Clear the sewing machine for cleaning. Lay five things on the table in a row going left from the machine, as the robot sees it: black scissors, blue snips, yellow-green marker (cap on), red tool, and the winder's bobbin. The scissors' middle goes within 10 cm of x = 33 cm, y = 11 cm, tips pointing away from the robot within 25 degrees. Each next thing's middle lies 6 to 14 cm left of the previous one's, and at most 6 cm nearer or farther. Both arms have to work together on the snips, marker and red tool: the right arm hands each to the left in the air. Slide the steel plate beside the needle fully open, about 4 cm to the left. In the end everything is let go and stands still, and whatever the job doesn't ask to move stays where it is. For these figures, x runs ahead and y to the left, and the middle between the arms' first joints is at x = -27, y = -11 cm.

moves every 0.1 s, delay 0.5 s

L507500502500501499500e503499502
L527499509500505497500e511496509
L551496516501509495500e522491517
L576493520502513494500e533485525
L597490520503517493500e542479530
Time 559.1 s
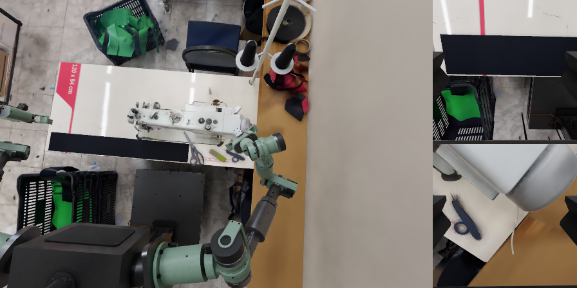C584 R528738281501596528580483557076e556723232 L302736295500600500600500495077e273713263

L612486515503519492500e550472532
L621483508503520492500e556465531
L624482500504521493500e560459529
L622482492505520495500e564452524
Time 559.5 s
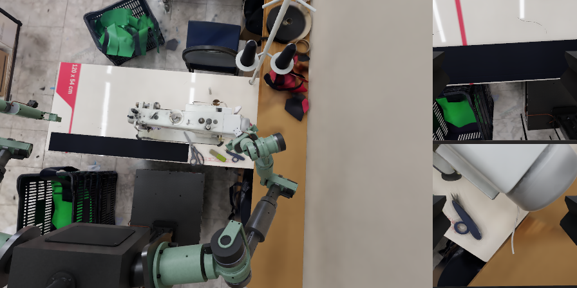C584 R528738281501596528580483557076e556723232 L322736301506600502598495482077e281709269

L616482487506517496500e564448518
L609484484508515497500e564444512
L598486485509513498500e560444504
L585489487509511499500e556446498
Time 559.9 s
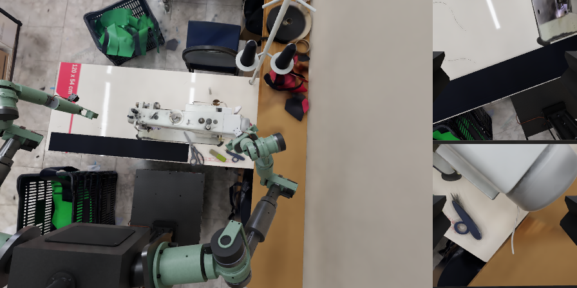C584 R528738281501596528580483557076e556723232 L372730305517598503588486454077e303696281

L571490492510509499500e548452493
L560490496510507498500e542457490
L548491499509505498500e533465489
L534492501507503499500e525474490
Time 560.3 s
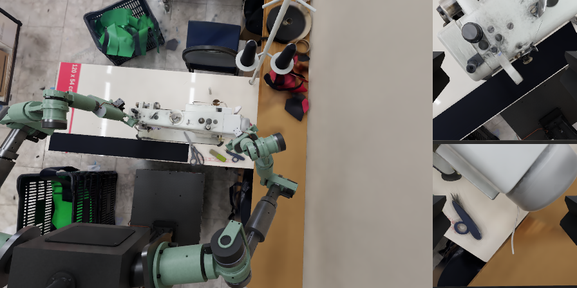C584 R528738281501596528580483557076e556723232 L417725299522597509574489434077e328675287

L520494501504502499500e515484493
L508497500e506494497
L503498499
L501498499
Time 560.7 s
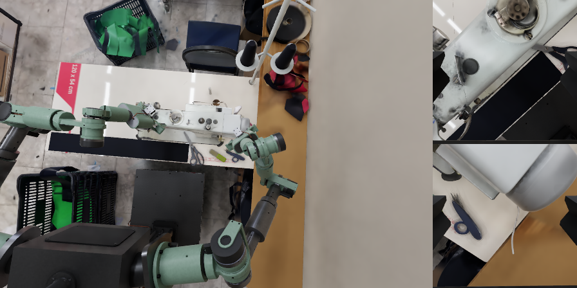C584 R528738281501596528580483557076e556723232 L443722298525595519566498425077e345658285

L501498499
L501498499
L501499499
hold
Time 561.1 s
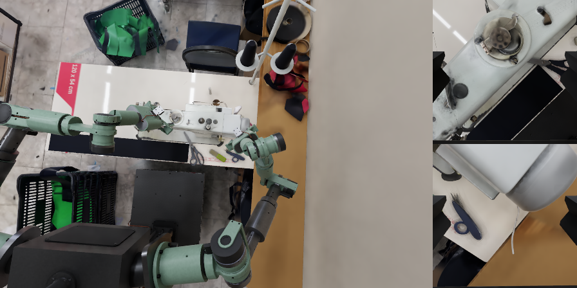C584 R528738281501596528580483557076e556723232 L448721298526594522565500424077e349653283

hold
L502505502500500500461
L503510504500500500461
L502513504500500500469
L502513504500500500489
L503514505500500500506e503501499
L503513504e503499499
L502513504
L503513505
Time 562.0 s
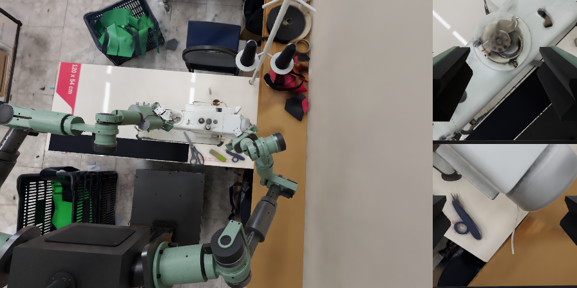C584 R528738281501596528580483557076e556723232 L449723299526594522565500424041e350654282

L503514504
L503514503
L502512503
L503510502e504498498
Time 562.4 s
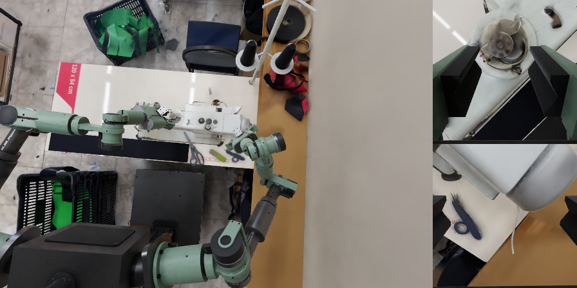C584 R528738281501596528580483557076e556723232 L450729301527594522565500424036e351656282

L502508501e504496498
L502505501
L501503501
hold
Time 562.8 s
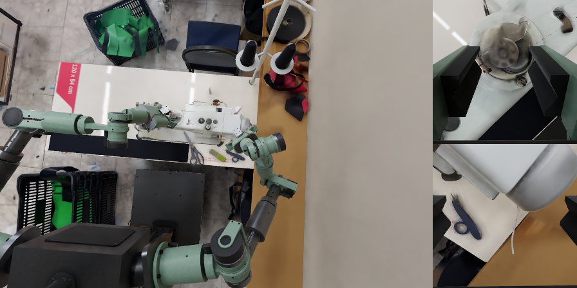C584 R528738281501596528580483557076e556723232 L451735303526594522565500424036e352658281

L500500500500500500463
L500500500500500500463
L500500500500500500474
L500500500500500500480
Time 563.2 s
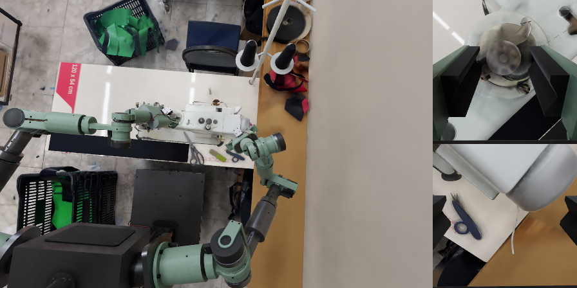C584 R528738281501596528580483557076e556723232 L452737303526594522565500424036e352658281

L500500500500500501480
L500500500500500500480
L500497500
L499494500
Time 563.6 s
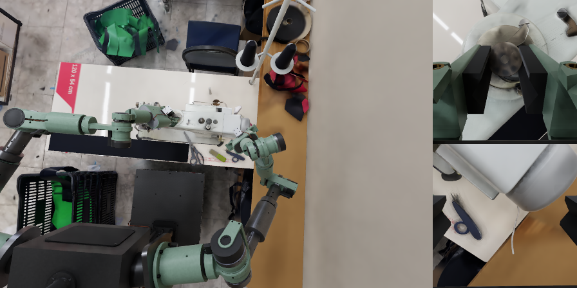C584 R528738281501596528580483557076e556723232 L452737303527594522565500424020e352658281

L500493500
L500492500
L499491499e501487500
L499489499e501486500
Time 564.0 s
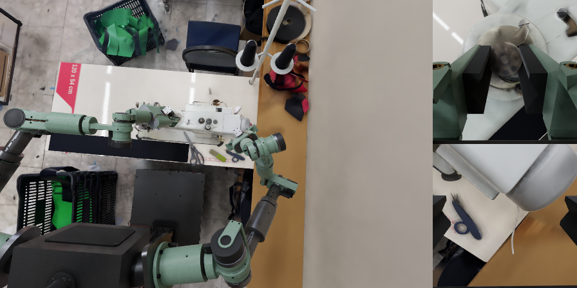C584 R528738281501596528580483557076e556723232 L452737303527594522564500424020e353658281

L498488498
L497488497
L497488497
L497488496
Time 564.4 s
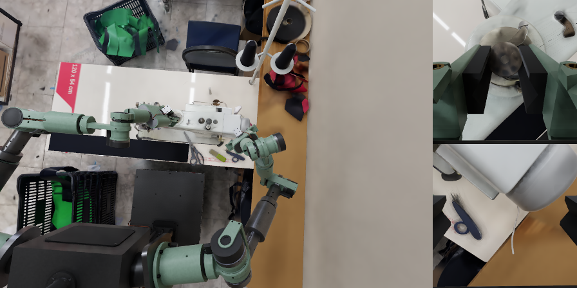C584 R528738281501596528580483557076e556723232 L451734303526594522565500424020e352656281

L497489496
L497488497
L496488497e498486500
L496488496e498485500
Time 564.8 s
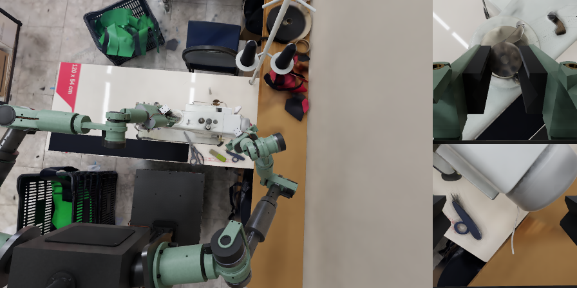C584 R528738281501596528580483557076e556723232 L451730302527594522564500424020e351651282

L498492498
L500497500
hold
hold
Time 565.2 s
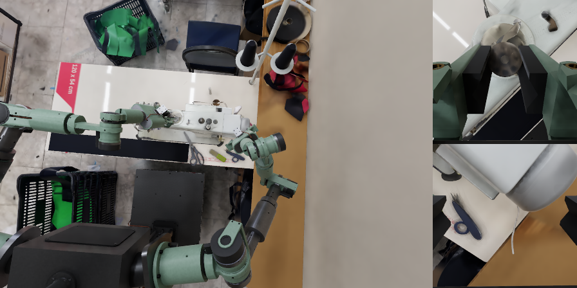C584 R528738281501596528580483557076e556723232 L449725300526594522565500424020e350648282

L497501505500499500490e498500501
L487505519500496499490e488503506
L473511537500492498490e473508513
L457519555500488497490e458512517
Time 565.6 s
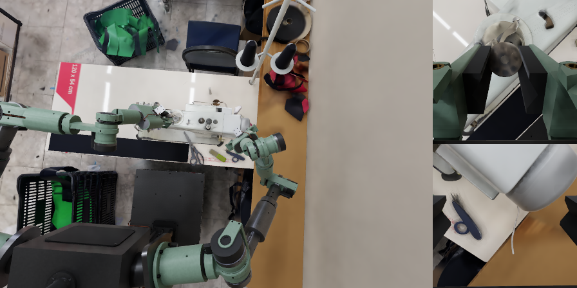C584 R528738281501596528580483557076e556723232 L449723299527594522564500424020e348646283

L440526566500485496490e444515519
L422533570500483497490e432518517
L403541571500481498490e421521513
L389547563500480498490e415521505
L373551555500479499490e407519497
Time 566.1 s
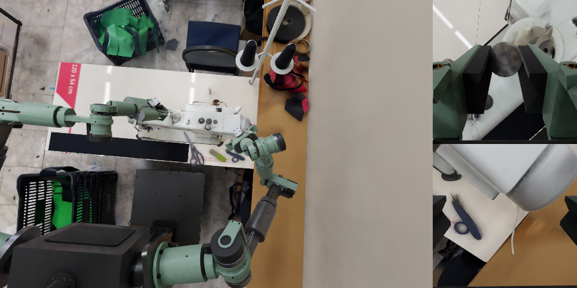C584 R528738281501596528580483557076e556723232 L438727314527593525572498431020e336649287

L361555540500479500490e405517487
L355555524499480501490e406513477
L354551508498481502490e412509468
L358545492498482503490e419503462
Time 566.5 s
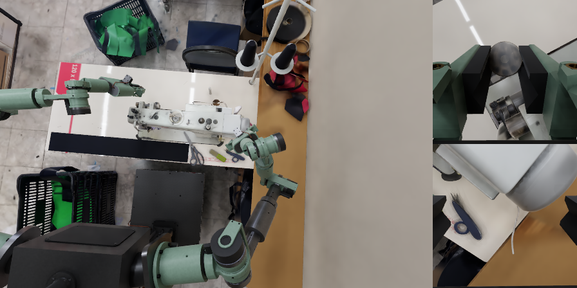C584 R528738281501596528580483557076e556723232 L399743343523592533588495453020e306656291

L367539479498484503490e428498458
L381531470498486503490e438494457
L399523467498488503490e450491459
L419516468498490502490e462491465
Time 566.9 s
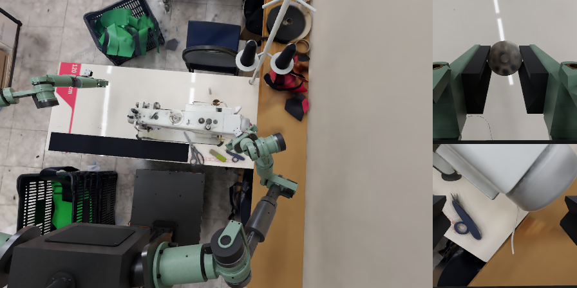C584 R528738281501596528580483557076e556723232 L340766353512592537598495481021e269661283

L441510474499493501490e473492473
L465506484499496501490e485495484
L487502494e495498495
L498500499
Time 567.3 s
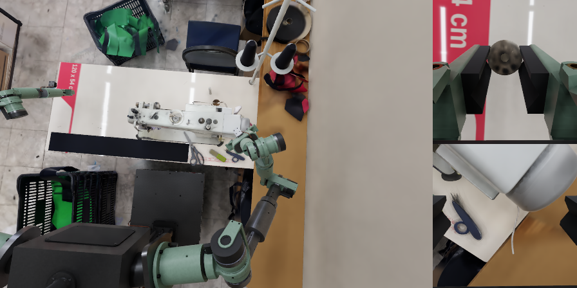C584 R528738281501596528580483557076e556723232 L290779342500594535600499502021e243660267

hold
hold
hold
R506506498499497499500e508500492
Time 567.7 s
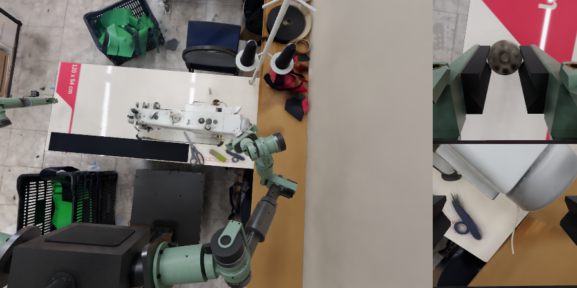C584 R528738281501596528580483557076e556723232 L273782334497594534600500509021e234658259

R522519491495491497500e528499474
R538532481491486496500e547493454
R546537473489484497500e555486443
R541532472490486499500e548482447
R529520479494491500500e532484464
R512508490497497499500e512493485
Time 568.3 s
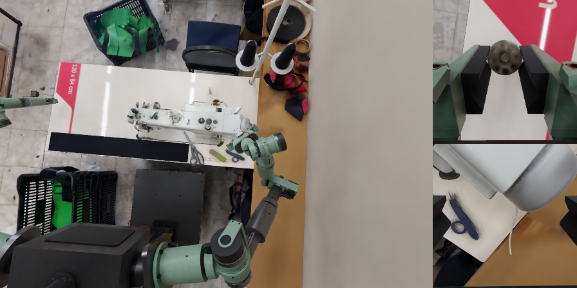C584 R531741280501597525576483563076e562721226 L274782334497594534600500509021e234658259

R502502498
R500500500
hold
hold
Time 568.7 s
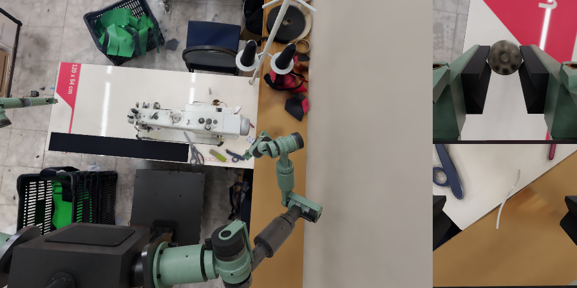C584 R548754270500599513561490579076e578717210 L274782334497594534600500509021e234658259

R489516495500496503500e496509487
R464549483499488510500e484526462
R447570469498485515500e474536442
R456556470498489512500e477527449
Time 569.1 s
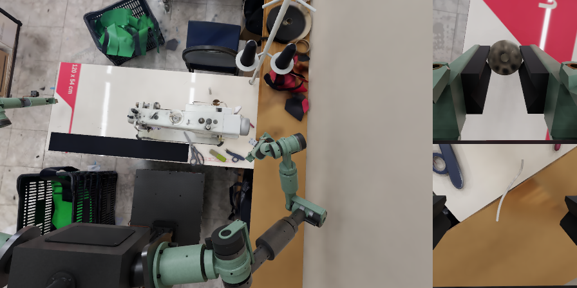C584 R548754270500599512560490579076e579718204 L274782334497594534600500509021e234658259

R480525484499496505500e489511476
R496505496
hold
hold
hold
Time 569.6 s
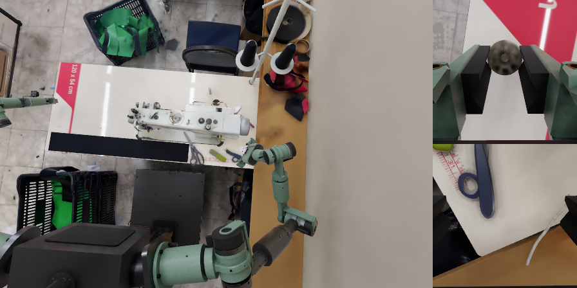C584 R531776260482598509545500589076e574725193 L274782334497594534600500509021e234658259

R503505499500500500466 L500504500
R507509497500500500466 L500508500
R508511496500500500473 L500509500
R508512496500500500493 L500509500
R508511496500500500506 L500509500
R508511496 L500509500
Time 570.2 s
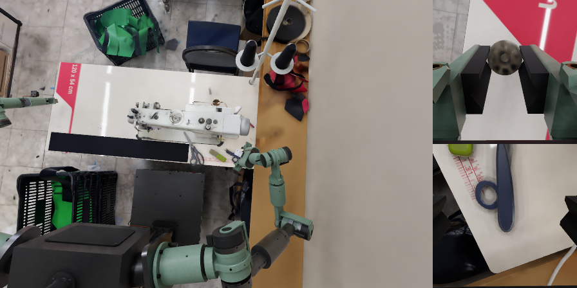C584 R530778260481598509545500589069e572727187 L274782334497594534600500509021e234658259

R508512496 L500509500
R508512496 L500509499
R507511496 L500509499
R507512496 L500509500
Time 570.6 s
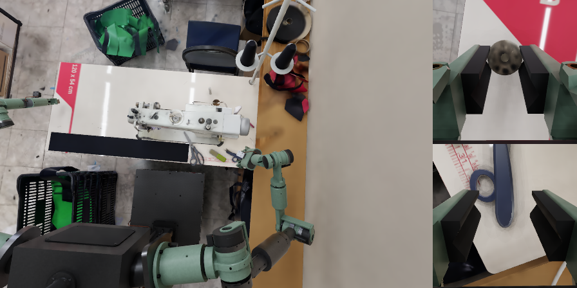C584 R534783258481598509545500589040e573727183 L274786334497594534600500509021e235660260

R504513497 L500509500
R501514499 L500509499
R499512500 L500508499
R498510501 L500508500
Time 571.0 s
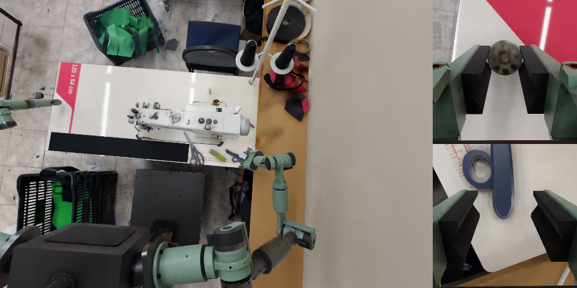C584 R537787257482598509545500589040e573726179 L274790334497594534600500509021e236662260

R498508501 L500506500
R499506500 L499504499
R500503500 L500503500
L500504500
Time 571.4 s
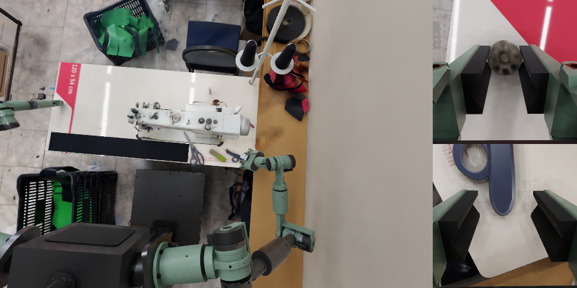C584 R538793257482598509545500589040e572727176 L274793334497594534600500509021e237664261

R500501500500500500460 L500502500500500500515
R500501499500500500460 L500501499500500500515
R500500499500500500470 L500500500500500500514
R500500500500500500481 L500500500500500500506
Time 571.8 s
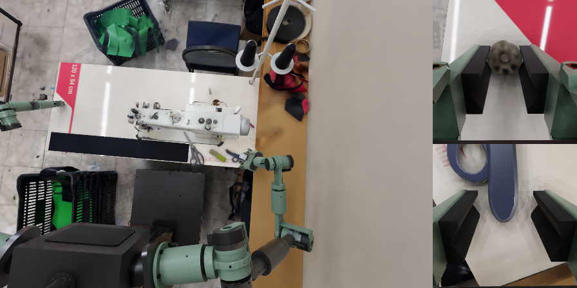C584 R538795257482598509545500589040e571728176 L274795334497594534600500509021e237665262

R500500500500500500481
R500500500500500500481
hold
R500495500 L500495500500500500515
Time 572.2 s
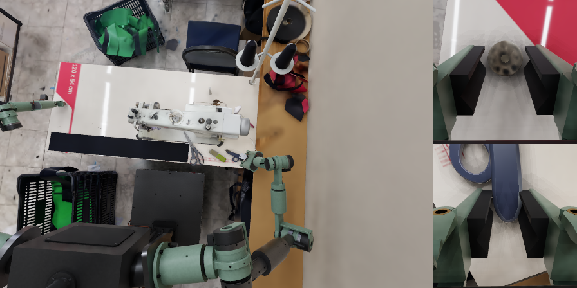C584 R538795257482598509545500589019e571728176 L274796334497594534600500509034e238665262

R501489499 L500489500500500500515
R501488499 L500486500500500500511
R501488500 L500485500
R501487500 L500486500
R501487500 L500486501
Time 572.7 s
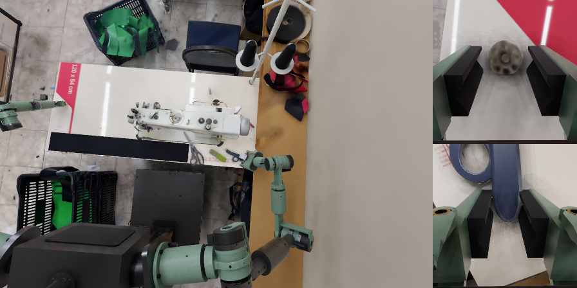C584 R538795257482598509545500589019e572727176 L274795334497594534600500509038e237664261

R501488499 L500486501
R501488499 L500486501
R501493500 L500492501
R501498500 L500498500
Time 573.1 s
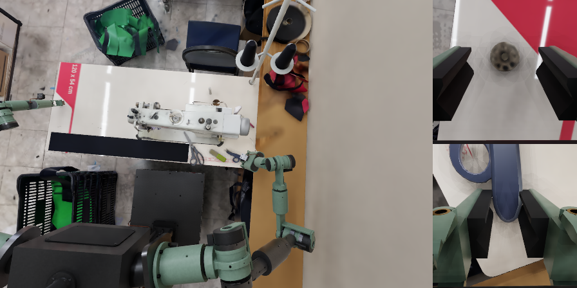C584 R538790256482598509545500589019e573726176 L274790334497594533600500509048e236662260

hold
hold
R479502504501497503490e492507506
R426504515503492511490e471524520
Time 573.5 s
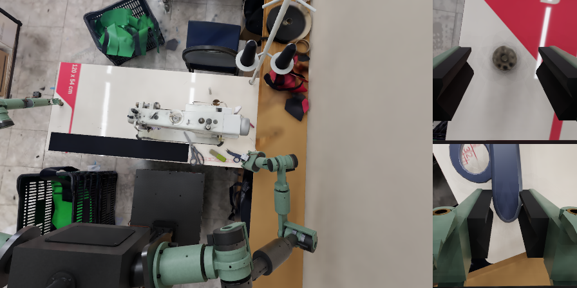C584 R539786256482598509545500589019e574725178 L274785335497594534600500509048e235659259

R369499523505485518490e448537537
R340485521507480521490e434538546
R348472514508481519490e434530545
R397475505506486512490e454517531
R458488501503494505490e481506513
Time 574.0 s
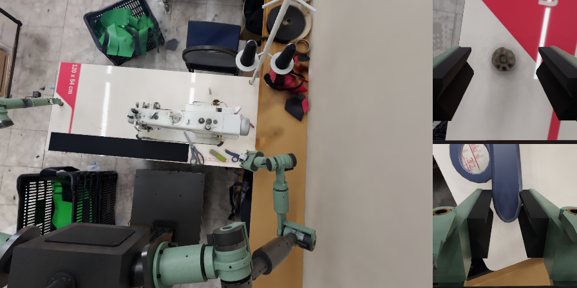C584 R526787258475596509541502591019e567730183 L274785334497594534600500509048e235659259

R492497501
hold
hold
hold
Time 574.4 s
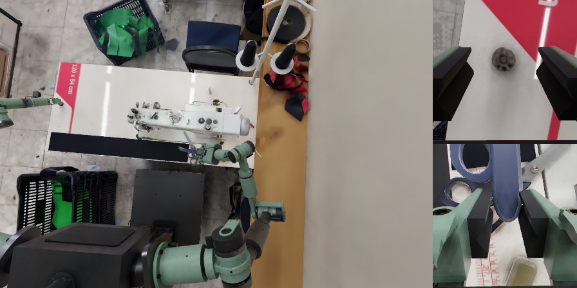C584 R467778264449585509515499599019e548741196 L274785334497594534600500509048e235659259

R491501501499499501490e495501506
R467501506498495502490e481502522
R437501510497490503490e464502541
R415499510498486502490e450497555
R403498508499483500490e439490564
R405497505500481496490e435480566
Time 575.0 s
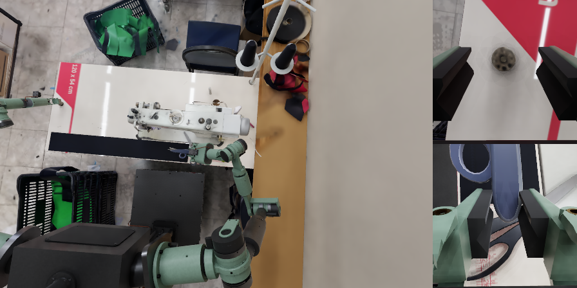C584 R465778264448585508514500599019e541742202 L274785334497594534600500509048e235659259

R418497503503481492490e436472562
R434497503505484491490e443469551
R454499504505488491490e455472537
R475499504504493494490e473481521
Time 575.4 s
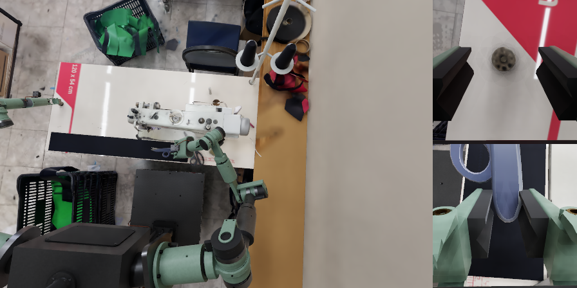C584 R432779267446584494495504600019e524740220 L274785334497594534600500509048e235659259

R491499502502497498490e490493508
R498499501
hold
hold
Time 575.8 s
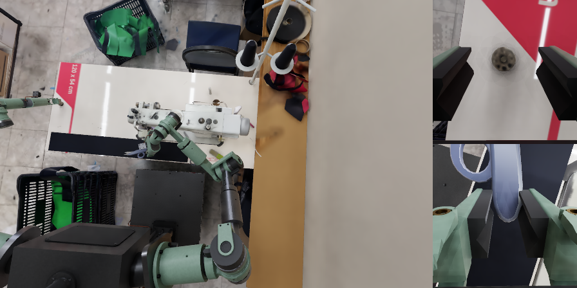C584 R404779268459590486472502596019e503731240 L274785334497594534600500509048e235659259

hold
L511501498499502500500e503503503
L540504490497509501500e512509512
L579507478494518501500e525518523
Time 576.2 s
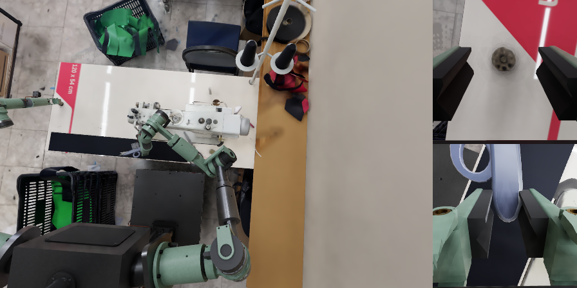C584 R401778269461591487470500595019e497727244 L274785334497594534600500509048e236660261

L608506464492525501500e538525531
L628501447491532501500e551531536
L634493431492537502500e561535535
L630483419494540502500e569537531
L612475414495540502500e571534524
L598469412497540501500e573532517
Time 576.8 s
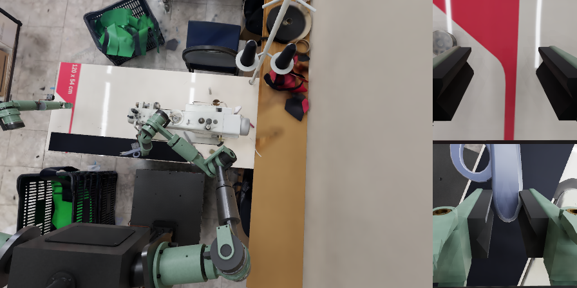C584 R401778269461591487470500595019e497727244 L303786326503596526599501485048e246666268

L578466419499536500500e567528510
L559468433500530498500e557522504
L539474449501523498500e544516500
L521484470501513499500e527510499
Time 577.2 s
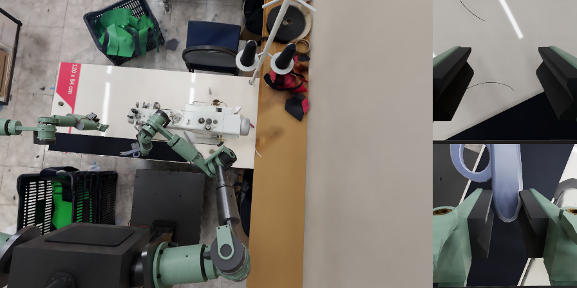C584 R401778269461591487470500595019e497727244 L356780294510599513574501433048e271680280

L508494488500505500500e512504500
L502499498
hold
hold
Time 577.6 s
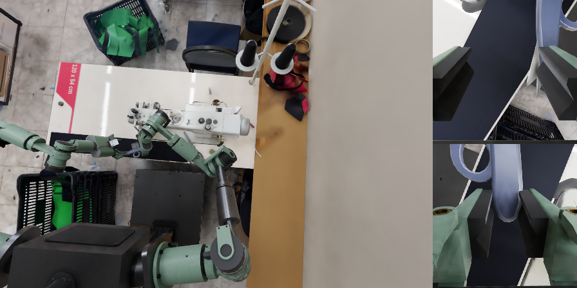C584 R401778269461591487470500595019e497727244 L382767266516599507537500407048e294689284

hold
L500505500502500500494
L501510500503499500494
L501512500502499501495
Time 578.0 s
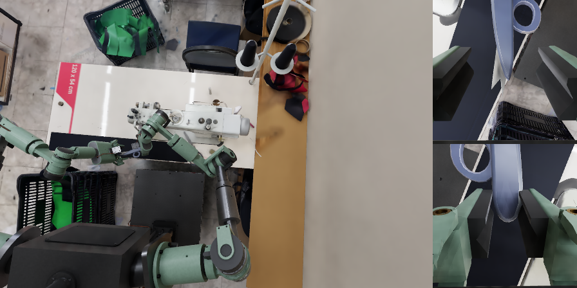C584 R401778269461591487470500595019e497727244 L384765262516598506533500406048e299691284

L501512500502499501500
L501512500e500516492
L501512501e498517491
L502510500
L502508500
L501506500
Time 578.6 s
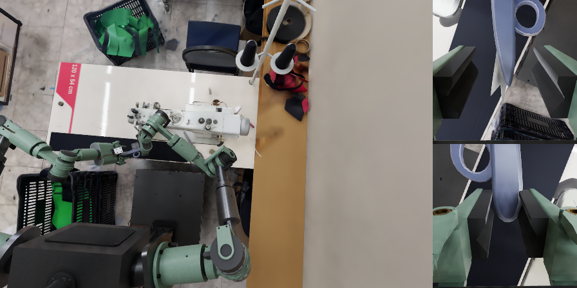C584 R401778269461591487470500595019e497727244 L385770263516598510534504406042e300694282

L500505500
L500502500e498507496
Le499506496
L500501499500500500460
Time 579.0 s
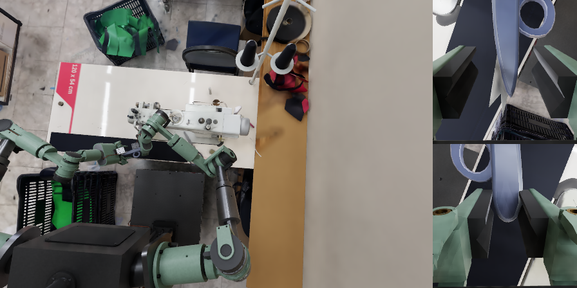C584 R401778269461591487470500595019e497727244 L385774263515598511535505406042e300699280

L500500500500500500460
L500500500500500500469
L500500500500500500482
L500500500500500500482
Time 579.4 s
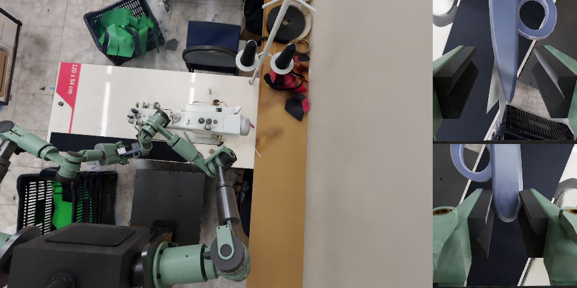C584 R401778269461591487470500595019e497727244 L385775263515598510534504406042e300700279

L500500500500500500482
R500500500500500500515
R500500500500500500515
R500500500500500500514
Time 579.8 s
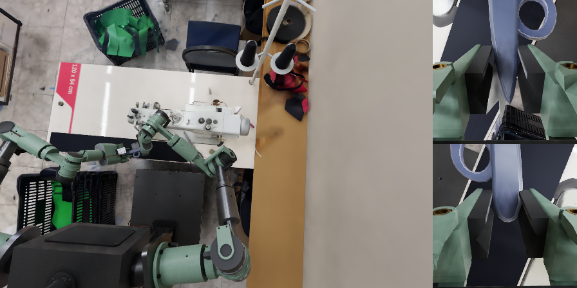C584 R401778269461591487470500595019e497727244 L385775263515598510534505406018e300701279

R500500500500500500506
hold
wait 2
R502496500500500500516
R503492501500500500516
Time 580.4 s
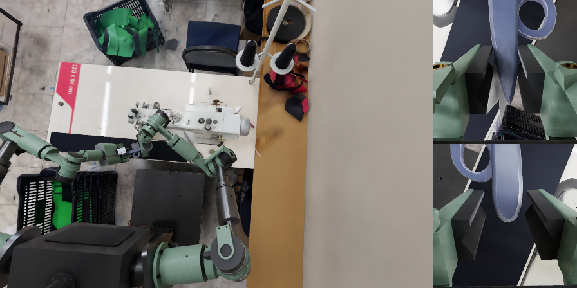C584 R401778269461591487470500595031e497727244 L385775263515598510534505406018e300701279

R503492502500500500512
R503493501
R503493501
R503493501 Le499508495
R502494501 Le499509494
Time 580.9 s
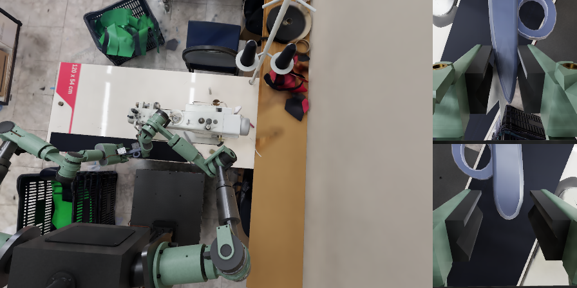C584 R402778269461591487470500595044e498727244 L385775263515598510534505406018e300701279

R503492501 L496497498
R505489502 L492493498
R505487502 L490492497
R505487502 L490492497
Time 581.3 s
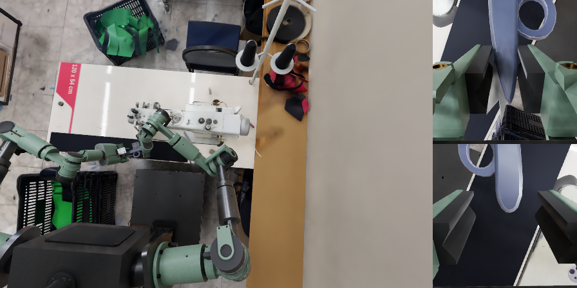C584 R403775269461591487470501595046e498727245 L385775263515598511534505406018e299701278

R503493501 L494495499e494508495
R501498501 L498498500e497509494
hold
hold
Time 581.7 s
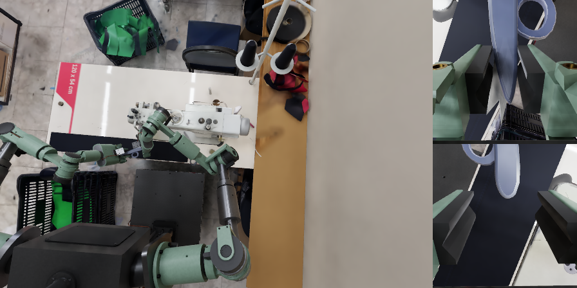C584 R405770270461591487470501595046e499726247 L383773262515598510534504406018e298702277

hold
L497503508500496499490e493501498
L487509527500485499490e479497499
L471517552500472498490e462490499
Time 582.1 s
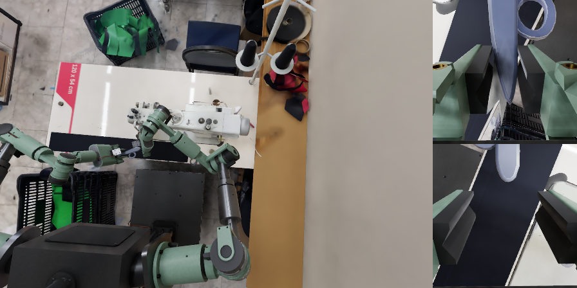C584 R406768270461591487470500595046e499725247 L381772262515598510535505406018e296703277

L454521573502462497490e448484497
L437521588504456496490e440480493
L422517593506455495490e437476488
L411511590508457495490e440474485
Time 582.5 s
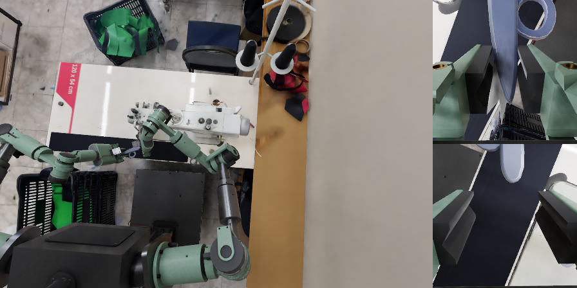C584 R406768270461591487470500595046e499725248 L379773266515598512543504410018e291702276

L412504578508463496490e449475484
L424500559507472497490e461479485
L452498534505484498490e477487490
L480499513502494500490e491495496
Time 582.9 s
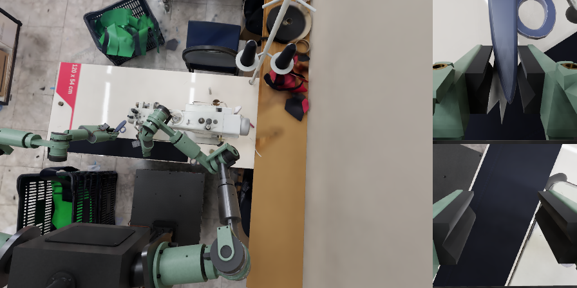C584 R406768270461591487470500595046e499725248 L355782301510596525589502454018e270694274

L496500502
hold
hold
hold
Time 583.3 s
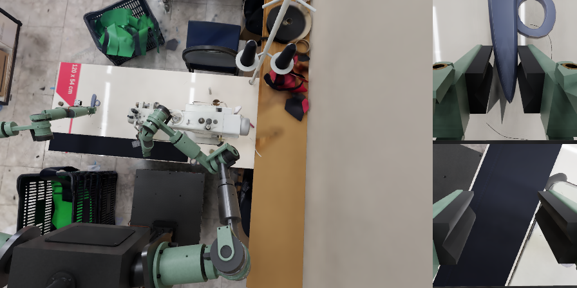C584 R406768270461591487470500595046e499725248 L324782327502593537600500495018e254686269

R500499495499502501500e501505495
R501495486497506505500e506517480
R505491477494512510500e512530462
R514489475492518513500e517538445
R526489478492523513500e519538434
R538492484492526511500e520533430
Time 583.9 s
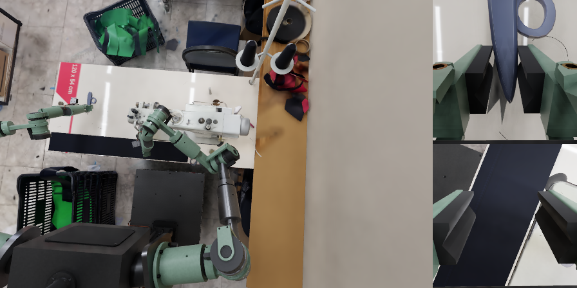C584 R406767270460591487471501596046e501727244 L324782327502593537600500495018e252685268

R544496489493525508500e518525433
R542499492495521504500e513516445
R529501495497513502500e508508466
R511503497498505501500e504503486
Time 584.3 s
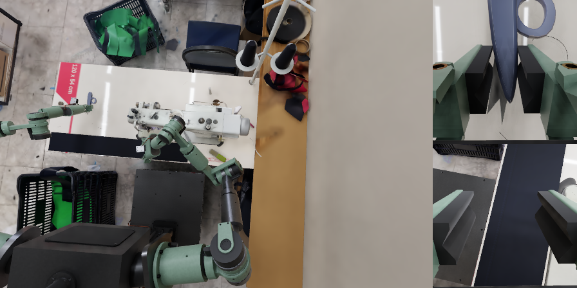C584 R411762261442581491495507600046e505738227 L324782327502593537600500495018e252685268

R502501499
hold
hold
hold
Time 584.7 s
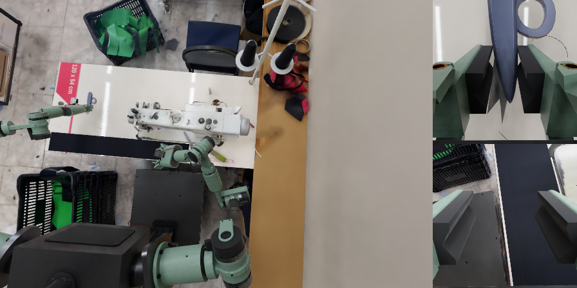C584 R427761257435576503524516596046e511746206 L324782327502593537600500495018e252685268

R520511504500503495500e511500499
R573536512498509485500e540499493
R632555514497515474500e569495485
R662552507496518469500e582487479
R600527501497511481500e550490487
R585514496498508484500e541488488
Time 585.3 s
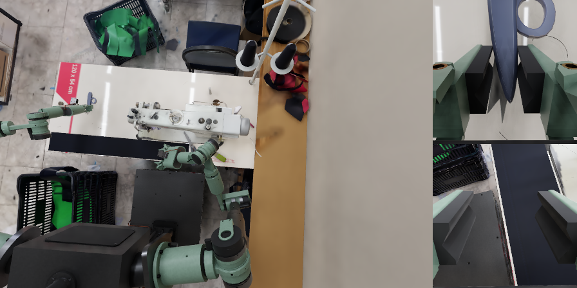C584 R430763258437577505527515595046e518746202 L324782327502593537600500495018e252685268

R579510495499508485500e538487488
R545505497499505491500e522492493
R508501499
hold
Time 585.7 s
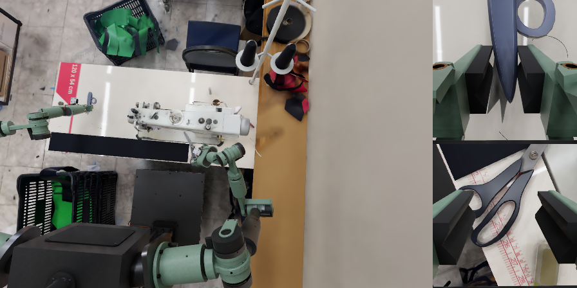C584 R483781262470595511550506587046e540743197 L324782327502593537600500495018e252685268

hold
hold
R504503497 L500504500
R507506494 L500508500
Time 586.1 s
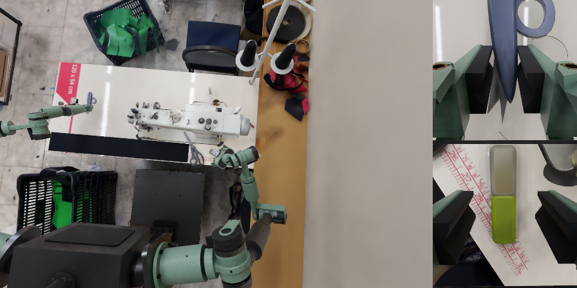C584 R502784261483598511556500583046e550740194 L324782327502593537600500495018e252685268

R509508493 L500510500
R509508494 L501510500
R509507494 L501510500
R509507494 L501510500
R508509494 L500509500
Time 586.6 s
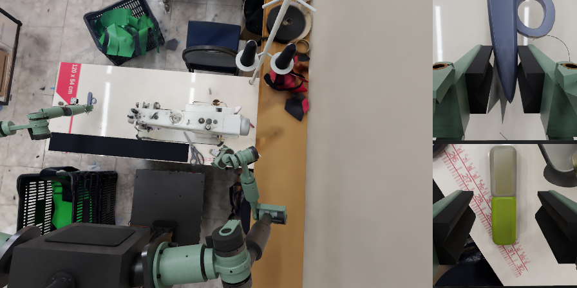C584 R503785260483598511556500583046e551740192 L323784327501593537600500495018e253686268

R507510495500499500500 L500509500
R503511497 L500510500
R500512499 L500510500
R499511500 L500510500
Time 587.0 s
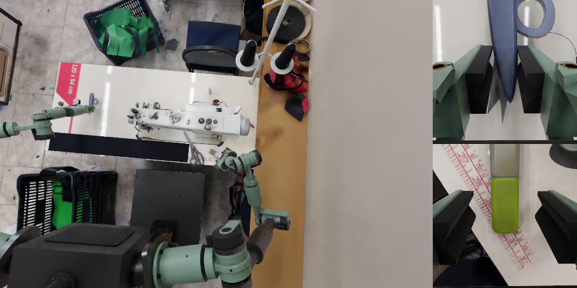C584 R507788257483598511556500583046e553739187 L324788327501593537600500495018e253688267

R499509501 L500510499
R499507501 L500507499
R499505500 L501505500
R500502500 L501503500
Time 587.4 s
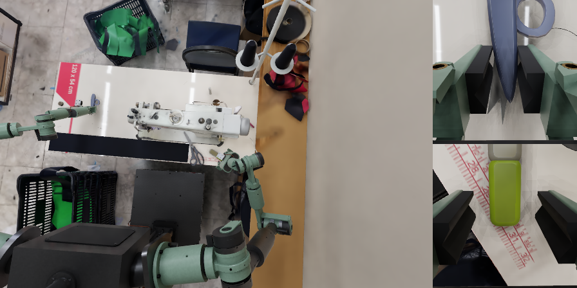C584 R509792256483598511555500583046e555739183 L323792327501593537600500495018e254690267

L500503500
R500500500500500500460 L500502500500500500515
R500500500500500500460 L501500500500500500515
R500501500500500500464 L500500500500500499514
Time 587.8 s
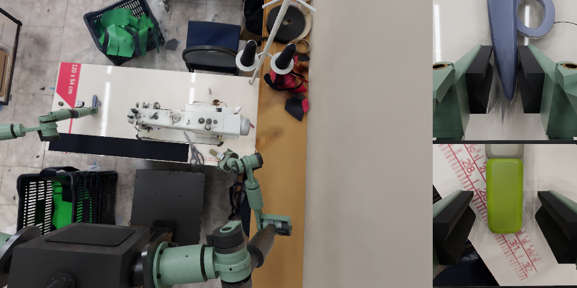C584 R508795257483598511555500583046e554739182 L323795327501593537600501495018e255691267

R500500500500500500474 L500501500500500499506
R500500500500500500474
R500500500500500500474
hold
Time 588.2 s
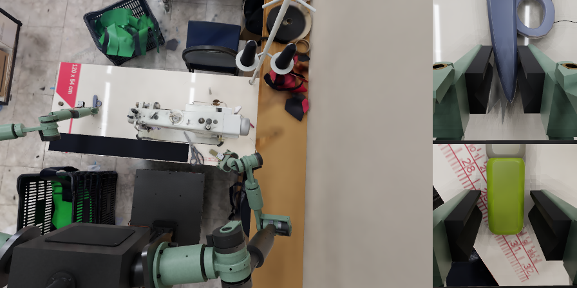C584 R508795257483598511555500583026e554739182 L323796327501593537600501495026e255692267

R500495500 L500494500500500500519
R500490500 L500488500500500500519
R500488500 L500487500500500500513
R500487500 L500486501
R500487501e506497508 L500486501
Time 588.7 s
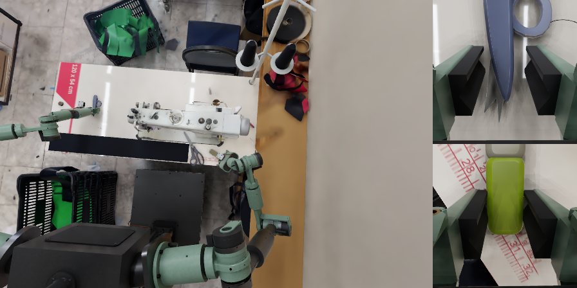C584 R508795257483598511555500583026e554739182 L324796327502593537600500495031e255692266

R500488501e506497508 L500486501
R500488500 L500486501
R500487500 L500486500
R500492501 L500492500
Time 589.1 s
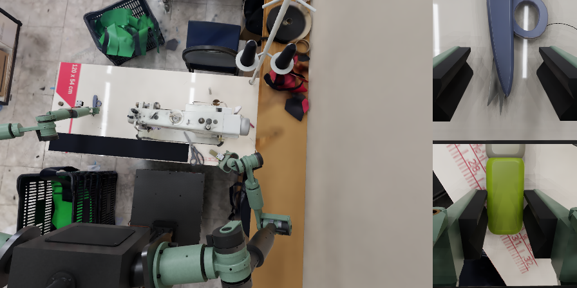C584 R508791256483598511555500583026e555739184 L324791327502593537600500496049e254690267

R500498501 L500498500
hold
hold
R491501502500498502490e496502504
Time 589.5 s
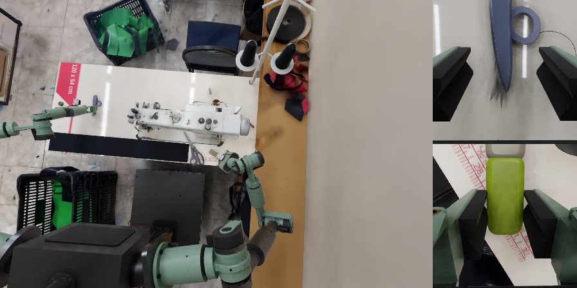C584 R508786256483598511555500583026e556738186 L324786327502593537600500496049e253687267

R466503508499494505490e485506516
R434505516499487509490e471511532
R406502521500481512490e458512546
R389497519500477512490e448508555
R379491515501473511490e440502562
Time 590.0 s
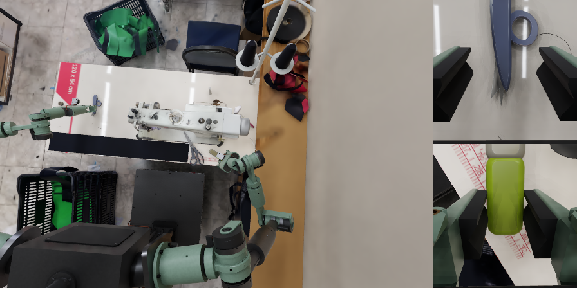C584 R508786257482598511555501584026e553739190 L324785327502593537600500496049e253687268

R377485509503470509490e436494564
R386483502504470506490e436486560
R403483497505473503490e440481553
R424486495505477500490e450478543
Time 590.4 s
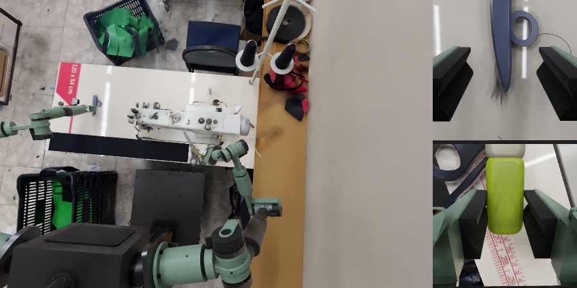C584 R471787263466594502530509595026e539741205 L324785327502593537600500496049e253687268

R445490495505482499490e461480531
R471494499504490499490e478487518
R488497498501496500490e491495506
R498499499
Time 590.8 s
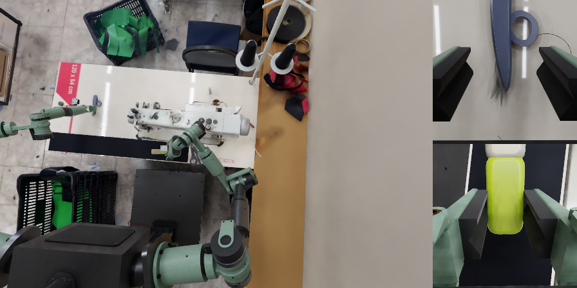C584 R424781264458590490487505599026e515738228 L324785327502593537600500496049e253687268

hold
hold
hold
L508500496499503500500e504502502
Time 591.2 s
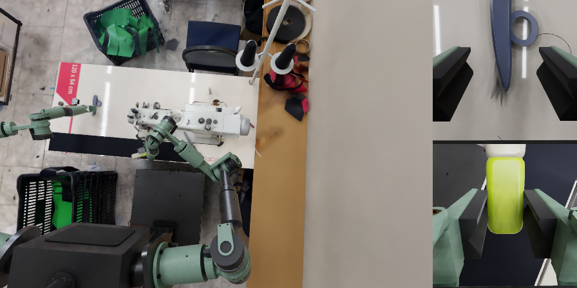C584 R409778263461591488470500595026e503733238 L324785327502593537600500496049e253687268

L529500482497510501500e514509505
L556499464495518502500e528518510
L577496447494526502500e540525512
L587491432493533502500e550529512
L589484422494537502500e557530509
L584477417495539501500e561529506
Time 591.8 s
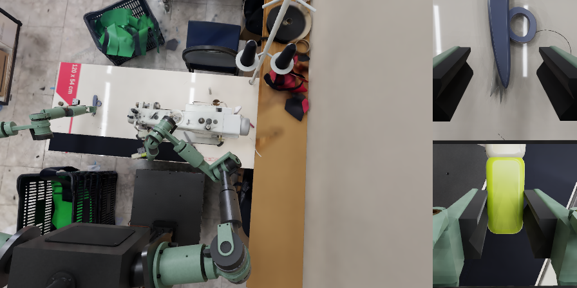C584 R409778263461591487470500595026e502732238 L328785324503594535599501489049e257689269

L573473417496539501500e561526502
L558472425498536500500e557521498
L546472435499532499500e550517496
L530478451500525499500e538512495
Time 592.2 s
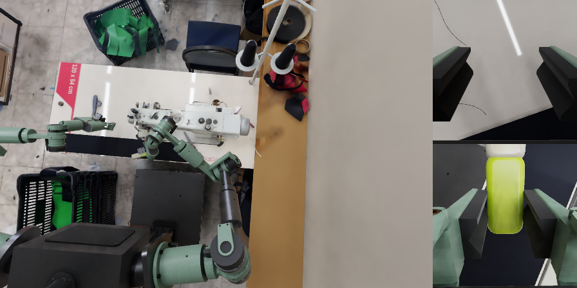C584 R409778263461591487470500595026e502732238 L363781297513597523583502444049e275699273

L517486471501515499500e523507496
L507495489500505500500e510502499
L502499497
hold
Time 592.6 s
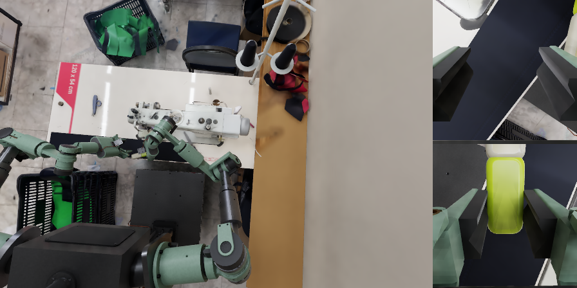C584 R409778263461591487470500595026e502732238 L389770265521597509542499409049e296708273

hold
hold
L501505501
L503510502499499502500
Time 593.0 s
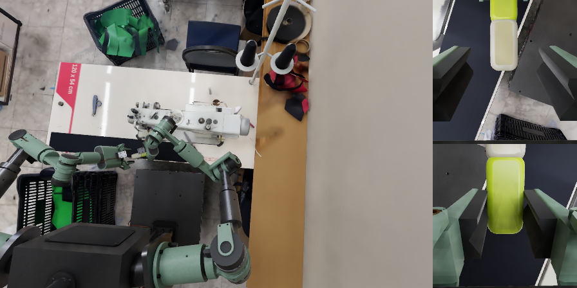C584 R409778263461591487470500595026e502732238 L393766258523597507530499404049e304711272

L504512502498499503500
L504512501
L503512501e502509493
L503513500e502510492
L503511499
L502509500
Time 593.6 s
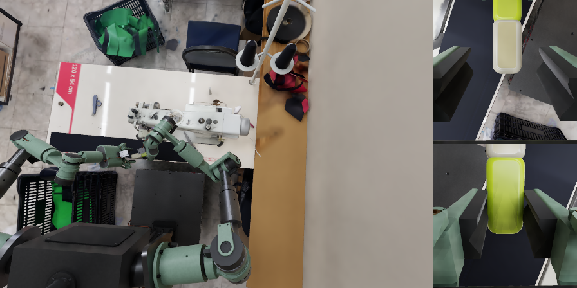C584 R409778263461591487470500595026e502732238 L394769259521598506531499405049e305712271

L501507501
L501506500
L501503500
hold
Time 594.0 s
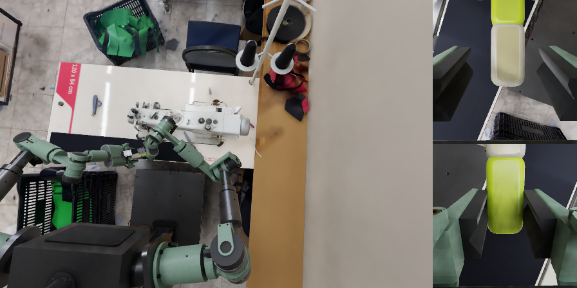C584 R409778263461591487470500595026e502732238 L395774259520598505531499405049e306714270

L500500500499500501460
L500500500499500501460
L500500500500500500461e500504497
L500500500500500500474e500504497
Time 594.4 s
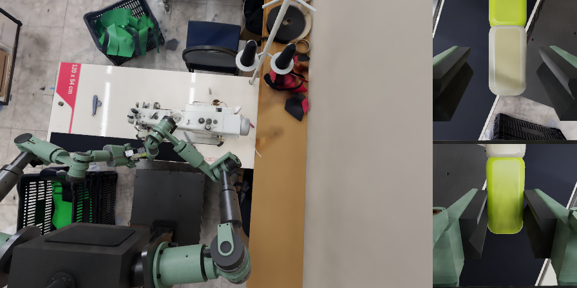C584 R409778263461591487470500595026e502732238 L396776259520598505531499405049e306715269

L500500500500500500474
L500500500500500500474
R500500501500500500515
R499500500500500500515
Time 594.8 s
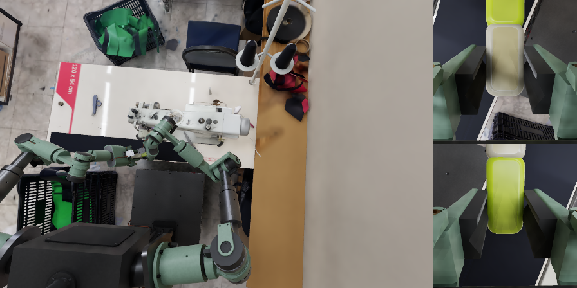C584 R409778263461591488470500596026e502732238 L396777259520598505530498405026e306715269

R499500500500500500514
R500500500500500500506
hold
hold
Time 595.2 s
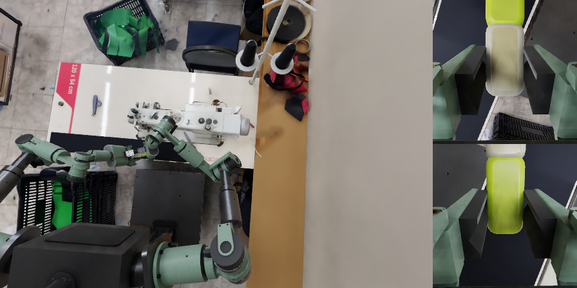C584 R409778263461591487470500595026e502732238 L396777259520598505531498405026e306715268

hold
R502496501500500500509
R504492501500500500509
R503492501500500500507
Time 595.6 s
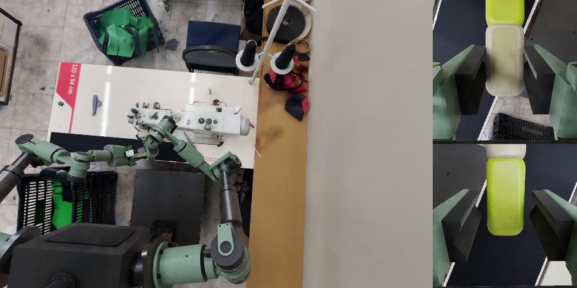C584 R409778263461591487470501595038e502732238 L396776259520598505531498405026e306715268

R503493501
R503493501
R503493501
R502494501
R503492501 L495496499
R505489502 L491493497e495505496
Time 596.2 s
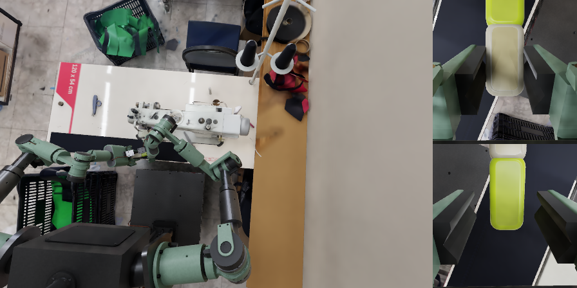C584 R410776263461591487470501595045e503732239 L396776259520598505531498405026e306715268

R505488502 L490492497e495505495
R505488502 L490492496
R503493501 L494495498
R501498500
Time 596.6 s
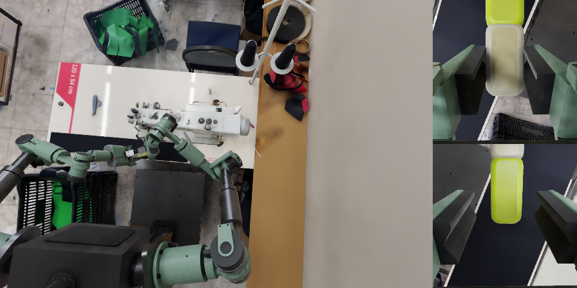C584 R411773263461591487470501595045e503731240 L396776259520598505530499405026e306716268

hold
hold
hold
L497503506500497500490e495499500
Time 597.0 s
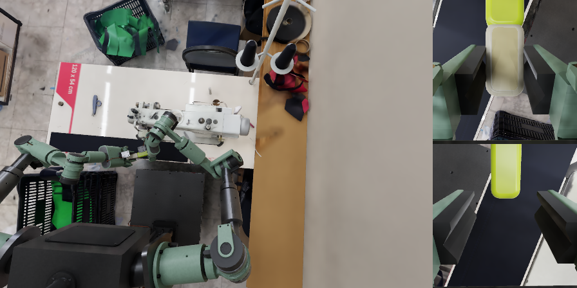C584 R413768264461591487470501595045e503730242 L392773258520598505530499405026e304717267

L486510522500488499490e479497501
L469518544500478499490e457493501
L450523563501469498490e440488499
L432524576504463497490e428482495
L414522583506461498490e422475490
L400515583507462498490e422468484
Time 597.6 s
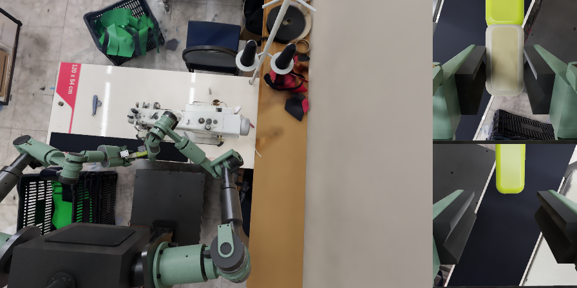C584 R413768264461591487470501595045e503730242 L390774261521598506537498407026e297715267

L393506578509464497490e426463480
L394498568510468497490e434460477
L404492554509475499490e448463478
L424489539507482499490e462470482
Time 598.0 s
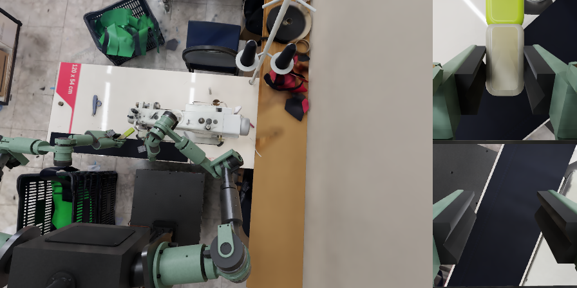C584 R413768264461591487470501595045e503730242 L363784292517596521579499439026e272708264

L455492521505490499490e478481488
L482497508502496500490e492492495
L497499501
hold
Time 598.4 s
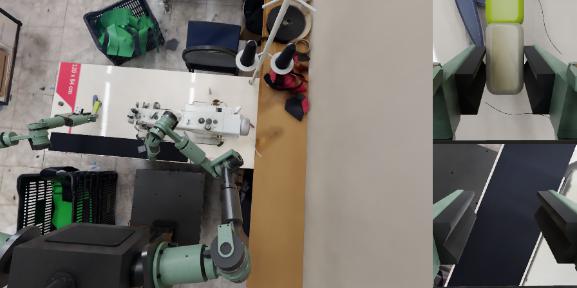C584 R413768264461591487470501595045e503730242 L319784321506592539598500483026e246695257

hold
hold
R516503498497504500500e511505494
R559511491488512499500e538516478
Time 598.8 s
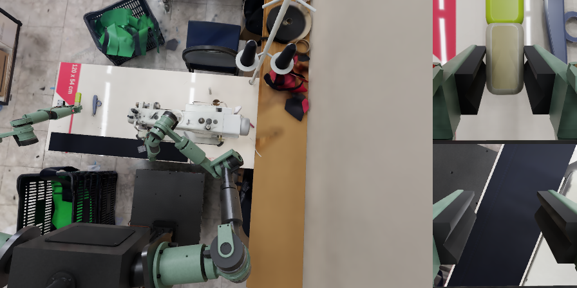C584 R413768264461591487470501595045e505730241 L308782326504590543600500492026e239688253

R606518480479519497500e567523459
R628517468477522495500e580520447
R625512462481520494500e577512445
R585505471489513495500e552504460
R534502487495505498500e521500483
R507501497
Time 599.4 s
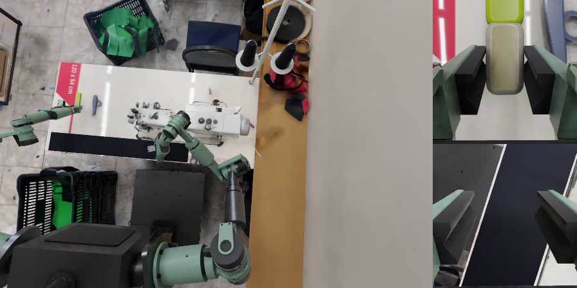C584 R437771261460589478485517597045e518734233 L308782326504590543600500492026e239688253

hold
hold
hold
R506501500e505499499
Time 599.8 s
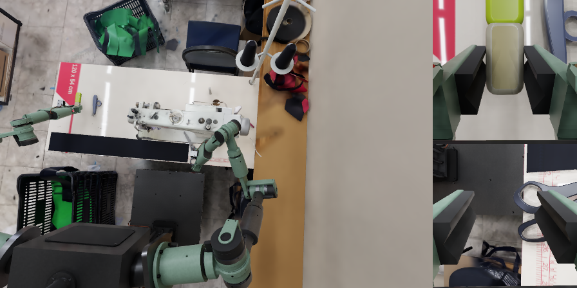C584 R473774250460587470507536593045e540738218 L308782326504590543600500492026e239688253

R524504501499499500500e520494497
R549506503498498499500e538487494
R569505503498497499500e553479490
R585501502498498500500e564470485
R593493502499499501500e567461481
R598485502e567453479
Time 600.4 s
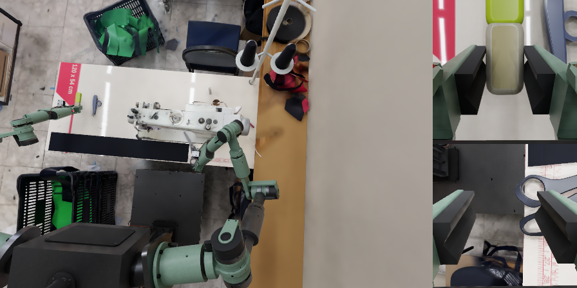C584 R477775250460586469505536593045e547736217 L308782326504590543600500492026e239688253

R595477502502501501500e561448479
R586472502503501501500e552448479
R572470502504501500500e541452482
R553474502504501500500e529461486
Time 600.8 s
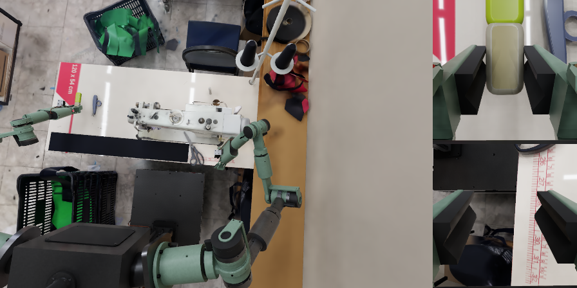C584 R510775251461585465501538592045e568724212 L308782326504590543600500492026e239688253

R532483501e517475492
R513493500e506490497
R502499500
hold
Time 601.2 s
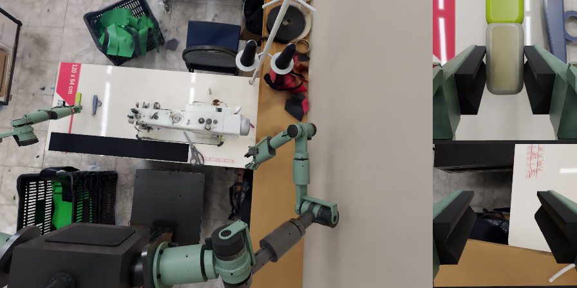C584 R546764252459586469500534594045e589706205 L308782326504590543600500492026e239688253

hold
hold
R500509515503501499500e497504506
R498531552509503495500e487514522
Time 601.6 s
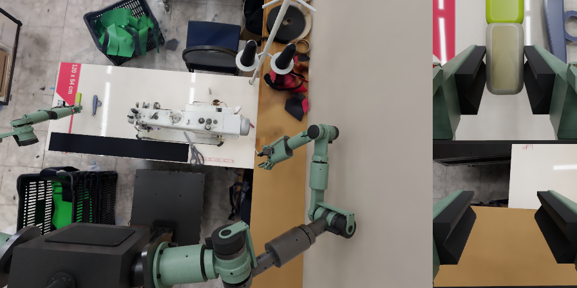C584 R554760253459587471501532595045e595698203 L308782326504590543600500492026e239688253

R497550591516505490500e475522542
R497552611520503486500e467521553
R498540605518500486500e467515552
R498521572512499490500e476507537
R498506530505500496500e490502515
R499500506
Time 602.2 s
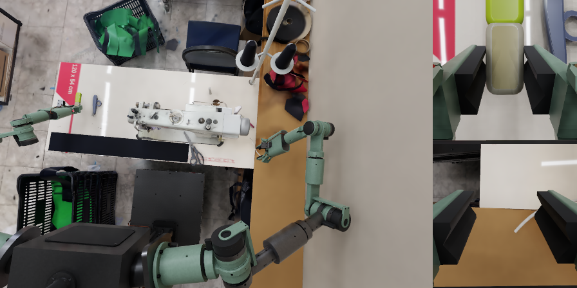C584 R553772273465592484507520598045e590702211 L308782326504590543600500492026e239688253

hold
hold
hold
R500505501500504500488 L500505501
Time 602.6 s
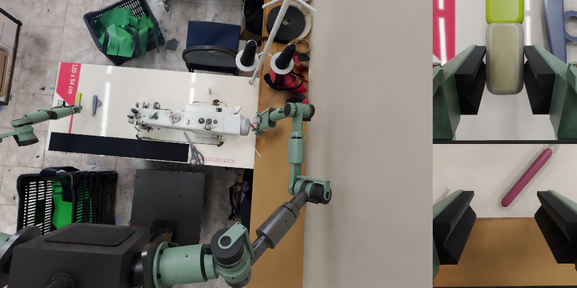C584 R552783304478598502509500600045e581707225 L308782326504590543600500492026e239688253

R499509502500508500488 L500510500
R499511502500509501491 L500511500
R499512501501510501500 L500511500
R499512501500509500500 L500511500
R499513501500507500500 L500511499
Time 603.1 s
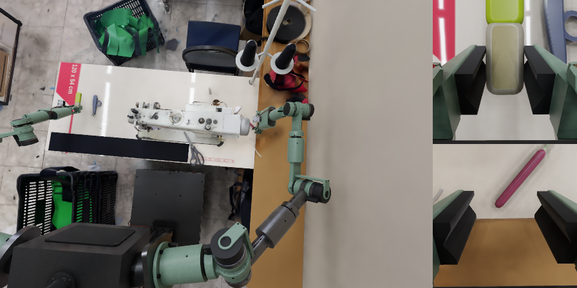C584 R553784304479598502511500599043e580707225 L308783326504590544600500492026e239689253

R498513502500504501500 L500511499
R498512501500502501500 L500511500
R497510500 L500512500
R498509500 L500512500
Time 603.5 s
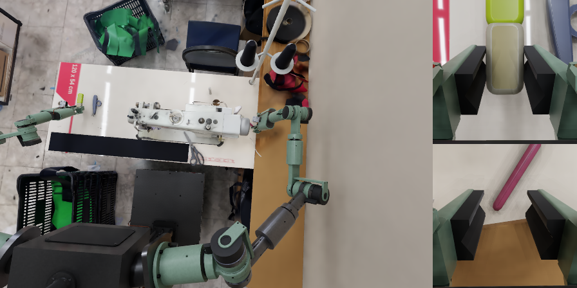C584 R553789304479598505525501597032e580710223 L308787326504590544600500492026e240691253

R499506501 L500509499
R499505501 L500506499
R499503500 L500505500
L500505500
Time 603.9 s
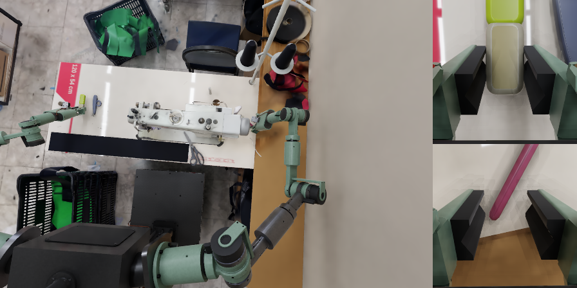C584 R551793305478597507529500596032e578712223 L308792326504590544600500492026e241693252

R500500500500500500468 L500503500500500500515
R500500500500500500468 L500501500500500500515
R500500500500500500478 L500500500500500500514
R500500500500500500491 L500500499500500500506
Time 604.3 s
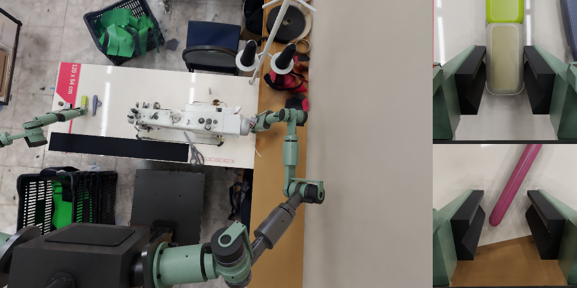C584 R551796305478597506530500596032e577713223 L308795326504590544600500492026e241694252

R500500500500500500491
R500500500500500500491
hold
R500494500 L500494500500500500511
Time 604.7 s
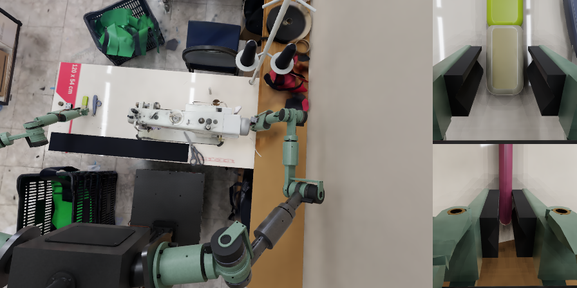C584 R551796305478597507530500596009e577713223 L308796326504590544600500492039e241695252

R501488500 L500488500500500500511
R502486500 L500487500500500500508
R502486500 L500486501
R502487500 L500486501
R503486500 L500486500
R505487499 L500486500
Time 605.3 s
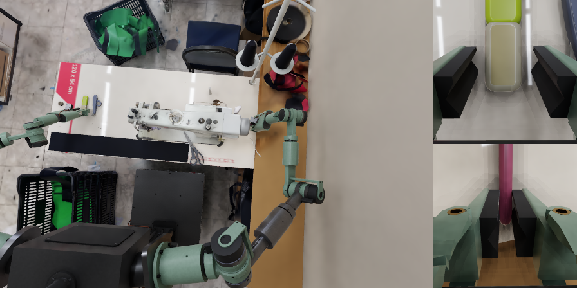C584 R551794304478597506529501596009e578712223 L308794326504590543600500492047e241694252

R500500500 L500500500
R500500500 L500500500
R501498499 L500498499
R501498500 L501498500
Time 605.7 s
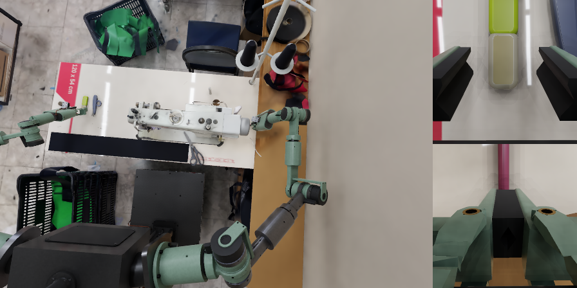C584 R552789304478597506529501596000e579710223 L308788326504590543600500492048e240692253

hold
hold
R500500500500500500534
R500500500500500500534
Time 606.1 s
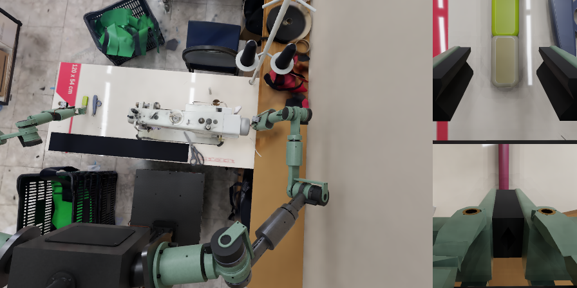C584 R553787304478597506529500596000e580710223 L308787325504590543600500492048e240691253

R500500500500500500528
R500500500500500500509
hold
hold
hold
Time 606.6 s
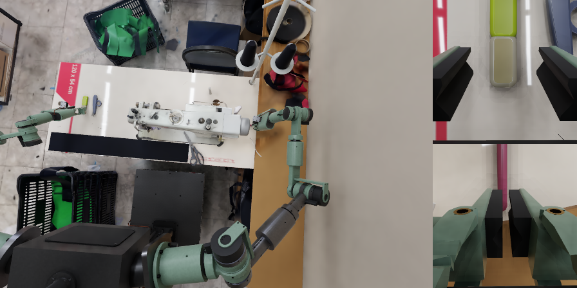C584 R553787304478597506529500596024e580709223 L308787326504590543600500492048e240690253

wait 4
R500504500500500499492
R499507500500500499492
R498507500500500499494
R498507500
R499507500
R499507500
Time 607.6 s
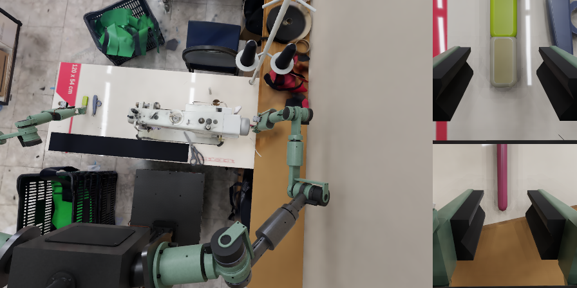C584 R553787304478597506529500596031e580709223 L308787326504590543600500492048e240690253

R499506499499499500500
R499505500
R499504500
R499504500
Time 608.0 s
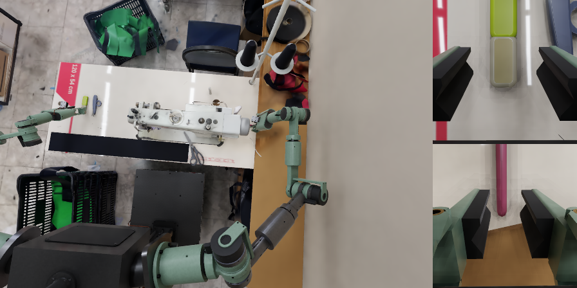C584 R552790305479598507530500596023e579710223 L308787326504590543600500492048e240690253

R499504500
R499503500
R499503500
R500503500
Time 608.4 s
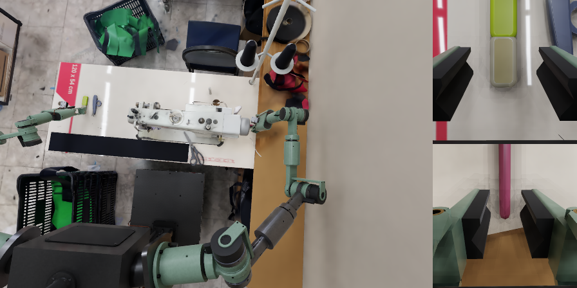C584 R552792304479598505529501596023e578711223 L308787326504590543600500492048e240690253

R500502500
R500502500
R500503500
R499503500
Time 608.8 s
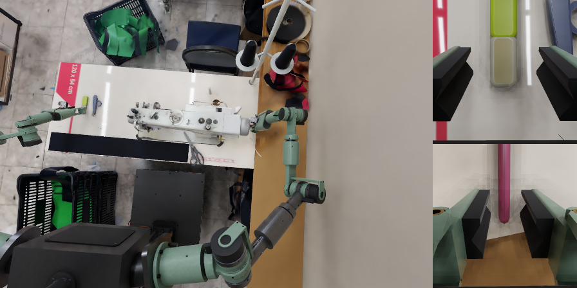C584 R551793304479598506529501596023e578712223 L308787326504590543600500492049e240690253

R499502501
R499502501
hold
R500502500
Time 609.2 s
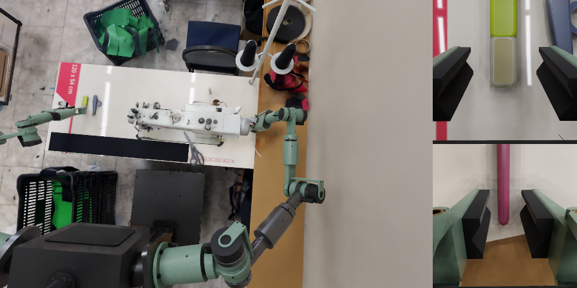C584 R551794305479598506529501596023e577712223 L308787326504590543600500492048e240690253

R500503500
R500503500
R499502500
hold
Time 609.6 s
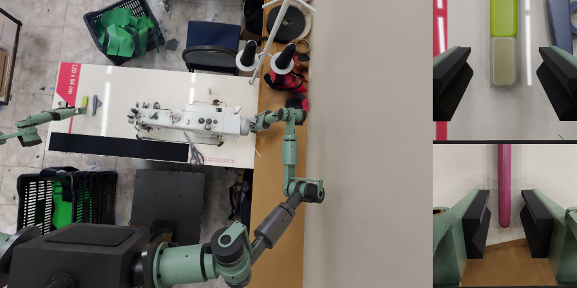C584 R551795304479598505529501596023e577712223 L308787326504590543600500492048e240690253

hold
hold
hold
R500501500501500499476
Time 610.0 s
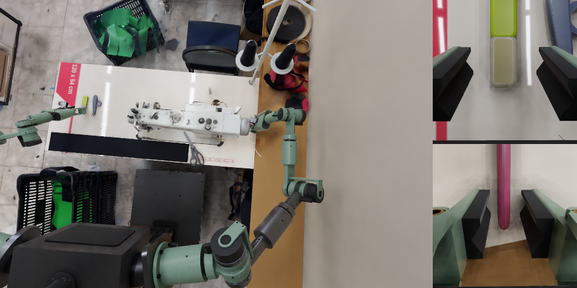C584 R551796305479598505529501596023e577713223 L308787326504590543600500492048e240690253

R500500500501500499476
R500500500500500500486
R500501499499500500491
R500500499500500500491
R500501499500500500491
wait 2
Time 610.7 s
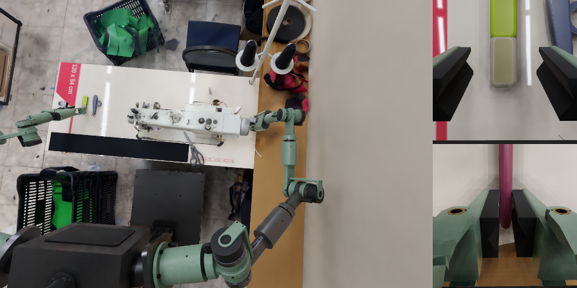C584 R551796305480598507529499596009e577713223 L308787326504590543600500492048e240690253

hold
hold
R500496500
R501492500
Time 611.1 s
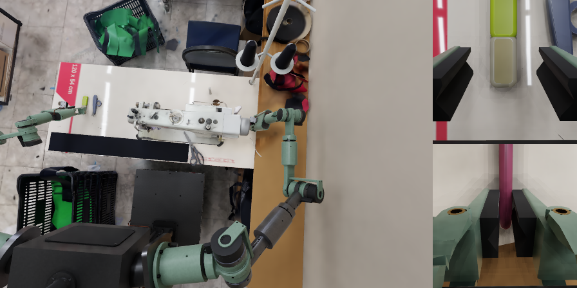C584 R551796305480598507529499596009e577713223 L308787326504590543600500492048e240690253

R502491499
R502490499
R501489500501500502491
R502487500501500504491
R503487499501500504491
R504487499501500504491
R505488498
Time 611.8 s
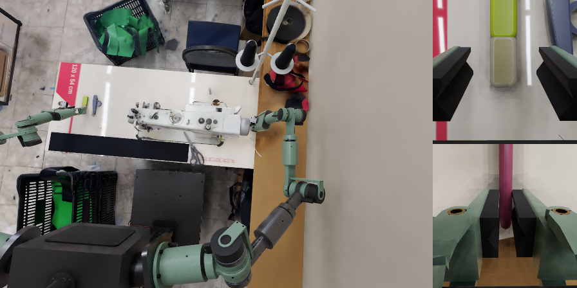C584 R551793304480598505529500596009e578712223 L308787326504590543600500492049e240690253

R507489498
R509490498
R508490498
R508490497
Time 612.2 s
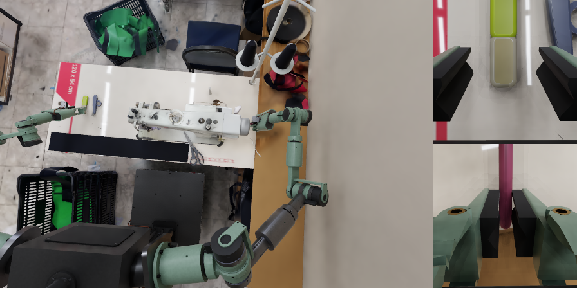C584 R552788304475596507529500596009e580710222 L308787326504590543600500492049e240690253

R508490497
R505495499
R502499500
hold
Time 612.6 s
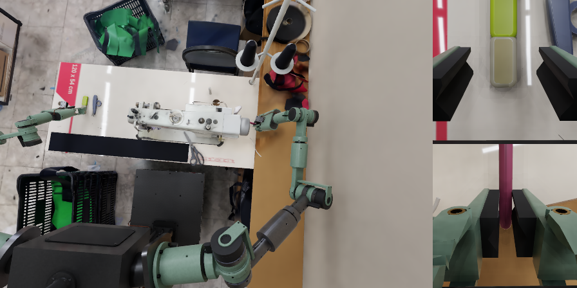C584 R555783303474596507529501596009e583708221 L308787326504590543600500492049e240690253

hold
R499498489499498501491e504499493
R495495462496494501491e511496481
R493492432491489500491e518492468
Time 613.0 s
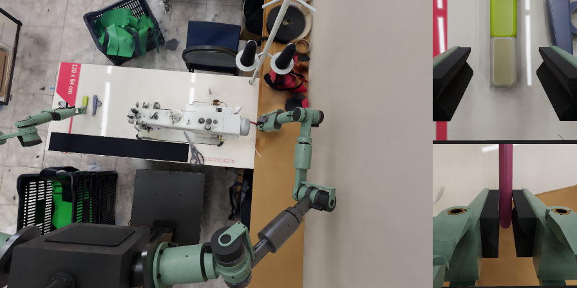C584 R558781303474596507529500596009e585706219 L308787326504590543600500492049e240690253

R493490414488487500491e521488464
R494488417488487500491e519487466
R498491442492491499491e512490478
R500497477497497499491e505496491
R500500496
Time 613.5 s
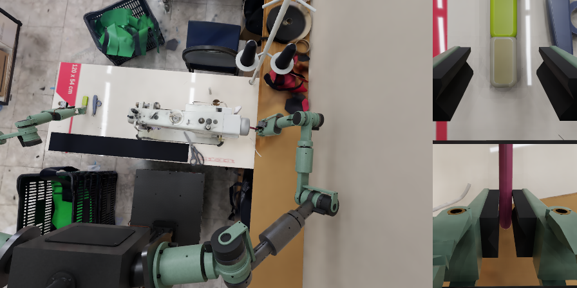C584 R555779288473596499520507598009e588704213 L308787326504590543600500492049e240690253

hold
hold
hold
R496498499500499500491e499501502
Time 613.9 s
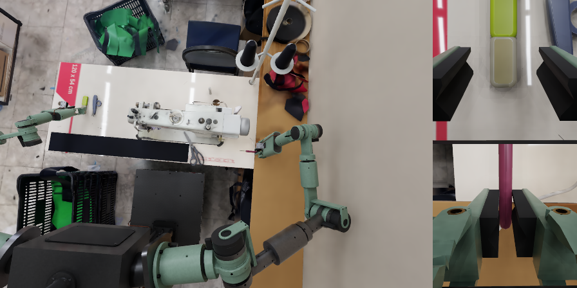C584 R554775264475595484507518598009e594701203 L308787326504590543600500492049e240690253

R484494497500496498491e496504505
R471490494502493495491e492508510
R462486492504490493491e489512512
R460483490507489492491e487513515
R463481491509490491491e487513515
R467481491511491491491e486512517
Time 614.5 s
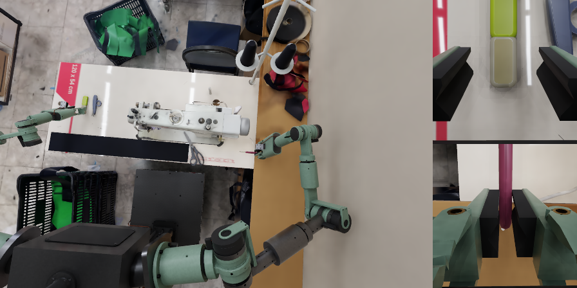C584 R551774263476596484506518598009e593702204 L308787326504590543600500492049e240690253

R474483494511492492491e487510514
R481487496510494494491e489508512
R488492498507497497491e494505507
R496497499e498502502
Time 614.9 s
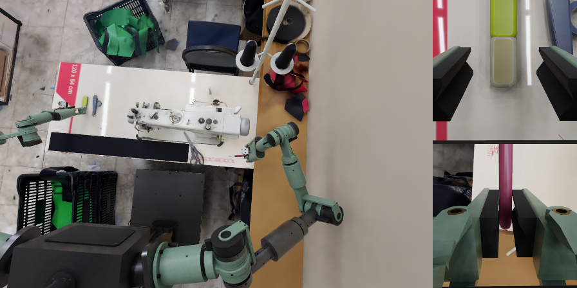C584 R535767259490599490493509599009e588706209 L308787326504590543600500492049e240690253

hold
hold
hold
hold
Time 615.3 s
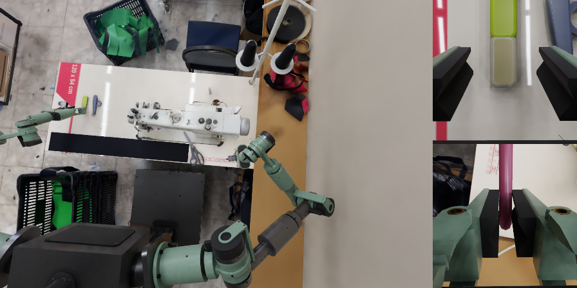C584 R526761256499600503485497599009e584709214 L308787326504590543600500492049e240690253

R492502503499500502491e496503504
R467509509498499507491e486510513
R435516517497499512491e472518525
R406520522496498516491e456523537
R386519522495496518491e445523545
R370517519494495517491e433518551
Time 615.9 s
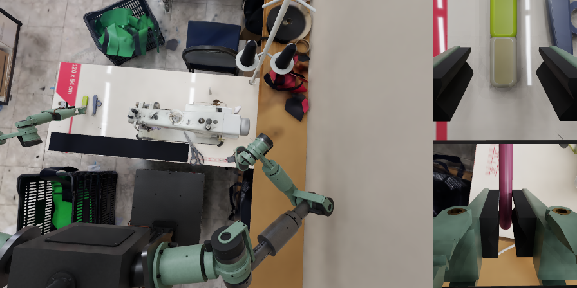C584 R525761257498600503485497599009e581711217 L308787326504590543600500492049e240690253

R364513514494494514491e425510555
R368510507496494511491e421501552
R379509501498494507491e423493546
R396508497500494504491e428486538
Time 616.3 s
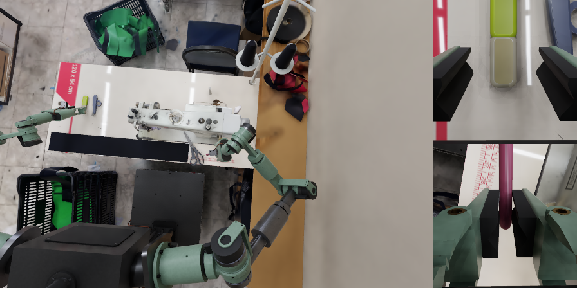C584 R489770265477597497483499599009e565718229 L308787326504590543600500492049e240690253

R417507496502495502491e439484530
R442506497502496500491e454485520
R466504498502497500491e472490511
R486501499e489496504
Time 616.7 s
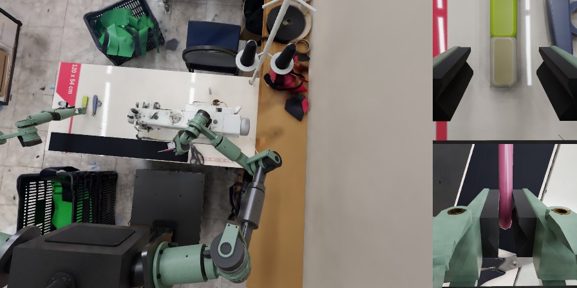C584 R434775268462592488476503597009e536720249 L308787326504590543600500492049e240690253

R498500500
hold
hold
hold
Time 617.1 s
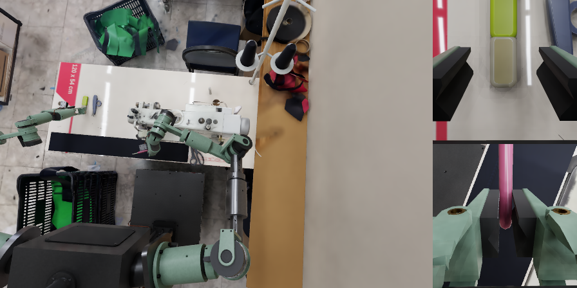C584 R408778267461591488470500595009e516715258 L308787326504590543600500492049e240690253

hold
L507501496499502500500e503503501
L529502486498508500500e511511505
L555503473496515501500e522521509
L578500460495523501500e534531512
L593495448495528500500e543536512
L599489438496532500500e551538511
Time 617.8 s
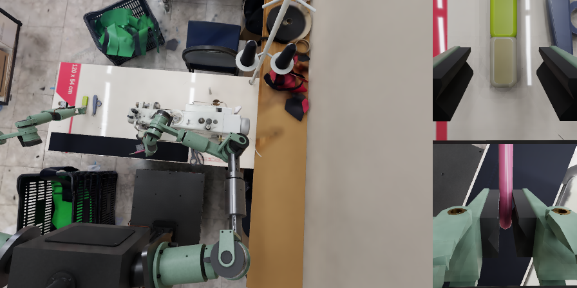C584 R407778267461591488470500595009e514714259 L309787325504590543600500491049e242692254

L596481433497535499500e556537509
L592473429498536498500e560534506
L580469430500534498500e561530503
L567468435501532498500e558525500
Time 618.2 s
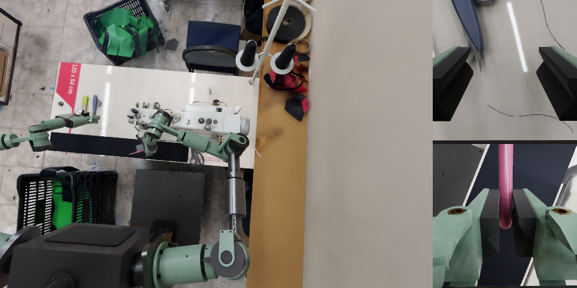C584 R407778267461591488470500595009e514714259 L339787309515593534591500460049e254702257

L551470445502527498500e550519498
L536476459502520498500e538513497
L520486477501512499500e522507498
L508494491500504499500e509502499
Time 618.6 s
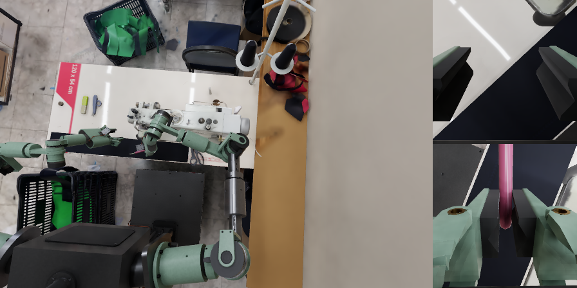C584 R407778267461591488470500595009e514714259 L377776280530593520558499419049e276716260

L501499498
hold
hold
hold
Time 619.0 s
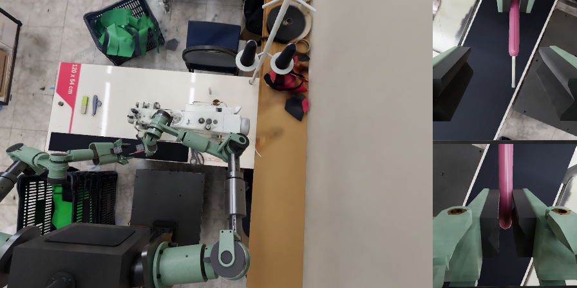C584 R407778267461591488470500595009e514714259 L393766263537592512530500405049e292723259

L503504501500500501485
L505509502500500501485
Re495510491 L505511501500500501489
Re493513489 L505511502
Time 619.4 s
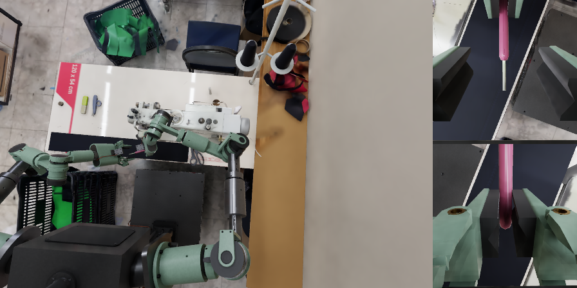C584 R407778267461591488470500595009e514714259 L393766262537592511530500404049e293723259

L505511501e504508491
L504511501e503510489
L504510500
Re493512489 L503508501
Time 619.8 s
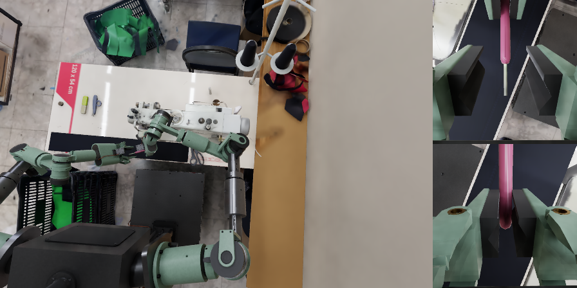C584 R408778268461591488470500595009e514715259 L395769263536592512530500405031e294724259

Re492513488 L502506501
L502505500
L501502500
hold
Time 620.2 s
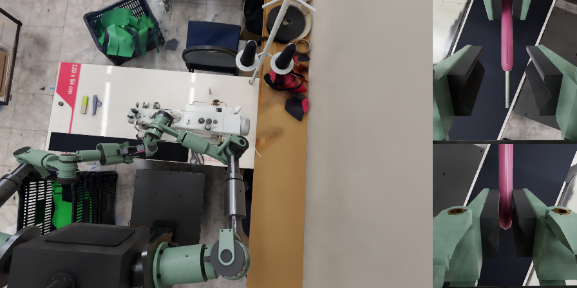C584 R407778267461591488470500595009e513718256 L396773264536593512530500405032e295726256

L500500500500500500468e502503496
L500500500500500500468e502503496
L501501499500499500478
L500500500500499500494
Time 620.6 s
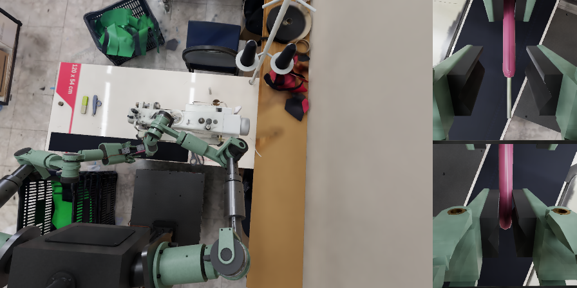C584 R408778267461591488470500595009e512720254 L397775264536593512530500405032e295727255

L500500500500500500495
L500500500500500500495
R500500500500500500515
R500499500500500500515
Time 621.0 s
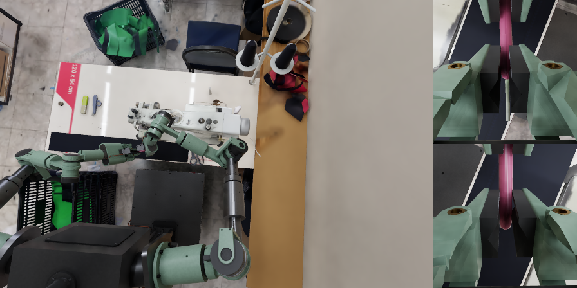C584 R408778267461591488469500595009e511720254 L398775264537592512530500404006e296727255

R500500500500500500513
R500500500
hold
hold
hold
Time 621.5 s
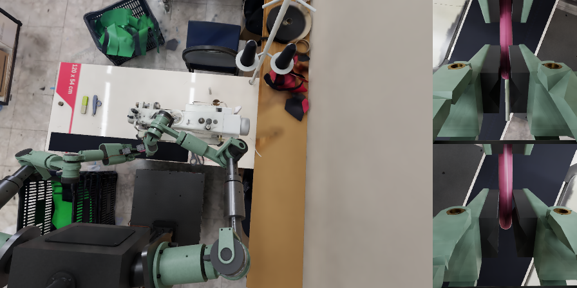C584 R408778267461591488470500595014e511720254 L398775264536592512530500405005e296727254

R501496500500500500536
R503492501500500500536
R503492501500500500526e498503496
R503493501500500500508e496505495
R503493501
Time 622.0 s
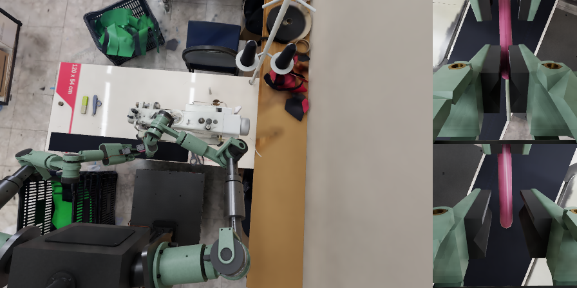C584 R408778267461591488470500595022e511720254 L398775264536592512530500405005e296728254

R503494501
R502494501 Le502505494
R503492501 L496497499e500505493
R505489501e497503497 L492493497
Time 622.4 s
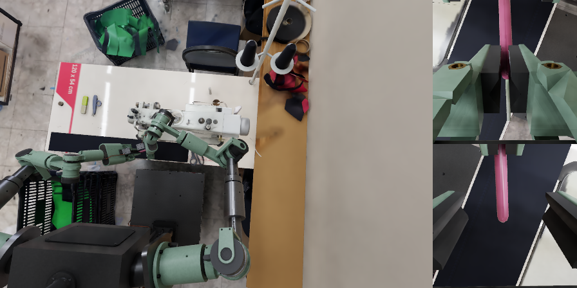C584 R409775268461591488471500596056e511720254 L398775264536592512530500405005e296728254

R506487502e496504496 L490492497
R505488501 L490492497
R503493501 L494495499
L498499500
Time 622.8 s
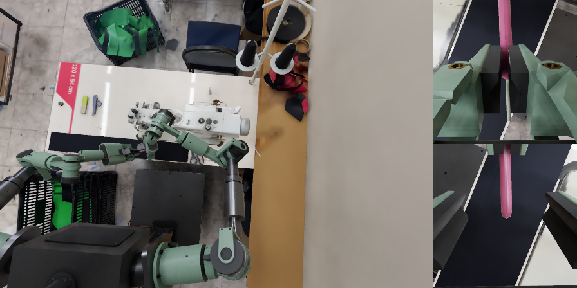C584 R410773268461591488470500595056e511721253 L397775264536592512530500405005e296728253

L499500500
hold
hold
hold
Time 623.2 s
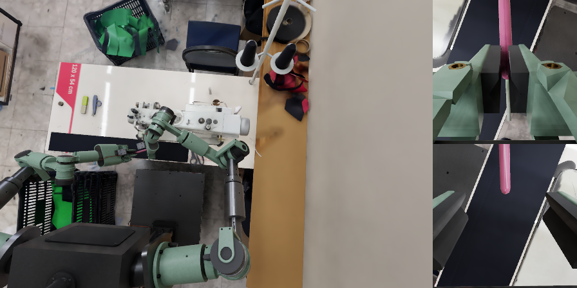C584 R412768268461591488470500595056e511721253 L394772262536592512530500405005e294728253

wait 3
L493504511499494499495e491501497
L471515540497479497495e466501488
L435529575497462496495e436498476
L393536599500451495495e415491465
L354531608504447496495e405479456
L403517561503470499495e445484473
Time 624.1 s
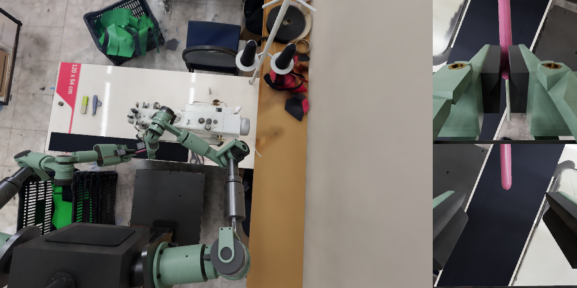C584 R412768268461591488470500595056e511721253 L393772264537592512533499406005e288728250

L394506554506473501495e449477472
L357495567511466500495e436465464
L399495541508479502495e458475475
L426490525507486501495e471479482
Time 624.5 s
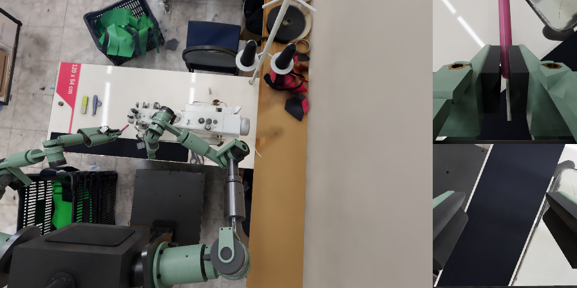C584 R412768268461591488470500595056e511721253 L351785303528590535585494447005e263724240

L435487523506488501495e476480485
L464494511503494502495e488489493
L495499502
hold
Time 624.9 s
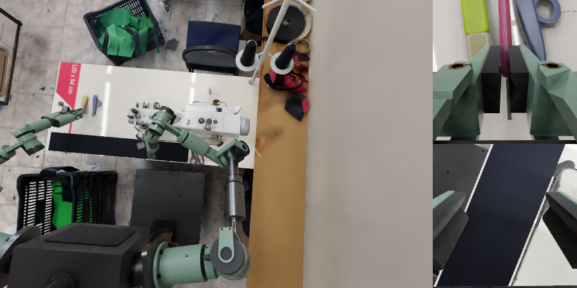C584 R412768268461591488470500595056e511721253 L306785324510585552598499481005e241714228

hold
hold
R501502499500502500500e501504496
R504508496499508500500e504514485
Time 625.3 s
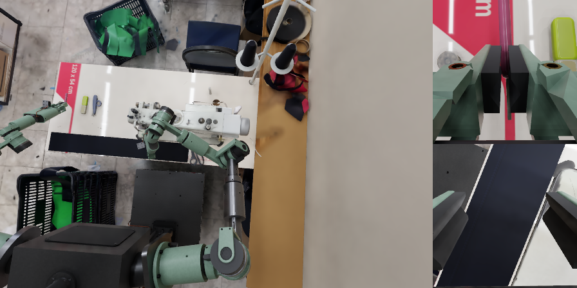C584 R412768268461591488470500595056e511721253 L291781330504582557600500492005e235709224

R510515493499516501500e508526470
R517520492499524501500e513536455
R526522494499531501500e515539443
R537522496498538502500e517540430
R551521499498542502500e518536422
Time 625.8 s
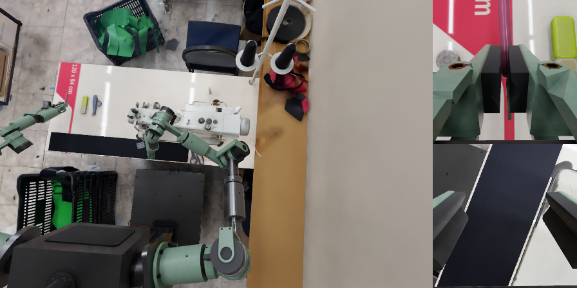C584 R413769268460591489475500597056e512724249 L290781330504582557600500492005e234709224

R565518500499545500500e517528419
R576515498499546499500e515520420
R579511495500543498500e513512426
R576508492500538497500e511505436
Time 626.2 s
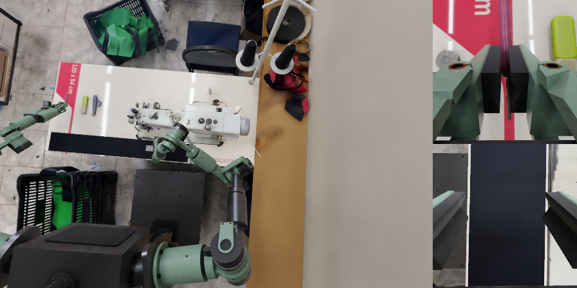C584 R423777266457590507521502598056e517738227 L290781330504582557600500492005e234709224

R562504491501528498500e508501451
R539502492501517498500e506499470
R516501496500507499500e502500489
R503501499
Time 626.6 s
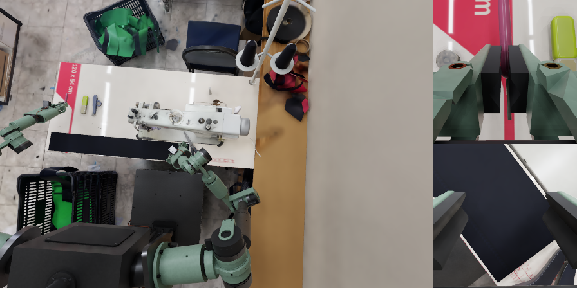C584 R453782267472590532578502563056e524747197 L290781330504582557600500492005e234709224

hold
hold
hold
R498505502 L500504500
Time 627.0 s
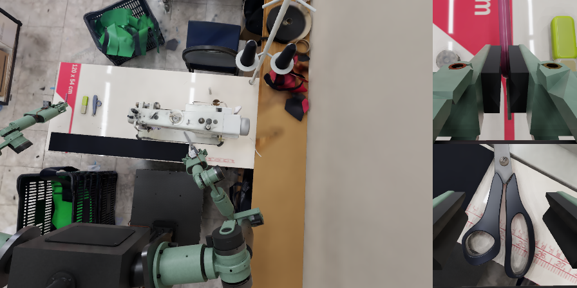C584 R471784264484591539592500539056e527748182 L290781330504582557600500492005e235709224

R497509504 L500509500
R496511504 L500511500
R497511505 L500511500
R497511505 L500511500
R497511505 L500512499
R497511505 L501512499
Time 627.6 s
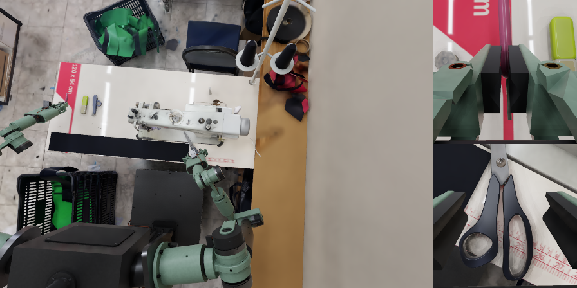C584 R470785265484591539592500538056e526748181 L291783330504582558600500492005e235710223

R497512504 L500512499
R498510504 L500511500
R499508503 L500511500
R499506502 L501509500
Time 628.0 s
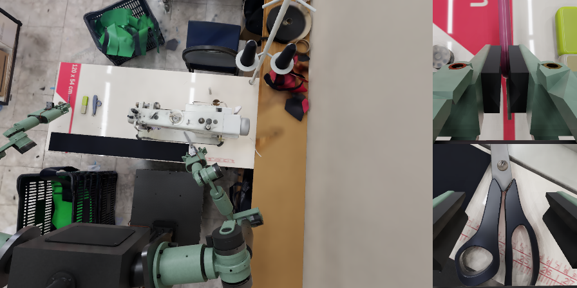C584 R469790267484591539592500538056e526748181 L291787330504582558600500492005e236712223

R499505502 L500507499
R500503502 L500505500
L500504500
R500500500500499500460 L500502500500500500515
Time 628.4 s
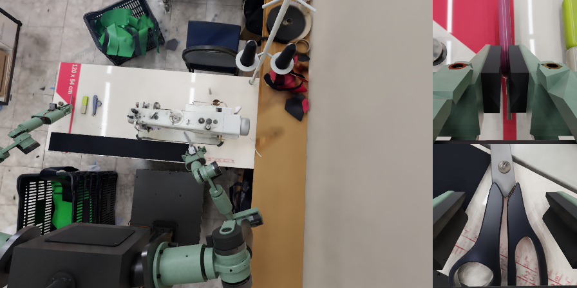C584 R468794269484591539592500538056e526748181 L291792330504582558600500492005e237714222

R500500500500499500460 L500501500500500500515
R500500500500500500460 L500500500500500500513
R500500500500500500461
R500500500500500500461
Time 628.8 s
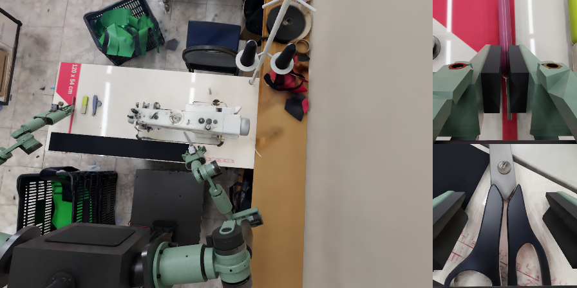C584 R468795269484591539592500538056e526748180 L291794330504582557600500492005e238715221

R500500500500500500461
hold
R500494500 L500495500500500500539
R500489500 L500489500500500500539
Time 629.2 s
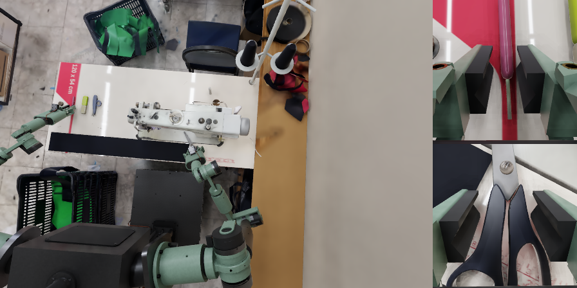C584 R468795269484591539592500539040e526748180 L291794330504582558600500492018e238715221

R500488500 L500486500500500500529
R500488500 L500486500500501500510
R500487500 L500486500
R499487501 L499486501
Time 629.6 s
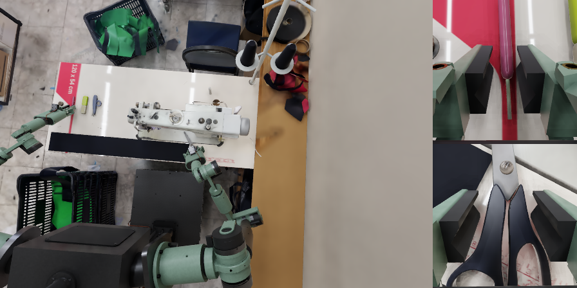C584 R468795269484591538592500539040e526748181 L291794329505582557600500492028e238714221

R499487501 L500486501
R500487500 L500486500
R500493500 L500492500
L500498501
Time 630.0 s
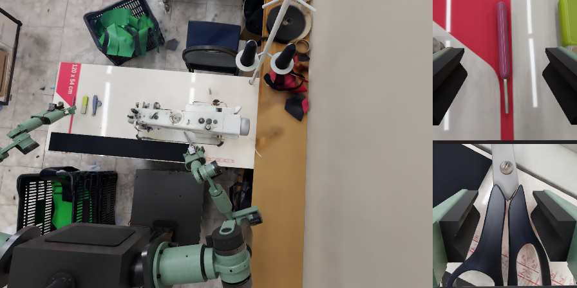C584 R468790269484591538592500539039e525748183 L291789329505582557600500491056e236712222

hold
hold
hold
hold
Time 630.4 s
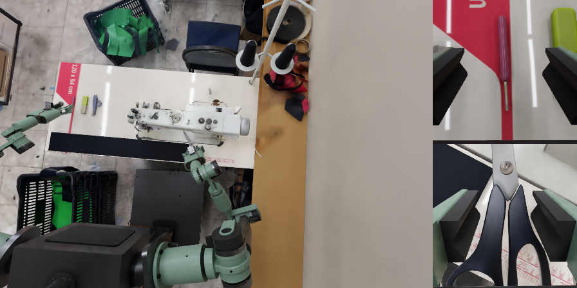C584 R468785269484591539592500539039e524748185 L291784329505582557600500491056e235710223

L501500501500498499500e503503501
L505500506499493496500e510510504
L512500511498486491500e519518508
L520499515498480486500e530526511
L528501516496476483500e540532514
L537503513493472480500e549533518
L549504509491470477500e559533520
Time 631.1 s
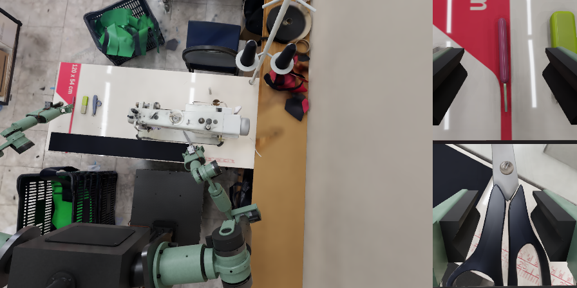C584 R468785269484591539592500539039e524748186 L292783330505582557600498495056e238713224

L559506503488469476500e567531521
L569506494485469476500e573526521
L579504486482471476500e578521520
L584502477479474478500e578513517
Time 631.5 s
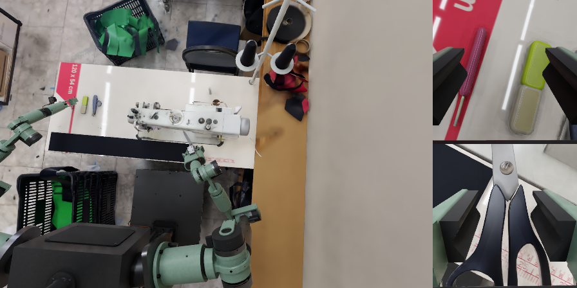C584 R468785269484591539592500539039e524748186 L302784336505584553591475532056e253724230

L590499468477477480500e578507515
L589494462477481483500e574501510
L583490459478485486500e567497506
L574488459480488490500e559494504
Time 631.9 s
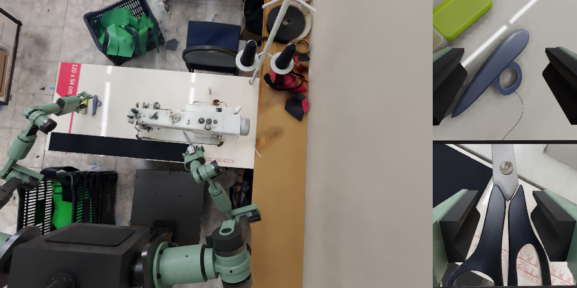C584 R468785269484591539592500539039e524748186 L329787334514591538553460575056e281734238

L560488462483492493500e548493501
L544489470487495495500e535494500
L526492482492497497500e521495500
L510497493497499499500e509498500
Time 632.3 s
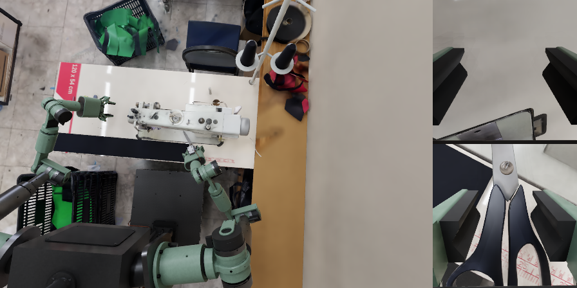C584 R468785269484591539592500539039e524748186 L365785320530594513518480596056e310736243

L502500498
hold
hold
hold
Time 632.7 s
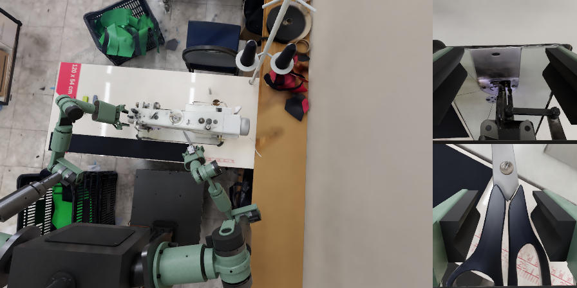C584 R468785269484591539592500539039e524748186 L384781308537593498508498600056e326735243

L504504498499500500460
L508507499500500500460
L510509498500500500460e490501503
L510509498500500500473e485500505
L507510499500500500492
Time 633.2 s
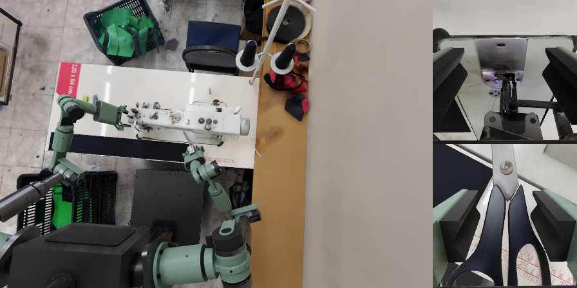C584 R468785269484591539592500539039e524748186 L384781307537593498508499600056e327734243

L508510499
L509510498
L510509498e489498506
L509509498e485498508
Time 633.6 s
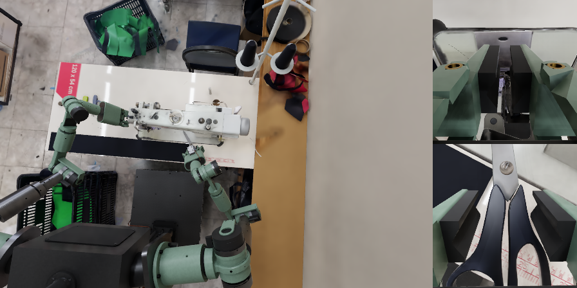C584 R468785269484591539592500539039e524748186 L388784306537593498508499600000e326734244

L506511499
L506510499
L504510499
L502509499e488498505
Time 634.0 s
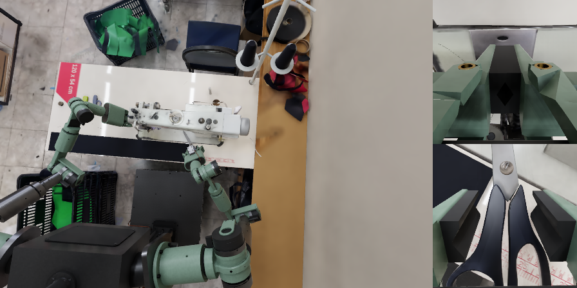C584 R468785269484591539592500539039e524748186 L392788306538592498508499600000e325734244

L501509499e484498507
L498507501
L499505500
L500503500
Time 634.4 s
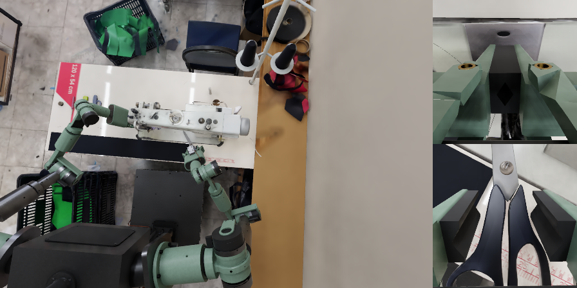C584 R468785269484591539592500539039e524748186 L394792306538593498507499600000e321734245

L500503499e490497506
L496503500e486497506
L491503501
L489502500
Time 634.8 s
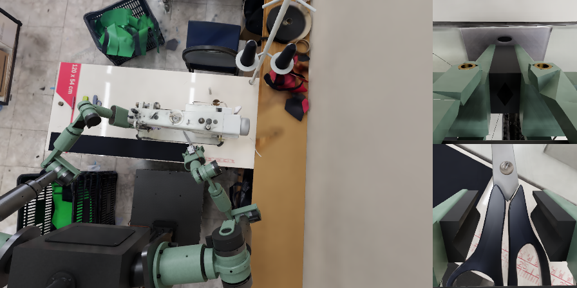C584 R468785269484591539592500539039e524748186 L395795306538593498508499600000e318733247

L487502501
L486502501
L486502501e484499503
L487502501e484498504
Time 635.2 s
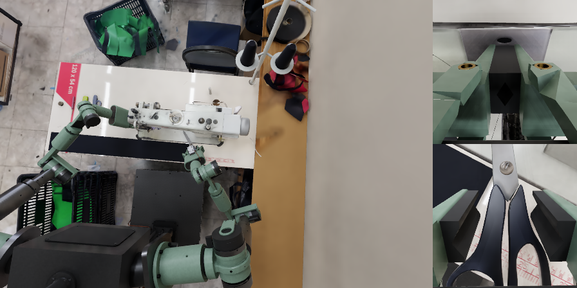C584 R468785269484591539592500539039e524748186 L395795306539592498508499600000e315733248

L486502501
L488502501
L489501501
L492501500
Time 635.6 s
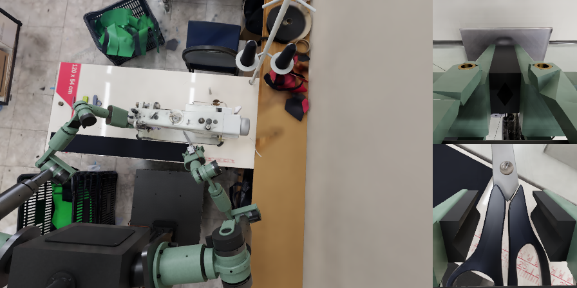C584 R468785269484591539592500539039e524748186 L390795306539592498508499600000e311733248

L493501500
L494501500
L494501500
L495499500
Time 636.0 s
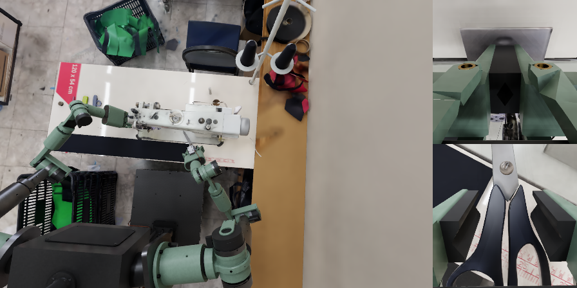C584 R468785269484591539592500539039e524748186 L386795306539592498508499600000e307733248

L495498500
L497495500
L499492500
L500490500500499500540
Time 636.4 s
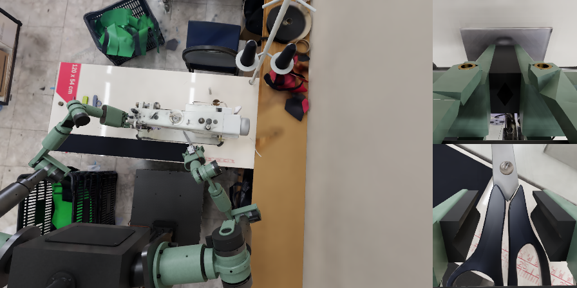C584 R468785269484591539592500539039e524748186 L384795306539592498508499600000e305733248

L500488500500499500540
L500487500500500500540e497496506
L500486500500500500524
L500486500500500500510
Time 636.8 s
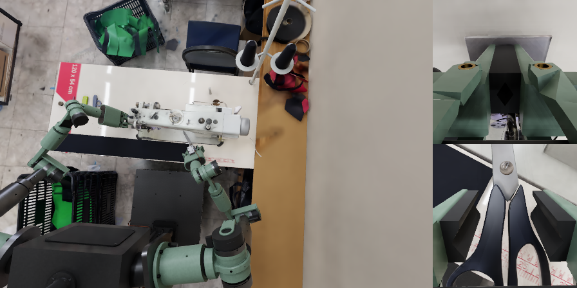C584 R468785269484591539592500539039e524748186 L381794306538593497508499600000e304733249

L500486500
L500486501
L500487500
L500492500
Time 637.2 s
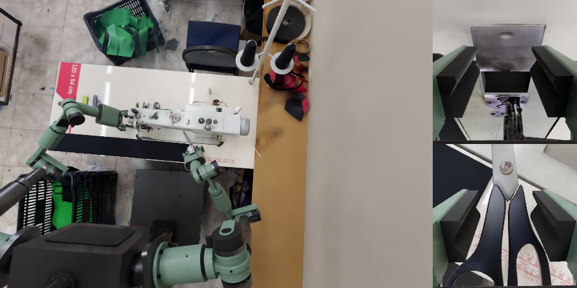C584 R468785269484591539592500539039e524748186 L381789306538593498507500600045e304732250

L500498500
hold
hold
R487501502500497500490e496500509
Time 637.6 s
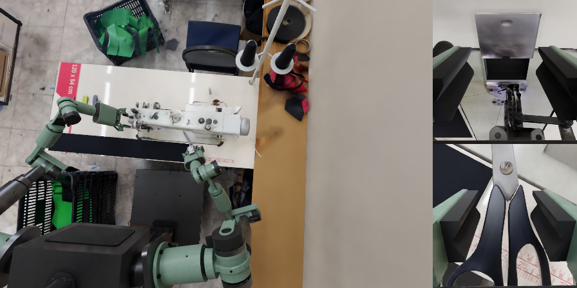C584 R468785269484591539592500539039e524748186 L381783306538593498507500600048e304731252

R457503506499489501490e488500528
R428504508499481500490e480498548
R420504508500478498490e475494558
R431503506501479497490e476491554
R458502504501486497490e484492536
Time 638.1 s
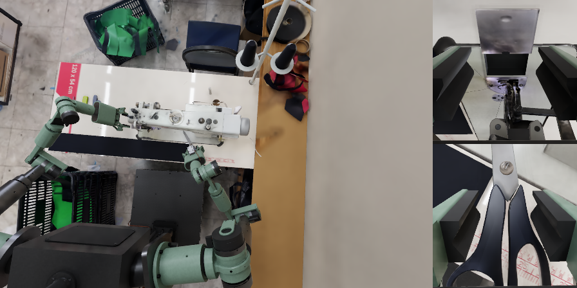C584 R466786269484591538591500540039e522748190 L381782306538593498507499600048e304731252

R484500502500495498490e493496516
R497499501
hold
hold
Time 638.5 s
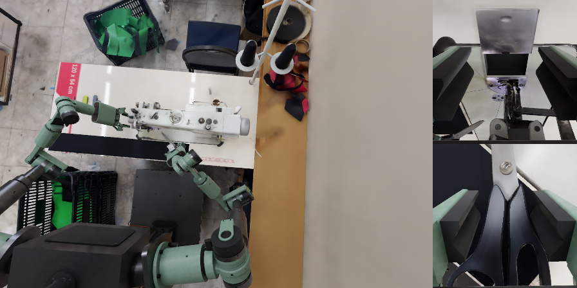C584 R437788272475592531576499565039e516747205 L381782306538593498507499600048e304731252

hold
R472495497500495502490e486497511
R415481488499485504490e453486533
R380468476500479504490e429474547
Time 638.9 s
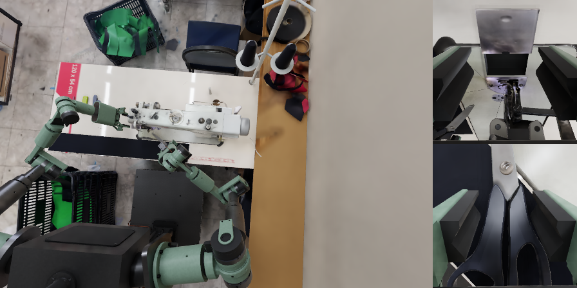C584 R432788272475592530573497569039e510745213 L381782306538593498507499600048e304731252

R404471476501482502490e440474536
R459485489501491501490e473487515
R491496498
hold
hold
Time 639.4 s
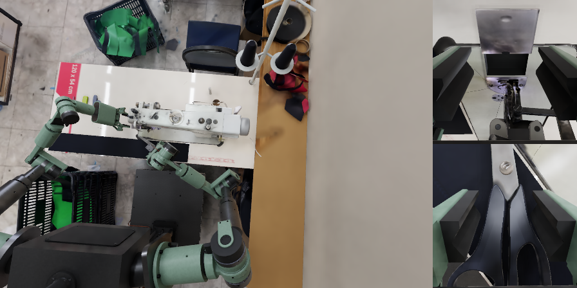C584 R403781267467591524560501580039e500741220 L381782306538593498507499600048e304731252

hold
L502496492500502501500e502499501
L507486471500509504500e504498502
L509478446501516508500e507497504
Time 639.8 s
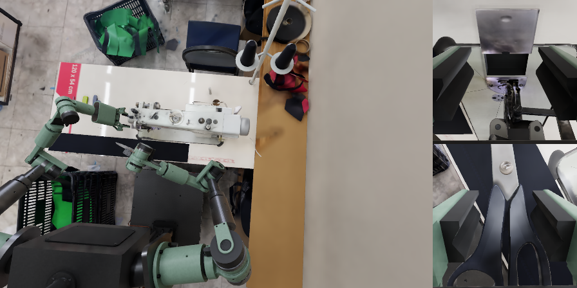C584 R392777264464591522553501585039e489736227 L381782306538593498507499600048e304730253

L506474431503520510500e509497503
L497476430504521511500e509497503
L490482444504517510500e508497503
L491489465503512507500e506498502
L496496486501505503500e502499501
L499499497
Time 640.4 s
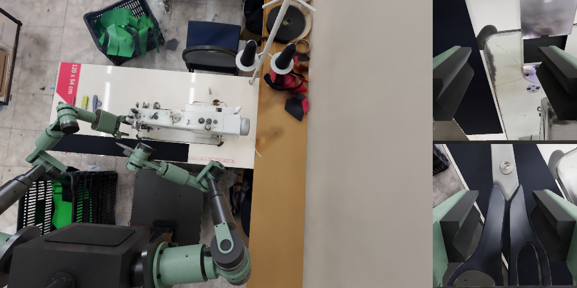C584 R392777264464591522553501585039e489736227 L384774286527596493527500596048e306730253

hold
hold
hold
L500505500500500500493
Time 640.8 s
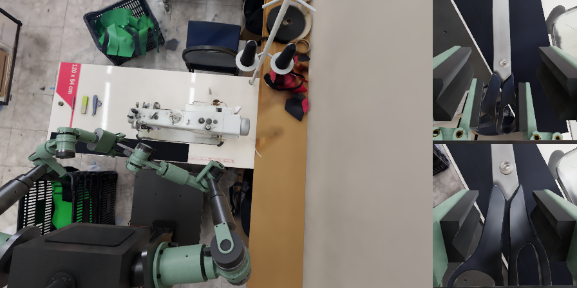C584 R392777264464591522553501585039e489736227 L381769270516599493543500590048e308729254

L500510500500499499493
L501512499499499499494
Re505496511 L501513499e501508489
Re506495513 L501512499e502508489
L502512498
L502510499
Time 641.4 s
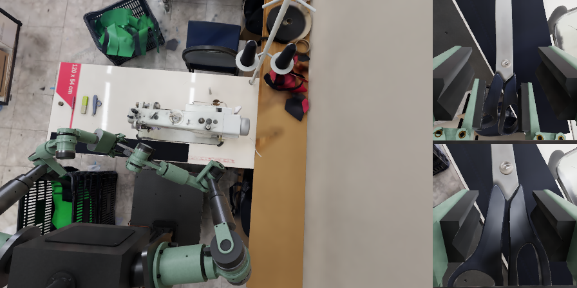C584 R392777264464591522553501585039e489736228 L381770270516598493543499590041e308729253

L501508499
Re505494513 L501506499
Re506494514 L501505500
L500503500
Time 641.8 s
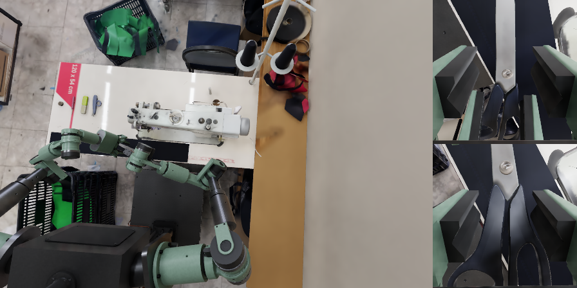C584 R392778264464591522553501585039e490735230 L382776269516598492542500591040e307732250

hold
L500500500500499500460
L500500500500499500460
L500500500500500500471
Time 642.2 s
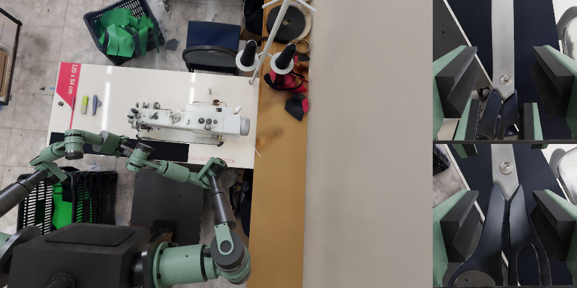C584 R392778264464591522553501585039e491735231 L382778269516598492542500591040e307733249

L500500500500500500484
L500500500500500500484
L500500500500500500484
R500500500500500500515
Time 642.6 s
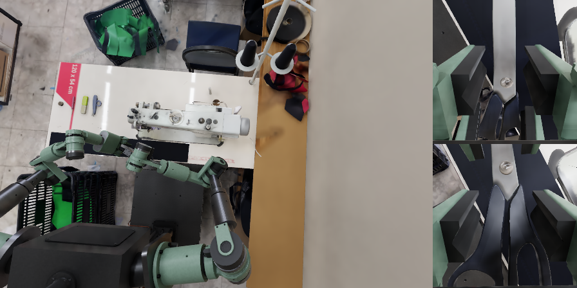C584 R392778264464591522553501585039e491734232 L382779269516598492542500591023e307733249

R501500500500500500515
R500500500500500500514
R500500500500500500507
hold
hold
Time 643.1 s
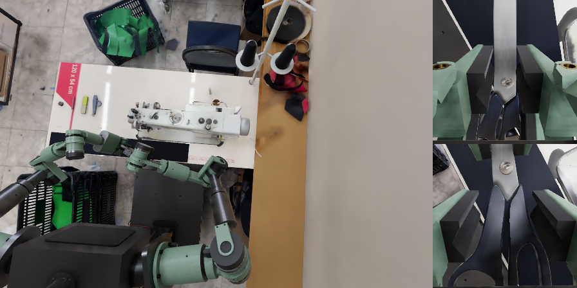C584 R392778264464591522553501585039e491734233 L382779269516598492542500591017e307733248

hold
R502496499
R503492498
R503493498
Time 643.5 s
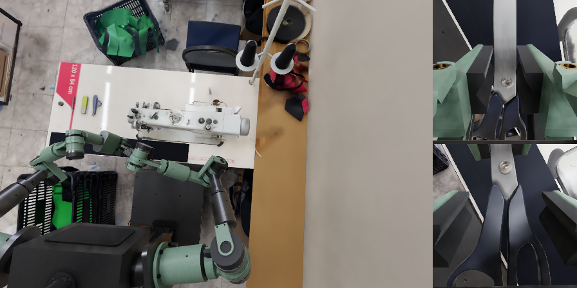C584 R393778264464591522553501585052e492734233 L382779269516598492542500591017e307733248

R503493499
R503493499e503494511
R502493499e503493512
R502494499
R504492498 L497496500
R505489497 L494492501
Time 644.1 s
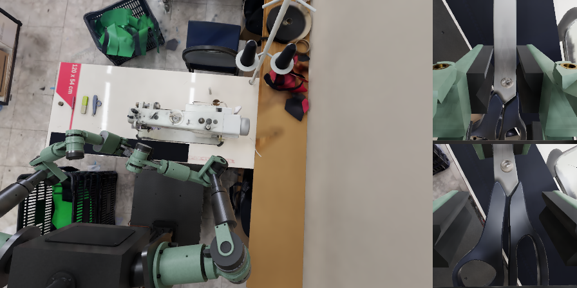C584 R394775263464591522553501585052e492733234 L382779269516598492542500591017e307733248

R505488498 L494491501
R504488497e501493511 L494490501
R503493498e501494510 L496494500
R501498500 Le502502497
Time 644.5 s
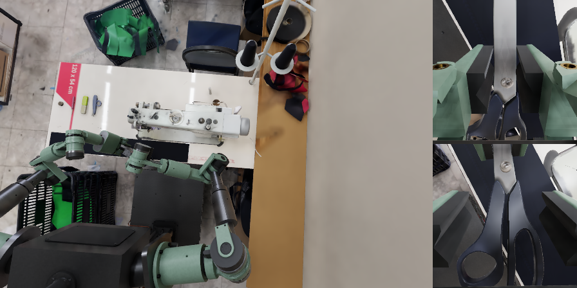C584 R395772262464591522553501585052e493732237 L382778269517598492542500591017e307733249

Le503502497
hold
hold
hold
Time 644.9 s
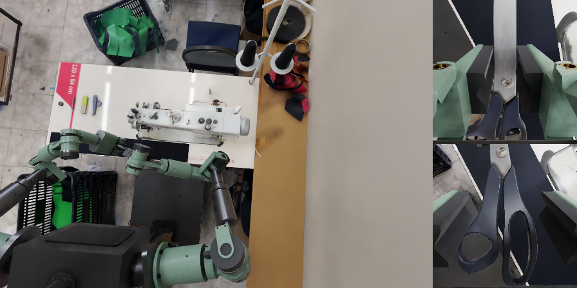C584 R396767261463590522553501585052e493730239 L380775269516598492542500591017e306732249

L500501501e501500500
L500502504500502501490e501499502
L500503508501505501490e502497505
L500505512501507501490e502495507
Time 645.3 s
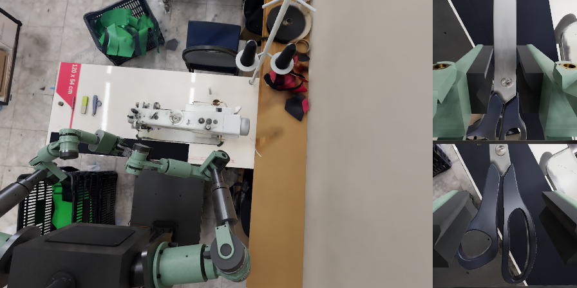C584 R396767261464591522553501585052e493730240 L379775269516598492542500591017e307732249

L499506515500508502490e502494509
L498507519500510502490e503492512
L498508523501511502490e503491513
L497508525500512502490e504489514
L495508527500514502490e504488516
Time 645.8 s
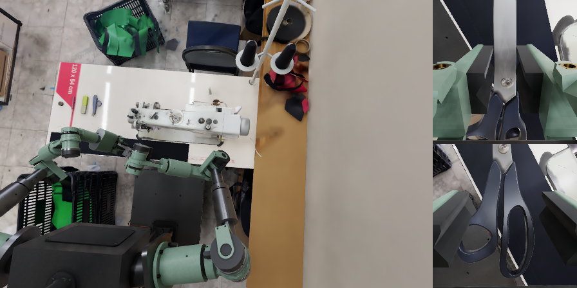C584 R396767261464591522553501585052e493730240 L379776272515599492548500588017e307731251

L494508530500514502490e504486516
L493507532500514502490e505485517
L492506532499515501490e505484517
L490506534499515501490e505483517
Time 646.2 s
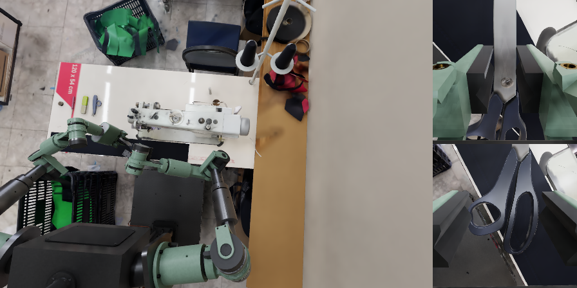C584 R396767261464591522553501585052e493730240 L378780281510599490563502578017e308727256

L489504535499514501490e505482517
L488503534499514500490e505482517
L488501534499514500490e504482516
L486500534499513500490e505481516
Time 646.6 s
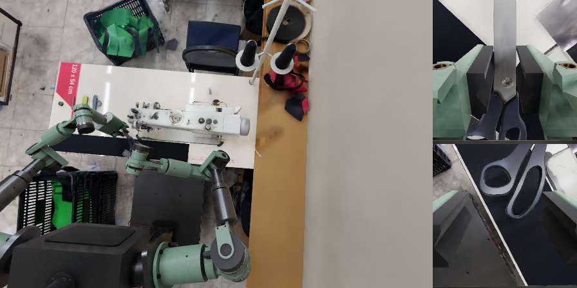C584 R396767261464591522553501585052e493730240 L375784294504599487579504561017e310721263

L486499532499513499490e504482514
L485498530499512498490e503483513
L486497529500511498490e503483512
L486497526500510498490e503483511
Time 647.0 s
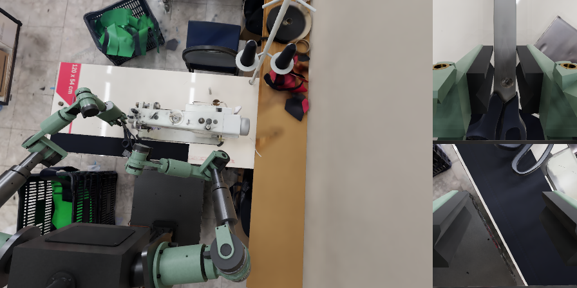C584 R396767261464591522553501585052e493730240 L369785308501599485591506542017e312714270

L486496524500509498490e503484511
L487496521500508498490e503485509
L489496518500507499490e504486508
L490496515500506499490e504487507
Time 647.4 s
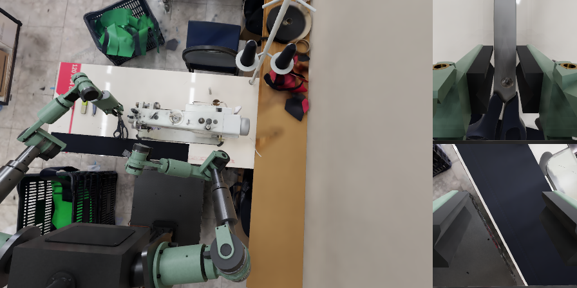C584 R396767261464591522553501585052e493730240 L363785320500599483597504523017e314707275

L492496512500505499490e503490505
L494498508500503499490e502493504
L497499505e501496502
L498499502e502498501
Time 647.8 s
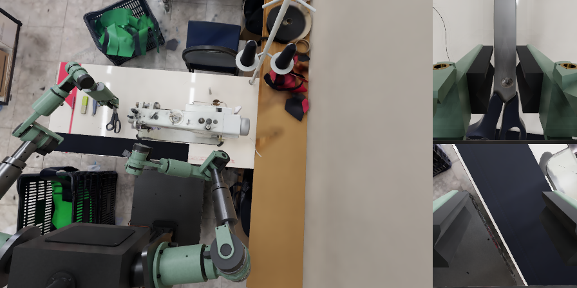C584 R396767261464591522553501585052e493730240 L357784329500599483600502510017e315701279

hold
hold
hold
hold
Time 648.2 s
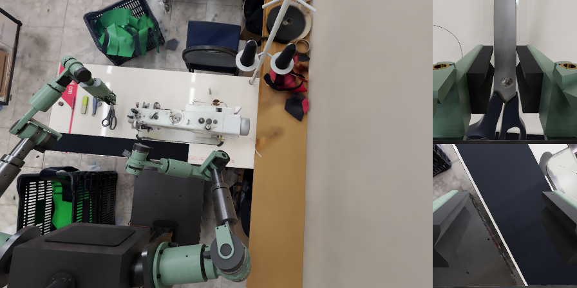C584 R396767261464591522553501585052e493730240 L355783333501599483600500505017e315698281

L500506500
L500511500
L500513500
L500513499
L500513499
L500513500
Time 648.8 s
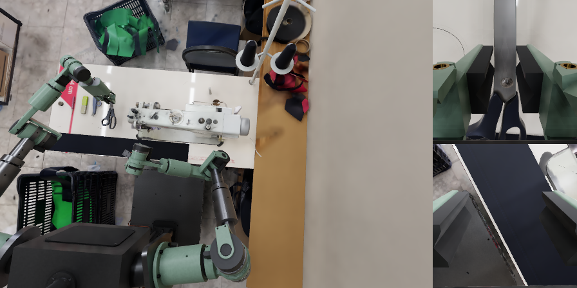C584 R396767261464591522553501585052e493730240 L354783333501599483600500505017e316698281

L500513500
L501513500
L501512499
L501509499
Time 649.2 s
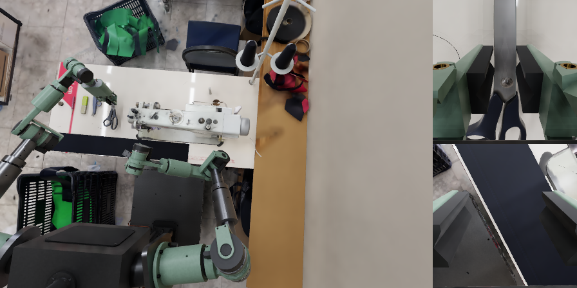C584 R396767261464591522553501585052e493730240 L355788333501599483600500505017e317699280

L500507500
L500506500
L500502500500501500515
L500500500500501500515
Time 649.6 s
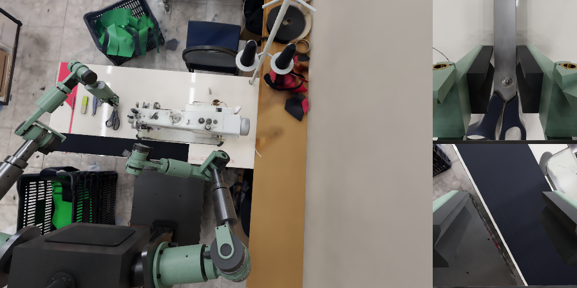C584 R396767261464591522553501585052e493730240 L355794333501599483600500505017e320700279

L500500500500500500514
L500501499500500500505
hold
hold
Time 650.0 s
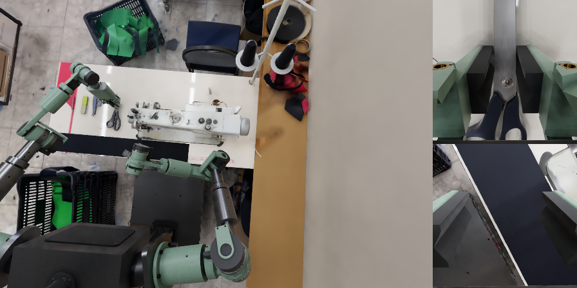C584 R396767261464591522553501585052e493730240 L354796333501599483600500504017e321700279

hold
L500494500500500500520
L500489500500500500520
L500488500500500500515
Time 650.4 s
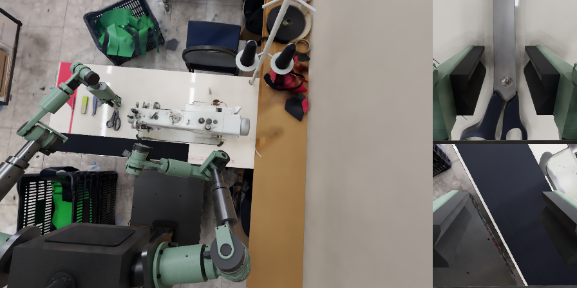C584 R396767261464591522553501585052e493730240 L355796333501599483600500504030e321700279

L500488500
L499487500
L499487500
L499487500
L500487500
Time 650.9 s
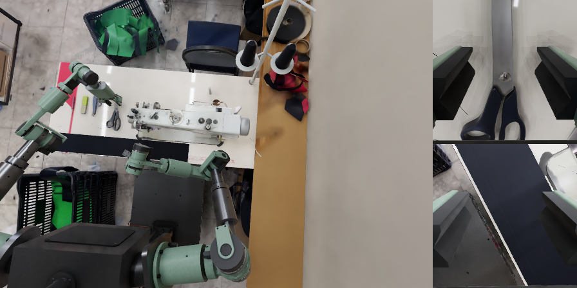C584 R396767261464591522553501585052e493730240 L355793333501599484600500504049e319700279

L500487501
L500487501
L500487500
L500487500
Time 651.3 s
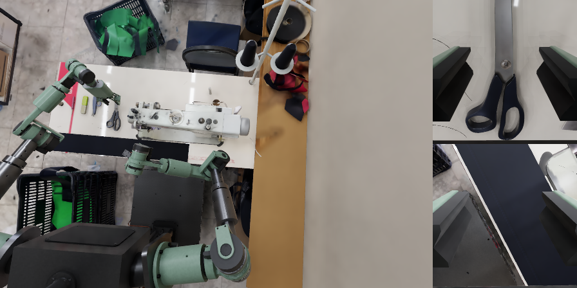C584 R396767261464591522553501585052e493730240 L355788333500599483600500504049e317699280

L500492500
L500498500
hold
hold
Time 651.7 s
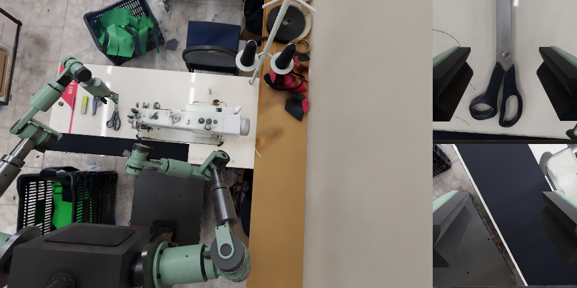C584 R396767261464591522553501585052e493730240 L355782333500599483600500504049e316698281

hold
hold
hold
hold
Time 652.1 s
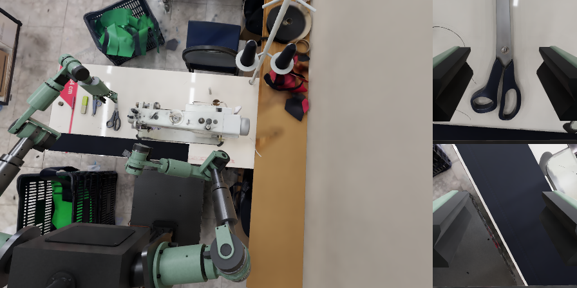C584 R396767261464591522553501585052e493730240 L355780333500599484600500504049e315697281

hold
hold
hold
hold
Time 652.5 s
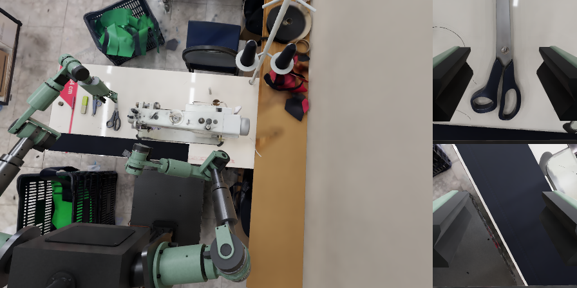C584 R396767261464591522553501585052e493730240 L355780333500599484600500504049e315697281

hold
hold
hold
hold
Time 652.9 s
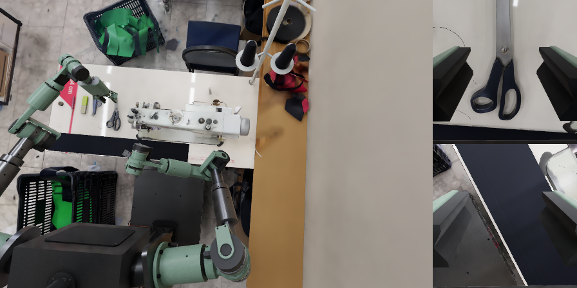C584 R396767261464591522553501585052e493730240 L355780333500599484600500504049e315697281

done
